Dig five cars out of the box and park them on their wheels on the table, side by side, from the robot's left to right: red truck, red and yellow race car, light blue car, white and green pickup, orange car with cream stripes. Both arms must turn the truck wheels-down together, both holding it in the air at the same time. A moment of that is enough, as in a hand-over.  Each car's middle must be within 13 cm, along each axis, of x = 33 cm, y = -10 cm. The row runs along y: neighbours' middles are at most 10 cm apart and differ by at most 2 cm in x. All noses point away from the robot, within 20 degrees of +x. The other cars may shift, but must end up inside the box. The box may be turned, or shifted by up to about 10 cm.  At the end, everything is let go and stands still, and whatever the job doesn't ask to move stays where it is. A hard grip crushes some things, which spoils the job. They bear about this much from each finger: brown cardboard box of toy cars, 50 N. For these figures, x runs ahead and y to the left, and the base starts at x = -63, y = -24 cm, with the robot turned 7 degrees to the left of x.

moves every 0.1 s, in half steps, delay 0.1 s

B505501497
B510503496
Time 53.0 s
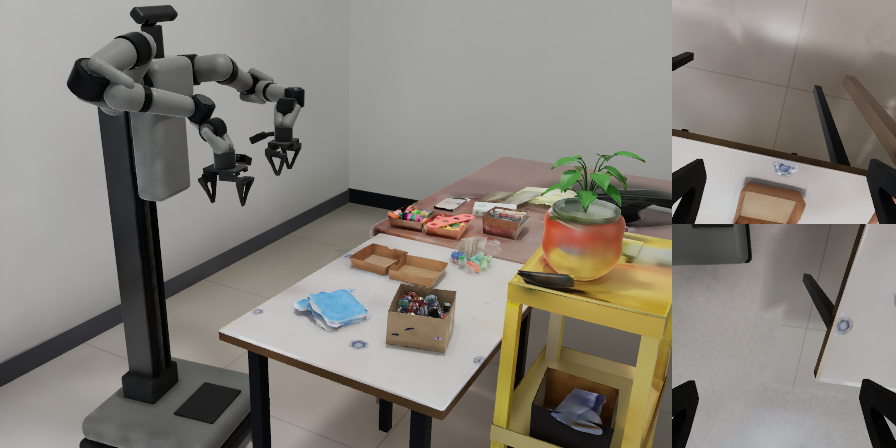C520 R429642680502600498592498462089e359555650 L461643765498600498535503594089e428587843

B514504495
B517506494
B518506494
B519506494
B519506495
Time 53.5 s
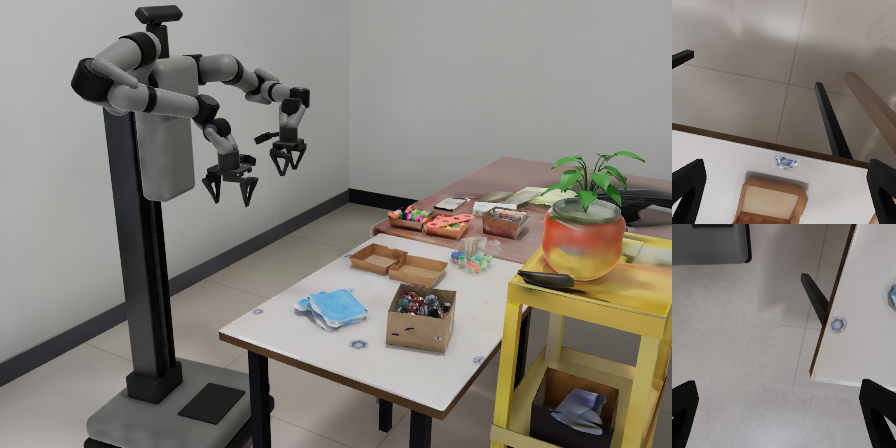C520 R434642678502600498592498460089e362555649 L466643763498600498536503593089e434587842

B519507495
B519507494
B519507494
B519507494
B518506494
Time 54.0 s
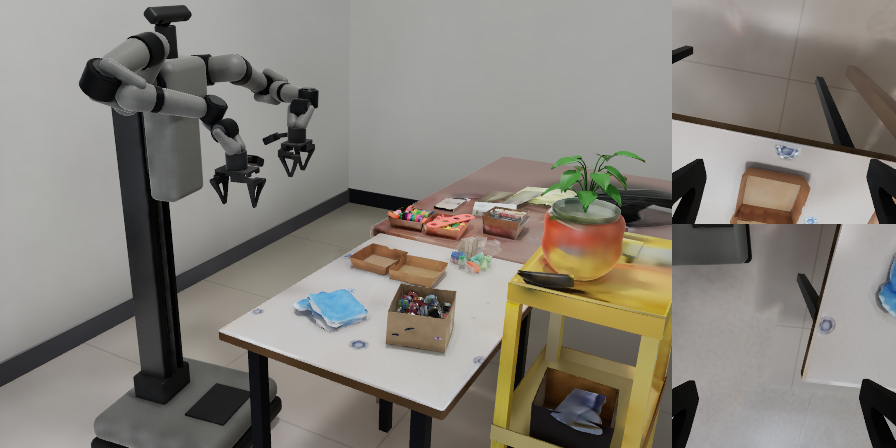C520 R438642677502600498591498459089e366555649 L472643761498600498537503593089e441587840

B518506494
B518506494
B518507494
B519507494
B519507494
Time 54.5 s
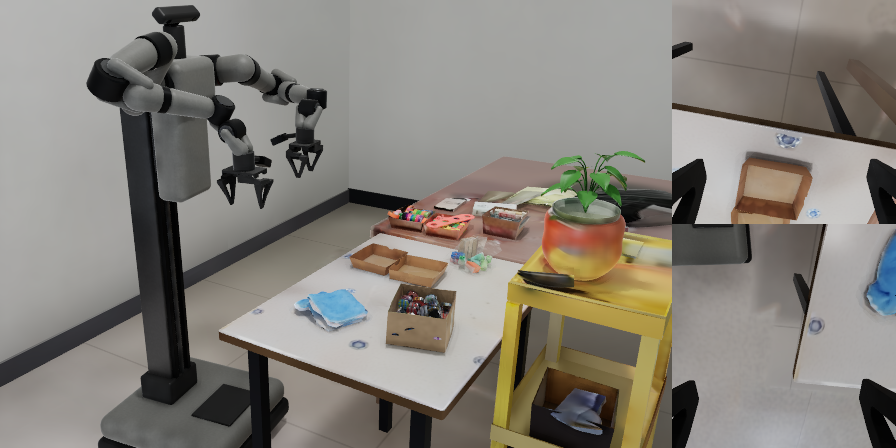C520 R443642675502600498591498458089e371555648 L479643759498600498539503592089e448587838

B519507494
B519506494
B519506494
B518506494
B518507494
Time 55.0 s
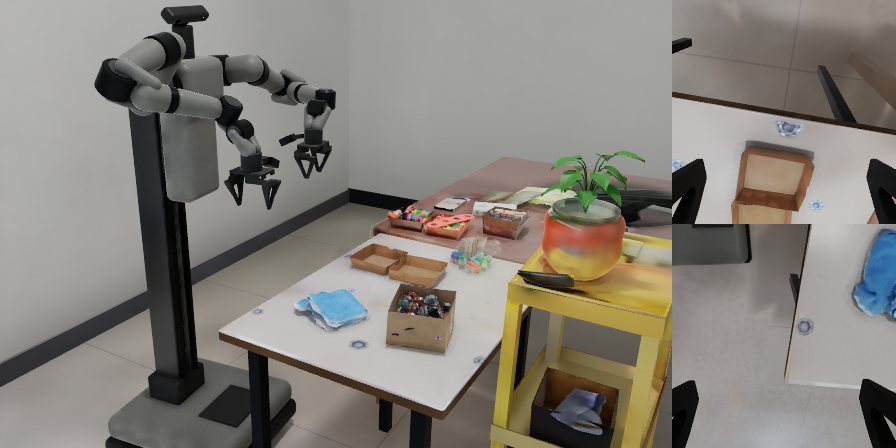C520 R449642673502600498590498456089e376555648 L486643756498600498540503591089e457587836

B518507494
B519507494
B519507494
B519507494
B519507494
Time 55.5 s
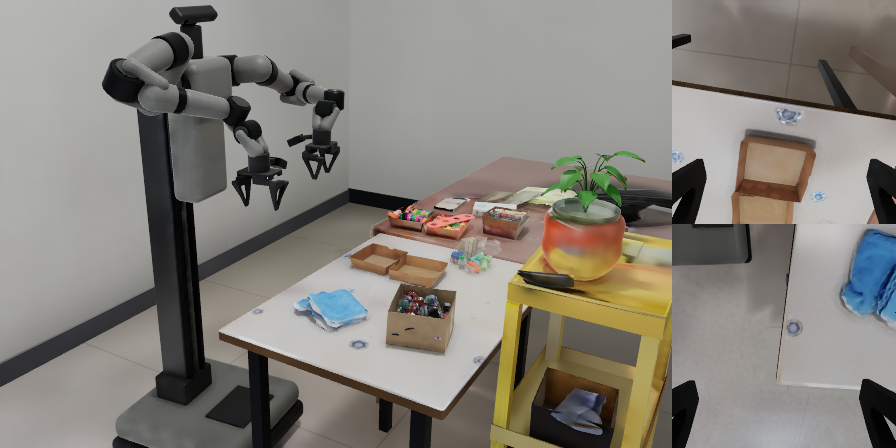C520 R453642672502600498589498455089e380555647 L491643754498600498542503591089e464587834

B518506494
B518506495
B518506495
B518507494
B519507494
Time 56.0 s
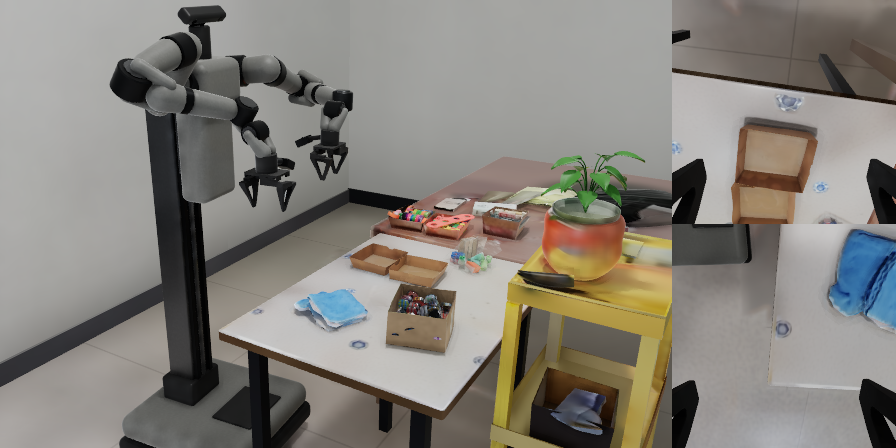C520 R459642670502600498588498453089e385555646 L498643751498600498543503590089e472587832

B519507494
B519507494
B519507494
B518507494
B518506494
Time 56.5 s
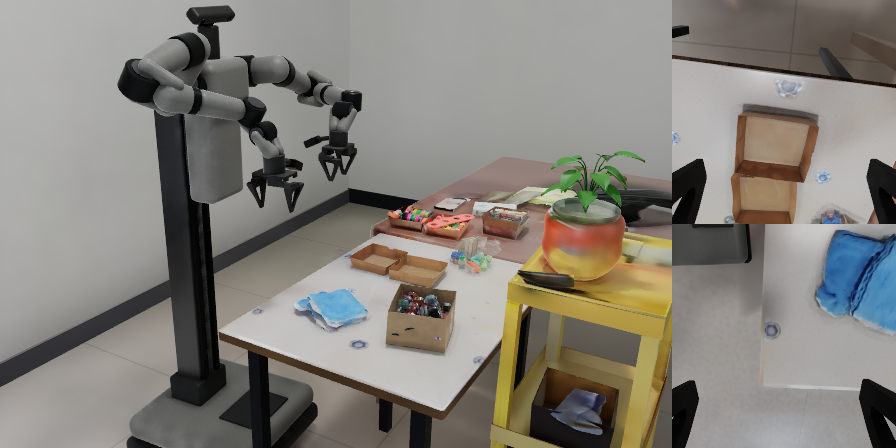C520 R463642668502600498588498452089e389555646 L504643749497600498545503589089e479587830

B518506494
B518506494
B519507494
B519507494
B519507494
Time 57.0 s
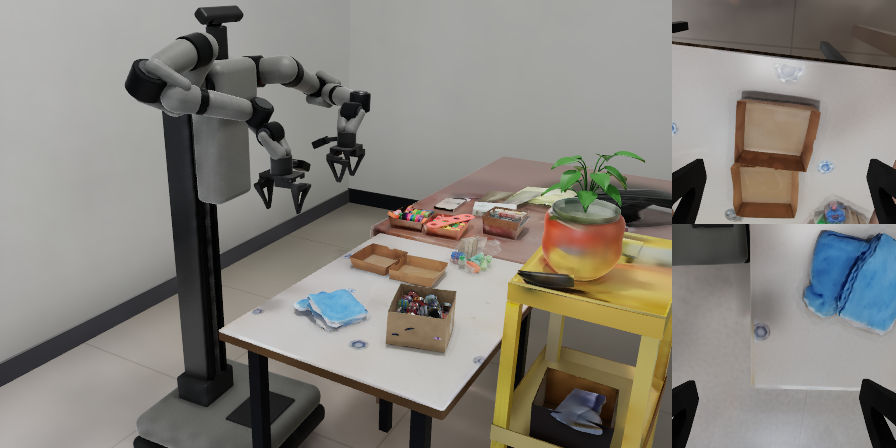C520 R469642666502600498587498450089e394555645 L511643746497600498546503589089e487587827

B519507494
B518507494
B518507494
B518507495
B518506495
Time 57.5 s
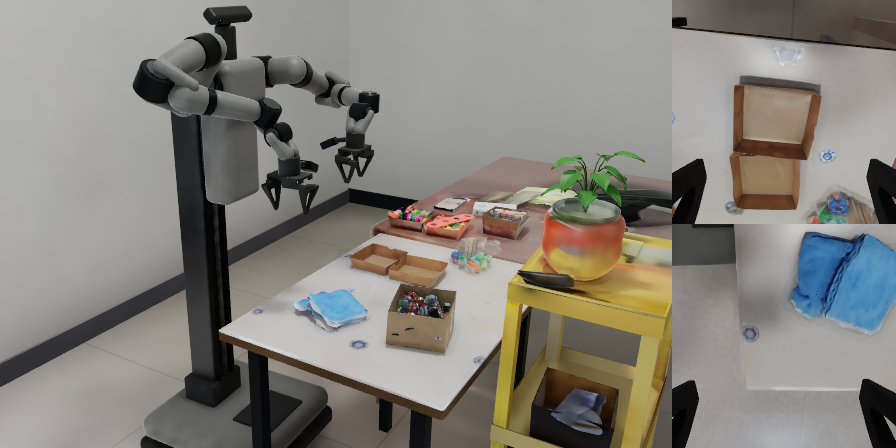C520 R473642664502600498586498449089e399555644 L516643743497600498547503588089e494587825

B519506494
B519506494
B519507494
B519507494
B518507494
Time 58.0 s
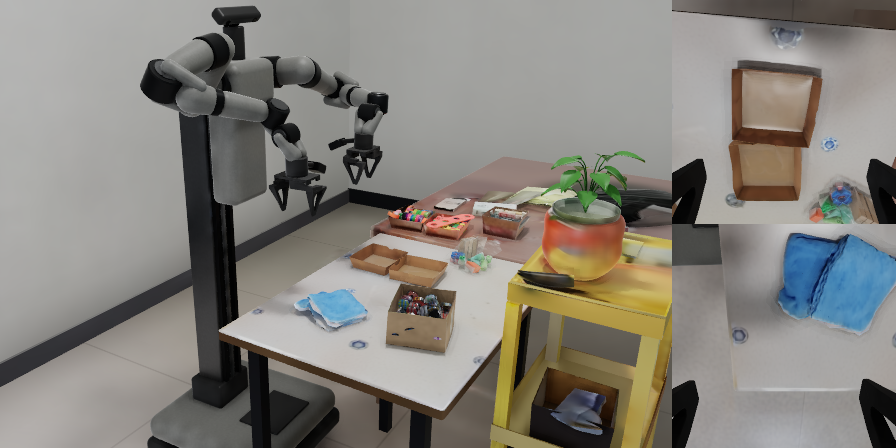C520 R478642661502600498585498448089e403555643 L522643740497600498549503587089e501587823

B518507494
B518507494
B518507494
B519507494
B519507494
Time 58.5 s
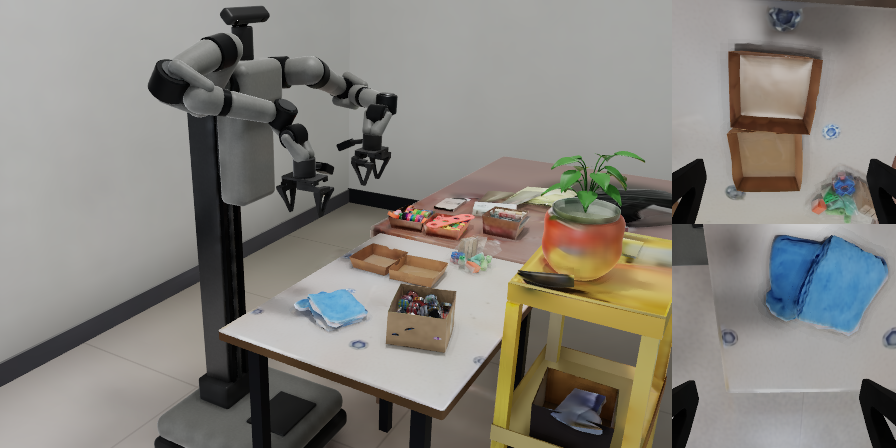C520 R483642659502600498584498446089e408555642 L529643737497600498550503586089e509587820

B519507494
B518507494
B518506494
B518506494
B518506494
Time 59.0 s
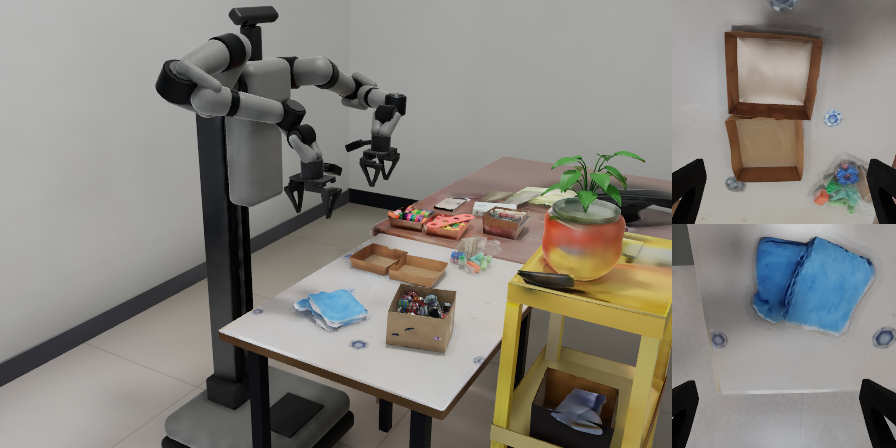C520 R488642657502600498583498445089e412555641 L535643734497600498552503586089e516587817

B518507494
B518507494
B519507494
B519507495
B519507495
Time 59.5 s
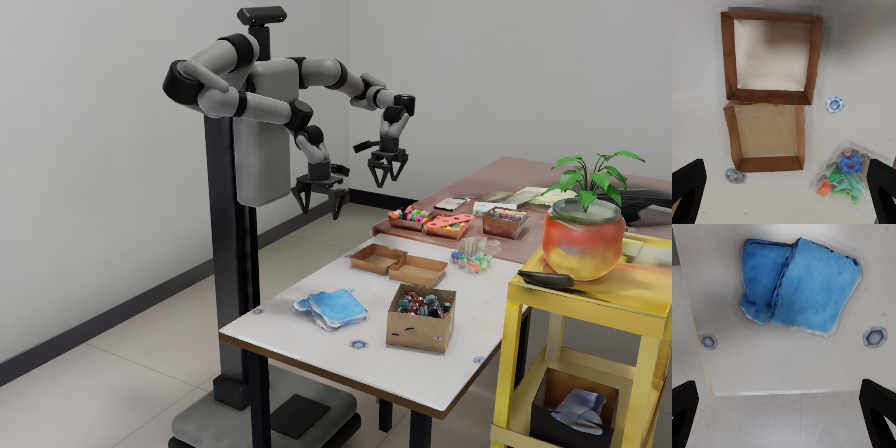C520 R492642654502600498583498444089e417555639 L540643731497600498553503585089e523587814

B519507494
B518507494
B518507494
B518507494
B518507494
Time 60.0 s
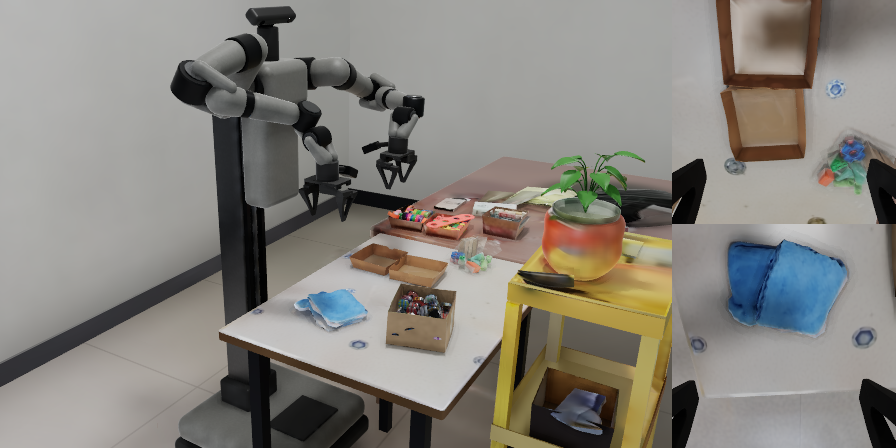C520 R497642652502600498582498442089e421555638 L547643728497600498554503584089e531587811

B518507494
B518507494
B518506494
B519506494
B519507494
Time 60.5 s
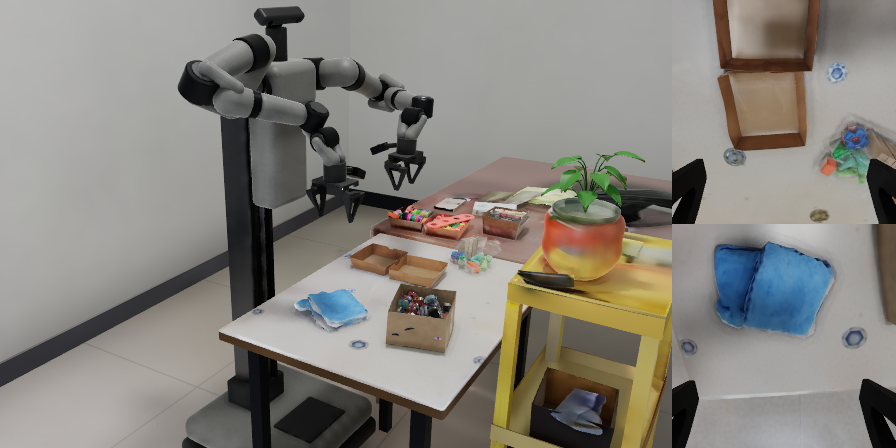C520 R502642649502600498581498441089e426555637 L552643724497600498556503583089e538587808

B519507494
B519507494
B518507494
B518507494
B518507495
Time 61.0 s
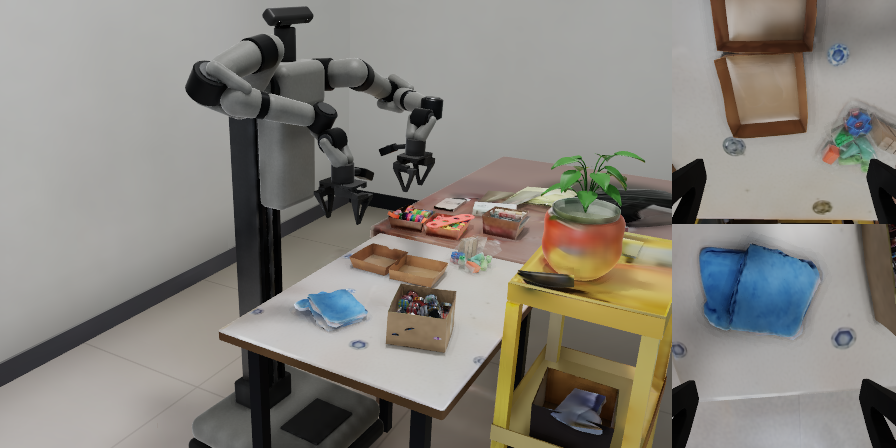C520 R507642646501600498580498440089e431555635 L559643720497600498557503582089e546587805

B518507494
B518507494
B518507494
B518507494
B518507495
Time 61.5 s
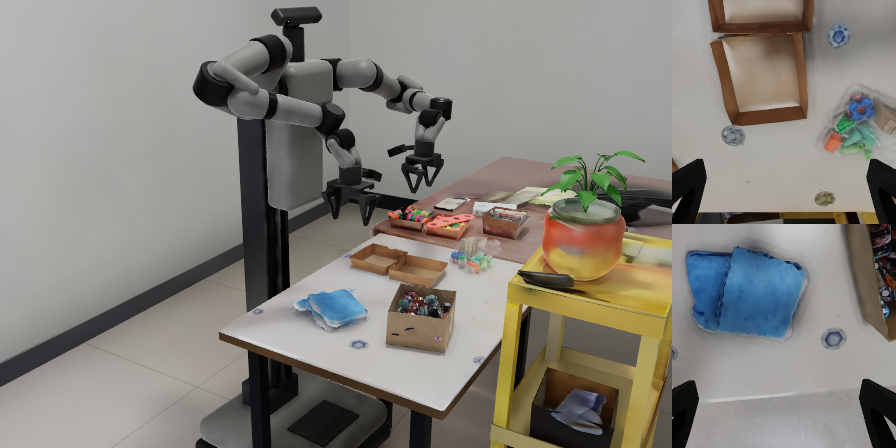C520 R512642644501600498579498438089e435555634 L565643717497600498558503581089e553587801

B518507495
B519507494
B519506494
B519506494
B518507494
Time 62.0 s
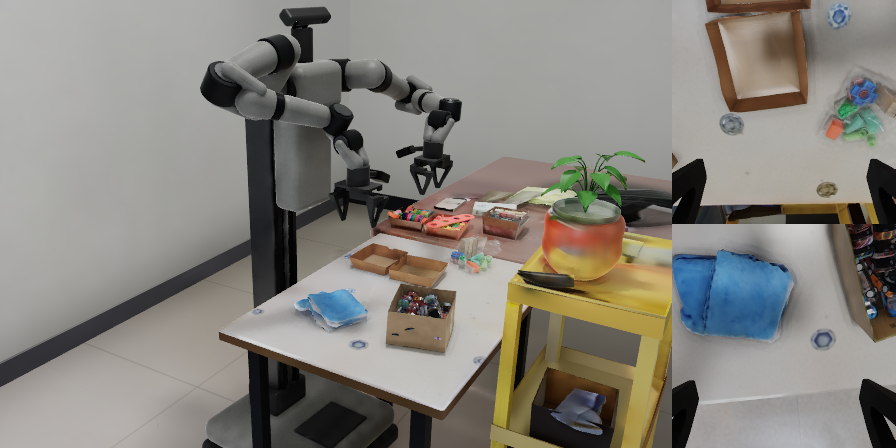C520 R516642641501600498578498437089e439555632 L570643714497600498560503580089e559587798

B518507494
B518507494
B518507494
B519507494
B518507494
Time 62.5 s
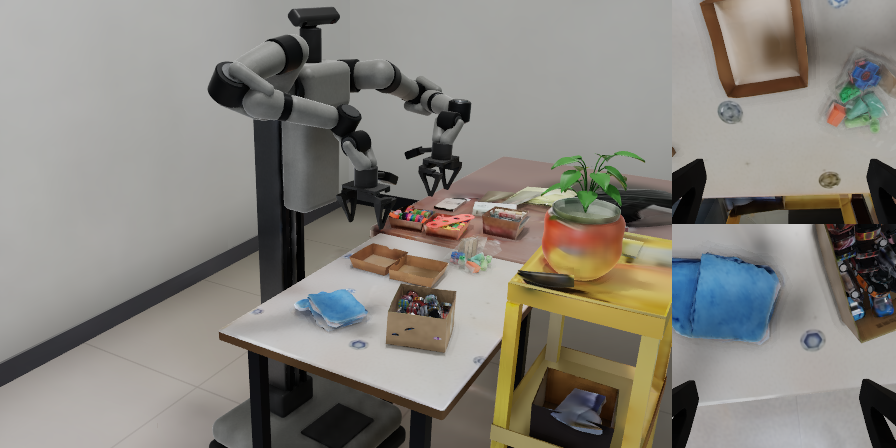C520 R520642638501600498577498436089e443555631 L575643710497600499561503579089e566587795

B518507494
B518507494
B518506494
B518506494
B519506494
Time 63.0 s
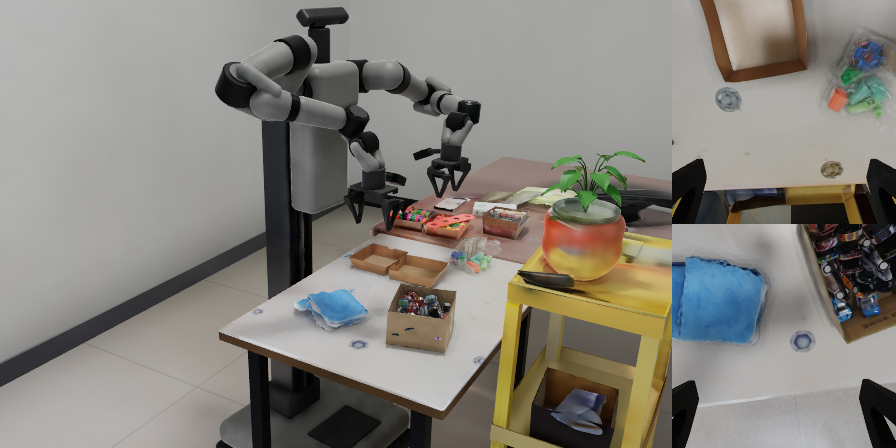C520 R525642636501600498576498435089e448555629 L581643706497600499562503578089e573587791

B519507495
B519507495
B519506494
B518506494
B518506494
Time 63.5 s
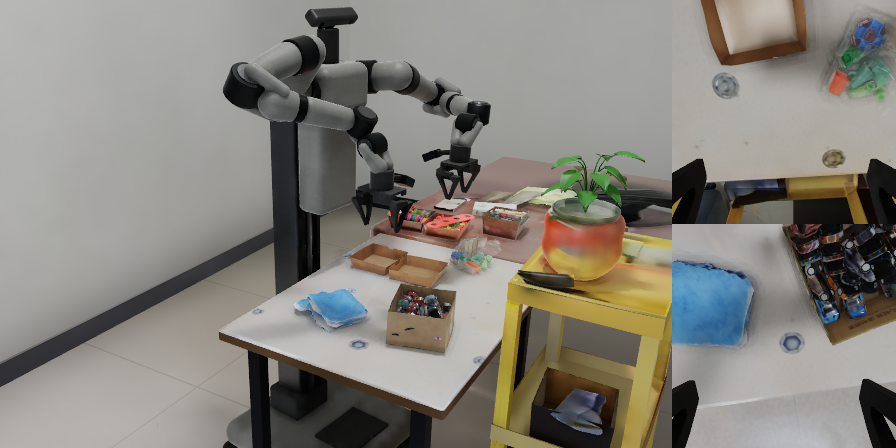C520 R529642633501600498575498434089e452555627 L587643702497600499563503577089e580587788

B513505496
B509503498
B505502499
hold
hold
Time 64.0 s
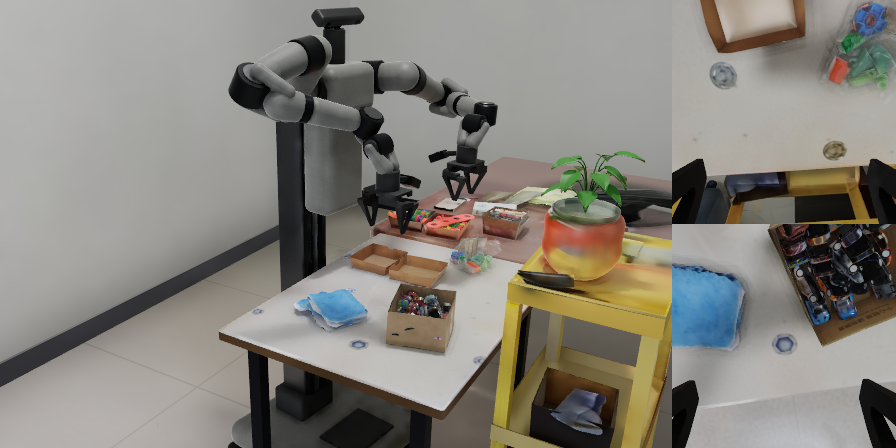C520 R532642631501600498574498433089e455556626 L590643701497600499564503577089e584587786

hold
hold
R514518501506514498460
R527534501510530497460
R535548504515536495460
R536552511516534494472
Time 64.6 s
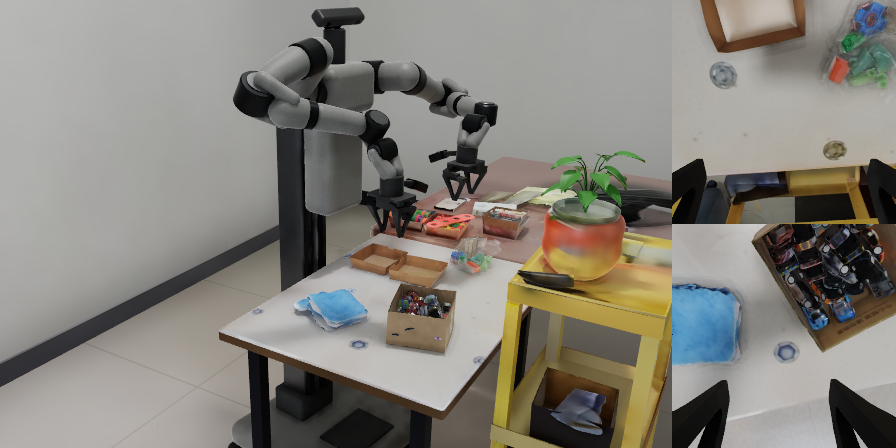C520 R537647630505600504559500420034e459565624 L590643700497600499564503577089e584587785

R535554510515534495488e533566490
R533554511516534497500e533566495
R538548507515534495500
R539548506513536494500
R533556514516536497500
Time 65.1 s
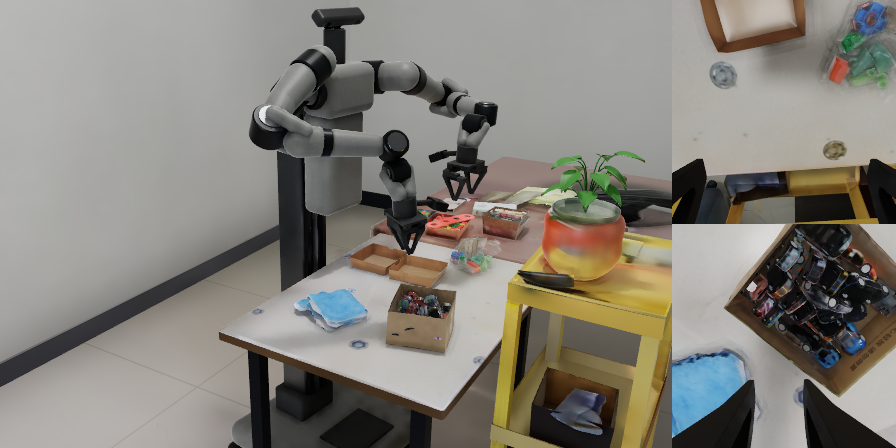C520 R546657630512599511534506406026e466581623 L590643700497600499564503577089e584587785

R533558517516534497500e523582517
R536554514516534497500e521576521
R536548508516534494500
R530544511515534493500
R518546518516534497500
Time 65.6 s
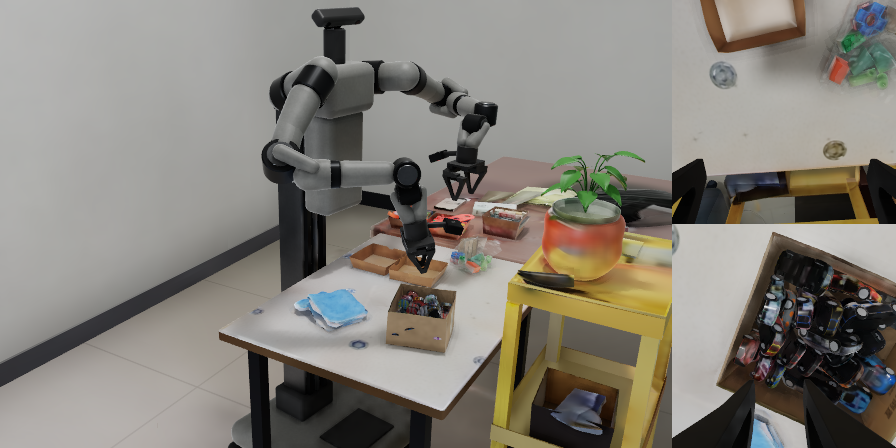C520 R556670630523596517501518402026e470602629 L590643700497600499564503577089e584587785

R508532519513520500500e507532518
R509524516511522498500e503524516
R511518501509528495500
R509516495505522496500
R503524516507510499500
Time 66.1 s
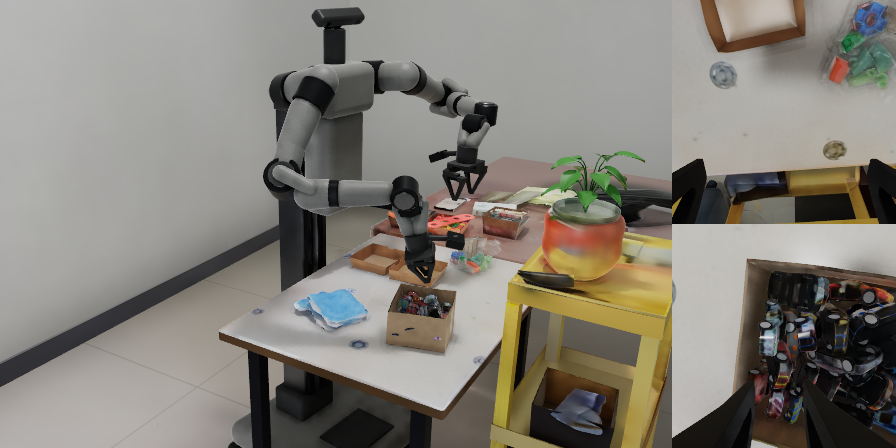C520 R557675632528594520484525404026e471611634 L590643700497600499564503577089e584587785

R505518512504508499500
R507512502503506497500
R507510505e503496497
R505512503
R504510505
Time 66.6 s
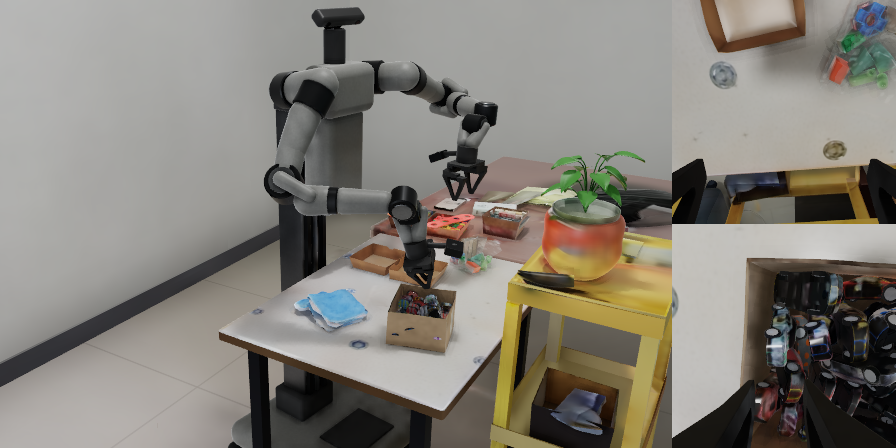C520 R558680634529593522481528406026e471614636 L590643700497600499564503577089e584587785

R504504499
R504506502
R503508503
R504506502
R504504502
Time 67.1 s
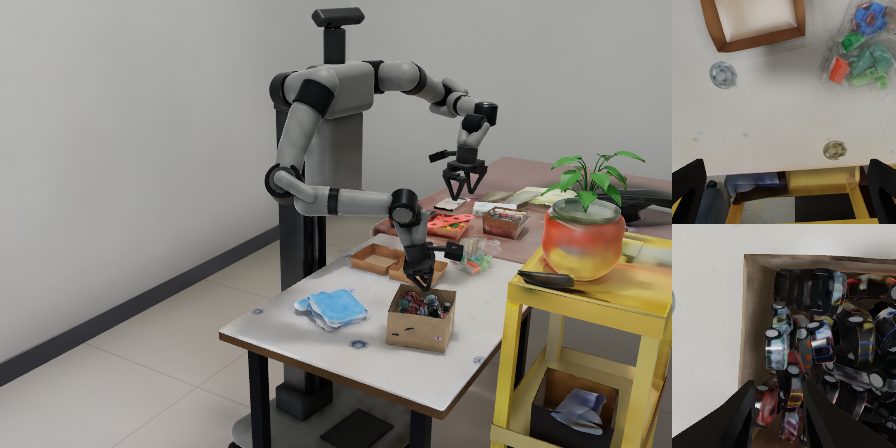C520 R558681634529593521480528406026e471614636 L590643700497600499564503577089e584587785

R504502502
R504500502
R504500502
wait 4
R504506502
R510512502501500502500
R511514504
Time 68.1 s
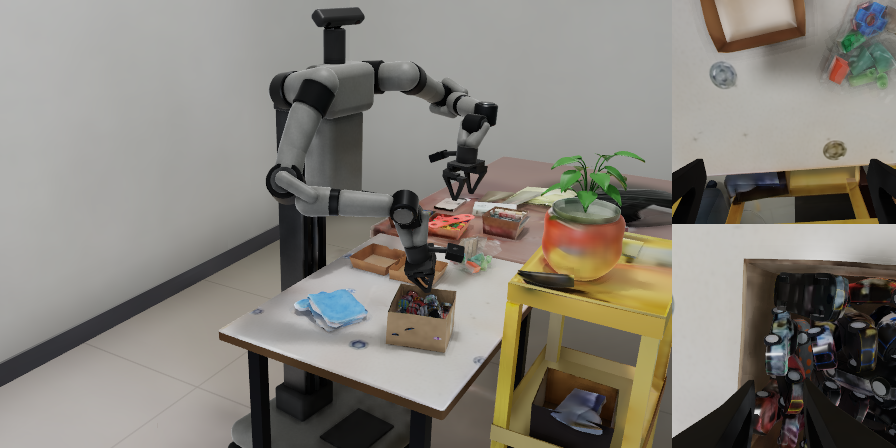C520 R559683634528593522480528406026e472614636 L590643700497600499564503577089e584587785

R511514504
R508514503501500502500
R505516503
R507516505
R507516505
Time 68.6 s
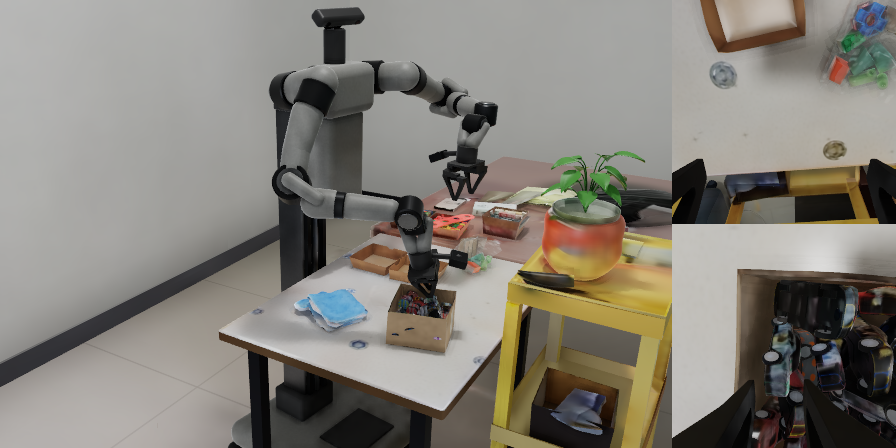C520 R561687635527593523480528406026e476615637 L590643700497600499564503577089e584587785

R504516505
R504512502
R504506502
R504506502
R503508503
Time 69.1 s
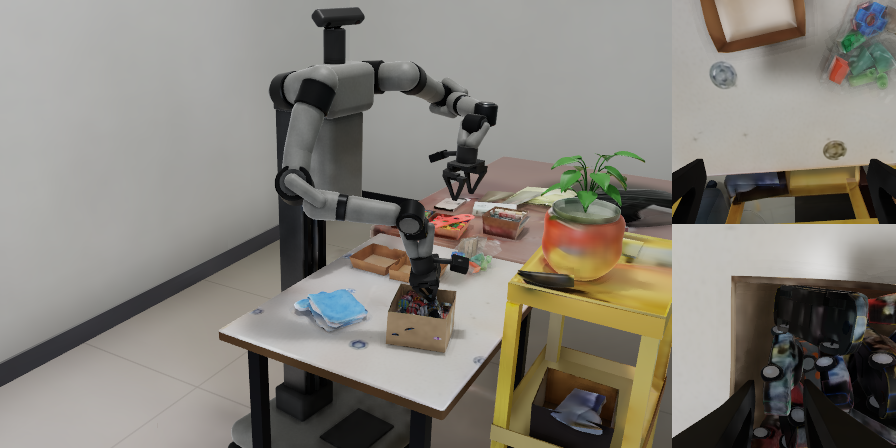C520 R562690636528593523480529406026e477616638 L590643700497600499564503577089e584587785

R501508502
R503508503
R503510503
R503506503
hold
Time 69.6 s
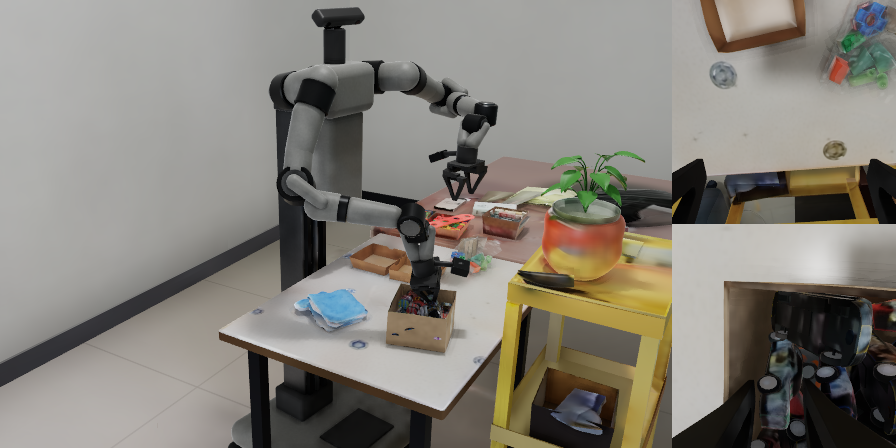C520 R562692636527594522480528406026e478616638 L590643700497600499564503577089e584587785

hold
hold
hold
R501500502502500499474
R501500502502500499474
R499500498500502500483
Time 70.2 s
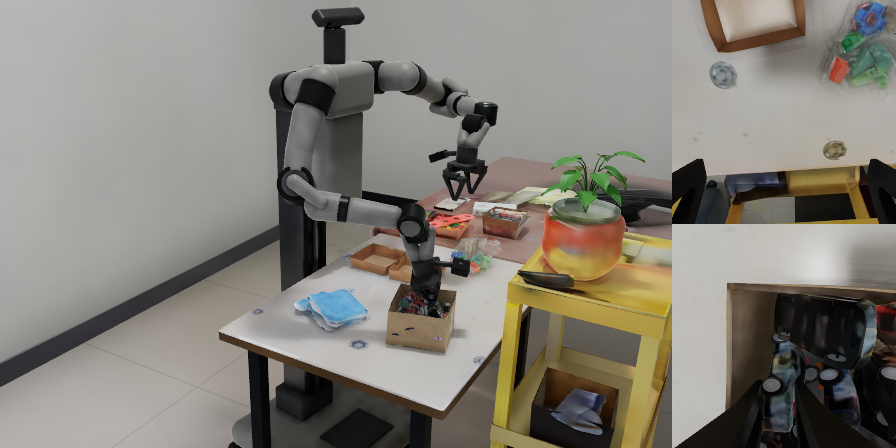C520 R563692637528593523480529406018e478616638 L590643700497600499564503577089e584587785

R499500498500500500484
R499500498500500500484
R497492497 L499502496501494504500
R496484495 L496502493505488509500
R495476497 L497502490506484510500e511482485
R495472494 L500498487505486509500e514472485
R491462489 L504496480504486507500
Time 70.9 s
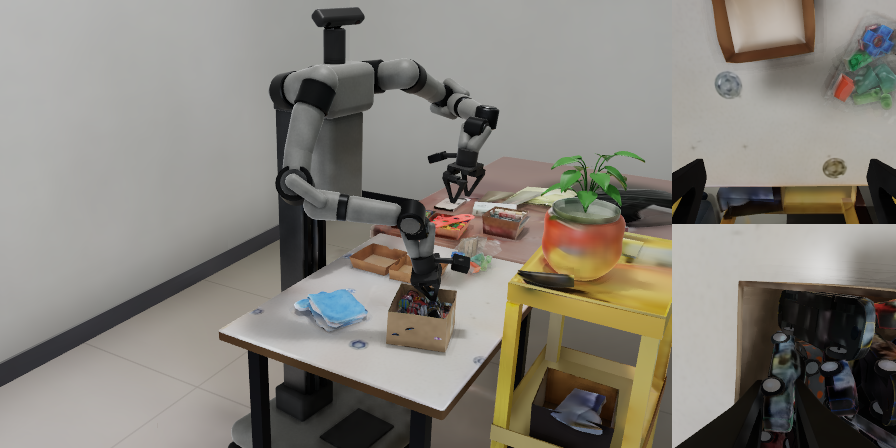C520 R563688637529593523481529406017e476615638 L587645699489599502557504582089e585587783

R485454486 L505498475504484507500
R483450486 L491504471503486510500e512500474
R481452487 L490504469505486512500e513492473
R482454489494494500490 L497498466504484507500
R482456489487488498490 L499498462502484506500
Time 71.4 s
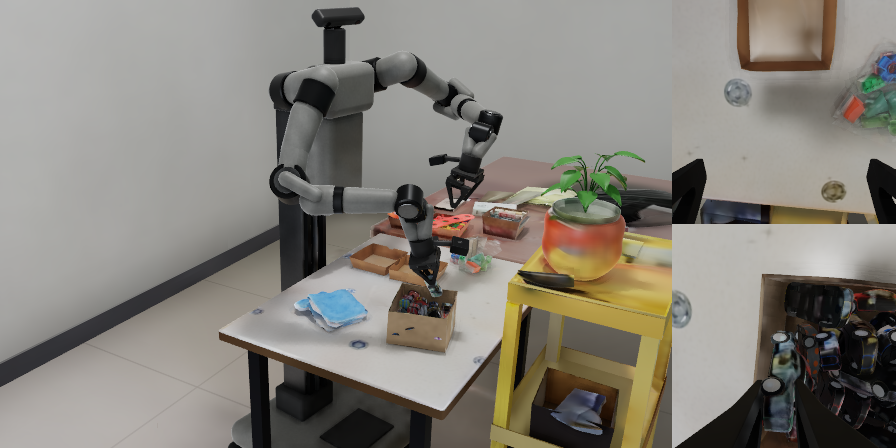C520 R561675634530593522482528406017e473612635 L587646693481598504545504589089e588586778

R485462495479480494490e470452468 L488504468505486512500
R487470500474472491490e470442465 L488506471505486512500e512488468
R493474504472470489490 L491504468505486509500e515476469
R492480507472472489490 L498498464504486507500
R497488521474472488490 L500496460502484509500
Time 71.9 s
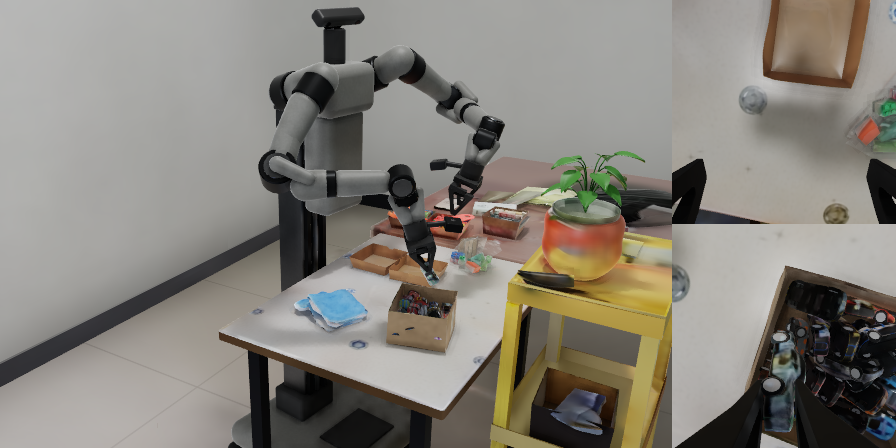C520 R559668637533594510506509401017e467604630 L584648686472596506533503594089e590586771

R497492524472472489490 L488502465503486510500e509492468
R498494523472472489490 L488506471506486510500e511482467
R501492523473472487490 L496500464503486510500
R501494520473472487490 L497496460502486509460
R501494523474470488490 L488502465503486510460e507492468
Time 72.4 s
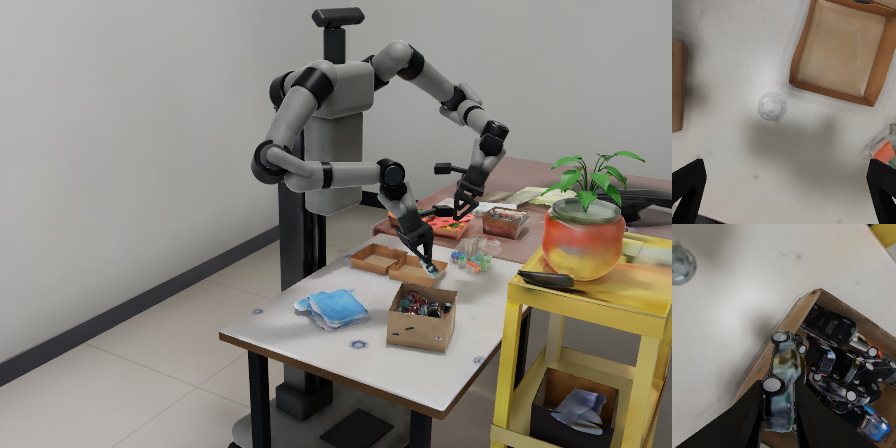C520 R559667644543590498531483406017e464598629 L582650678462592506520502598074e591586763

R501494523472470489490 L488504468505486512471e508482467
R503492521472472489490 L494502466505484509492
R504492523474472488490 L494498463504484507500
R505490522473472487490 L488502465503486510500
R504492523473472487490 L488508471505486512500e504490470
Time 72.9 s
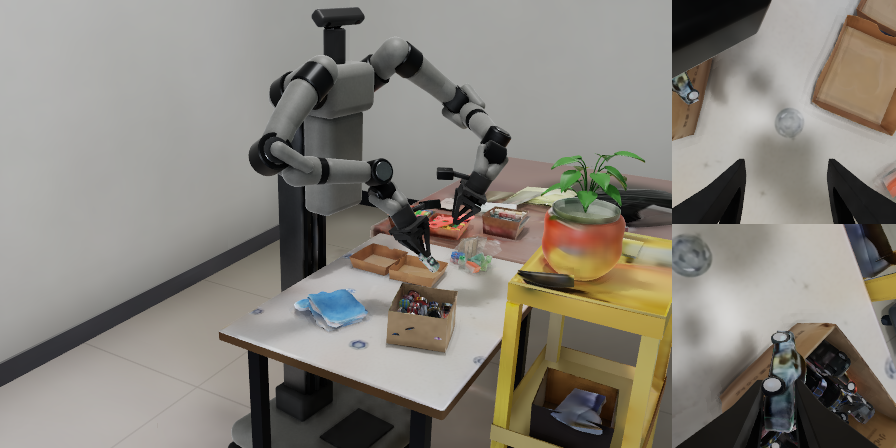C520 R559667653554584491553457427017e465593628 L578652670452587506507497600044e592586756

R505492522473472487490 L486512472505486512500e505486469
R507492520473472487490 L488512474504486507500
R510490523473472487490 L486510472502484509500
R510490523471472485490 L481518484505484512500
R508492522474472485490 L481524493505486512500e499500490
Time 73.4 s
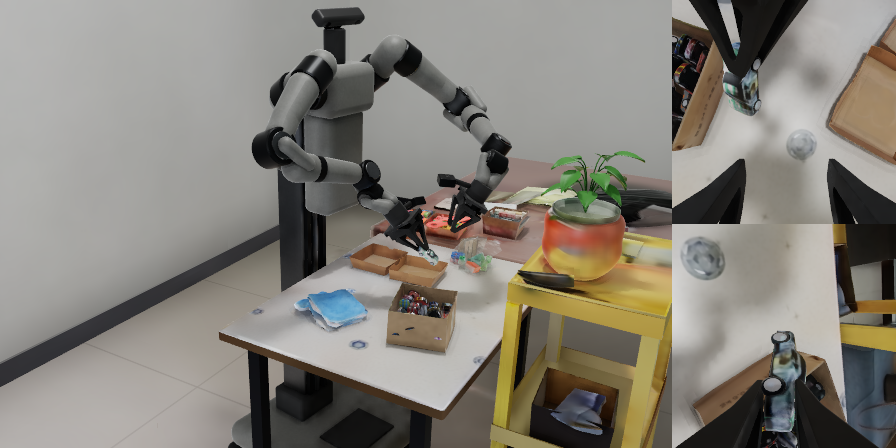C520 R559666660564575487562439451017e467590627 L576654665445584503496494600044e592586752

R508494512484482490490 L485520497504490507500e501492492
R509492508484484490490e501502502 L492512499503494503500
R509492511480480489490e500504503 L499500490498494501500
R500500516485482495490 L493504492500494503500
R498504513486484496490 L492508497
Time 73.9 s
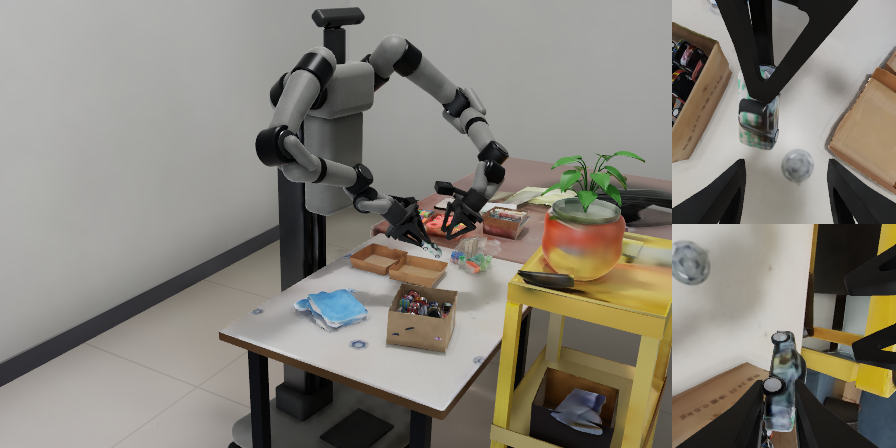C520 R560665663572568488564428473017e469589627 L573658666441581502491491599044e592587750

R505496509484482490490 L492508497
R505494506481480490490 L490512498e501494492
R504496505489488494490 L492510499e501490492
R507494505488486492490e496502501 L496506498
R507494508480478489490e498500501 L501498492
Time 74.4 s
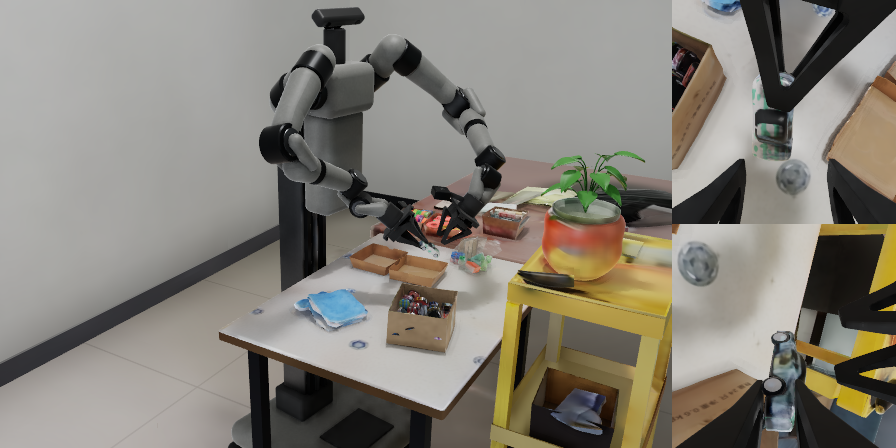C520 R562664666579561491561421492017e470588627 L570661666440580502490490599044e592587750

R498502504483484493490 L498500494
R493506501494494500490
R504494499
R504496499
R503496497
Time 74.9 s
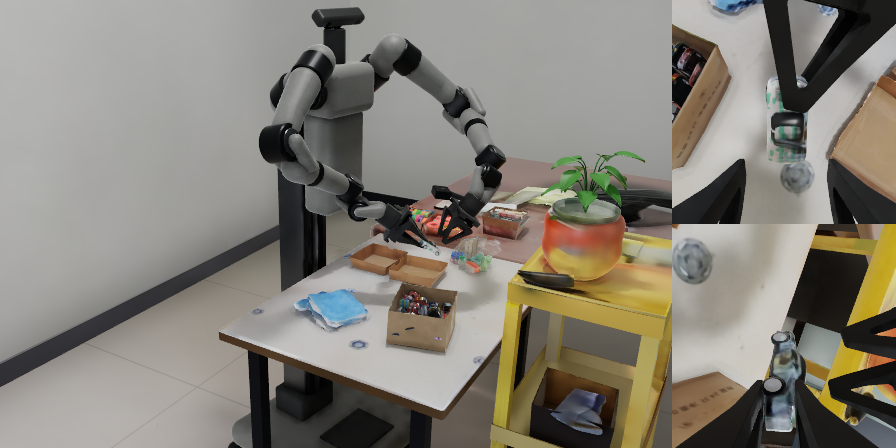C520 R560665666580560493560420501017e470588627 L570661666440580501489491599044e592587750

R503496497
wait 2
L497508503
L493516504497500503500
L488522505
L487526506498500504500
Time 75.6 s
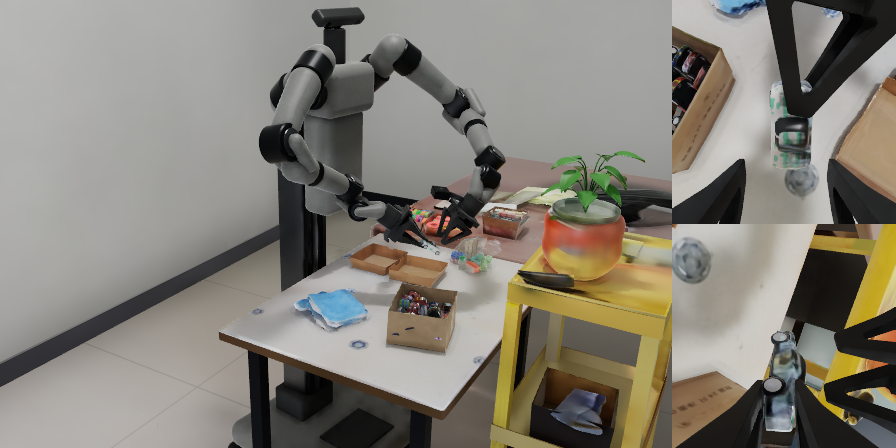C520 R561665666580559493560420501017e470588627 L569663665440580500489492599044e591587749

L483526504
L481526503
Re489508502 L481522503
Re487508503 L487520503
R497504500 L493514504
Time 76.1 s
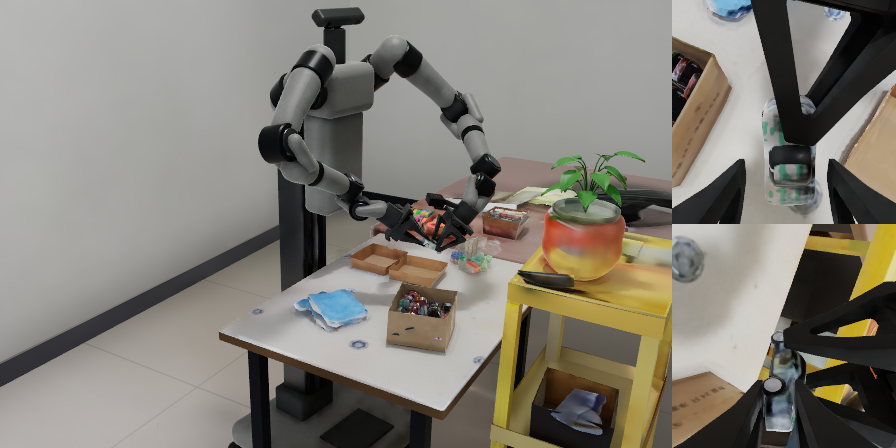C520 R562664666581558492558419502017e469588627 L566667666439579499490493599044e590590749

R494506502 L497508503
L497506503501500502460
L498506501500500500460
L500504503500500500470
L501500502500500500474
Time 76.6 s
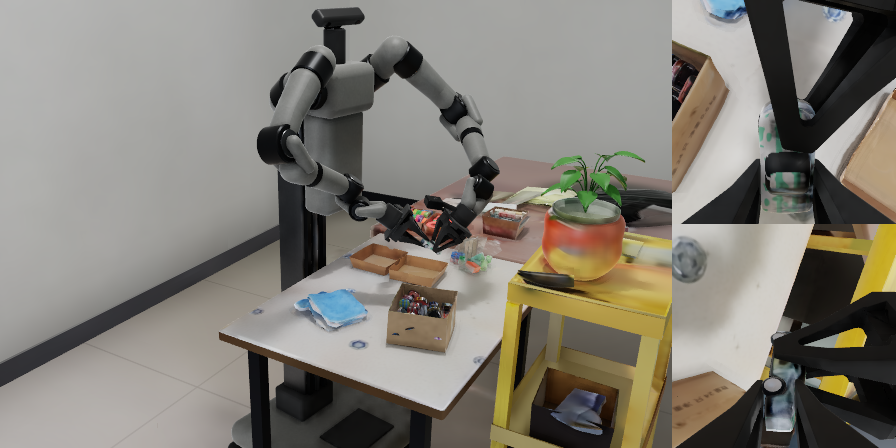C520 R561664666581559493559419502017e469588628 L565668666438579499490493599026e590591749

R500498500500500500514 L503500500500500500474
R500498500500500500513 L500500500500500500474
R484486500501502502511
R467474502501504502500
R462478499512514508500 L511506498497504497490
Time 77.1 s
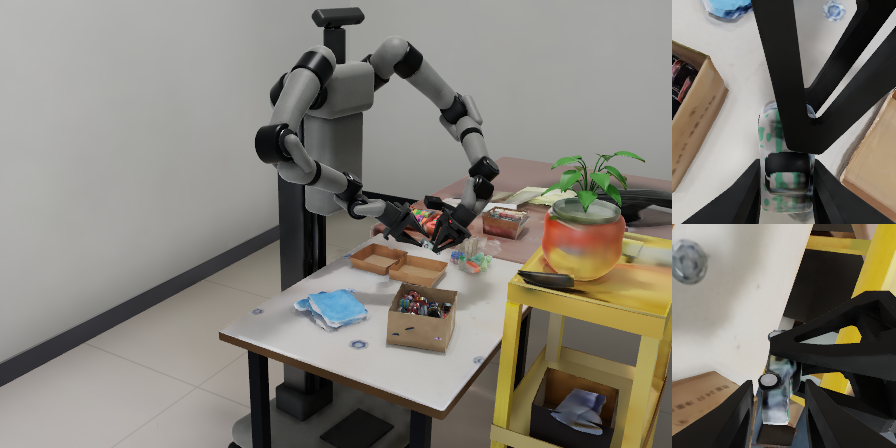C520 R557662668579560493560420498028e466587628 L565669666439579500491493599026e590592748

R470482489520526511500 L521514497498508494490
R477488480523530512500 L527518498498510491490
R476500476525530513500 L520516496498512491490
R481508466524530516500 L520516496498512491490
R488510468524530516500 L523516496498510491490
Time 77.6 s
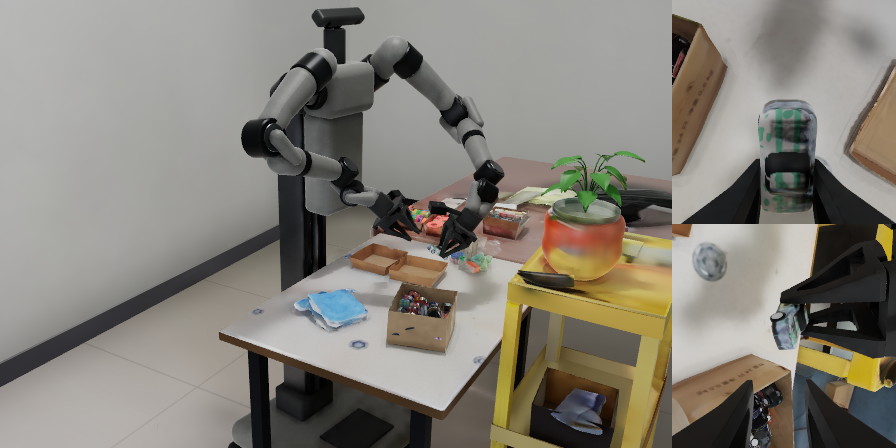C520 R553659663571569489564429470028e460585628 L571673665445583502497496600026e590592746

R491514468524530516500 L523516496498510491490
R492516472526530515500 L521514497498512491490
R492516472526528515500 L521516497498512491490
R491516474526528515500 L523516496497512490490
R492516472526530515500 L523516496497512490490
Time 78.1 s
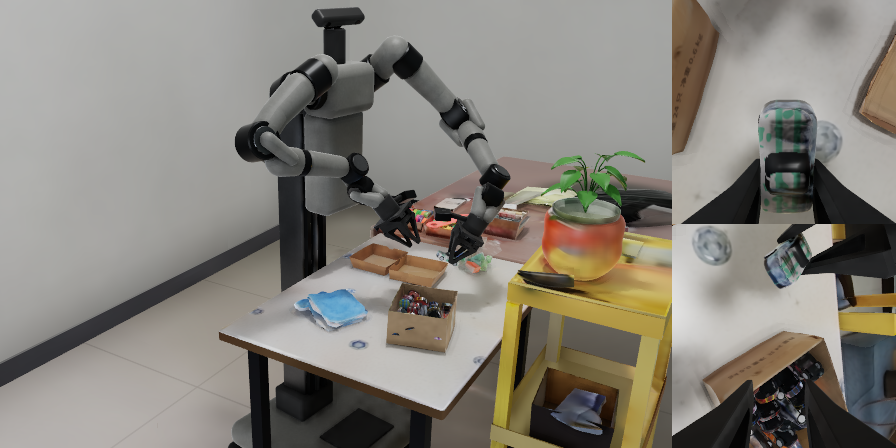C520 R552662654558581489558449437028e457587628 L579678665454589505508499600026e589594742

R493516474526530515500e509502495 L522514495498512491490
R493516477526528515500e512498492 L522514495498510491490
R500510466522528513500 L522514495495510491490
R506506464520528511500 L522516495495512491490
R498516476525528513500 L523516493495510491490
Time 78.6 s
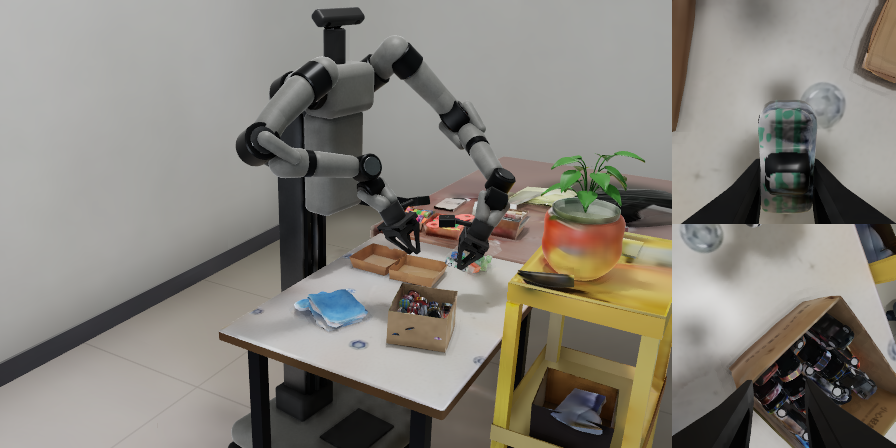C520 R551664647547588494546470416028e457589627 L585682665462592507517500599026e588595739

R495518478526528515500 L522516492496510493490
R496516474526528515500e515506495 L520516493496512493490
R498516476526528515500e516504494 L522516492497510490490
R502510469523528512500 L519516492497510490490
R508502467522528510500 L519516492495510491490
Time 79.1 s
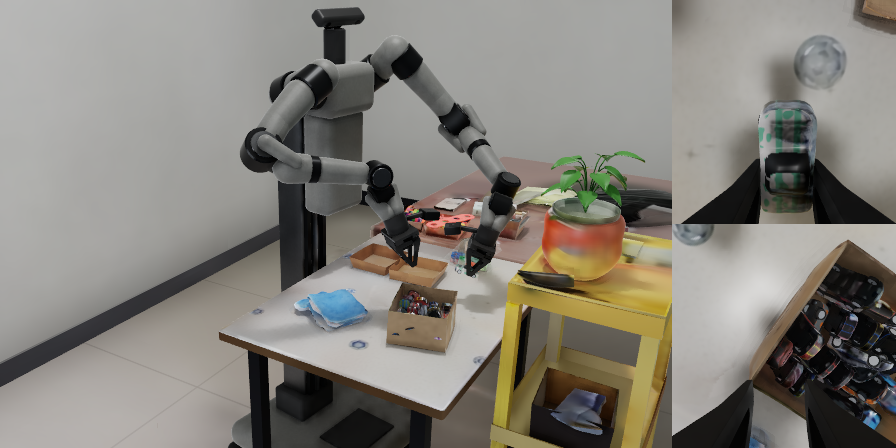C520 R550669641536593506524496403028e459592627 L591686664471595508526500596026e587596734

R501510473525528513500 L519516492496510493490
R498514476526528515500 L518520493496512493490
R499514474526528515500 L515522493495512491490
R500514476525528513500 L510524494495510491490
R503514479525528513500 L509524495496510493490
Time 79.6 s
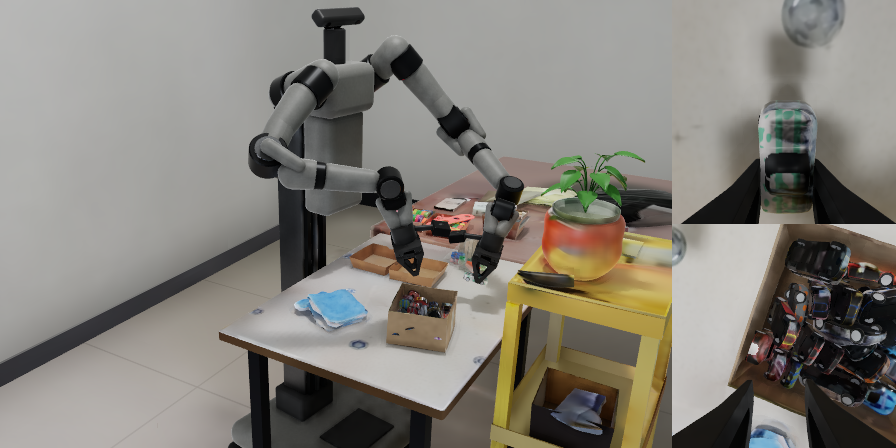C520 R550672632527594520496522402028e464597627 L597692663481598507537501593026e585598729

R504520483526528515500 L505528496496510493490
R505522485526528515500 L500528494496510493490
R507524496525528513500 L496528495496512493490
R510524505523526512500 L497528497496510493490
R509516511517516507500 L496516495496506495490
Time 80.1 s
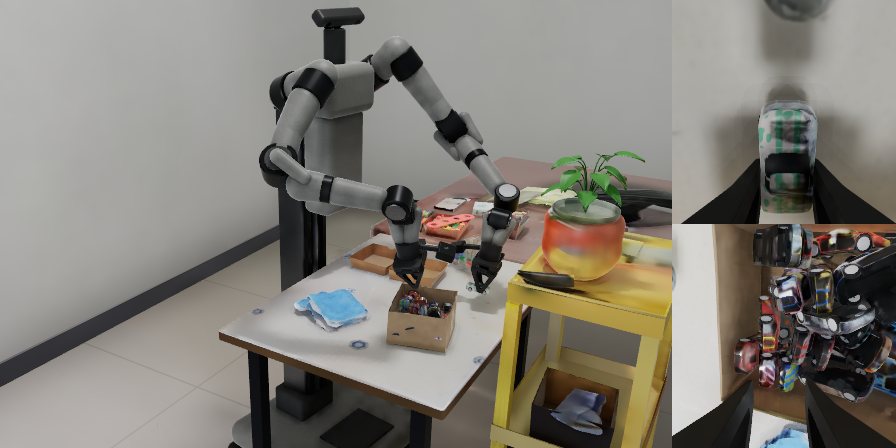C520 R551677629523592532471538412028e469601628 L599698663489599505545500589026e583600727

R506512510508508503500e517488496 L495514497
R508510509507504502500e516480491 L499516498499502498490
R505508503 L496514498
R509502498 L495512497
R510504505 L496510495
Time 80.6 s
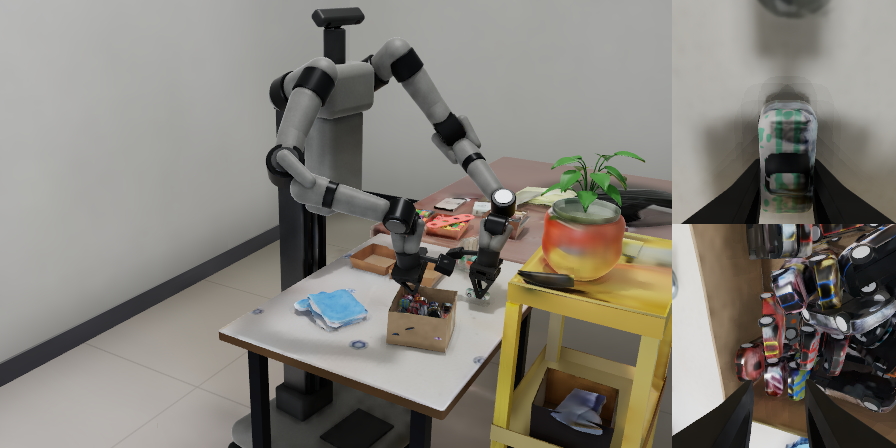C520 R550681631522591536466542416028e473601628 L599702663491599505546500589026e582601725

R508508506 L496510495
R504506505e509486495 L495506497
R504506505e510484494 L496506498
R505502503 L496508498
R506500498 L496508498
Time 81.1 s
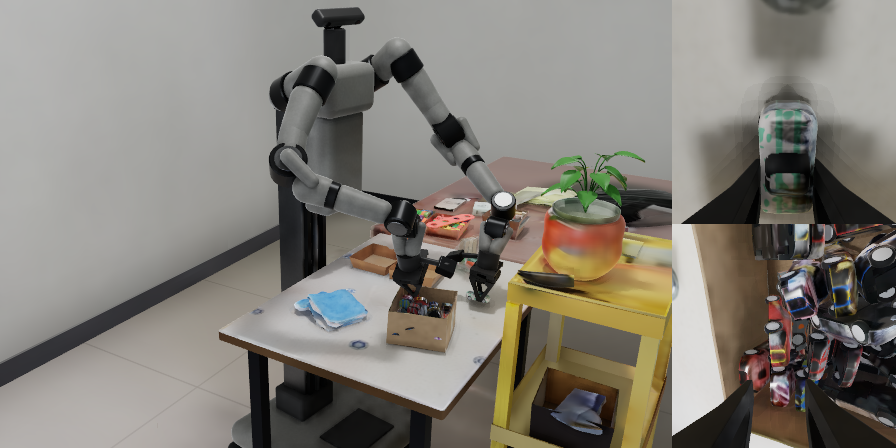C520 R551683632522591536466542416028e474600628 L599704663491599505546500589026e581602724

R504500499 L495504497
L496500495
R504498502 L497498497
R504498502
R504498502
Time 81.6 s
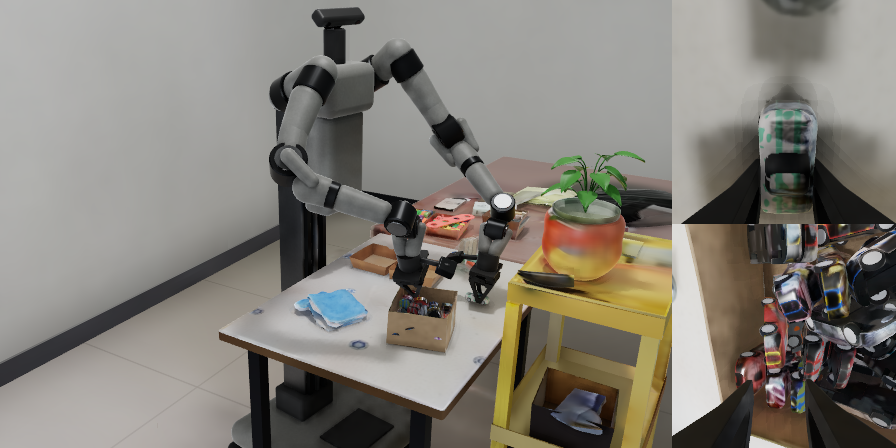C520 R551683632522590536466542416028e474600628 L598704662491599505546500589026e581602723

R504498502
hold
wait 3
R505504503 L500500500500500500520
R509510508500498503500 L500500500500500500520
R512514511497496503500 L500500500500500500518
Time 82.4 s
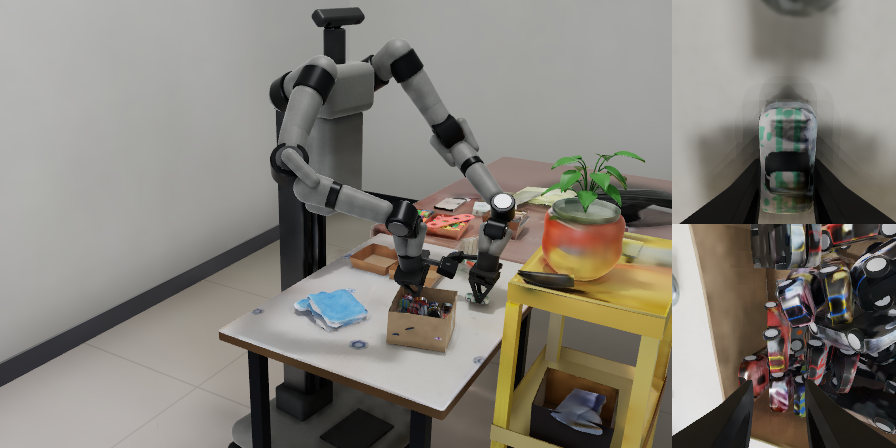C520 R553684633522590536466542416028e476601628 L598704662491599505546500589043e581602723

R509516511497494503500
R504518507497496503500 L500496500
R501518507497496503500 L502492499
R502518509e514498501 L503488500
R501520510e514498501 L506488500
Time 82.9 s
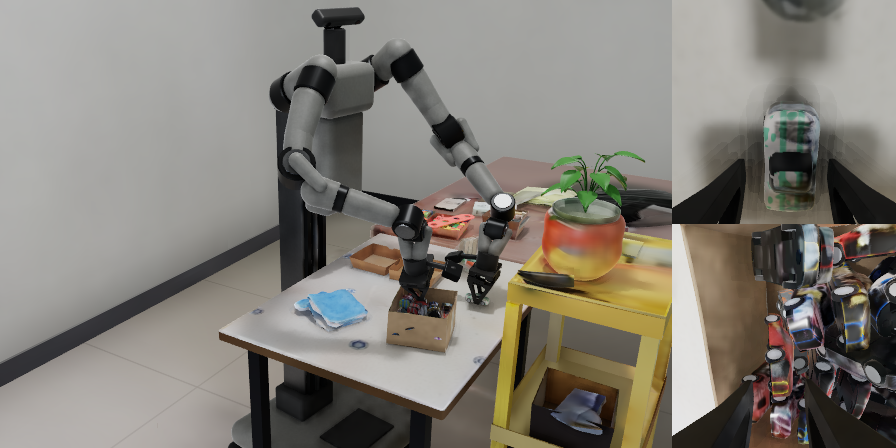C520 R554688635519592535468539414028e479603629 L597704662489599504546501589045e581602724

R504514505 L508480501
R506512500 L513470500
R504510505 L516468497
R501508504 L517472498
R500506506 L514478501
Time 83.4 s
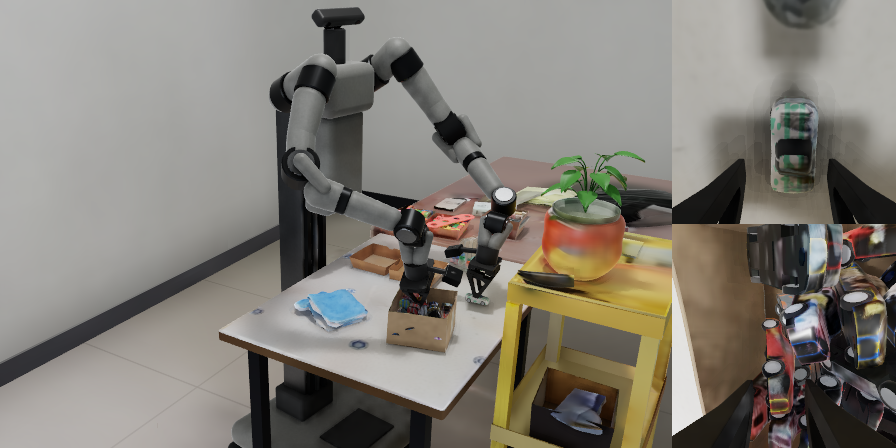C520 R555691635519592535468539414028e481603630 L597699662489599504547501588045e583600727

R498506504 L511482501
R500506503 L510484499
R498506501 L510486499
R498504504 L510488499
R498508504 L510492499
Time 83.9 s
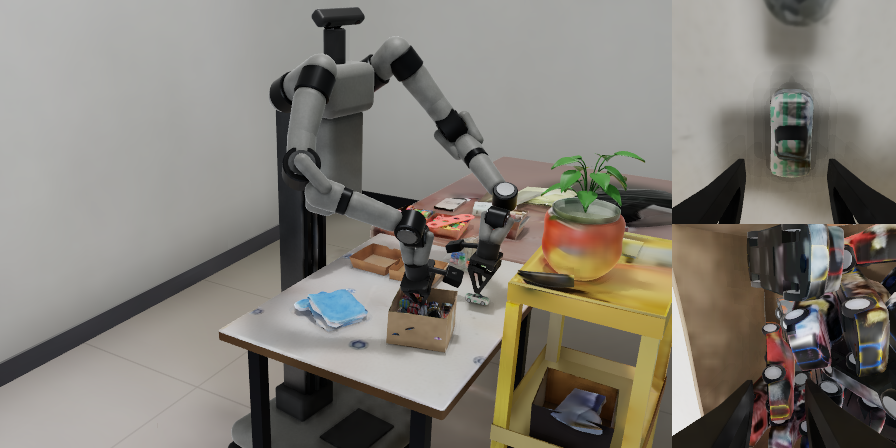C520 R556691635519592534468539413028e481603630 L597696662489599504547501588045e584599728

R500510506 L510494499
R500510506 L510496499
R497506505 L510496499
R497504503 L507494499
R497504503 L507496499
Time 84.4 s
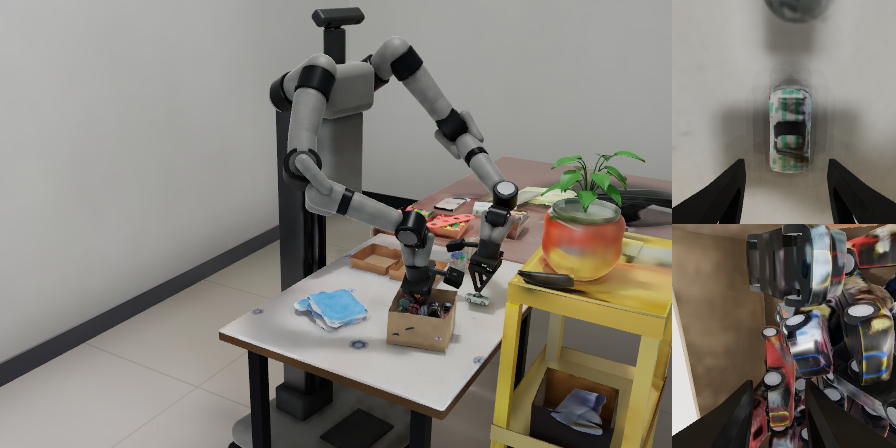C520 R556692635519592534469539413028e481604630 L598695662490599505546501589045e585599729

R497504503
R497504503
R497502503
hold
hold
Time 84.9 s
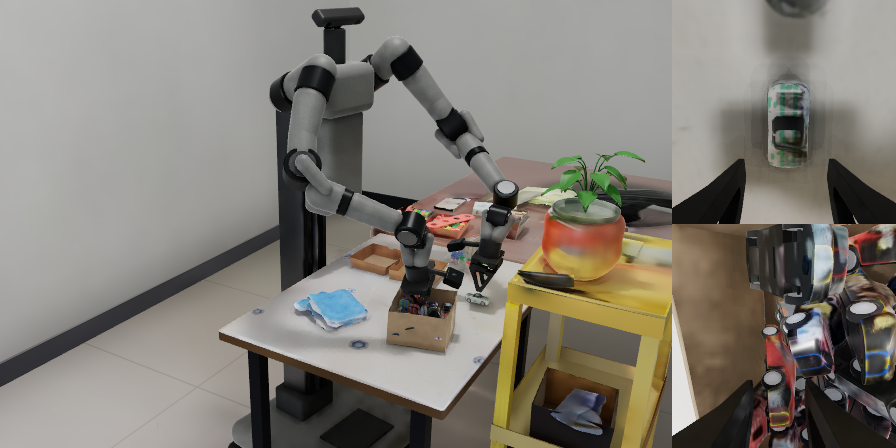C520 R556692636519592534468539413028e481604630 L598695662490599505546501589045e585598729

hold
R500500500501500502472
R500500500501500502472
R500500500500500500485
R503498500500500500486
R499500498500500500486
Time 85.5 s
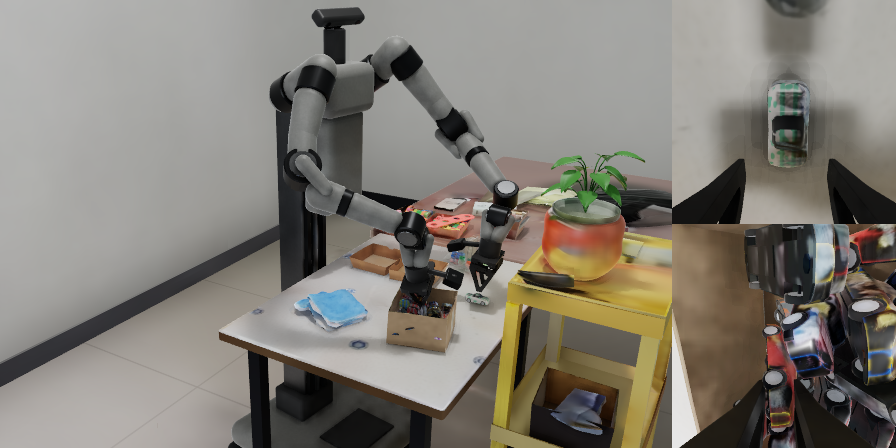C520 R556693636519592535468539414015e481604630 L598695662490599505546501589045e585598729

R500492497 L500496500
R500484494 L500490500
R499476493 L503488503
R498474494 L505490503
R500460487 L512490508
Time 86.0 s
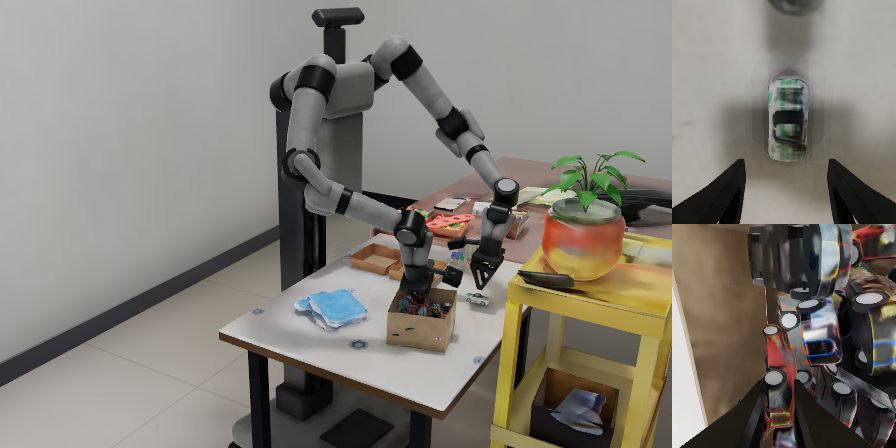C520 R555690636519592535468540414015e480602630 L599693662490599504546501589045e585597730

R500448482 L516488513
R500442476 L526482518503496503500
R499442474 L530480522504492507500
R496448477493494498490e490450479 L531474521503488510500
R497452479488488492490e487446479 L527474525503486510500
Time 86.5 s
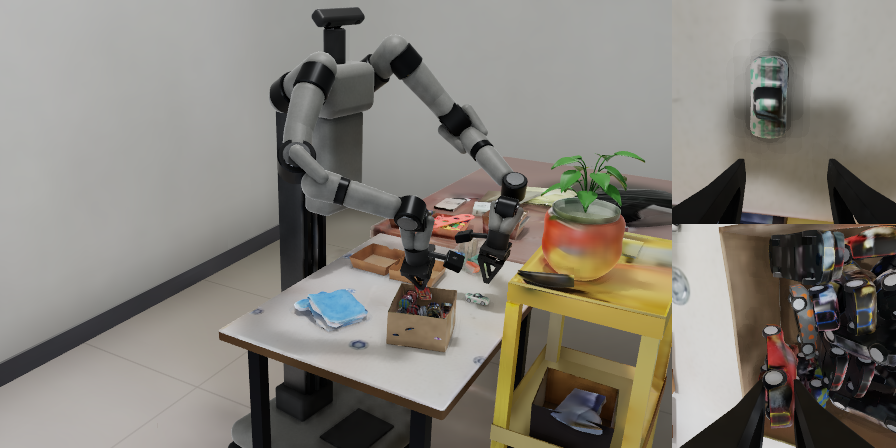C520 R554677632519592534472538412015e477595626 L605688666485599505540501592045e587594731

R501460486483480486490 L509468516503486510500
R500472487478474484490 L494464511505486512500
R497480497477472486490 L484464503503488510500
R498480501476472484490 L476464497503488510500
R501480507477472483490 L473466497503486510500
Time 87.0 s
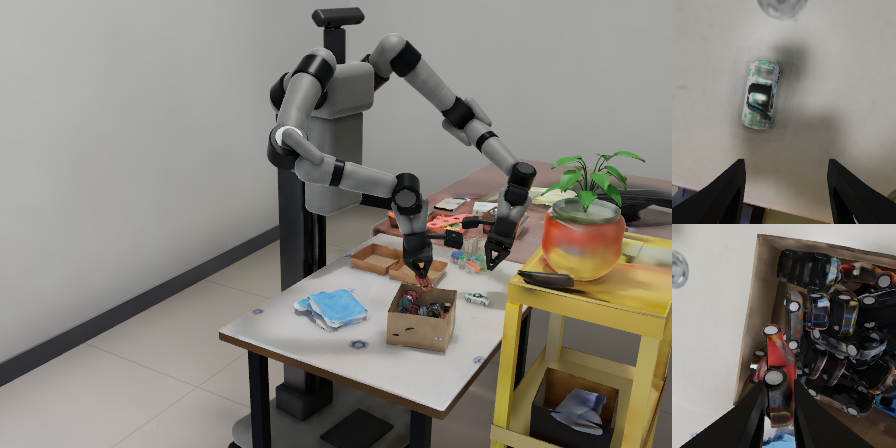C520 R555671632524594523496524403015e473588624 L603680667475597506529502596045e590590735

R501484510477472483490 L477468498503486510500
R500490513477472483490 L477470501503486510500
R500492516478472484490 L476468500505486509500
R500494516478472484490 L473468499505486512500
R502492514477472483490 L475466495503486510500
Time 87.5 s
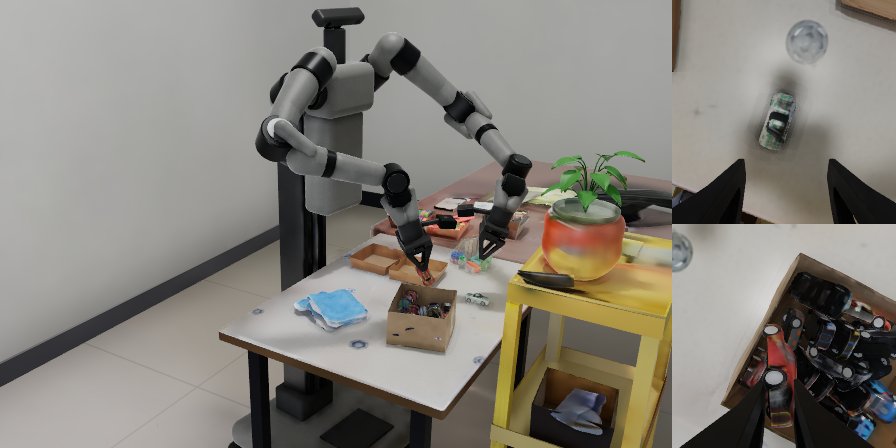C520 R556669636534593511524503403015e467584624 L596671665465594505516501599045e591587739

R503494516478472484490 L475468498503486510500
R503494516478472484490 L473468499503488510500
R503492516477472483490 L475468498505486512500
R502492517477472483490 L475468498505486512500
R503494516477472483490 L473468497503486510500
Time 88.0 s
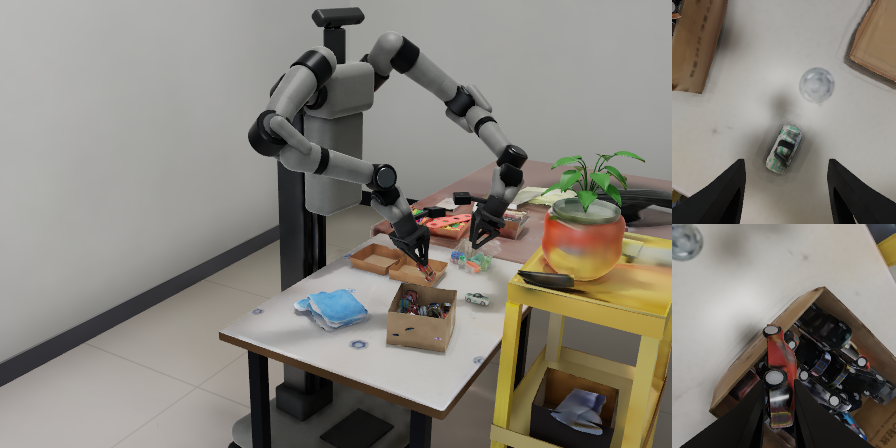C520 R556668641546589503547479414015e464581624 L589663663456590502503499600045e592583743

R505492515477472483490 L473468499503486510500
R506492516477474483490 L472470498503486510500
R505492515477474483490 L470474496505486512500
R506492516477472483490 L464486492505486512500
R505492515477472483490 L460496490503486510500
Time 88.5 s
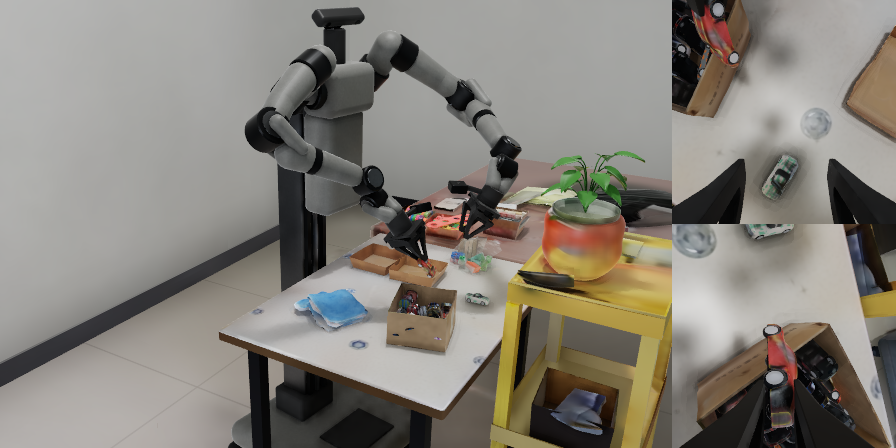C520 R557667647558581500562456435015e463579625 L582656662448585499490495599045e593581746

R506490513477472483490 L457510490502488511500
R503494513477472483490 L461518489502486511500
R505494506485484489490 L475516492502490509500
R504496507485484489490 L469516495501492510500
R508492512481478484490 L471514491501490510500
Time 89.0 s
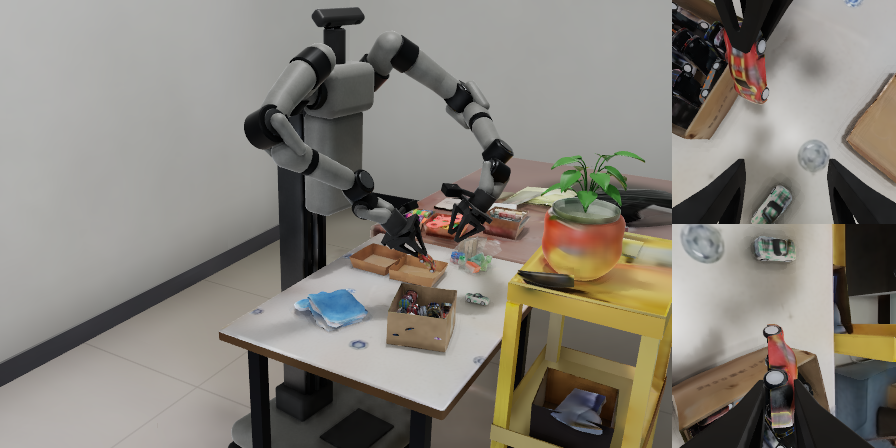C520 R558666651569573500567437460015e463578625 L576658660442581495480491598045e592583746

R503496513488484489490 L476512494502492509500
R506494510488484489490e494510502 L476512494501494507500
R508492512484480487490e493510504 L479512494500494506500
R499500511487484490490 L479512497500496506500
R498502510488484492490 L479510497
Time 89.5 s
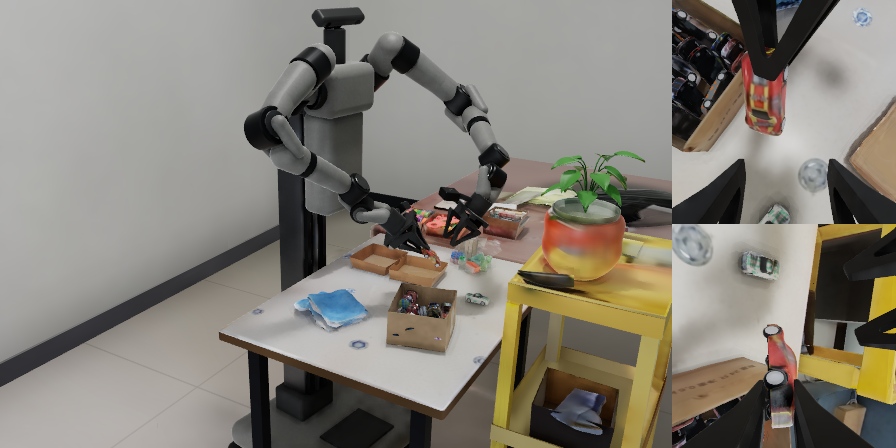C520 R559665654575566503565427479015e463579625 L572661659439579494476489596045e592584745

R499502511487482490490 L482508494
R503498510485482489490 L482508494
R507494508492488491490 L485508497
R505494506491486489490e493508501 L485508497
R504496507483478486490e491508502 L483510496
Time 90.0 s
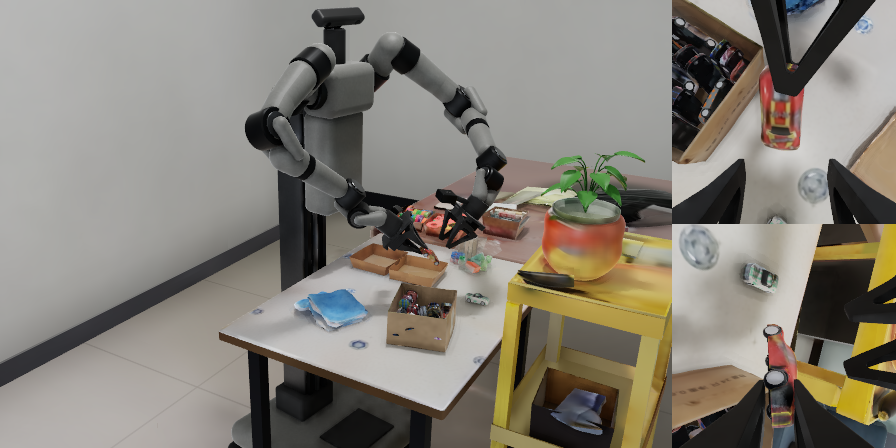C520 R559664656579561507561421495015e463579626 L571661658439579493476489596045e592585745

R498500504487484490490 L485508497
R497502500495494497490 L489506499
L493506498
L493504498
L493504498
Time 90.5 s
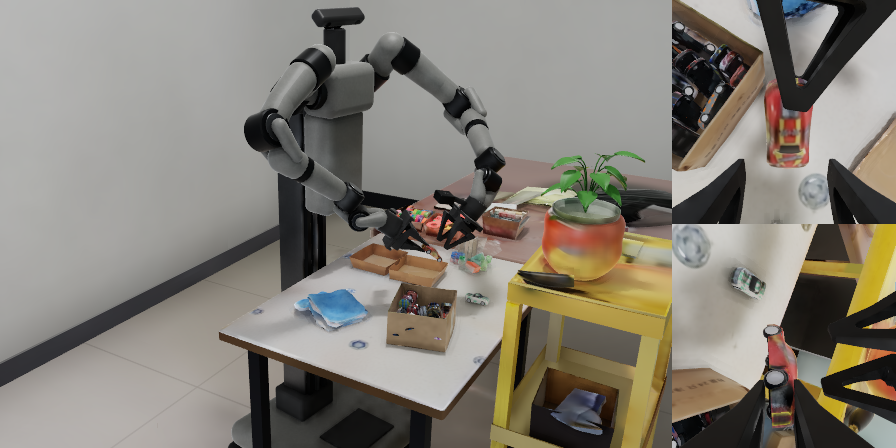C520 R560664657581558509558418504015e463580626 L569662658438579493476489597045e592586744

L494506500
L494504500
hold
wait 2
L491512502500500503500
L484522503
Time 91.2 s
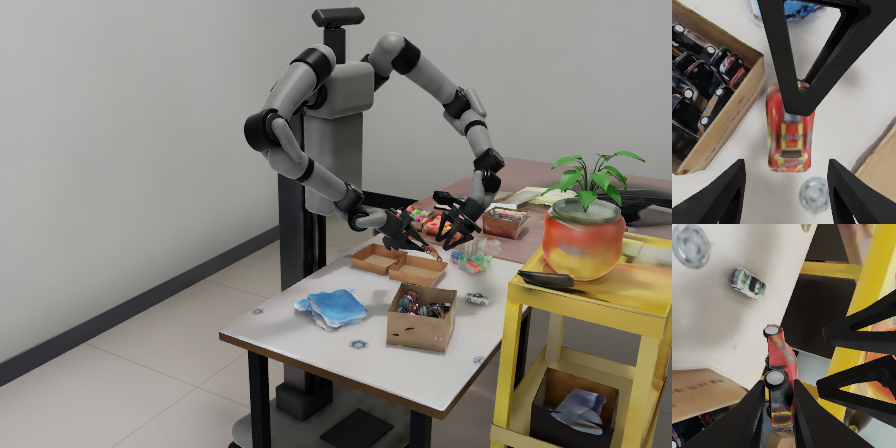C520 R560664657581558509558418504015e463580626 L568663657438578493476489596045e591587744

L479526503501500504500
L479524500
L486520499
Re487510503 L489518499
Re487510503 L497510500
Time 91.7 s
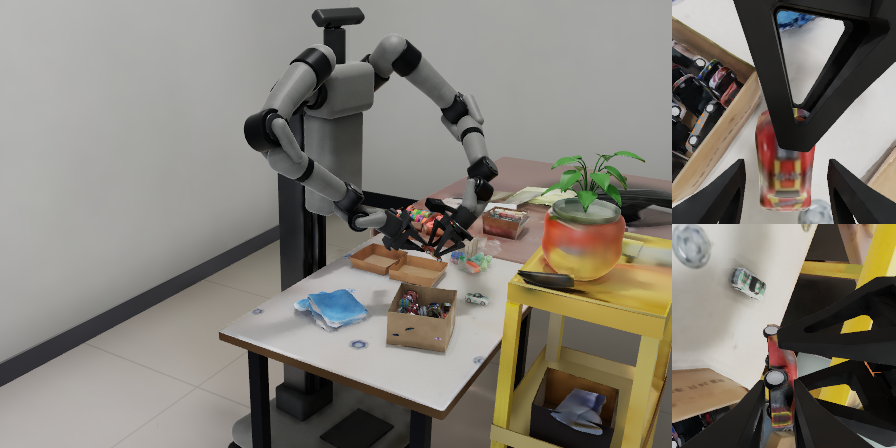C520 R559664657581558509557418505015e462580626 L563668657436577493477489597045e590590744

L501504502
L504502502500498500460
L504502502500498500460
L504502502500498500469
L503502500500498500473
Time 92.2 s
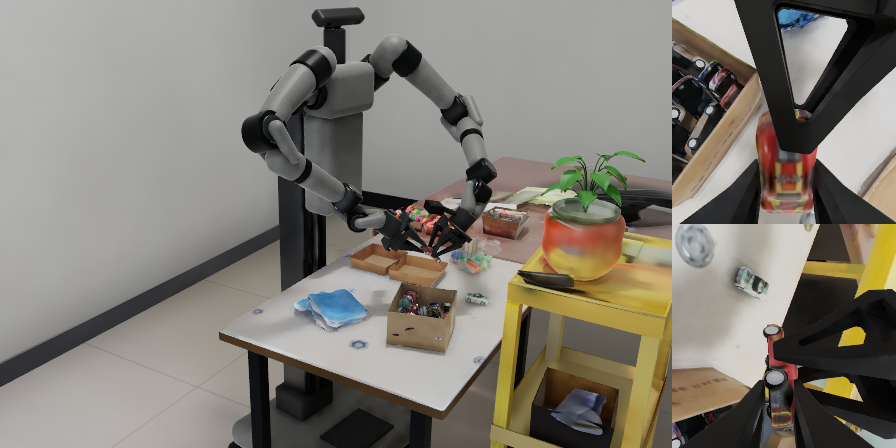C520 R559665657581558509558419504015e461581626 L563668657436577493476489597027e590591743

R502498499500500500514 L503502500500500500473
R502498499500500500513 L501502502500500500473
R485486497503502500511 L501500502
R465478493504506502500
R460480487511518506500e458474507 L514506507499504496490
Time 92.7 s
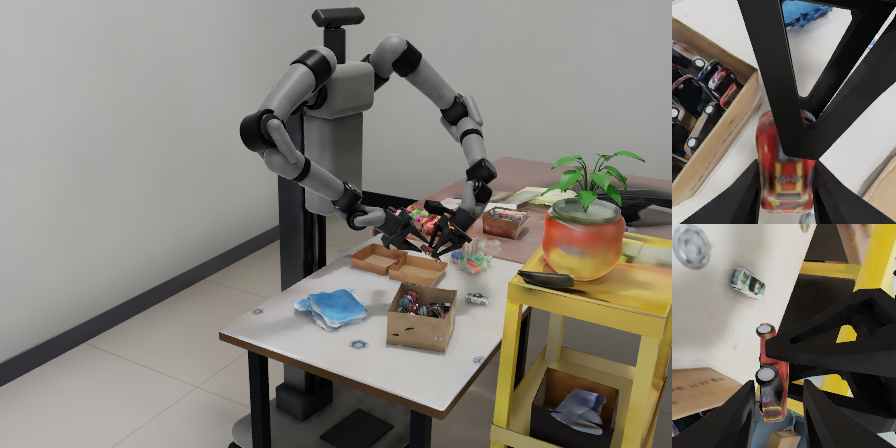C520 R557662657581558509558418502026e459579626 L563668657436577493476489596027e590591744

R464486486519528513500e461482507 L526512515496508493490
R470496481520532514500 L535516522498512489490
R472502474520532514500 L536516524498512489490
R480506464520534514500 L534514521498514489490
R486508465520534514500 L534514521498514489490
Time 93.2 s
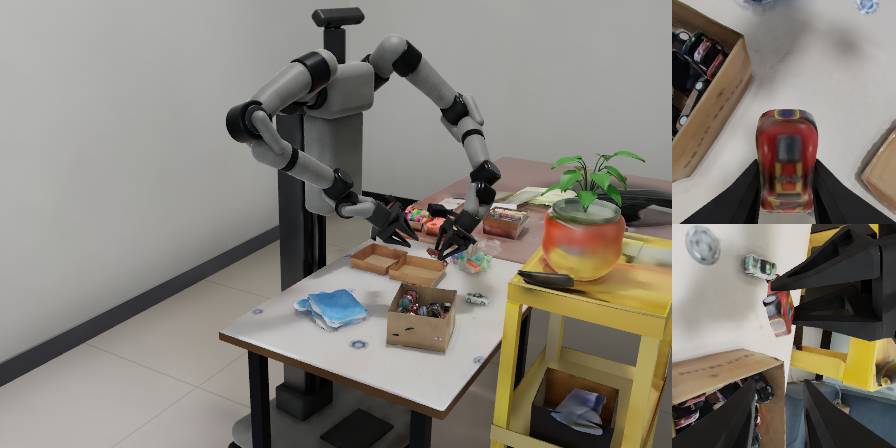C520 R551659652576565500562427472026e452576627 L569673662442581496484494598027e590590744

R488514468520532514500 L537512521498514486490
R490516469522532513500 L538510520498514486490
R491516468522532513500 L538510520497514487490
R491516468522532513500 L537512521497514487490
R492516470522532513500 L540510519498512486490
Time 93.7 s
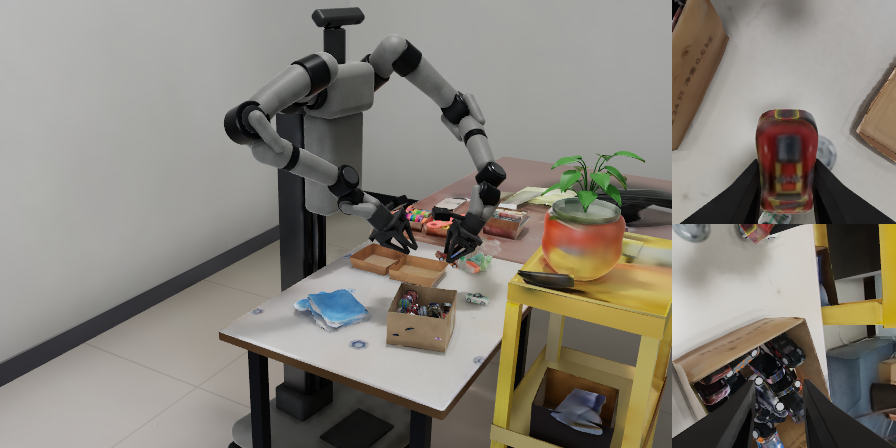C520 R549662644567573493557442442026e451576627 L576677667450587500495497600027e590590745

R492516470520532514500 L538510517495512485490
R494516471522530513500 L540508516495514485490
R498512473522530513500 L540510519497514487490
R495514473522532513500 L541510517497512487490e501502507
R495516473522532513500 L539508514495512485490
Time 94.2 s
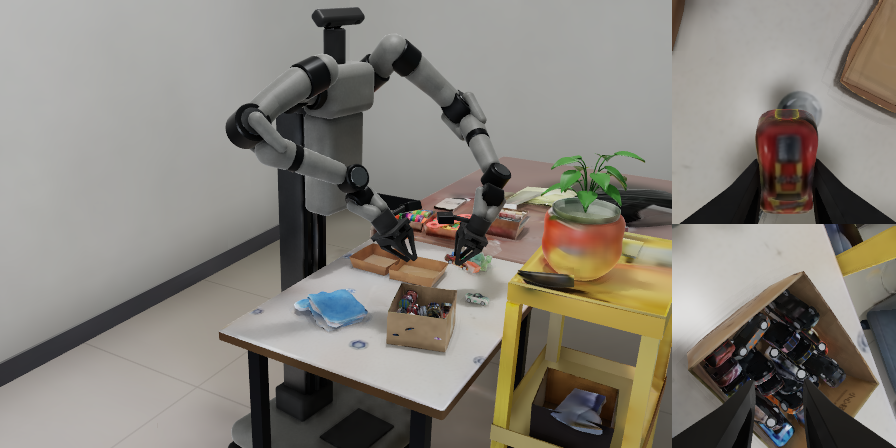C520 R548664637556582491543462418026e453578626 L585680672461592503506500600027e591589746

R494518471522532513500e516506494 L534512518497512487490
R495516470520532514500e519506494 L525516523498514489490
R498512467519532513496 L532516522498514489490
R503508466519532510500 L532516522498514489490
R497512469520530511500 L534516521497512487490
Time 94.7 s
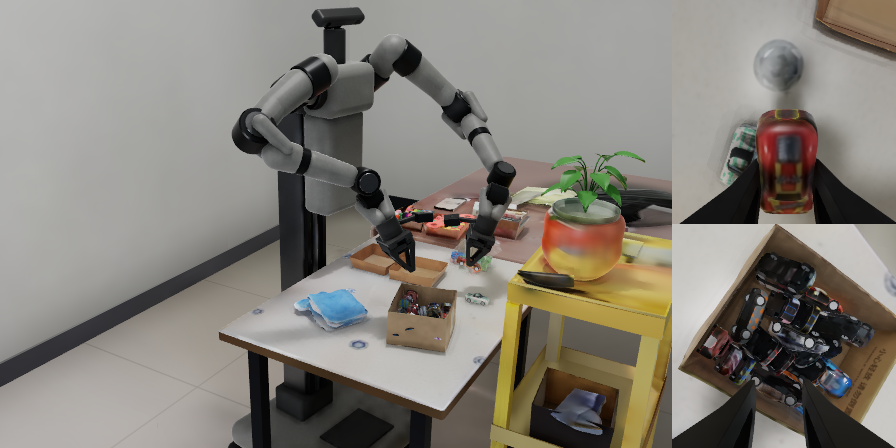C520 R547668628543590494518485403023e456581625 L594684677473596503519502598027e591588747

R495514470520530514500 L531514518495512488490
R496516471520532514500 L534514521498514489490
R496516474522532513500 L535514522498512489490
R496514474522532513500 L533514519497512487490
R495514473522532513500 L531516518497514487490
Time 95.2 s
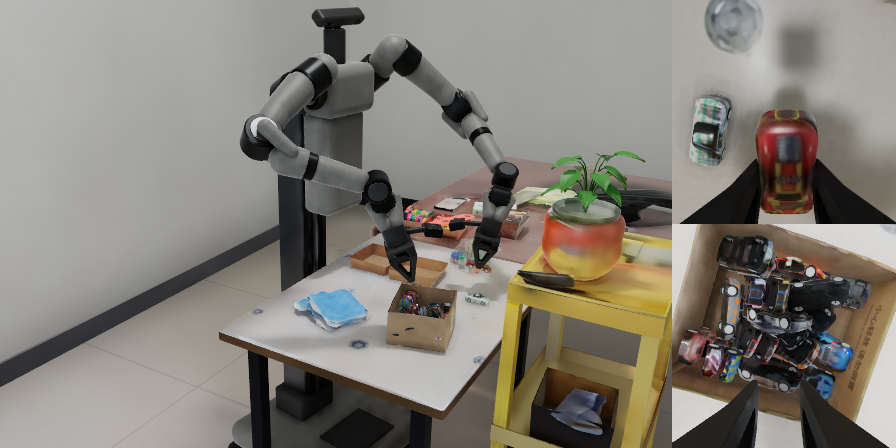C520 R546671620532595501490505401023e461585624 L602688681484599503530502595027e591589748

R498514476522530513500 L527524519498514489490
R496516474522530513500 L524528516497512490490
R498516476522532513500 L516532510497512490490
R500514476520532511500 L510534505497512490490
R503520482522530513500 L500532500497514490490e491526502
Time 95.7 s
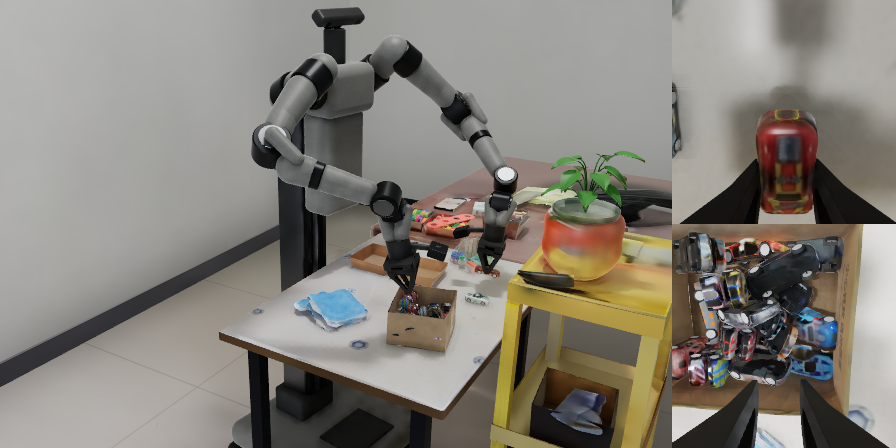C520 R545675614524596511464519409023e466589624 L608695685494600501539501592027e590591748

R504522486520528511500 L499530498497514490490e493524504
R505514496514518507500 L495520497498508494490
R505510503514518507500e530488495 L493514495
R504514507516520510500e537480494 L496514493499504498490
R507508499509518508500 L499512493
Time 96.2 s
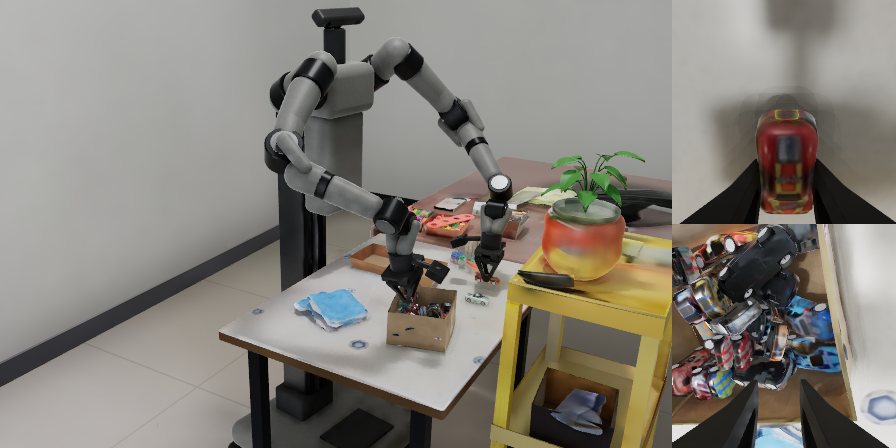C520 R543681613518596522444528422023e473591624 L607700685499600500546500589027e589595748

R513502500510518505500 L499512498
R507506502514518507500 L502510499
R504508502512518508500 L500510497
R505502503507510505500e530476498 L499506496
R508502501 L499506496
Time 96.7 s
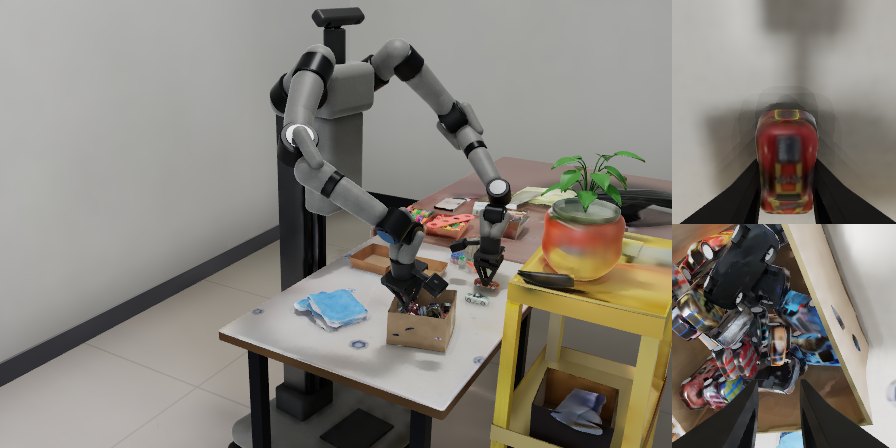C520 R544682614516595528432531433023e480587624 L607703685499600500545500589027e588596747

R511502498 L500506494
R504504502 L500506497
R504502502e516482500
R500502500e514480498
R505496496
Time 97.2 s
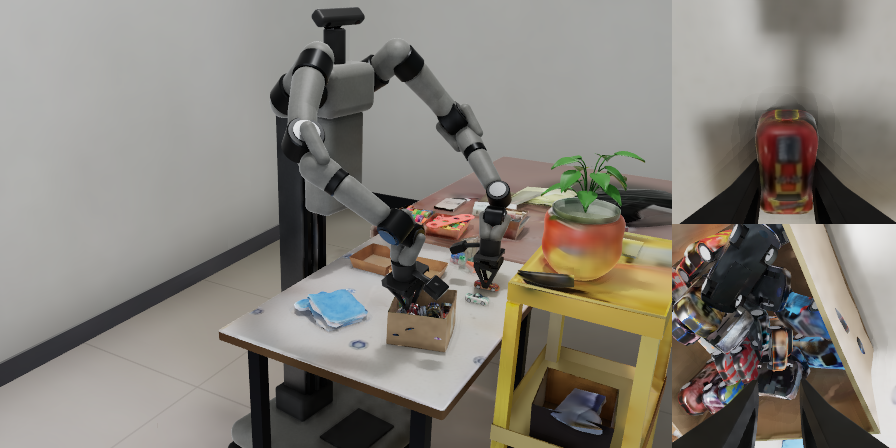C520 R544684614515595528432531433023e483585624 L608704685500600500545500589027e588597746

R510492497
R506498500
hold
hold
hold
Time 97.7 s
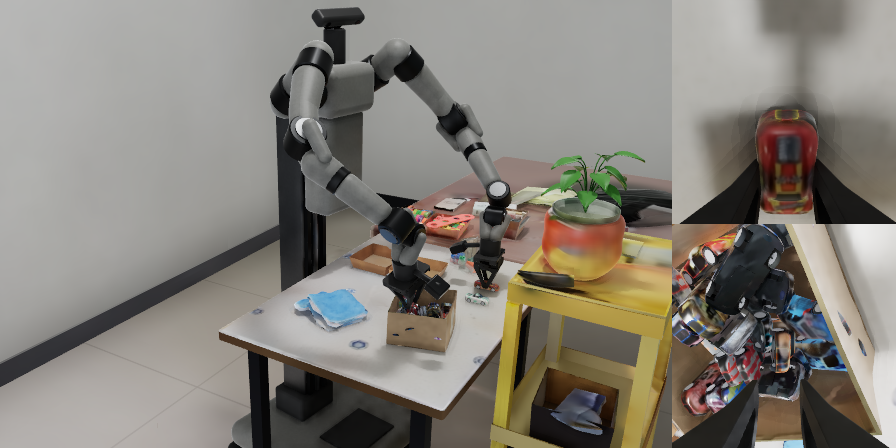C520 R546683614517595528432531433023e483584624 L607704685499600500546500589027e588597746

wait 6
R498504507496504498500 L498500501500500497522
R495510512493506495500 L498500501500500497522
R491516511492504497500 L500500500500500500519
R487522500492506499500e500484500
R491524505493506498500e510482502 L501496502
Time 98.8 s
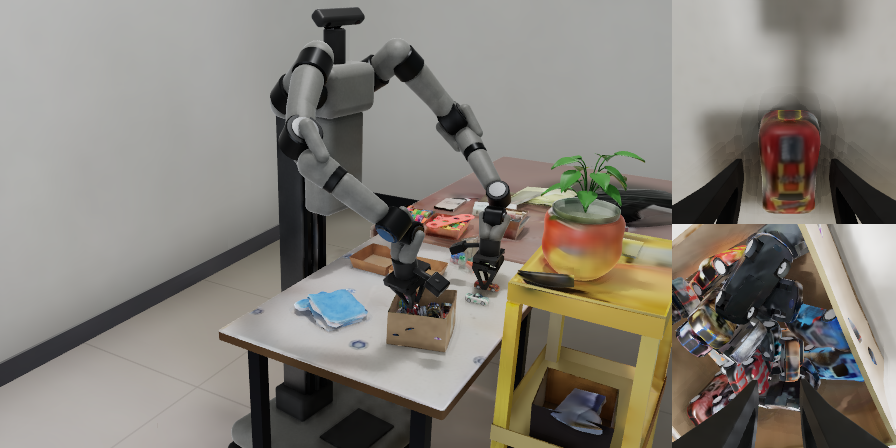C520 R545686616521595522431530435023e481583624 L607704684500600500546500589047e588597746

R504516499492506497500 L501490502
R519506494492504494500 L500486500
R507514502 L501486502
R502518506e522494505 L502478499
R502520506e528492505 L506468498
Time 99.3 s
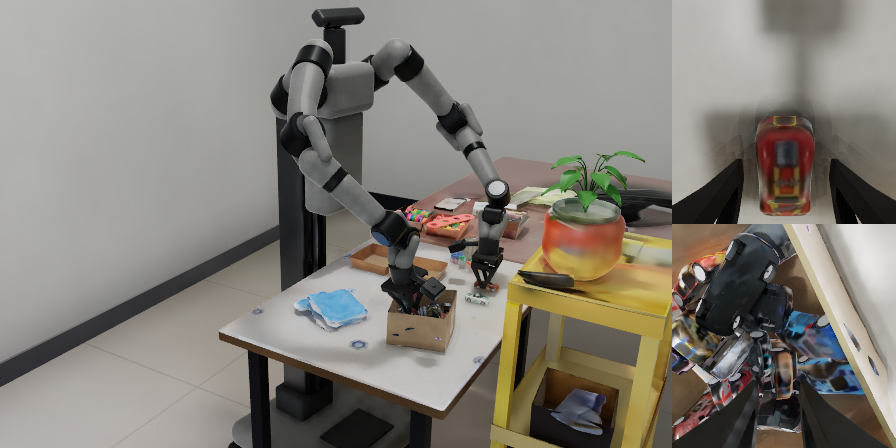C520 R546690616523596517429529435023e483582624 L606703685499600500546500589047e588596748

R507510502 L507466496
R513498497 L510470497
R504502502 L507476499
R502504499 L506480498
R503504500e517490504 L506482498
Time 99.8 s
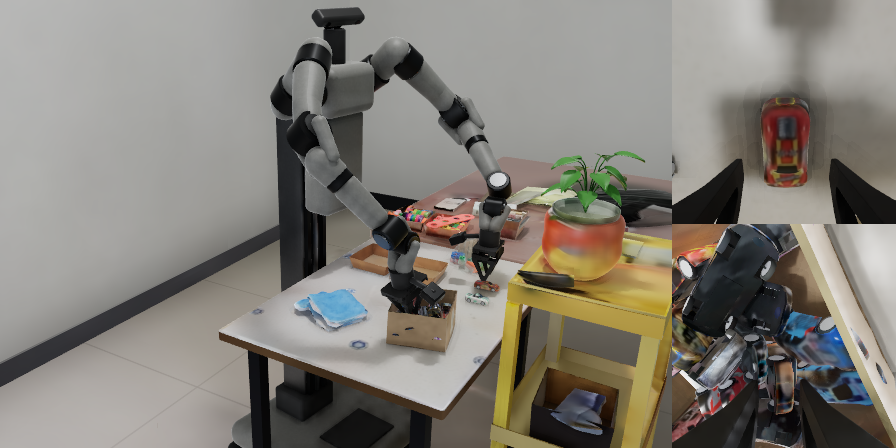C520 R547692617523596517430529435023e487582625 L606697685499600500546500589047e590593750

Re518486503 L506482498
R506498500 L506484498
R509500498 L506490498
R503508500 L506494498
R500506500 L503494497
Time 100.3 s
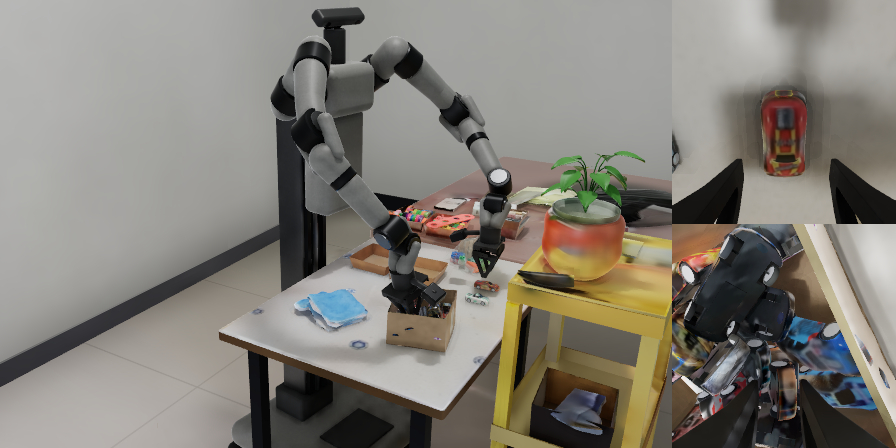C520 R547693616523596517429529435023e489581626 L607695685499600500546500589047e590591751

R501506504 L503494497
L503494497
L506496498
L503498497
hold
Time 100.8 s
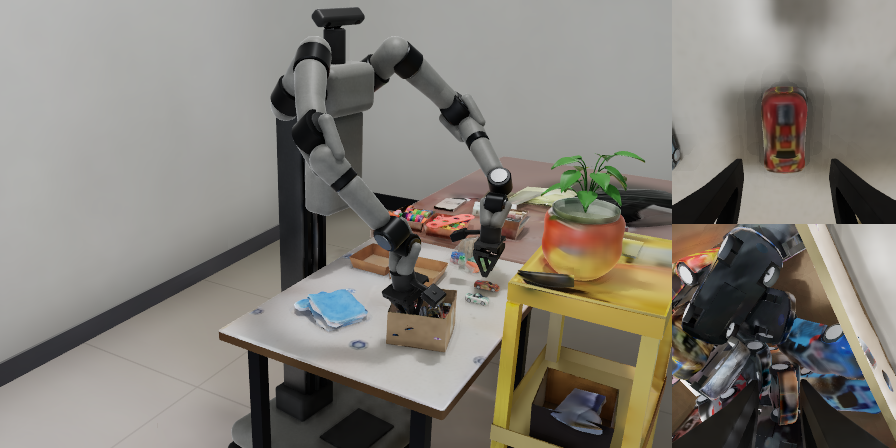C520 R548693617524596517429529435023e489581626 L607695685499600500546500589047e590591751

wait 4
R499500498500502500478
R500500500500502500478
R499500498500500500488
R500500500500500500488
R499500498500500500488
R497492497 L500496500495506497500
R495484494 L500490500489512496500
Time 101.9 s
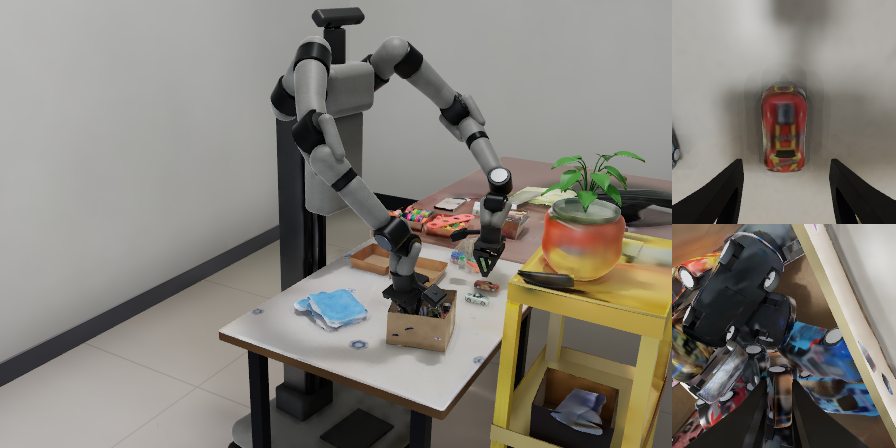C520 R548693617524596517430529435013e489580626 L607694684500600498548502588047e590590752

R492480491 L498488501486516496500
R490476488 L501490504489516496500
R488464484 L491490502487518498500
R486452483 L486486499487518498500
R483446477 L482484500487518498500
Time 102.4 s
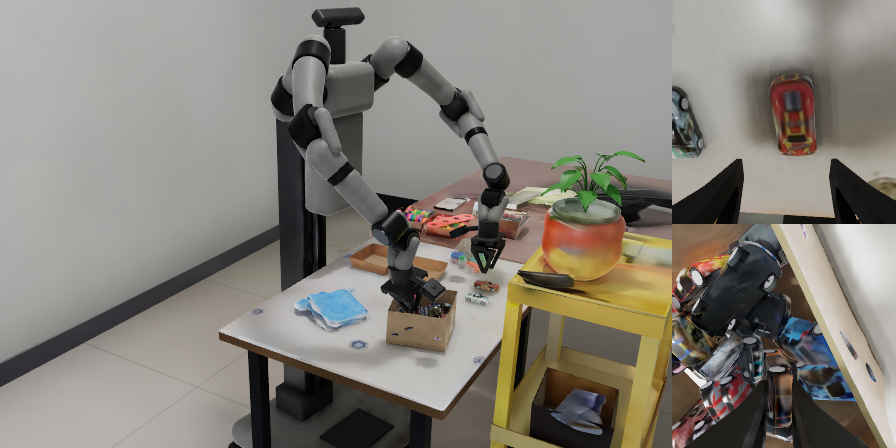C520 R546686614525595517430530435013e486576625 L606691684502599487559509581047e591588756

R482446476e489452496 L482484500486516496500
R485452479497494497490e486452499 L483484499486516496500
R490452482497486490490 L482486500487516498500
R492460488493474485490 L482486497487516498500
R488470492491468484490 L480486499486516496500
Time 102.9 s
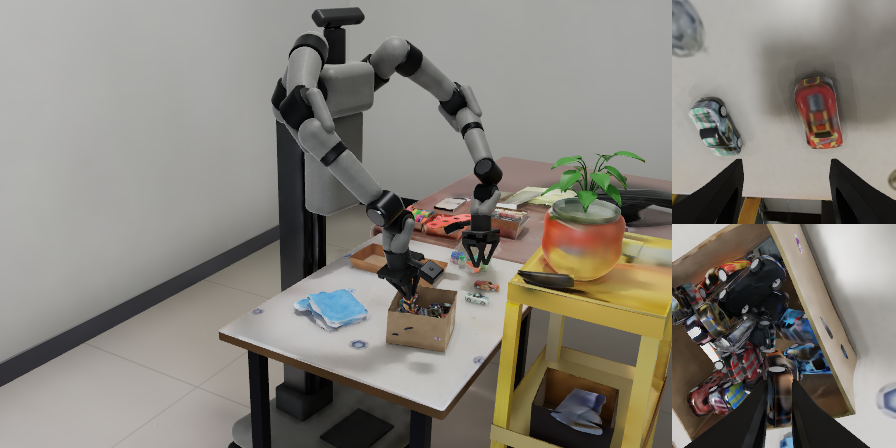C520 R544675610528594517438532428013e481566624 L601687683502597476569516570047e591585761

R493476501491468481490 L480486499486516496500
R497476505490468479490 L479488500489516496500
R499480514489468481490 L479488500489516496500
R502484517490468479490 L476486497487518498500
R504488520490466479490 L480486499487516498500
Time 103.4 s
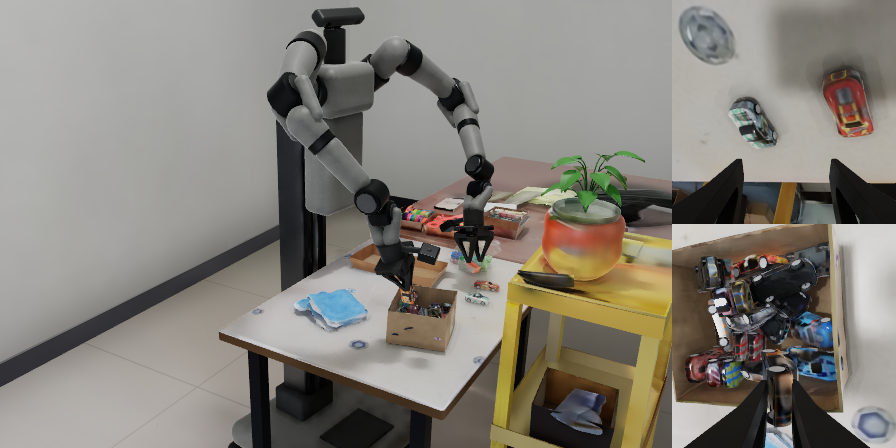C520 R544670613541589520472533410013e475560624 L596684681501593464580521557047e590582765

R500492518490468479490 L480486499486516496500
R500492521491468481490 L477486498486516496500
R501492523491468481490 L476486500487518498500
R503492521490466479490 L476486500487518498500
R501494523491466481490 L477488498487516498500
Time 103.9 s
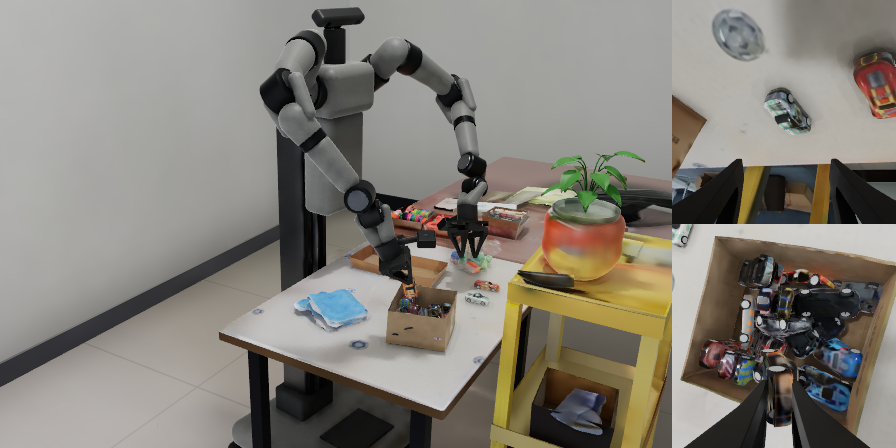C520 R546669618550583526503528404013e472558625 L591680680499589454587523543047e589581768

R500496524490468482490 L477486498487516498500
R501496526490468482490 L476488500487516498500
R502496527491466481490 L474488501489518499500
R500496524491468481490 L474488501489518499500
R498498523491468481490 L473488499487516498500e495502515
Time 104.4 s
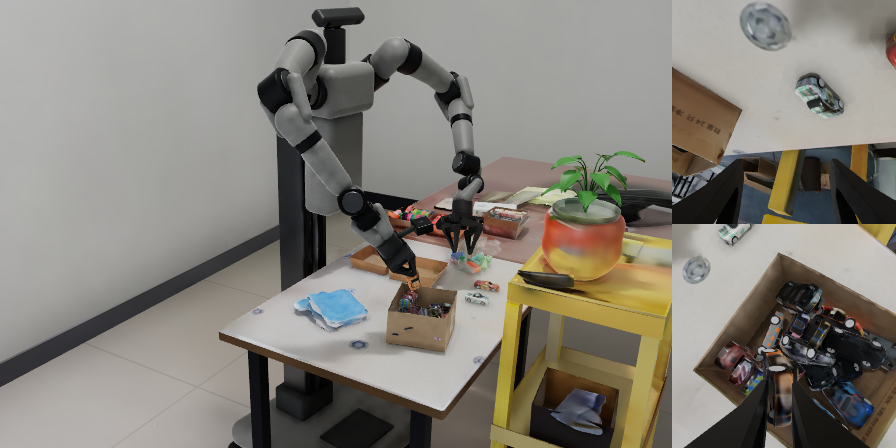C520 R548666625556575534536515408013e471559625 L587676679495583445593524528047e589579770

R494502524493468482490 L473488499487516498500
R497500524490468482490 L472490501487516500500
R498500525490466482490 L473490502489518499500
R502500527491466481490e499520496 L470492505489518499500
R502500527491466481490e500522497 L470490502489518499500
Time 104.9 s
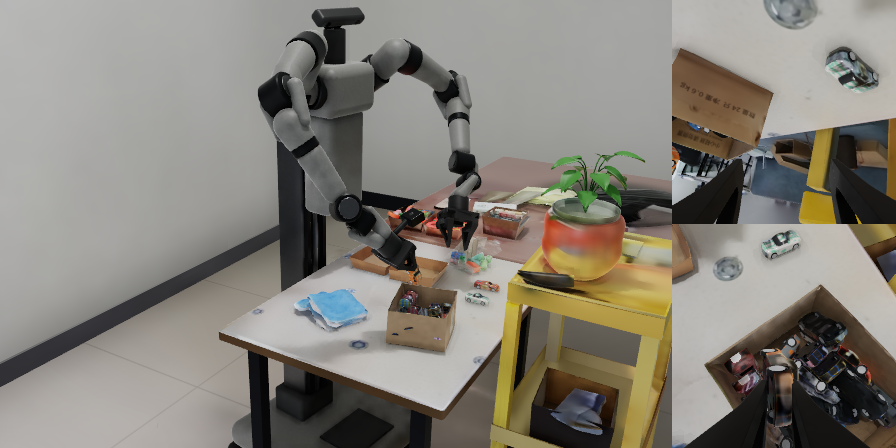C520 R548666631557569545563499422013e471561625 L582672677490576436597523512047e588578772

R502498524491468481490 L470490502489516499500
R501500520490468482490 L470490502489516499500
R508496525490468479490 L470490502487518500500e502486493
R511494528492466478490 L470492502489518499500e502484487
R508496525492468478490 L483488499488518495500
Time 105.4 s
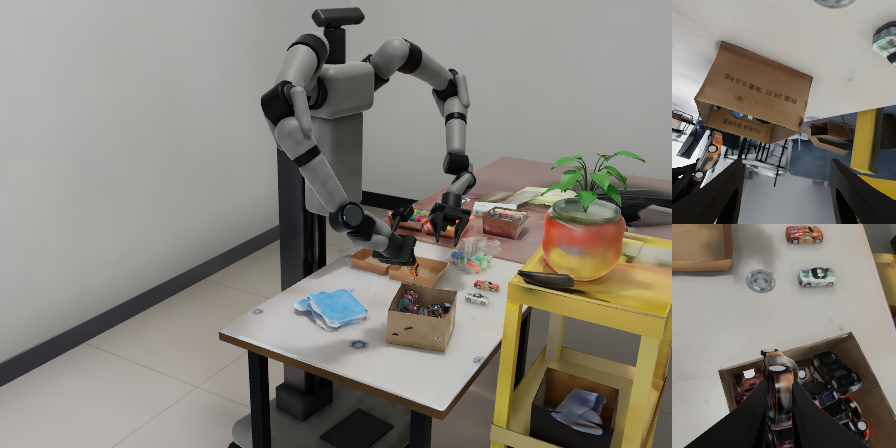C520 R548665637553563557581481445013e473566624 L574670678480570431597524497047e588577773

R510498523490468479490 L487476488485518495500
R510498523490468479490 L476486497487518498500
R511496525490468479490 L476488500487516498500e504484483
R511494525490468479490 L474490501489516496500e506480476
R508494525492468478490 L482486497488518495500
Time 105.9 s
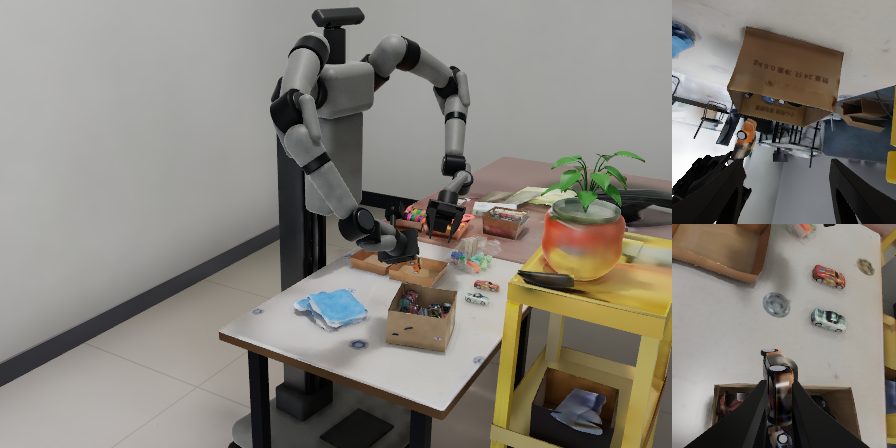C520 R549664643546559566588462473013e479570624 L569667677473562426596519481047e588574770

R510496523492468478490 L485476486485518495500
R508498525491468481490 L479486497489518496500
R509496526492468478490 L476490500489520496500
R511494525492468478490e513520500 L481484493486520496500
R508496525490468479490 L478484490488518495500
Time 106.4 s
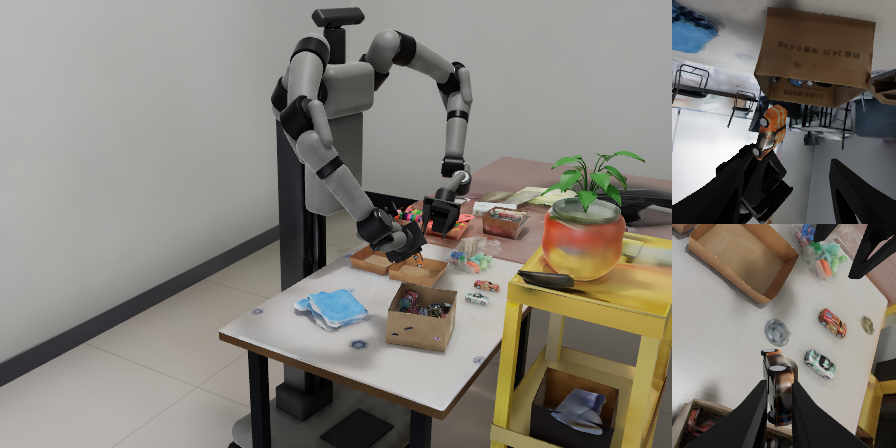C520 R551662648536558573583444503013e484574624 L566662675465553423593512466047e590571764

R507496526493468480490 L475488490488518495500
R508494530493466480490 L477494488488518495500
R511494528492468478490 L481498484488518495500
R508494525493468480490 L483502483489514496500
R505496525494472481490 L486506483493510498500
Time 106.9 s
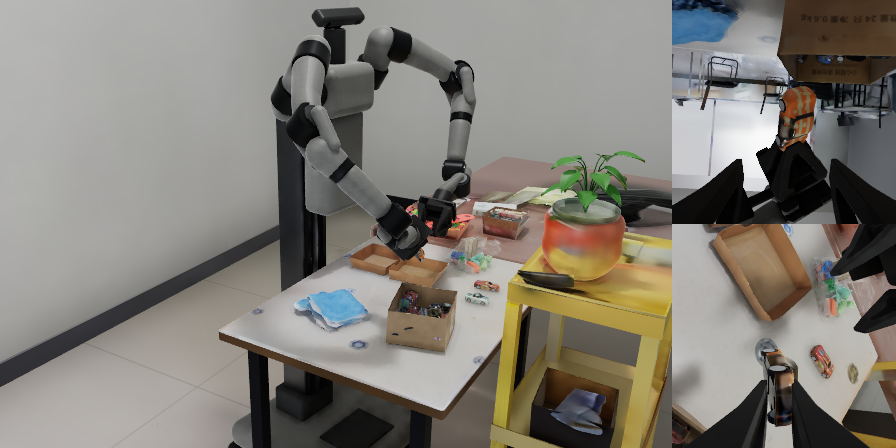C520 R552662654524559577567433531013e486578624 L560660672456546423588505453047e590569756

R507496520495480485490 L489506491497506497500e500496463
R506496516497482487490 L490506495e500492463
R505496512497480487490e496526501 L495506491
R506496513495478485490e493530501 L498502483
R499502511496486493490 L498504494
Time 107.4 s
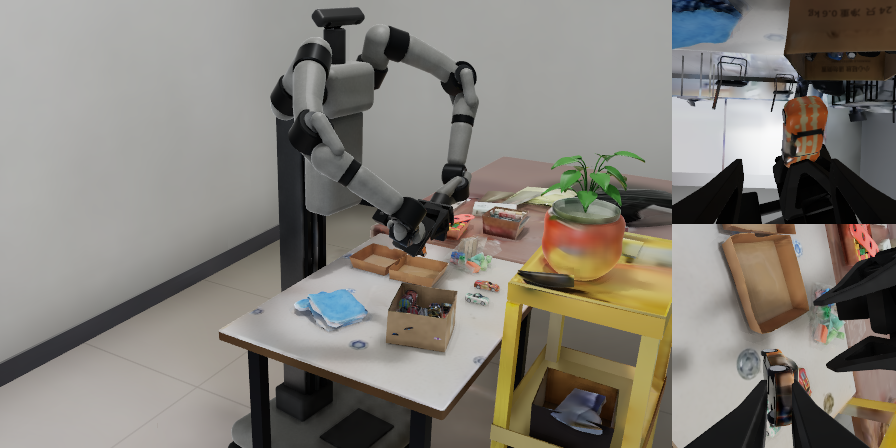C520 R553661658516560578550427546013e487582625 L558661670454546424587503450047e590569748

R496504511497484490490 L498506494e498494470
R503498510494476484490 L496508493e497492463
R506494510497480487490 L495504491
R505496509500492494490e494522502 L499496490
R501498504e490518501
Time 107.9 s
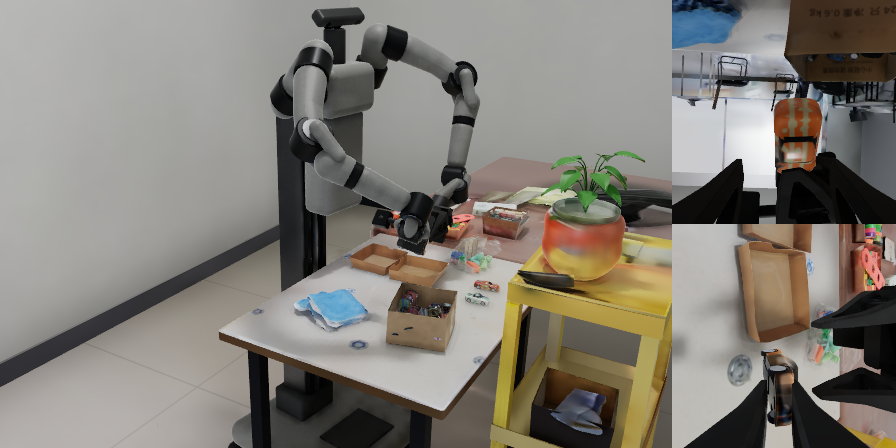C520 R553660659510561578538425554013e487586625 L557662669454546424587504450047e590568744

R497504503
R497502500
hold
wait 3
L501504489506504500500
L500508476513506500500
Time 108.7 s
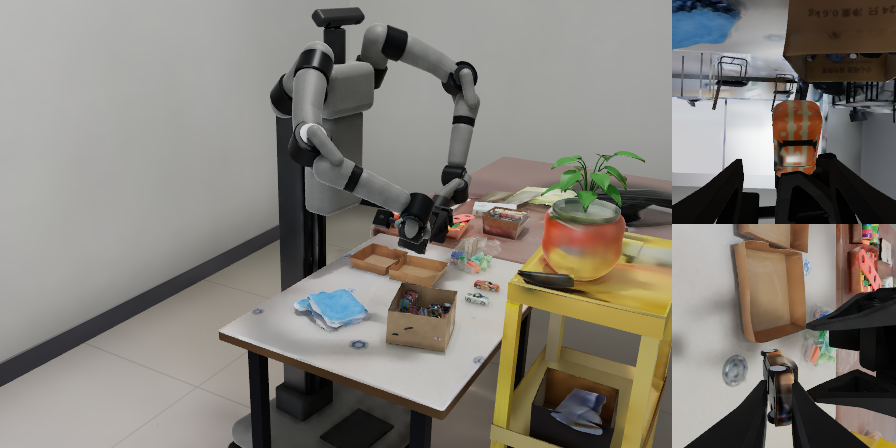C520 R553661660511561578538425554013e486587625 L558663668454547424587504451047e590568743

L494512471511508498500
L483512475507508499500
L483516486506504500500
Re493514501 L484514487
Re493514501 L488512495e496506483
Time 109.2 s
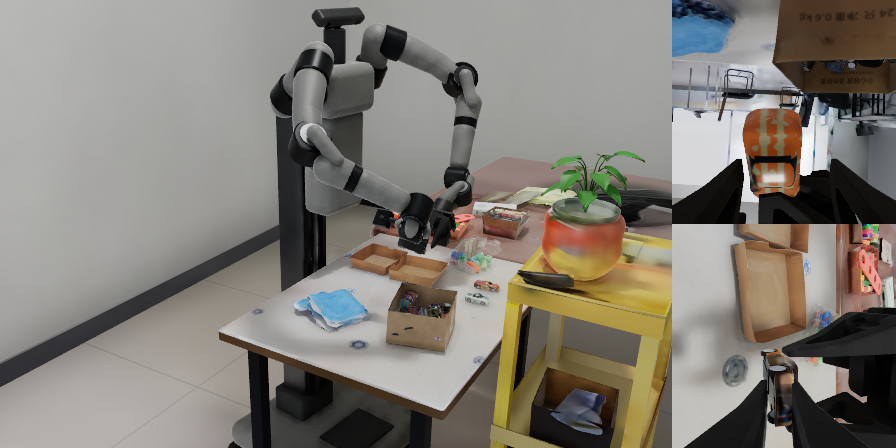C520 R553661659510562578538425554013e486588625 L557664662453551428585505448047e590568739

L490510501e497502487
L491506505503502500460
L499500498500500500460
L499500498500500500467
L497500500500500500472
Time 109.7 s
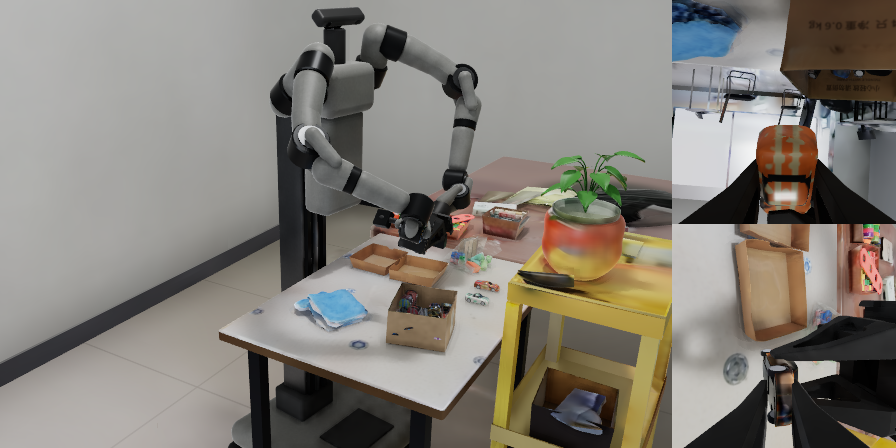C520 R553661659511562578538425554013e485589625 L556666662452552429585507447028e589569737

R498500501500500500514 L499500498500500500472
R498500501500498500513 L499500498500500500472
R495488485498502501511
R498474464497506503500
R498476457493516514500 L513510497507490502490
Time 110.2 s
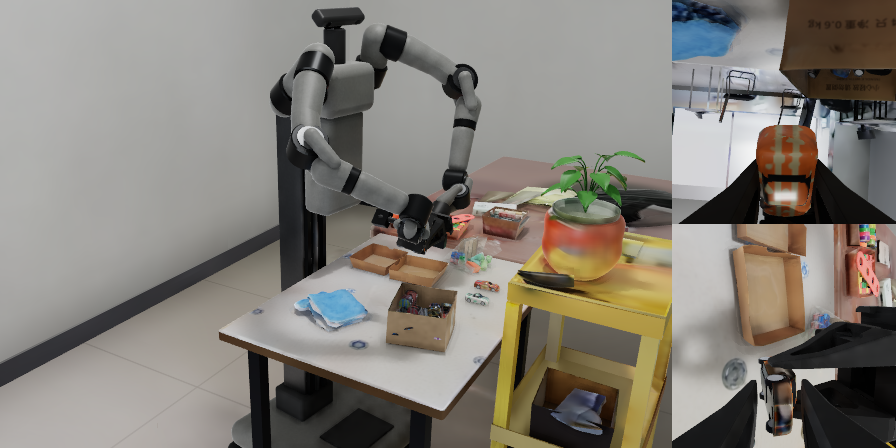C520 R552659658511561579539425553024e485586625 L556666662452552429585507447028e589569737

R500482460488526523500 L529520491514478504490
R500494460487530527500 L536526490521470506490
R504496452485530526500 L534528494524468506490
R503506455486530523500 L534530497524468506490
R504512462487530525500 L530528495522468507490e505514515
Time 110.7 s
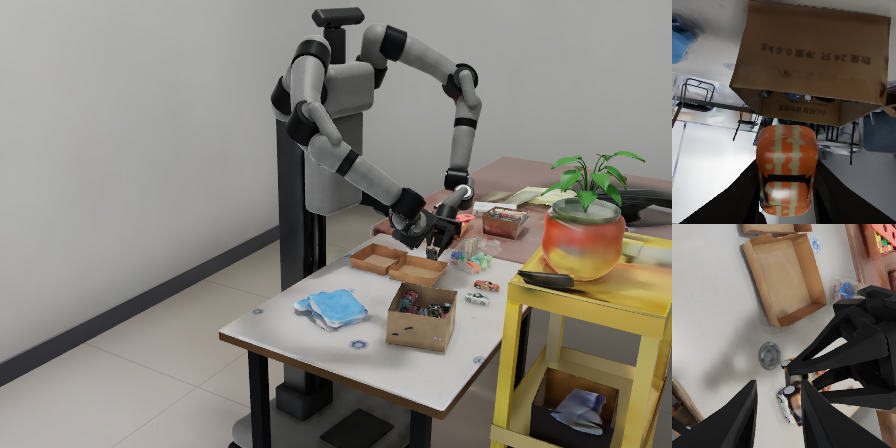C520 R551658650514570570570442543024e486574624 L567671658470563428595517475028e590570737

R501520465488530526500 L532528494522468507490e505518515
R503520466488530526500 L530532498523468509490
R502520472488530526500 L531534502523468509490
R502522472488528526500 L531530497522468507490
R502522472488528526500 L533530495522466507490
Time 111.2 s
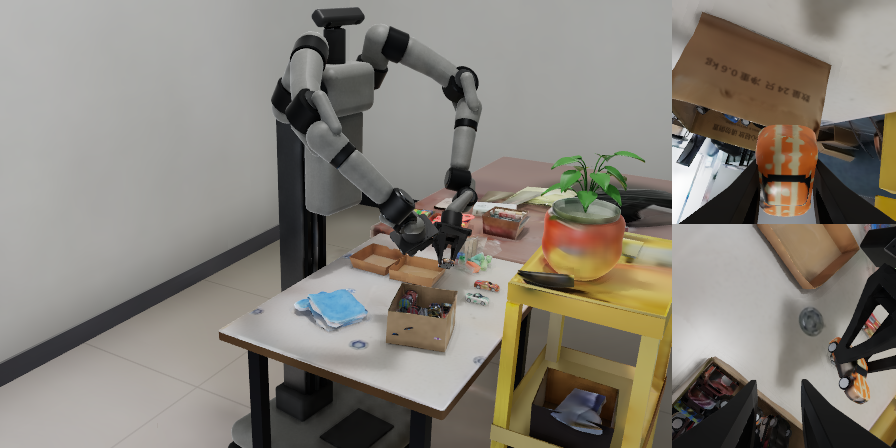C520 R551663644514578561589463527024e486569624 L575677656485574434597524505028e590572737

R502522475488528526500 L532530494522468507490
R500522476488530526515 L530532495522468507490
R500520476488530526515 L532530494524468506490
R499522477488528526509 L527530495524468506490
R499524480489528528500 L526530493522470507490
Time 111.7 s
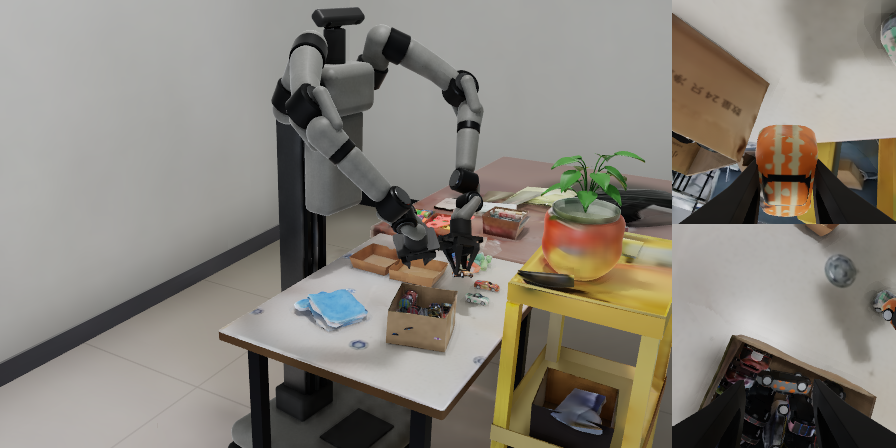C520 R551670638509587549599490500038e487567625 L586683653500586449588524542028e589575733

R500526487491528526500 L525534495522470507490
R502526493491526526500 L524536498522468507490
R500514497495514515500 L507526502514482507490
R503514503495516515500 L500526503514482507490
R500520503491524521500 L503530503519474507490
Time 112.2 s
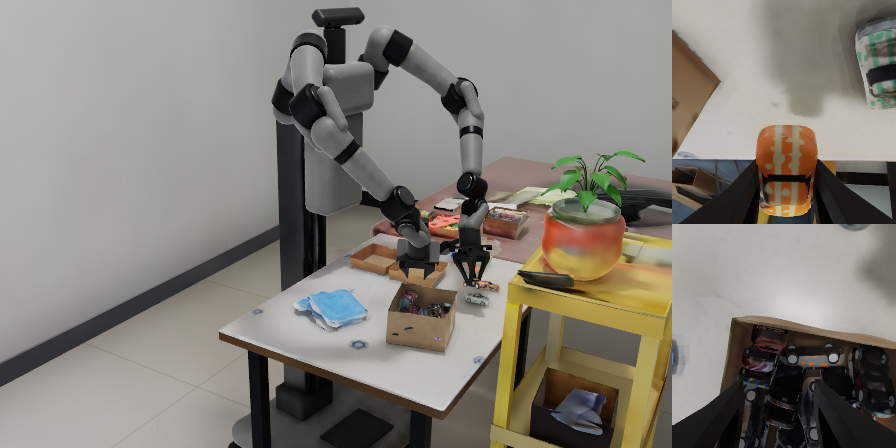C520 R551675636503590544598506482038e488567625 L591689652506592462576520562028e588579729

R501516504493516517500 L500522500512482505490
R502510506497506508500 L491520502512484505490e495524497
R501512502497504505500 L494524508517478507490e495526497
R500512503498504504500 L494522508514480507490
R501510504 L492520509515482505490
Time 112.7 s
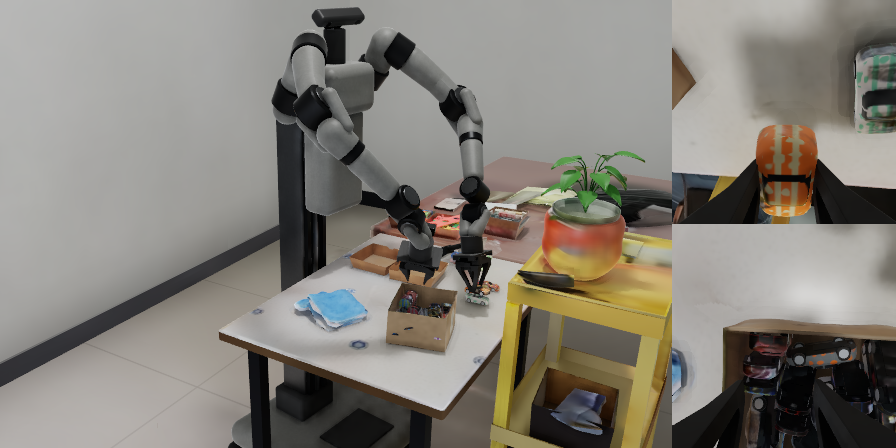C520 R551678638499591541596513474038e490568626 L592693651509596475562514577028e587583727

R498514501 L492518507515480505490
R497514500 L491516502514480507490
R499508498 L493512504508488503490
R502508499 L494514505505492503490
R502510499 L494516505505492503490
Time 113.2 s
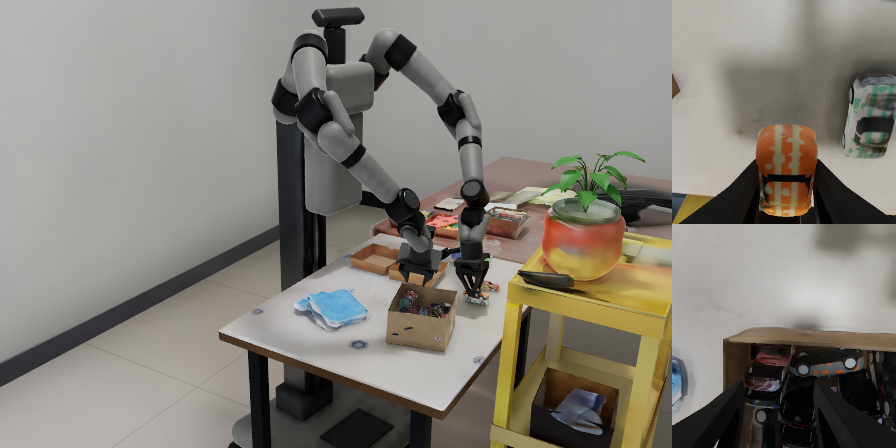C520 R551680639499591542595514473038e491569626 L591695652509599485551508586028e585586724

R502510499 L495514504505492503490
R500506494 L494508502
R501504492 L497504503
R501502492 L497504503
R500502494 L498504504
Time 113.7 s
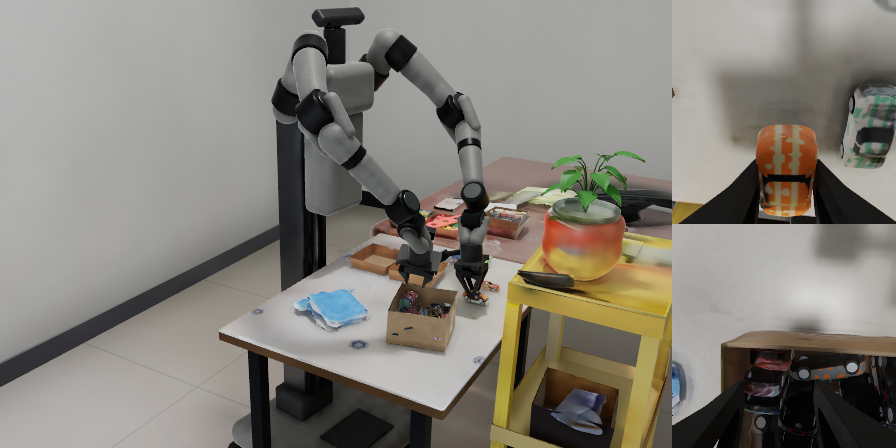C520 R551681639499591542595514473038e491570626 L591696652508599488548507588028e585587723

R500502494 L498504504
R502502496 L498504504
R500500497 L498504501
hold
hold
hold
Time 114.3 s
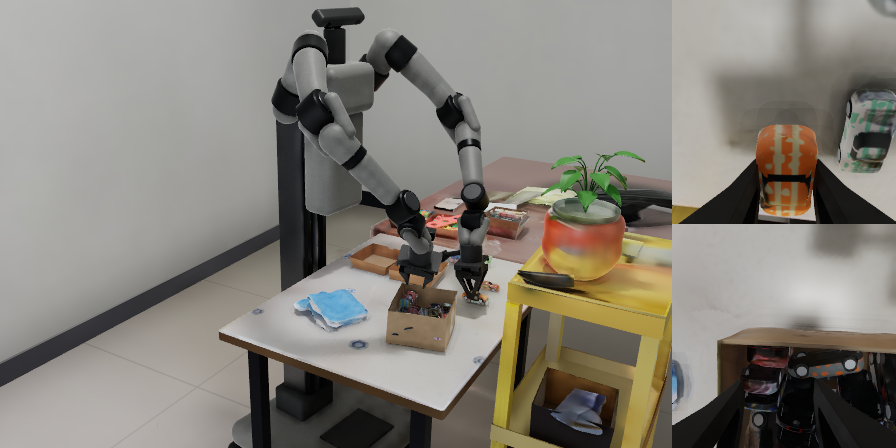C520 R551682639499591541595514473038e492570626 L591697652508599488547507588028e584588723

hold
R496508501500498503500 L499508498
R494514502500496506500 L500518500
R492516507499494508500 L500524500
R493518514502494509500 L499524498
R495518512502494509500 L497520497499504498490
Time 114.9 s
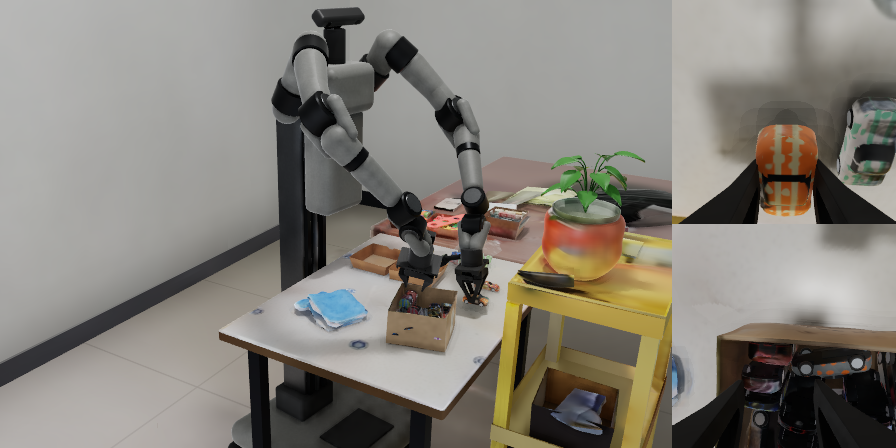C520 R550684639494591540595517475038e493572626 L592701652508599489546506589028e583590722

R496518511502494509500 L497518497
R499516511501494504500 L497516500
R502514514 L499512498
R502514511 L499506498
R501514510
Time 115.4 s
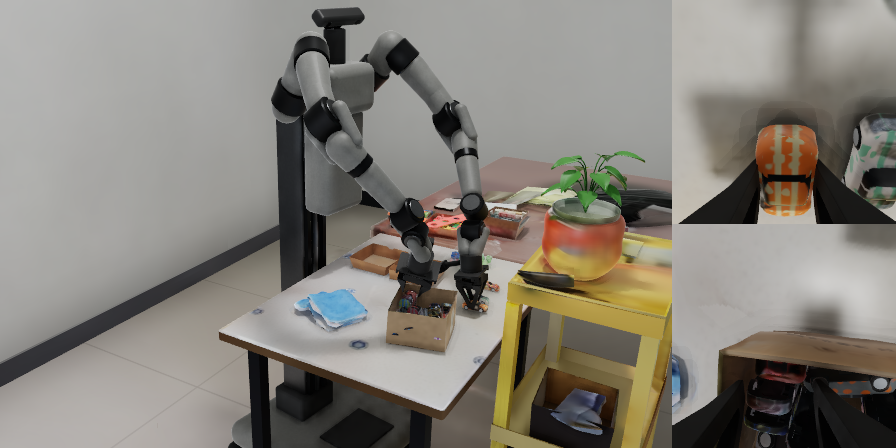C520 R549689641488591540595521479038e496575627 L592704652509599489547506588028e582592720

R502508506
R502506506
R504508505
R502508506
R502508506
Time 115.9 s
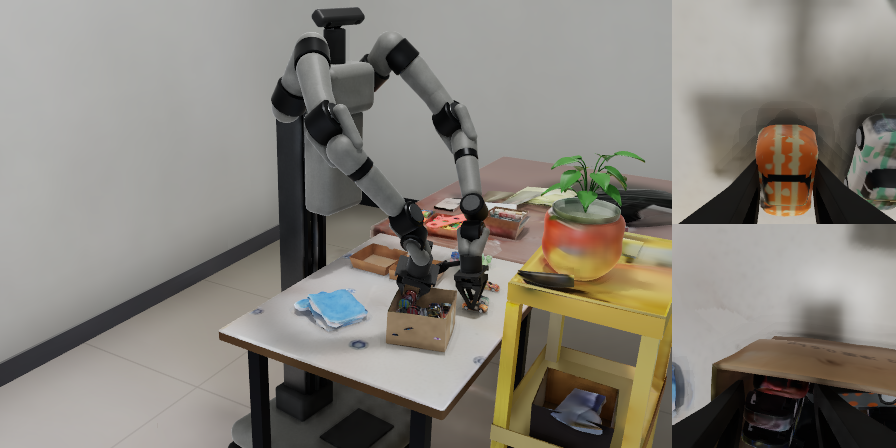C520 R548691642488591540595521479038e496576628 L592704652509599488548506588028e582592720

R502508506
R502506506
R502504506
R503502503
R503502503
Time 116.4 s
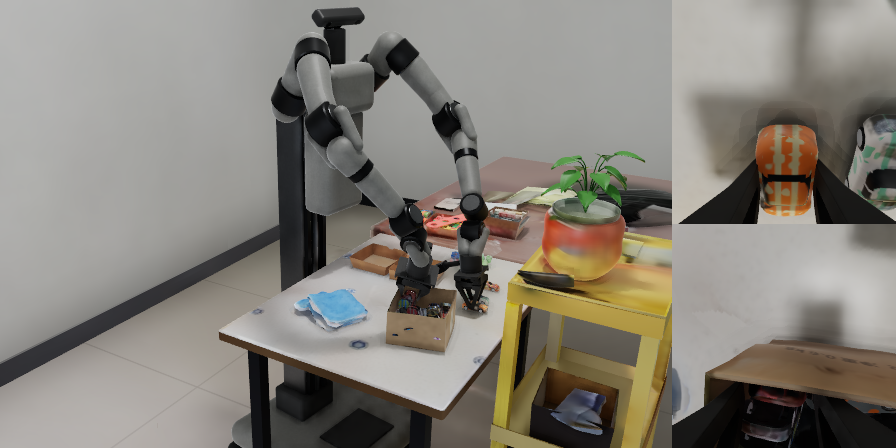C520 R548692643489591540595521479038e496577628 L592704652509599488548506588028e582592720

hold
hold
hold
R501498502500500500462 L500500500500500500514
R501500502500500500462 L500500500500500500514
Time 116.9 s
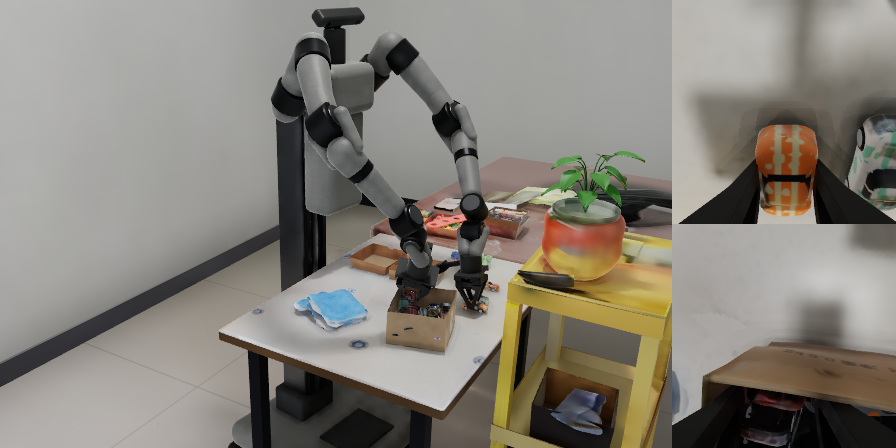C520 R548692643489591540595521479031e496578628 L592704652509599488548506588028e582592720

R500500500500500500470 L500500500500500500513
R500498500500500500470
R500498500500500500470
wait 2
R500492497 L500496500
R502484496 L500492500
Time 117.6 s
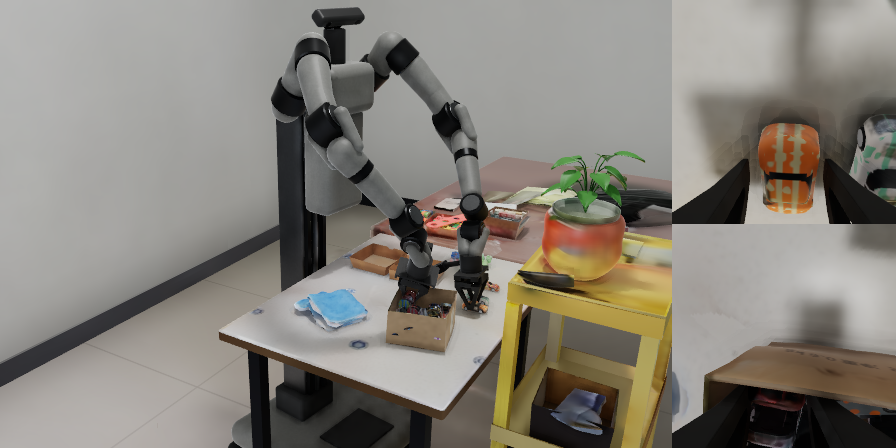C520 R548692643489591540595521479031e496576628 L591704652509599488548507588040e582592721

R502478499 L503488500
R500472497 L501486502
R499460496 L507476502
R498448494 L510470502
R498444491 L513464502504492505500
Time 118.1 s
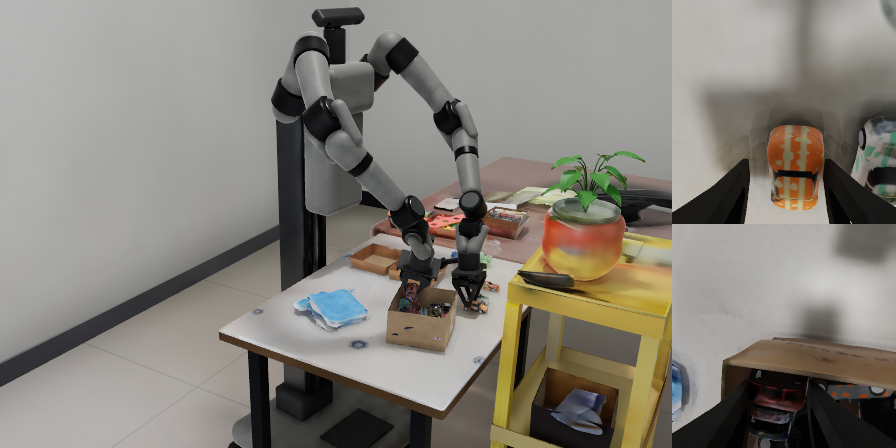C520 R549684643489591540596521479031e494572627 L590701652507599488549508587040e583590722

R498444489 L511460504505488512500
R495450491497494500490 L508458503506486516500
R495454491495486497490 L507460505504486517500
R496466495491474492490 L502464506506486519500
R497474497488464489490 L501464510507486518500
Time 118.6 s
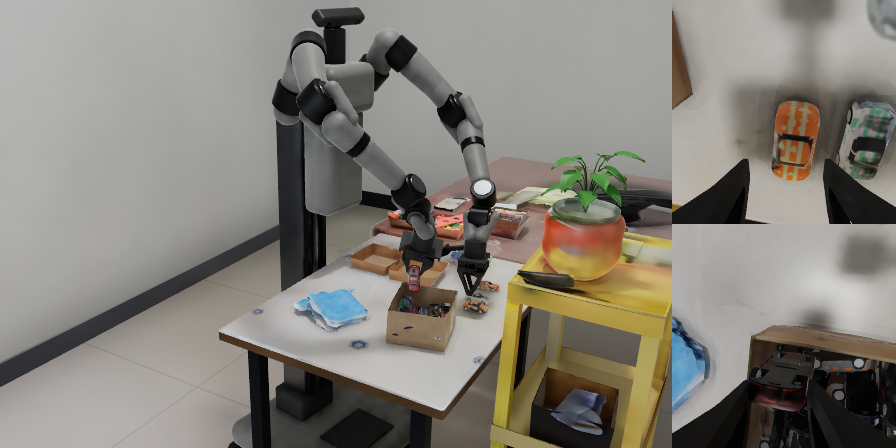C520 R550672640488593535598517487031e492563626 L589693653493599492537510592040e586586724

R498480504488462486490 L498464510507486518500
R502480506487464485490 L498464513506488519500
R502482509488464486490 L496466514506488519500
R502484511488462486490 L495468515506486519500
R503488516488462486490 L493466514506486519500
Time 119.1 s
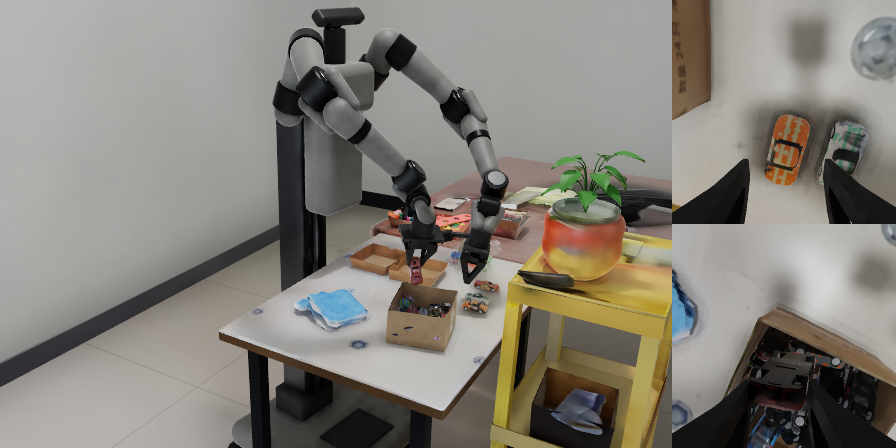C520 R550668641491597520598506518031e492557627 L586685656476597495524511597040e588584728

R504490520488462486490 L493466514506488519500
R507492523488462486490 L493466514506488519500
R504494523487462488490 L493466514506486519500e511496528
R504496523487462488490 L493464514506486519505e509496529
R504496523490462488490 L492468515506486519505
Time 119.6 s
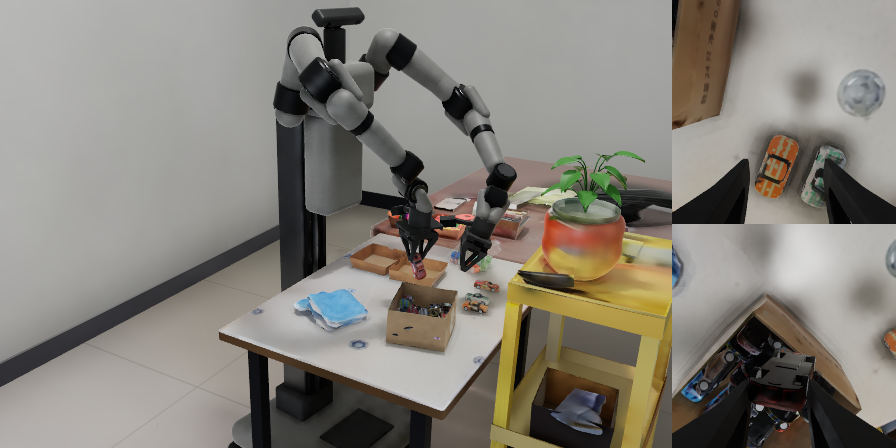C520 R552667646498600506587499549031e493552629 L584676657460591494510511599042e590582732

R505496522490462488490 L488478523509488519500
R505496522487462488490 L487474519507488520500
R502496524488462486490 L489472518507486520500
R504496523488464486490 L490470516507486520500
R504496517487464488490 L490472516507486520500
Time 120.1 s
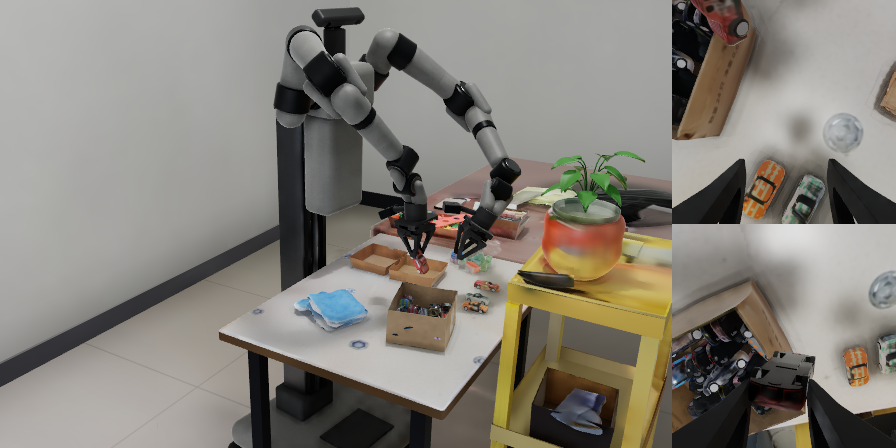C520 R553666651509599496566497575031e496549631 L580670662444583493498507600044e591581738

R505496522487464488490 L490472516507486520500
R505496522488464486490 L489472518507486520500
R503496521488462489490e498498501 L489472518507486520500
R504496520487462488490e497502500 L489472518509486519500
R501498520487464488490 L486474517509486519500
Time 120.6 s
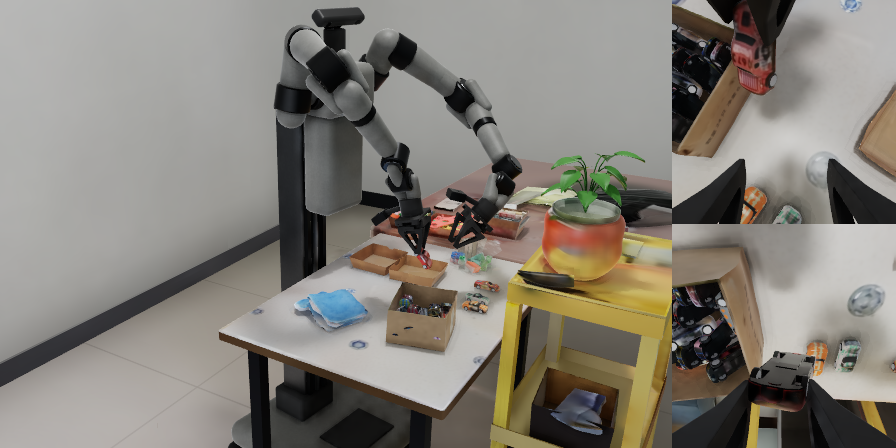C520 R556665656525596490536501593031e497547632 L577663664432572488485502599044e592580743

R497500518488466489490 L480480517507488520500
R500500521488466489490 L477488517507488520500
R506494516493478492490e493506495 L483496514507492515500
R500498516495478494490e488510492 L484504509506496510500
R498500510491476492490 L484506503504496507500
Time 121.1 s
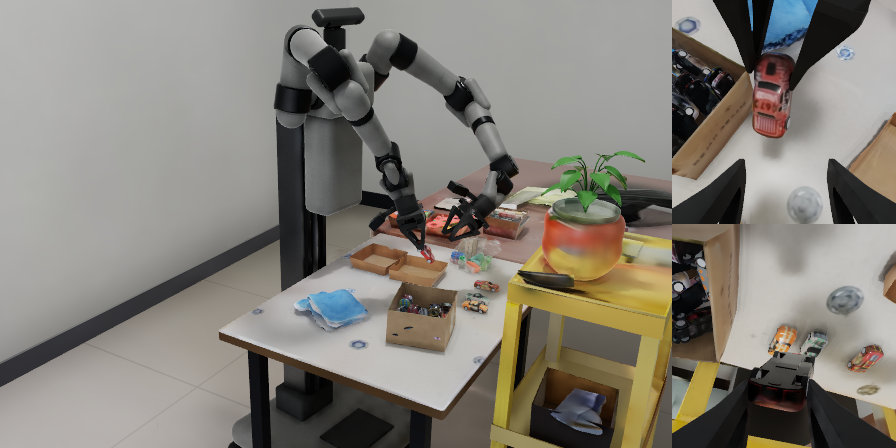C520 R558664660537592489513507599031e497547633 L573660666424563484477496597044e592580746

R494502511493478495490 L486508502504496507500
R494502511493480495490 L487506503504498505500
R502498511491476492490e491510492 L489506499
R498500513491476492490e485514489 L489504499
R494504505496488498490 L490502498
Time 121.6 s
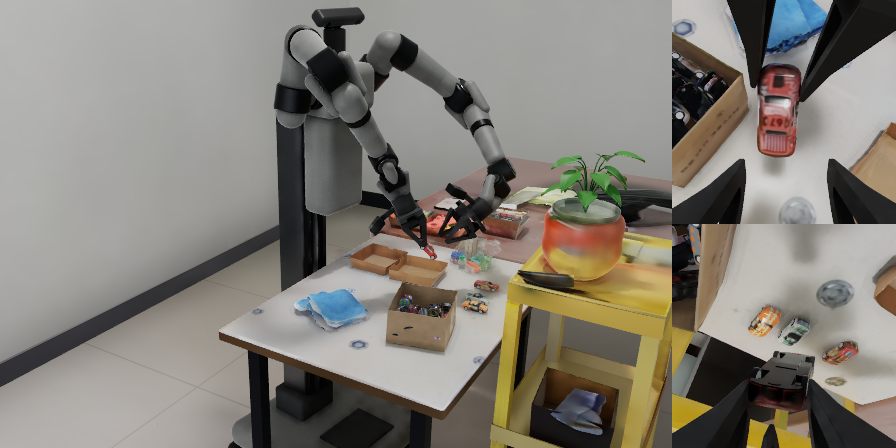C520 R559663663546588490492515599031e497548632 L571661666422561484476494597044e592581746

R493504504495484497490 L490504501
R495502507491472492490 L489506499
R492504507492478494490e485510492 L489504499
R498498504496492498490e485512492 L492502499
R496500501 L496502501
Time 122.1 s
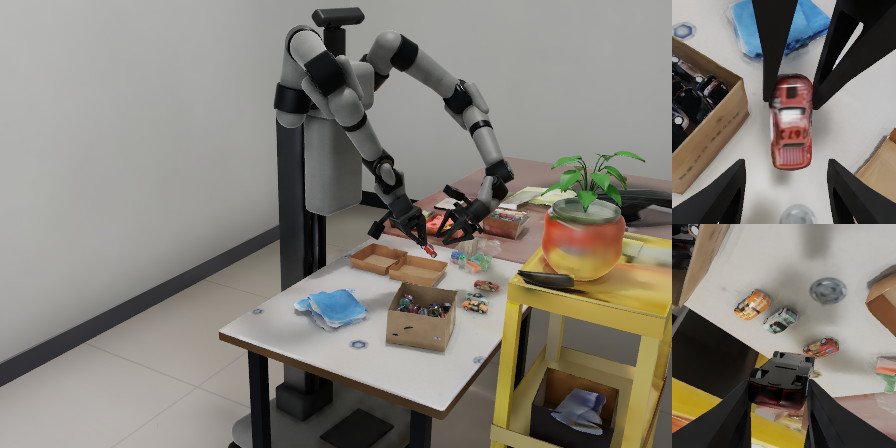C520 R559663664552585493479521596030e495550631 L569662666422561484475494597044e592582746

R493504498
R493504498
R495502497
R495502497
hold
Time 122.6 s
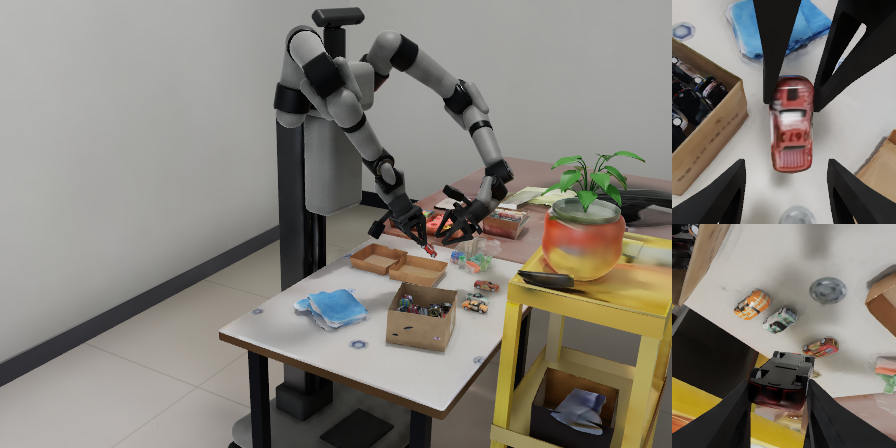C520 R558664664551586493479521596030e494550630 L569662666422561484475493597044e592582746

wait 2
L492506499500500503500
L484514500500498506500
L479518500500498506500
Re484514490 L477518498500498506500
Re480518489 L478516495
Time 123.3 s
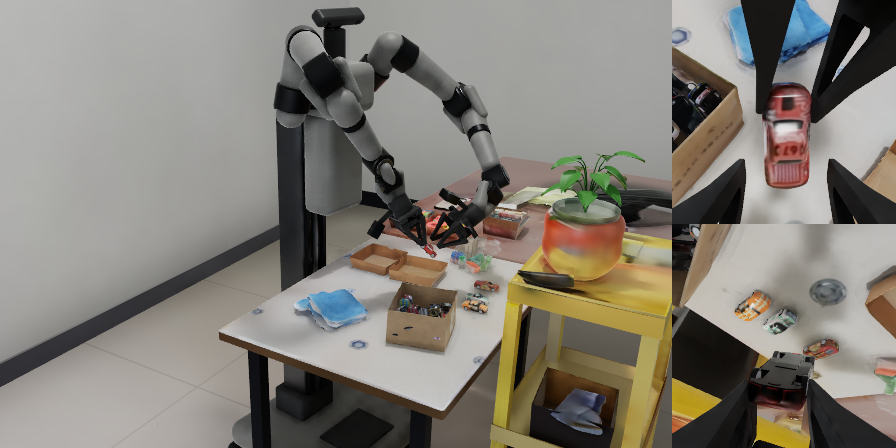C520 R557664664550586492479521596030e494551630 L565665666420558484475492596044e591584746

L478516495498500504500
L483514496
L487514498
L495506497
Re489510494
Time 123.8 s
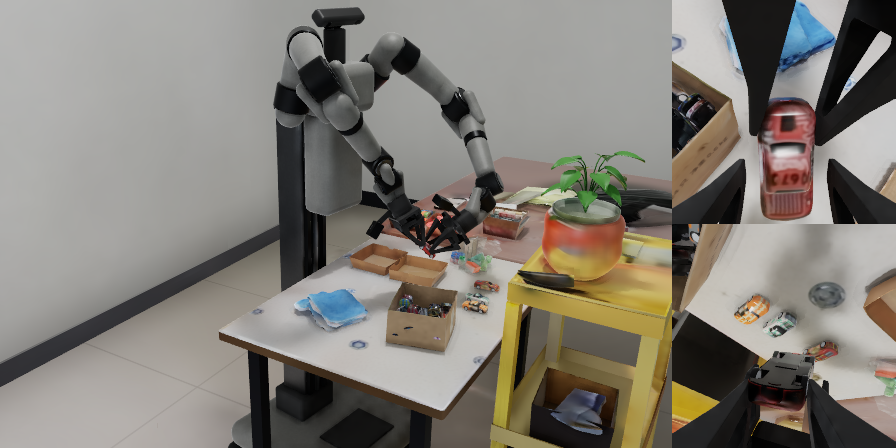C520 R558664664550586493479520596030e492553629 L560668665419556483475492596044e590587745

Re486512493 L502500499500500500460
L503500500500500500460
L503500500500500500470
L503500500500500500472
R499502498505500485490 L503500500504500483472
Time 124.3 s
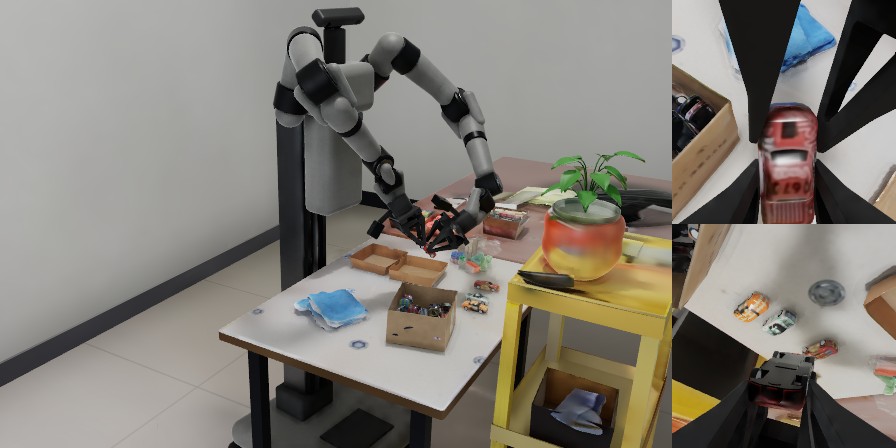C520 R558664664550586493479520596030e489555628 L560668665419556483475492597028e591585745

R496502498509500468490 L504500502511500467472
R496500498513500460490 L505500503514500459490
R496502498514500461490e453540488 L510494499513500460490
R498504501514500461490e462546490 L510494502513500460490
R496504501514500461490 L505496503513500460490
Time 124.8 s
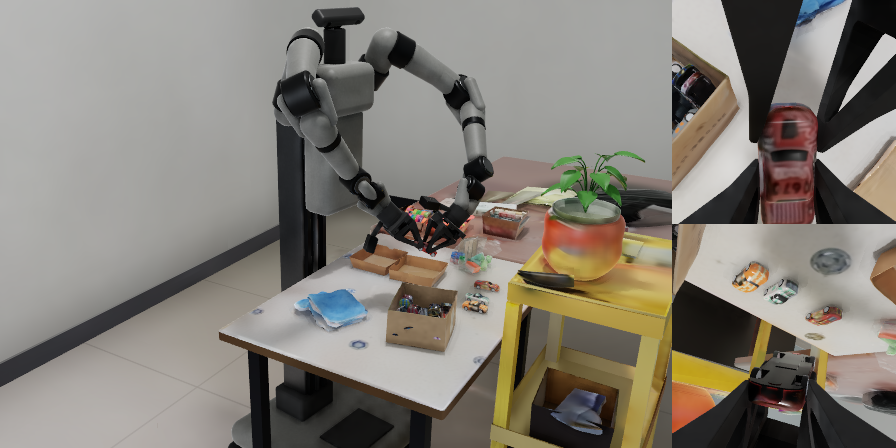C520 R557665664577564502485515598030e481561626 L560668666443582491471490595028e592576743

R494504502509500479514 L504498499506500476490e500482494
R496502501503500495513 L503496497502502493490e501500502
R482488500501502502512
R465474499501506502500
R458474488505520506500e471462504 L513506512503488500490
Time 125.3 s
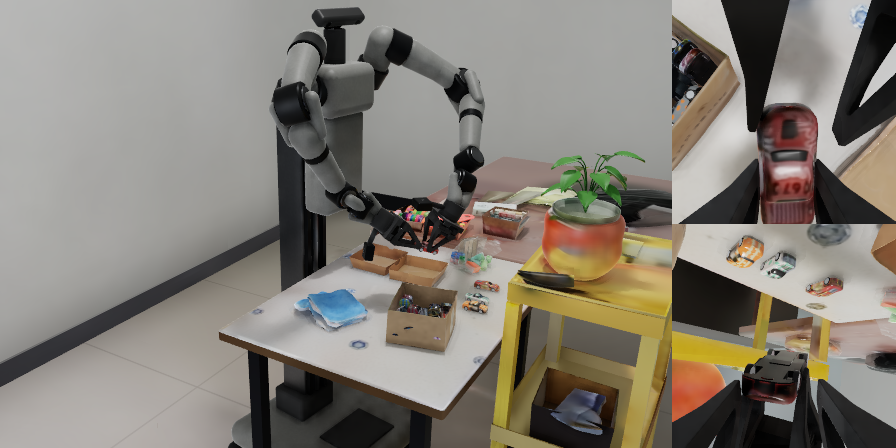C520 R553663664580560502488513598042e476564626 L560668665449586493471491595028e592573743

R465478480508530512500e469468503 L528512521506474500490
R475484471510536512500 L538516525507464499490
R477494461512536514500 L534512521507462499490
R487504451509536513500 L533510519506462500490
R493506453509536513500 L533512519506460500490
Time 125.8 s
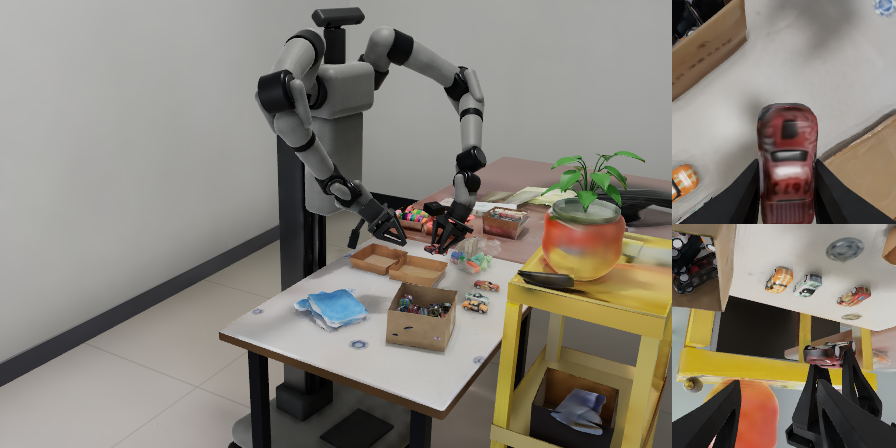C520 R546661655570570483519504598042e468559626 L571672671454587483443485581028e592573749

R497508457512536514500e470512499 L535512522506460500490
R493510458512536514500e470514499 L532512522506462500490
R483516459513538515500 L534512521507462499490
R483518462513536515500 L534512521507462499490
R496510459510534512500 L534512521506462500490
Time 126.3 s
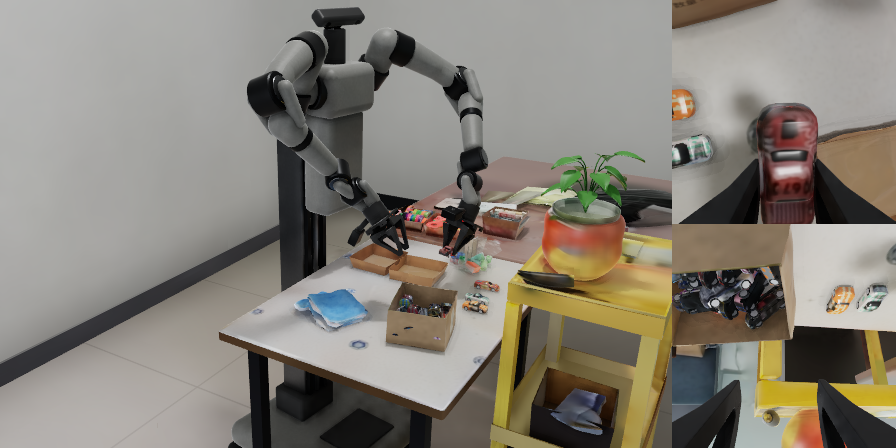C520 R544663644554579470550499587042e465560626 L580676677463589474419482555028e592573755

R494510460512536514500 L535514522506460500490
R491512463513536515500 L534514524508460501490
R492512460512534514500 L532514522508462501490
R490514461512534514500 L533512519506462500490e497520524
R489514457510536515500 L535514522507462499490e495520525
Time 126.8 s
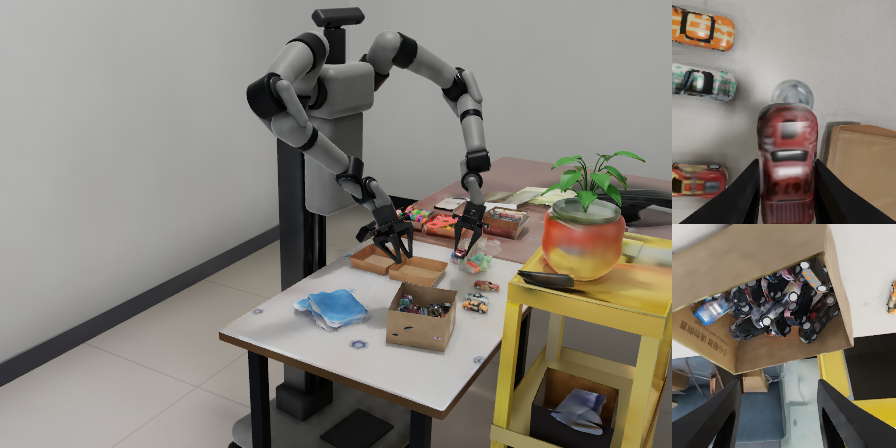C520 R543665634533588465575498566042e465561625 L590679681474591468405481523028e592576760

R490514458512536514465 L531518529508462501490
R493514461512536514465 L529518528507462502490
R491514463512536514479 L537514524507460499490
R494514466512534514500 L539514524507460499490
R494512463512534514506 L536516527508462501490
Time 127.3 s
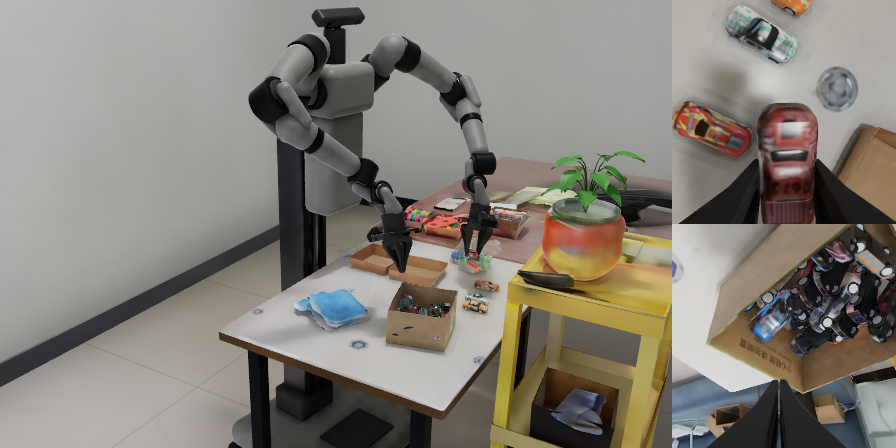C520 R541668624513593466591502541003e467564624 L597682686484593466402480492028e591579763

R494514463512534514500 L536518530508462501490
R495514467513534512500 L536518527508462501490
R494516468515534514500 L538516525509462498490
R495522470513534515500 L535520525509460498490
R498526473512534514500 L530522522507462499490
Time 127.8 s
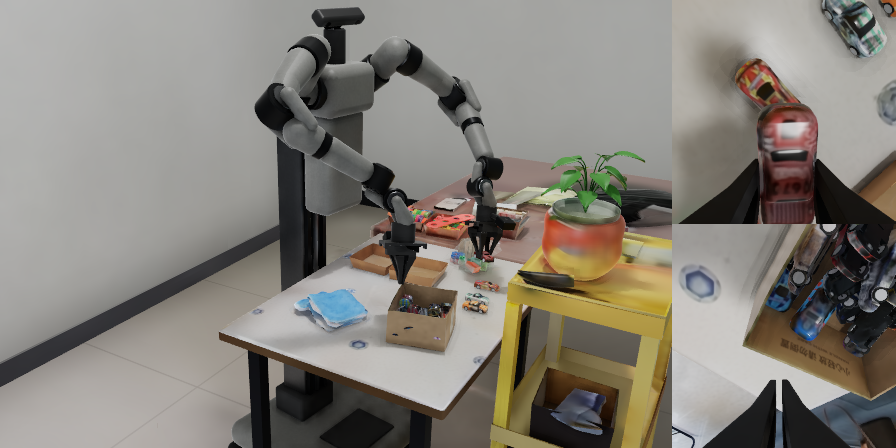C520 R539672613490597477599513509003e471568623 L608687694497595470412483455028e590583765

R501520492508520506500 L516516513504478502490
R502520499508520506500 L508514503503476500490
R500524500511528509500 L511516498503468500490
R504518499507522508500 L507516499503478500490
R502518506507520508500 L502516499503478500490
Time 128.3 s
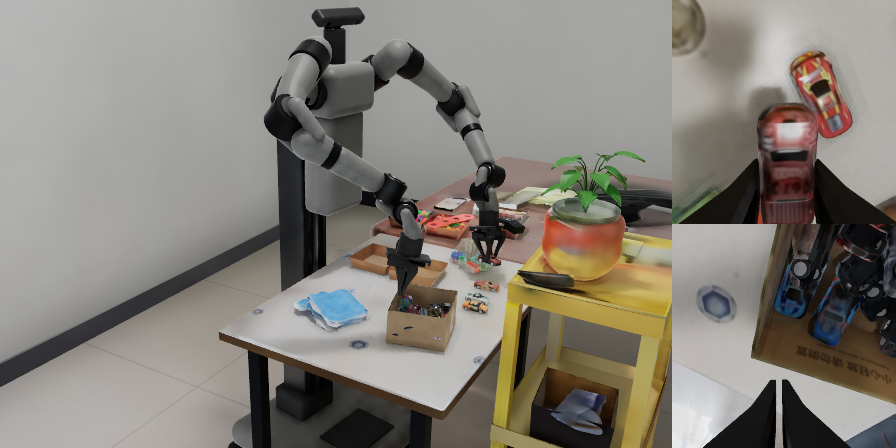C520 R538676612479597486598520491003e475574623 L610692697503597475424485436028e590585762

R502518506509526508500 L502514496504472499490
R504516502508524506500 L506506492503478497490
R501514504508520509500 L530484474498480491490
R502512506508522509500 L529484469498476491490
R505512506508524506500 L509500487505476496490e500468436
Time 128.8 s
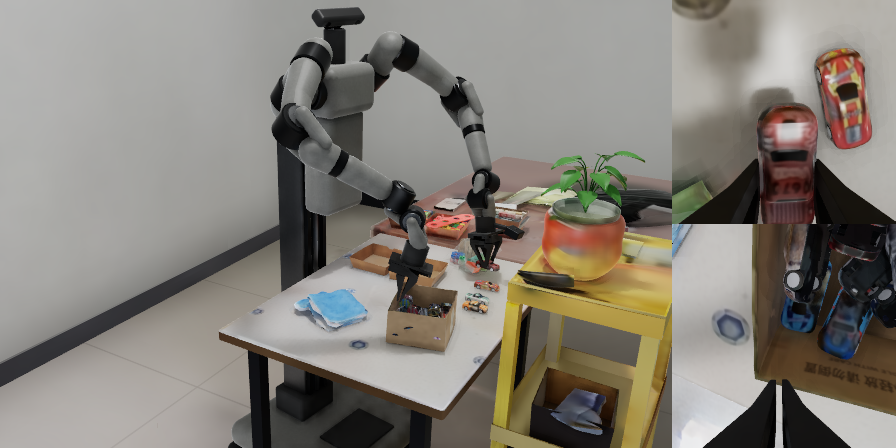C520 R538679612471595496593528475003e479578623 L610695698508597479439488422028e591580753

R504508505505514503500 L508496482500486497490
R501510504 L514490477499490496490
R501510504 L515496484499488496490
R503508503 L508500493500492497490
R504504502 L505498493
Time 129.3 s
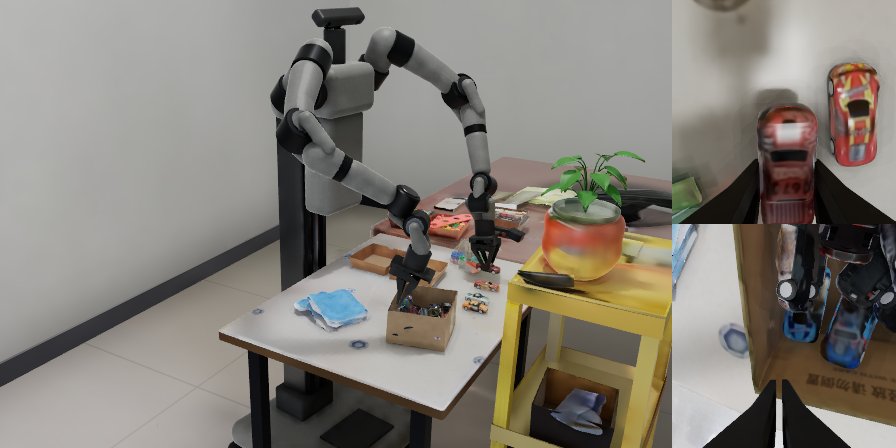C520 R538681612468595500590530470003e480580623 L610697697510598482448490415028e591577745

R506502500 L508494493
R506502500 L509494495
R504500499 L509494495
L507494496
L505496496
hold
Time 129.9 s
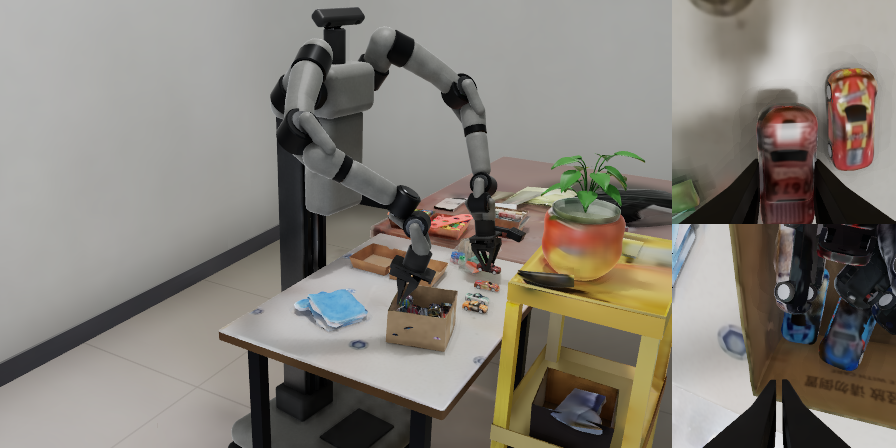C520 R538681612469595501590530470003e481581624 L611696696511598482448490415028e591577744

hold
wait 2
R501518502 L502510499
R501536504498500501500 L503520497
R499546508 L503526497
R501546510 L495530497
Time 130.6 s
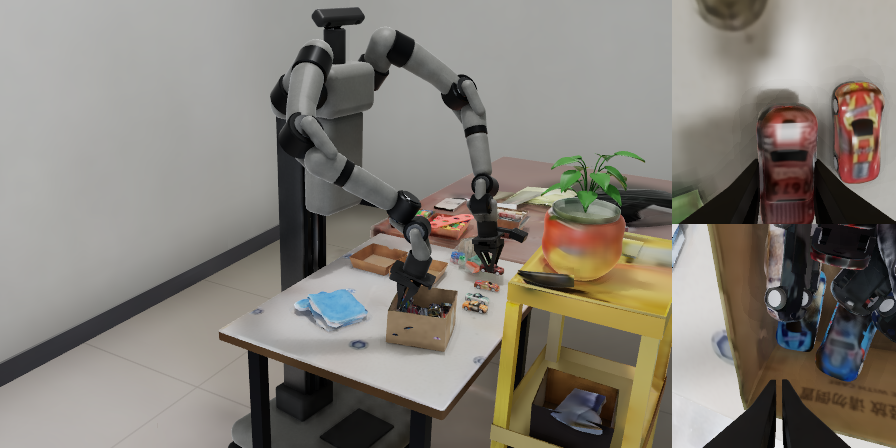C520 R538687613468595501590531469003e482584624 L613698696513598483449492414028e590579743

R502540506 L493526495
R501536504 L493522495
R502528506 L493520498
R501524504 L493518498
R503516500497498500519 L493512498
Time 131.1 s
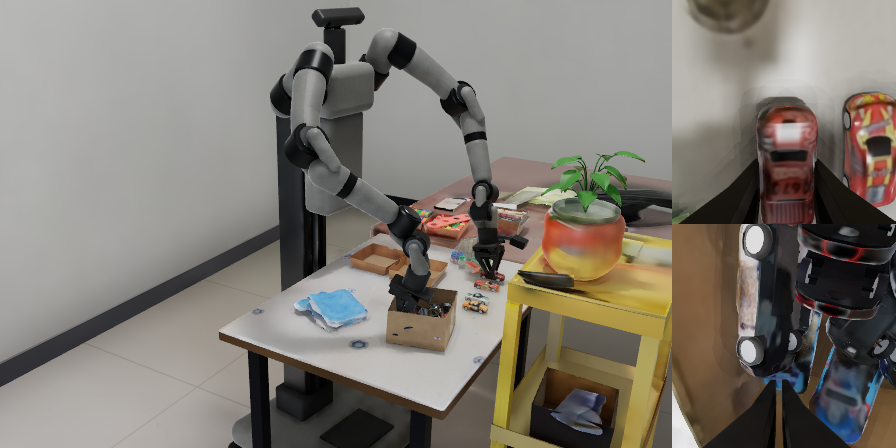C520 R538695614468595500590531468003e485589626 L614702696513598482449491414028e590582741

R502510499497500500519 L493508498
R501506502499500498525 L493506498500502503514
R497508500497498500516 L493504501500502503514
R497512497496498501510 L492504499500502503513
R497518497 L490506501
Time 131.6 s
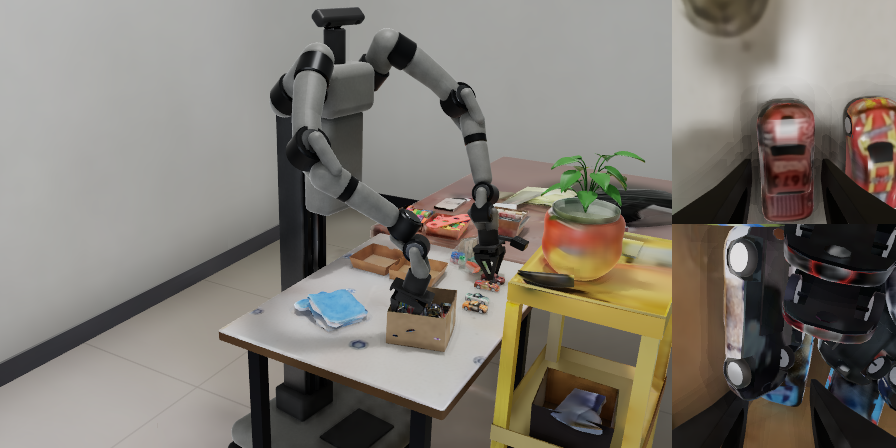C520 R539697614468595499590530469035e486591627 L614703695513598482449491415040e590583741

R496520498 L493500501
R494522502 L494494502
R496522501 L500488503
R497522503 L500486503
R503514500499498496500 L505478506
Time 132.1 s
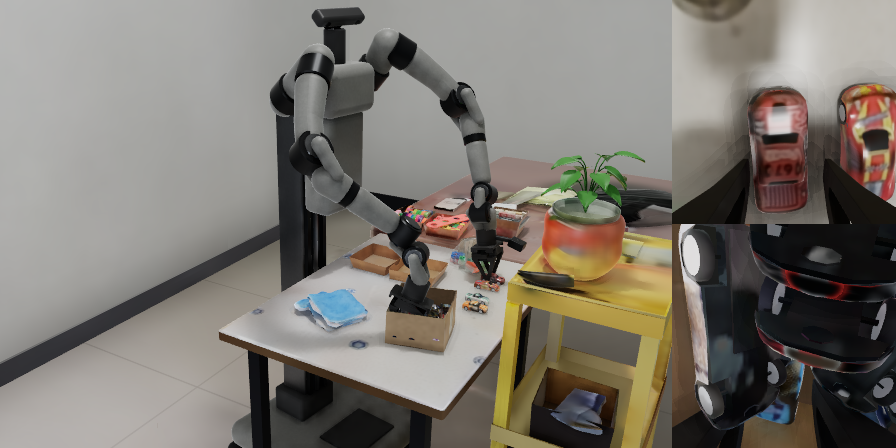C520 R538702614468595498590530468036e487594628 L612702695511598482448490415040e590581742

R508506501498498491500 L505470509
R511502498495498488496 L505454515502506499500
R513502497495500485500 L506440519502514499500
R513502497495500488500 L515434532500520497500
R510502496495500488500 L524436543499524496500
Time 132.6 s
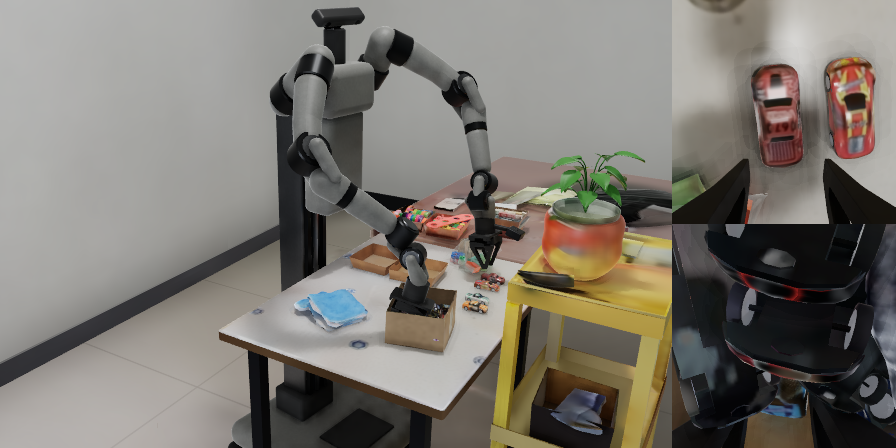C520 R541703613477597495592520467032e485594628 L611691700508598481438490422040e591572747

R506502498496498493500 L519460534500514497500
R506500498496498493500 L522466537500512497500
R510500496496500490500 L518462545500520500500
R509500498498500491500 L519470540500514500500
R502496499 L524470537500512497500
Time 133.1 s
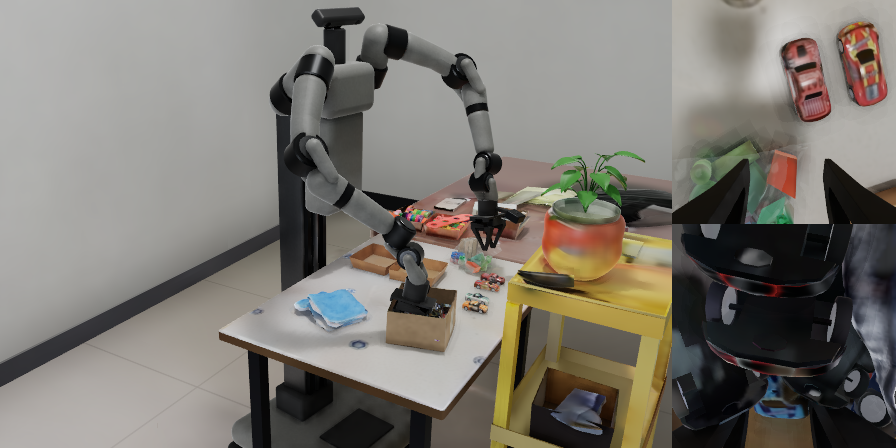C520 R543703612483598493593514467032e484594628 L614683709506598480429490430040e591562753

R502492499 L515472535500518500500
R502490499 L516472537502516499500
R497494497499500498508 L518476530500512497500
R494498500499500498508 L510480521499512498500
R493500498499500498505 L507482520500512500500
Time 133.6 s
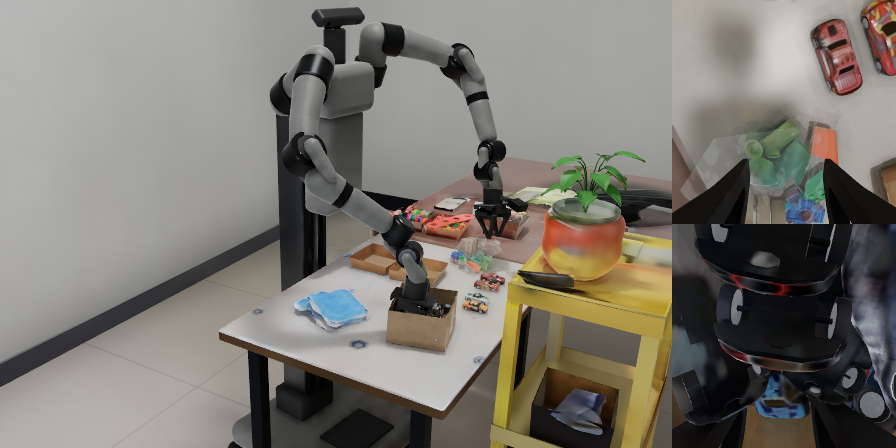C520 R543702613485599493594512467038e483594628 L617679716504598479420490440040e589557757

R494498500 L509484519500508500500
R494500500 L508486512500506500500
R494500500 L504490507
R494504500 L501494504
R494510500499500498500 L500496503
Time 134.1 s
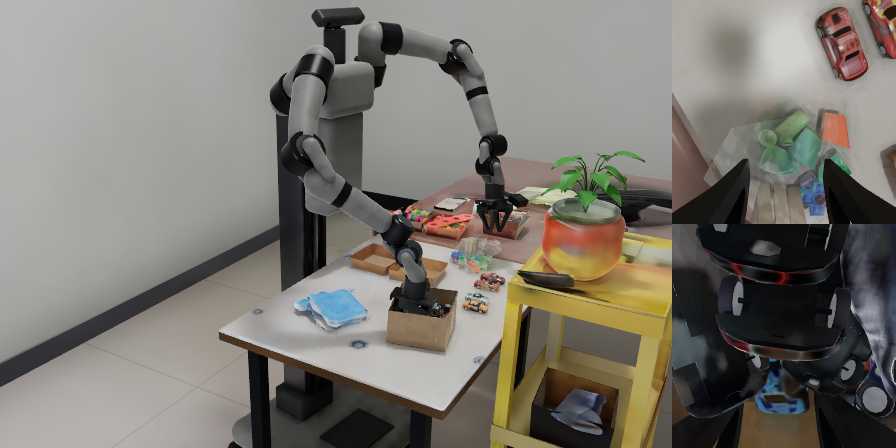C520 R543702612485599492594511468039e482594628 L618676718503598479418490444040e589554758

R496508501 L500496503
R494512502 L500496503
R494514502
R494512502499500498500
R498506501
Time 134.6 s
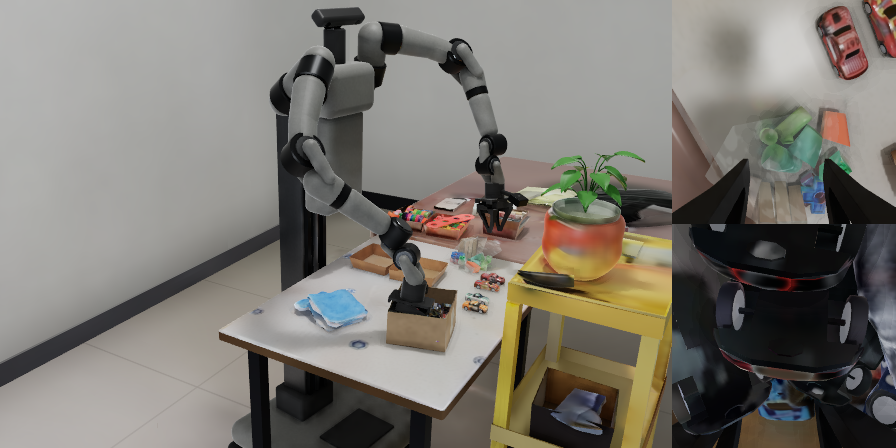C520 R543704612487599492594510467039e482595628 L618676719503598479418490444040e589554759

R498504501 Le501504510
R498504501 Le501504510
R498504501
R497502503 L495506504
L498504501
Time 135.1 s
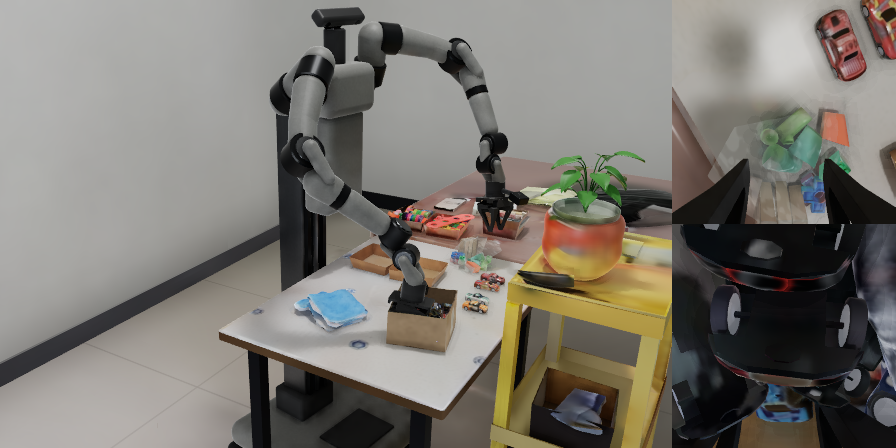C520 R543704612487599491594509467039e482595628 L618676719503598479417490444040e589554760

hold
hold
L503498497
hold
hold
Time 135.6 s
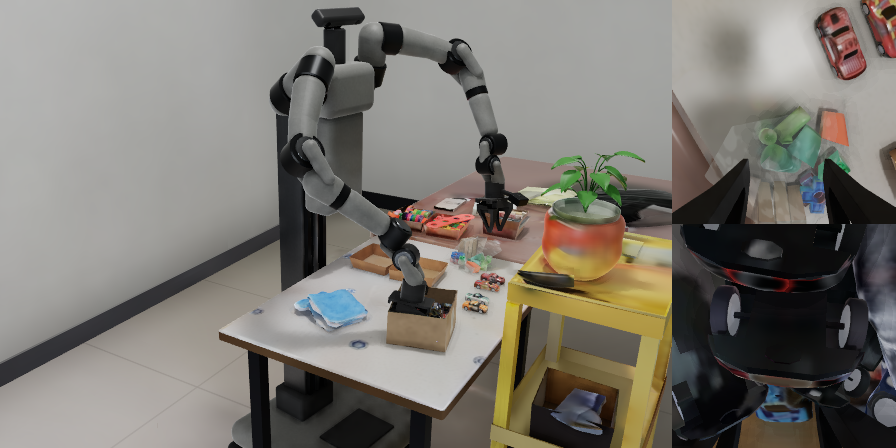C520 R543704612487599491594509467039e482595628 L619676718503598479417490444040e589554760

hold
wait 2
R498502501501500502461
R498502501501500502461
R502500499500500500470
R502500499500500500470
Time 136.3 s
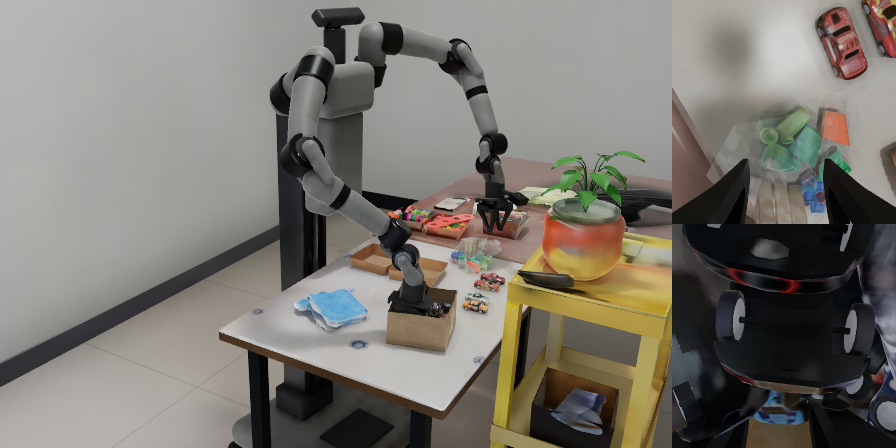C520 R543704612487599491594509467031e482595628 L619676718503598479417490444040e589554760

R500500500500500500470
R499492498498500501490
R499484498496500501490
R502476499494498502490
R503472495493500501490
R509466486493500498490
R510462484493500498490
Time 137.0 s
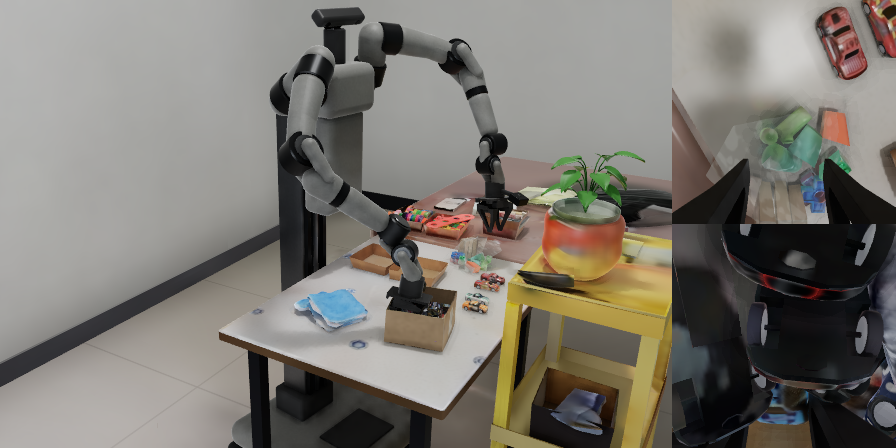C520 R542700614486598489594510467031e480592627 L619676718503598479417490444040e589554760

R508458485496500495490
R511456488499500493490
R507452486505502490490
R508450488509502489490
R508440485508502488490
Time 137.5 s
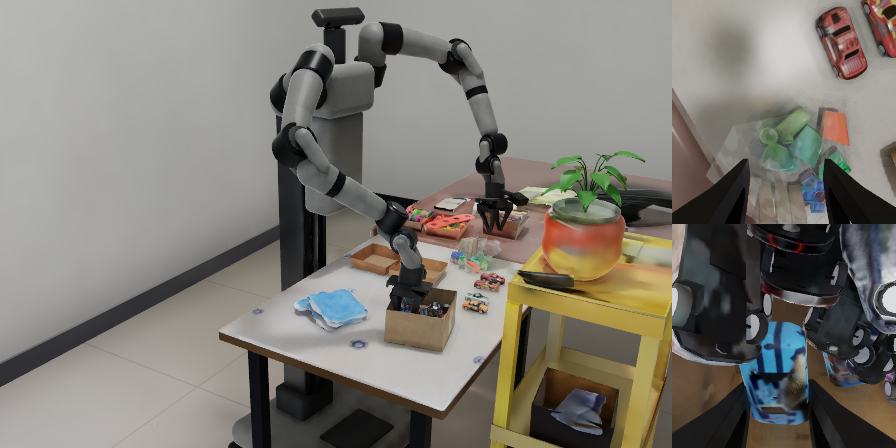C520 R542691614491599493594507467031e475586625 L619676718503598479417490444040e589554760

R511432482508502488490
R511428485508500488490
R508428482508502488490
R508452485503502492490
R508476485
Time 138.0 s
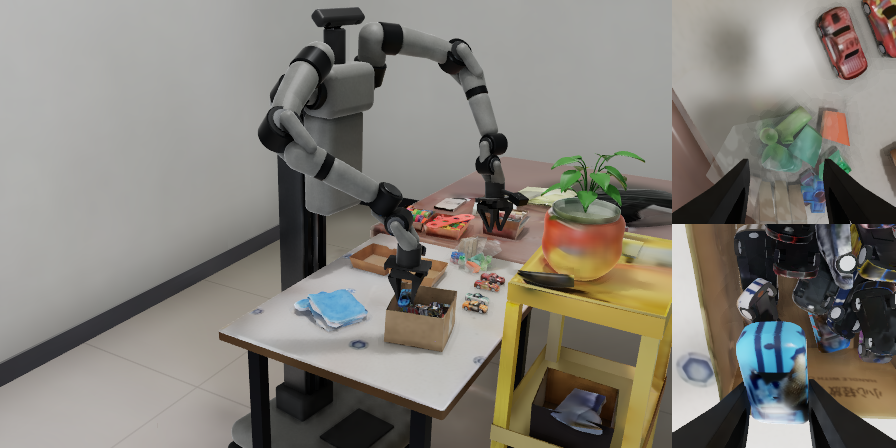C520 R542679613497600500594503467031e470579623 L619676718503598479417490444040e589554760

R509488492
R510490494
R510492494
R509492495
R508492493
R505494496
R504496499
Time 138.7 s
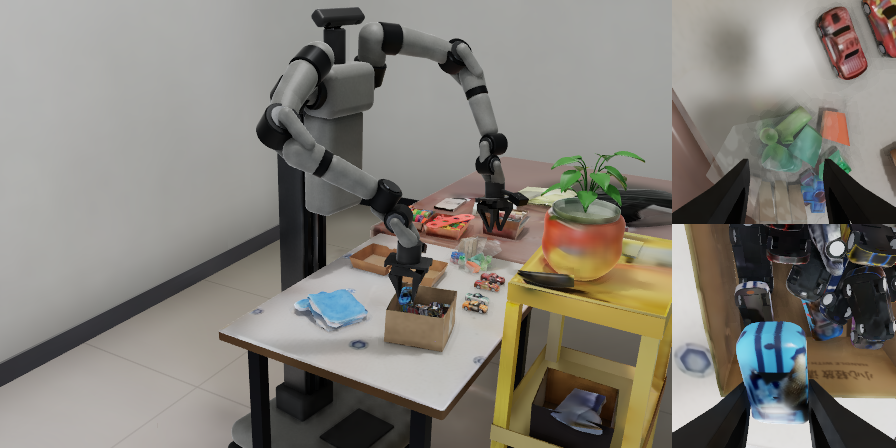C520 R543678612498600500594502466031e470577623 L619676718503598479417490444040e589554760

hold
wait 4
R517500517499488498490
R535500534496476498490
R549500550496472498490
R551502562497474500490
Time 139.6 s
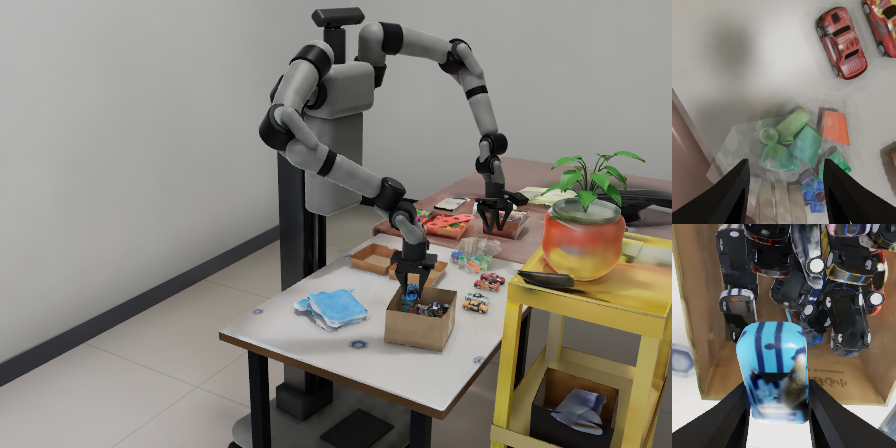C520 R549677616501600497597499477031e473578623 L619676718503598479417490444040e589554760

R546502556496478501490
R544500554496478501490
R547502554496478501490
R549502556496480501490
R549502556496480501490
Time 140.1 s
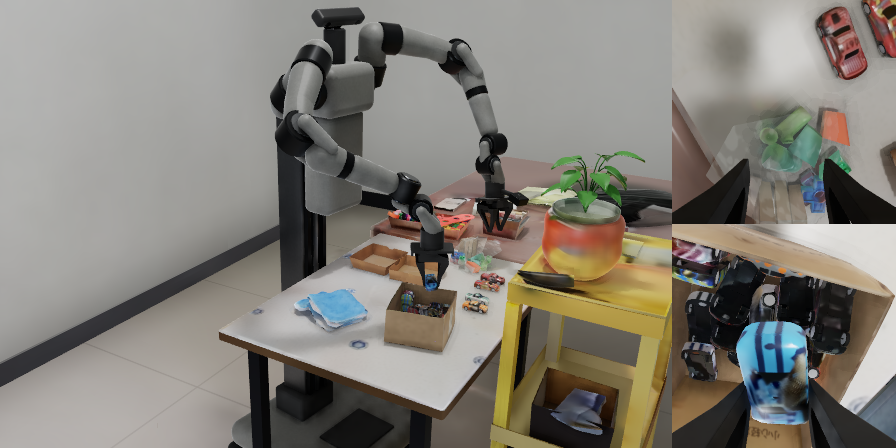C520 R562677631502600495600497496031e482582624 L619676718503598479417490444040e589554760

R547504554496480501490
R547504551494480500490
R547502554494480502490
R547502554494478502490
R550502554494478500490
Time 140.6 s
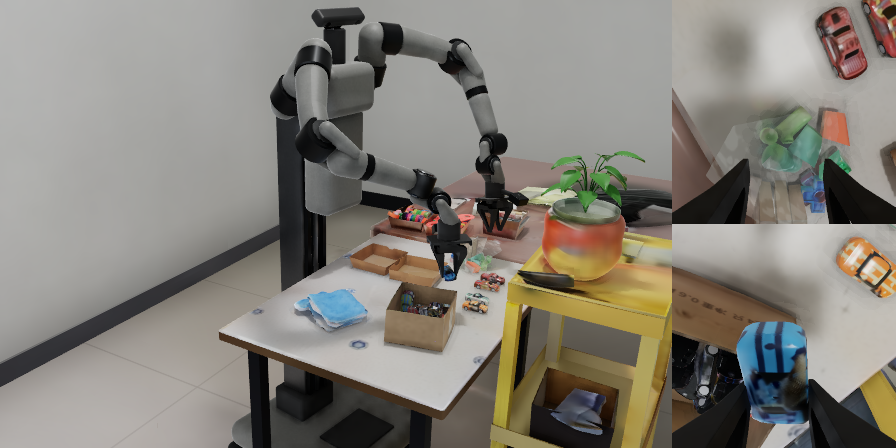C520 R575676643504600492599497512031e493586628 L619676718503598479417490444040e589554760

R547504554494478500490
R547504557496478501490
R547502557496480501490
R547502557496480501490
R547504557494478502490
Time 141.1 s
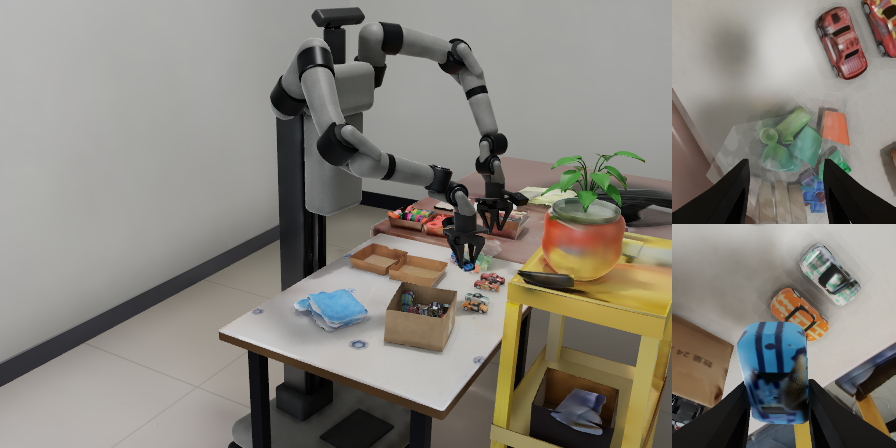C520 R589676657507599489595496530031e507590635 L619676718503598479417490444040e589554760

R546504556493478501490
R546510558494476500490
R546516558494474500490
R531514542496480501490
R523526536496478501490
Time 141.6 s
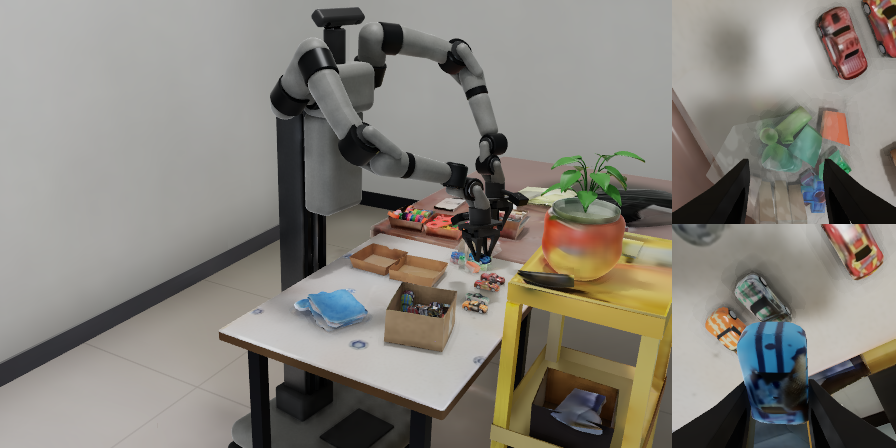C520 R600677668510599486589497546031e517592642 L619676719503598479417490444040e589554760

R523540530494474500490
R511550522493470501490
R504546520494470500490
R499530508494482500490
R495528504494482500490
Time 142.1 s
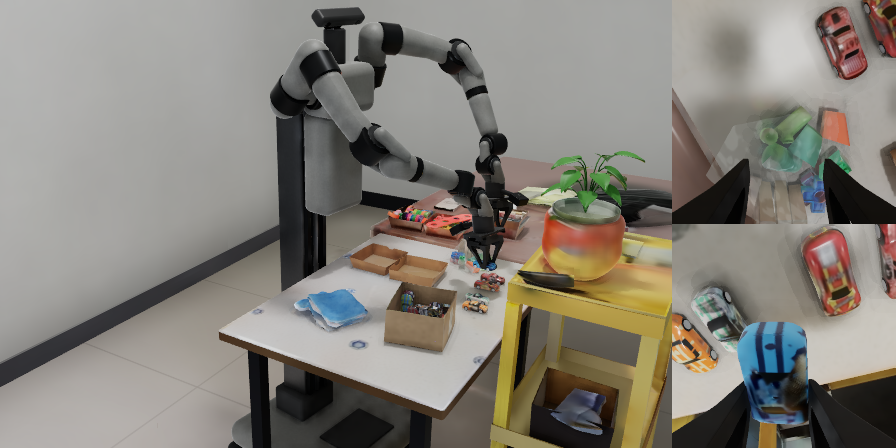C520 R604685672514598484578499563031e522594649 L619676719503598479417490444040e589554760

R498530504494476500490
R495524504496482501490
R495520504496482501490
R497520503494478500490
R496520501494480500490
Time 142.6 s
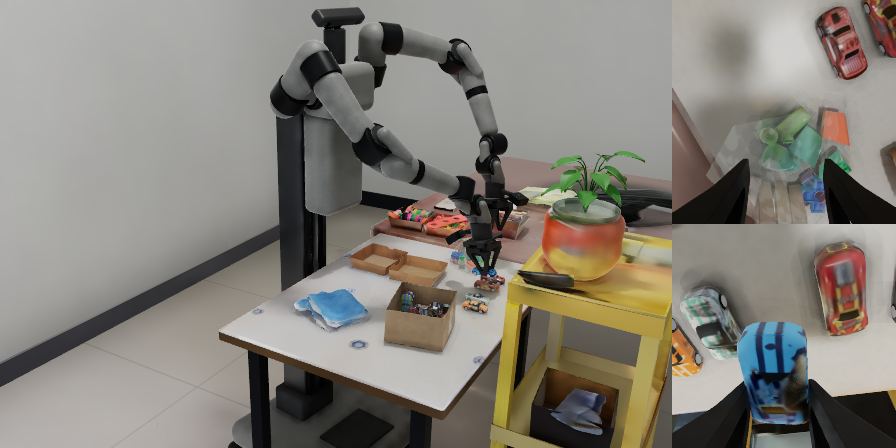C520 R604690672518597484566501575031e524594651 L619676719503598479417490444040e589554760

R496516501494482500490
R496516501494482500490
R496516501494480500490
R497510500496488501490
R497510500497494503490
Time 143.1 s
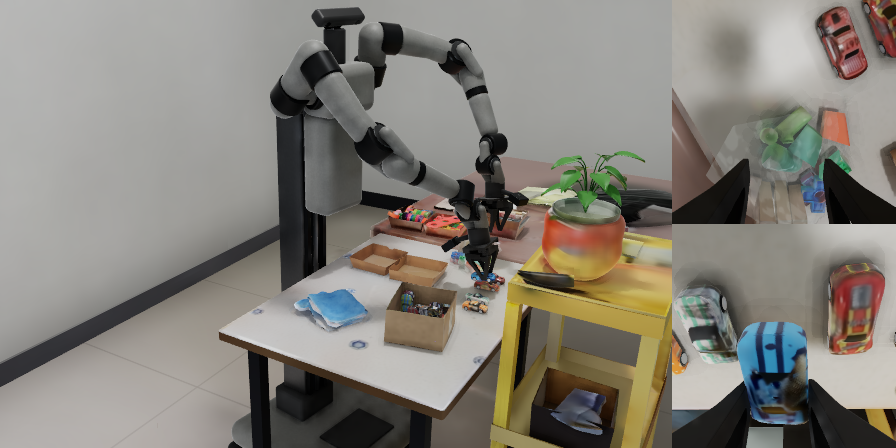C520 R604693672520597484555502583031e525594653 L619676719503598479417490444040e589554760

R498512501
R498512501
R494508502
R496506501
R496504498
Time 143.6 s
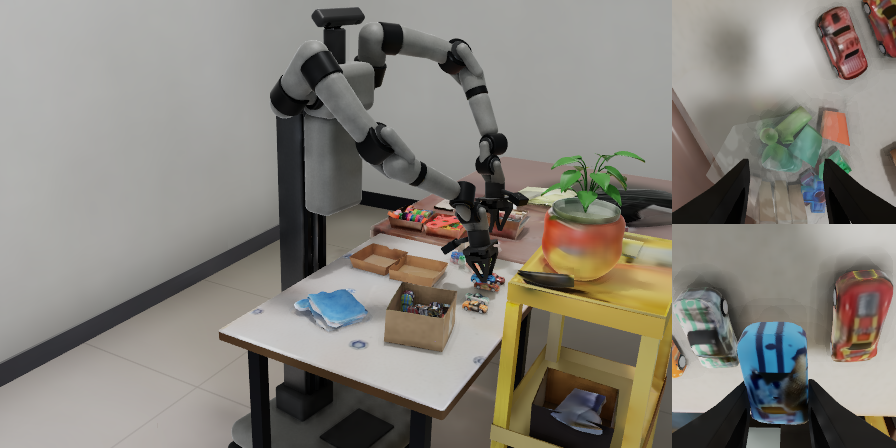C520 R604694672520597483554503584031e526594654 L619676719503598479417490444040e589554760

R497504500
R496504498
R496504501
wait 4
R502510499499502498490
R503520500
R503526503500502497490
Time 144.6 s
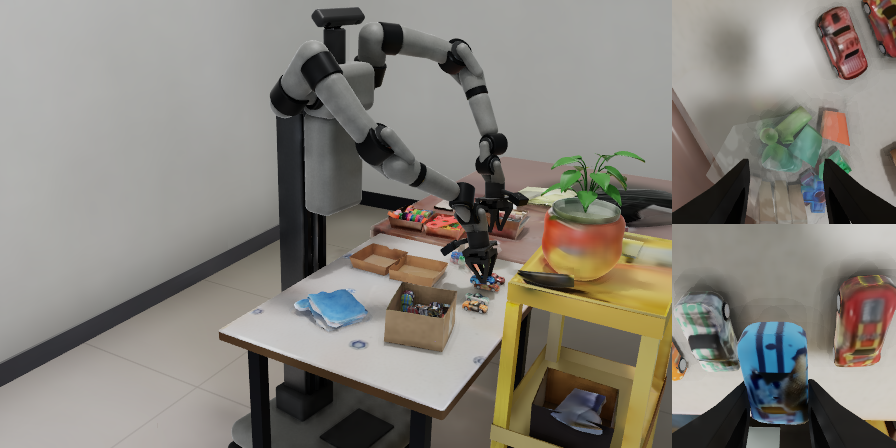C520 R603697672520596482554504584031e526596655 L619676719503598479417490444040e589554760

R505522506500502494490
R507512508
R504510505
R505510503
R504512502
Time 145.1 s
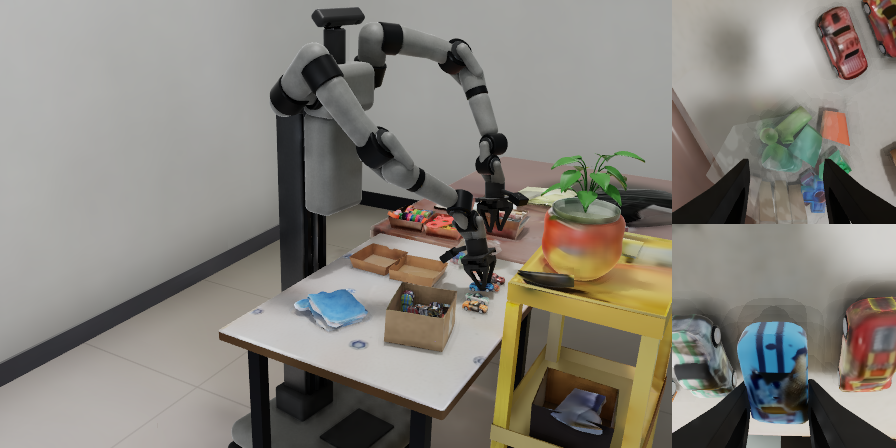C520 R603701672522596481554504584031e527598658 L619676719503598479417490444040e589554760

R504510505
R504504505
R505504503
R507506502
R505508503
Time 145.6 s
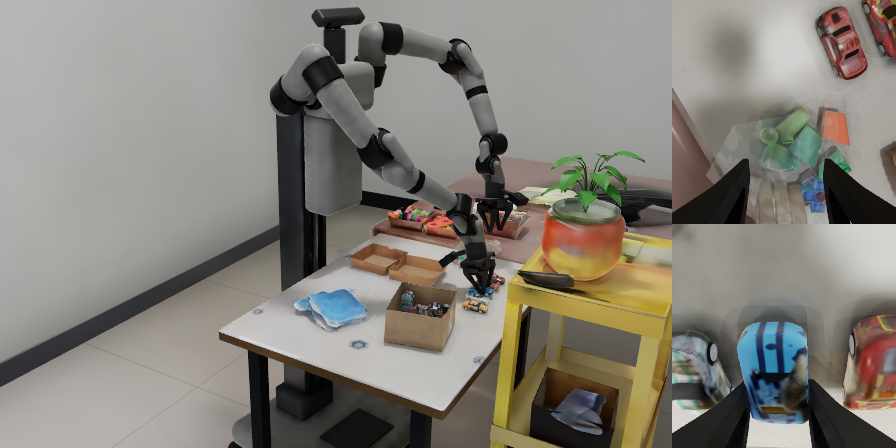C520 R604703672522596481554504584031e527599660 L619676719503598479417490444040e589554760

R504504505
R500504503
hold
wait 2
R499502498503502500514
R499502498502500499514
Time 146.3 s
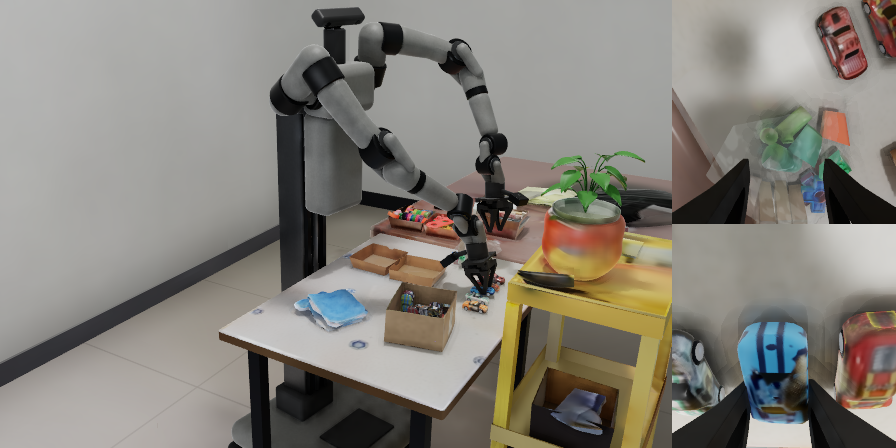C520 R604703673523596482555503584031e528599661 L619676719503598479417490444040e589554760

R499502498500500500512
hold
hold
hold
hold
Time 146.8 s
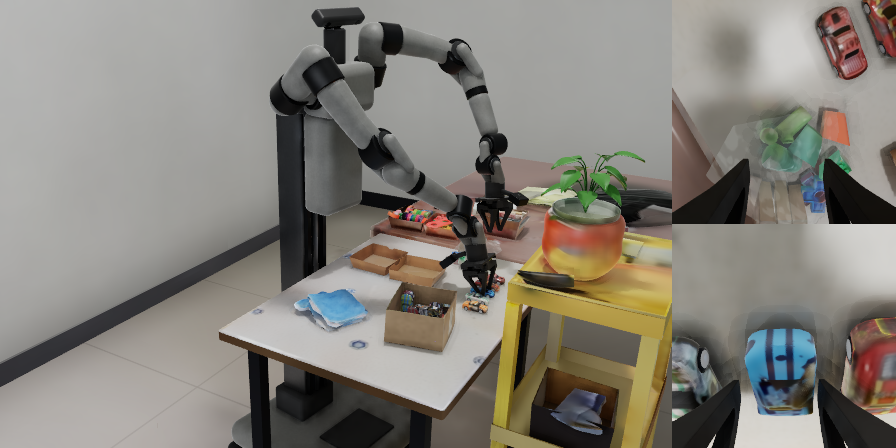C520 R604704672522596482555503584042e527599660 L619676719503598479417490444040e589554760

R501494502
R500490503
R497488503
R493490495
R492484494
R493476498
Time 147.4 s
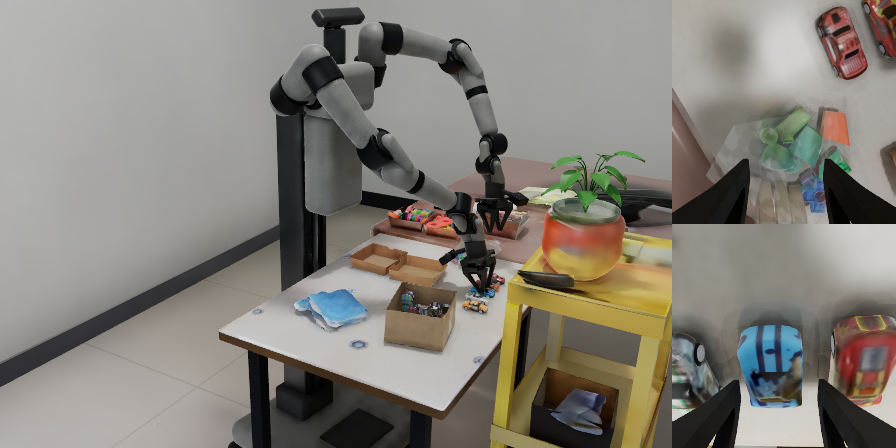C520 R603701674522596483554502584042e526598657 L619676719503598479417490444040e589554760

R493462501
R490452498
R490446495
R489446491
R489444491
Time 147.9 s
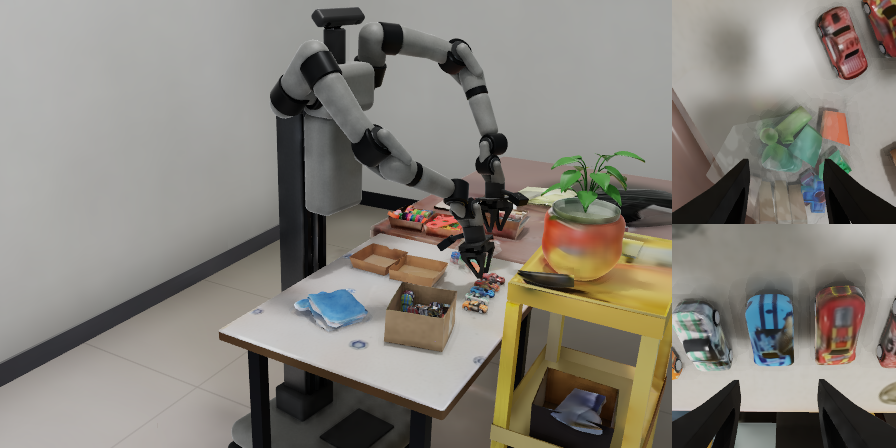C520 R602689676523596483554502584042e523593650 L619676719503598479417490444040e589554760

R489444494
R491446492
R492448494
R493470492
R496490493
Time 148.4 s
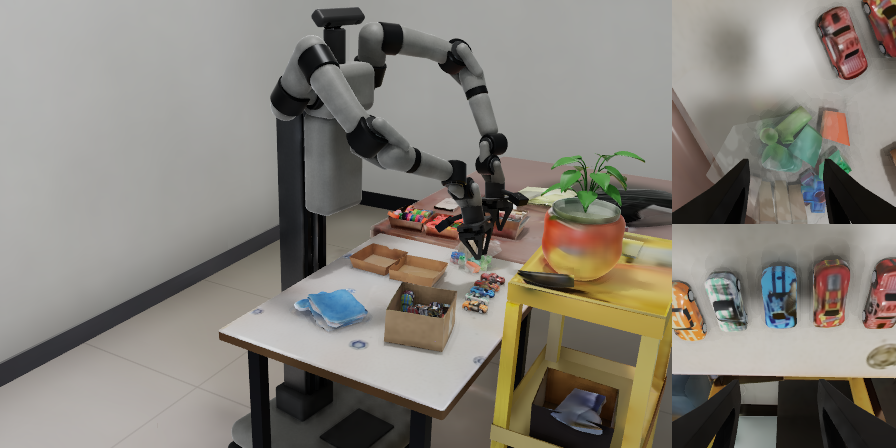C520 R600677676523596483553502585042e520587644 L619676719503598479417490444040e589554760

R498500494
R497500497
hold
hold
hold
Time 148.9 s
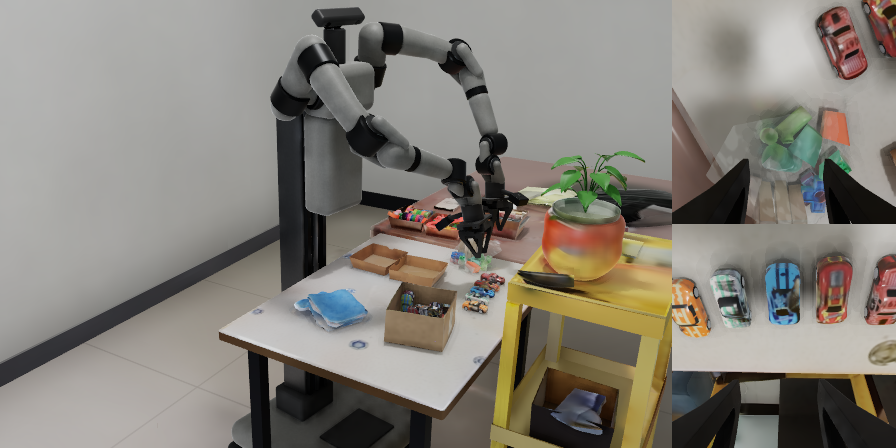C520 R600677675522596483554503584042e520587644 L619676719503598479417490444040e589554760

hold
hold
hold
hold
hold
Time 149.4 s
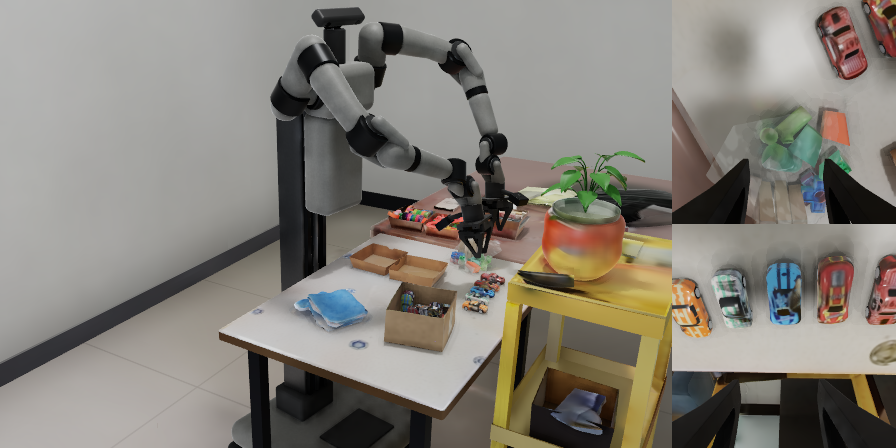C520 R600677675522596482554503584042e520587643 L619676719503598479417490444040e589554760

hold
hold
hold
hold
hold
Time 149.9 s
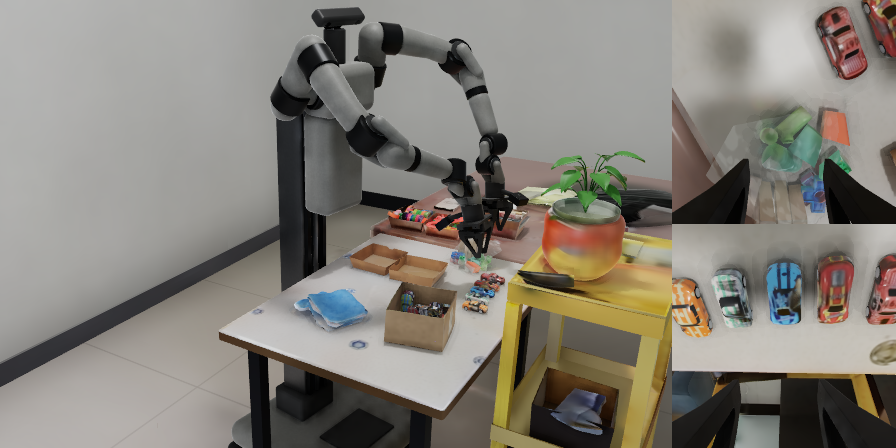C520 R600677675522596482554503584042e520587643 L619676719503598479417490444040e589554760

done
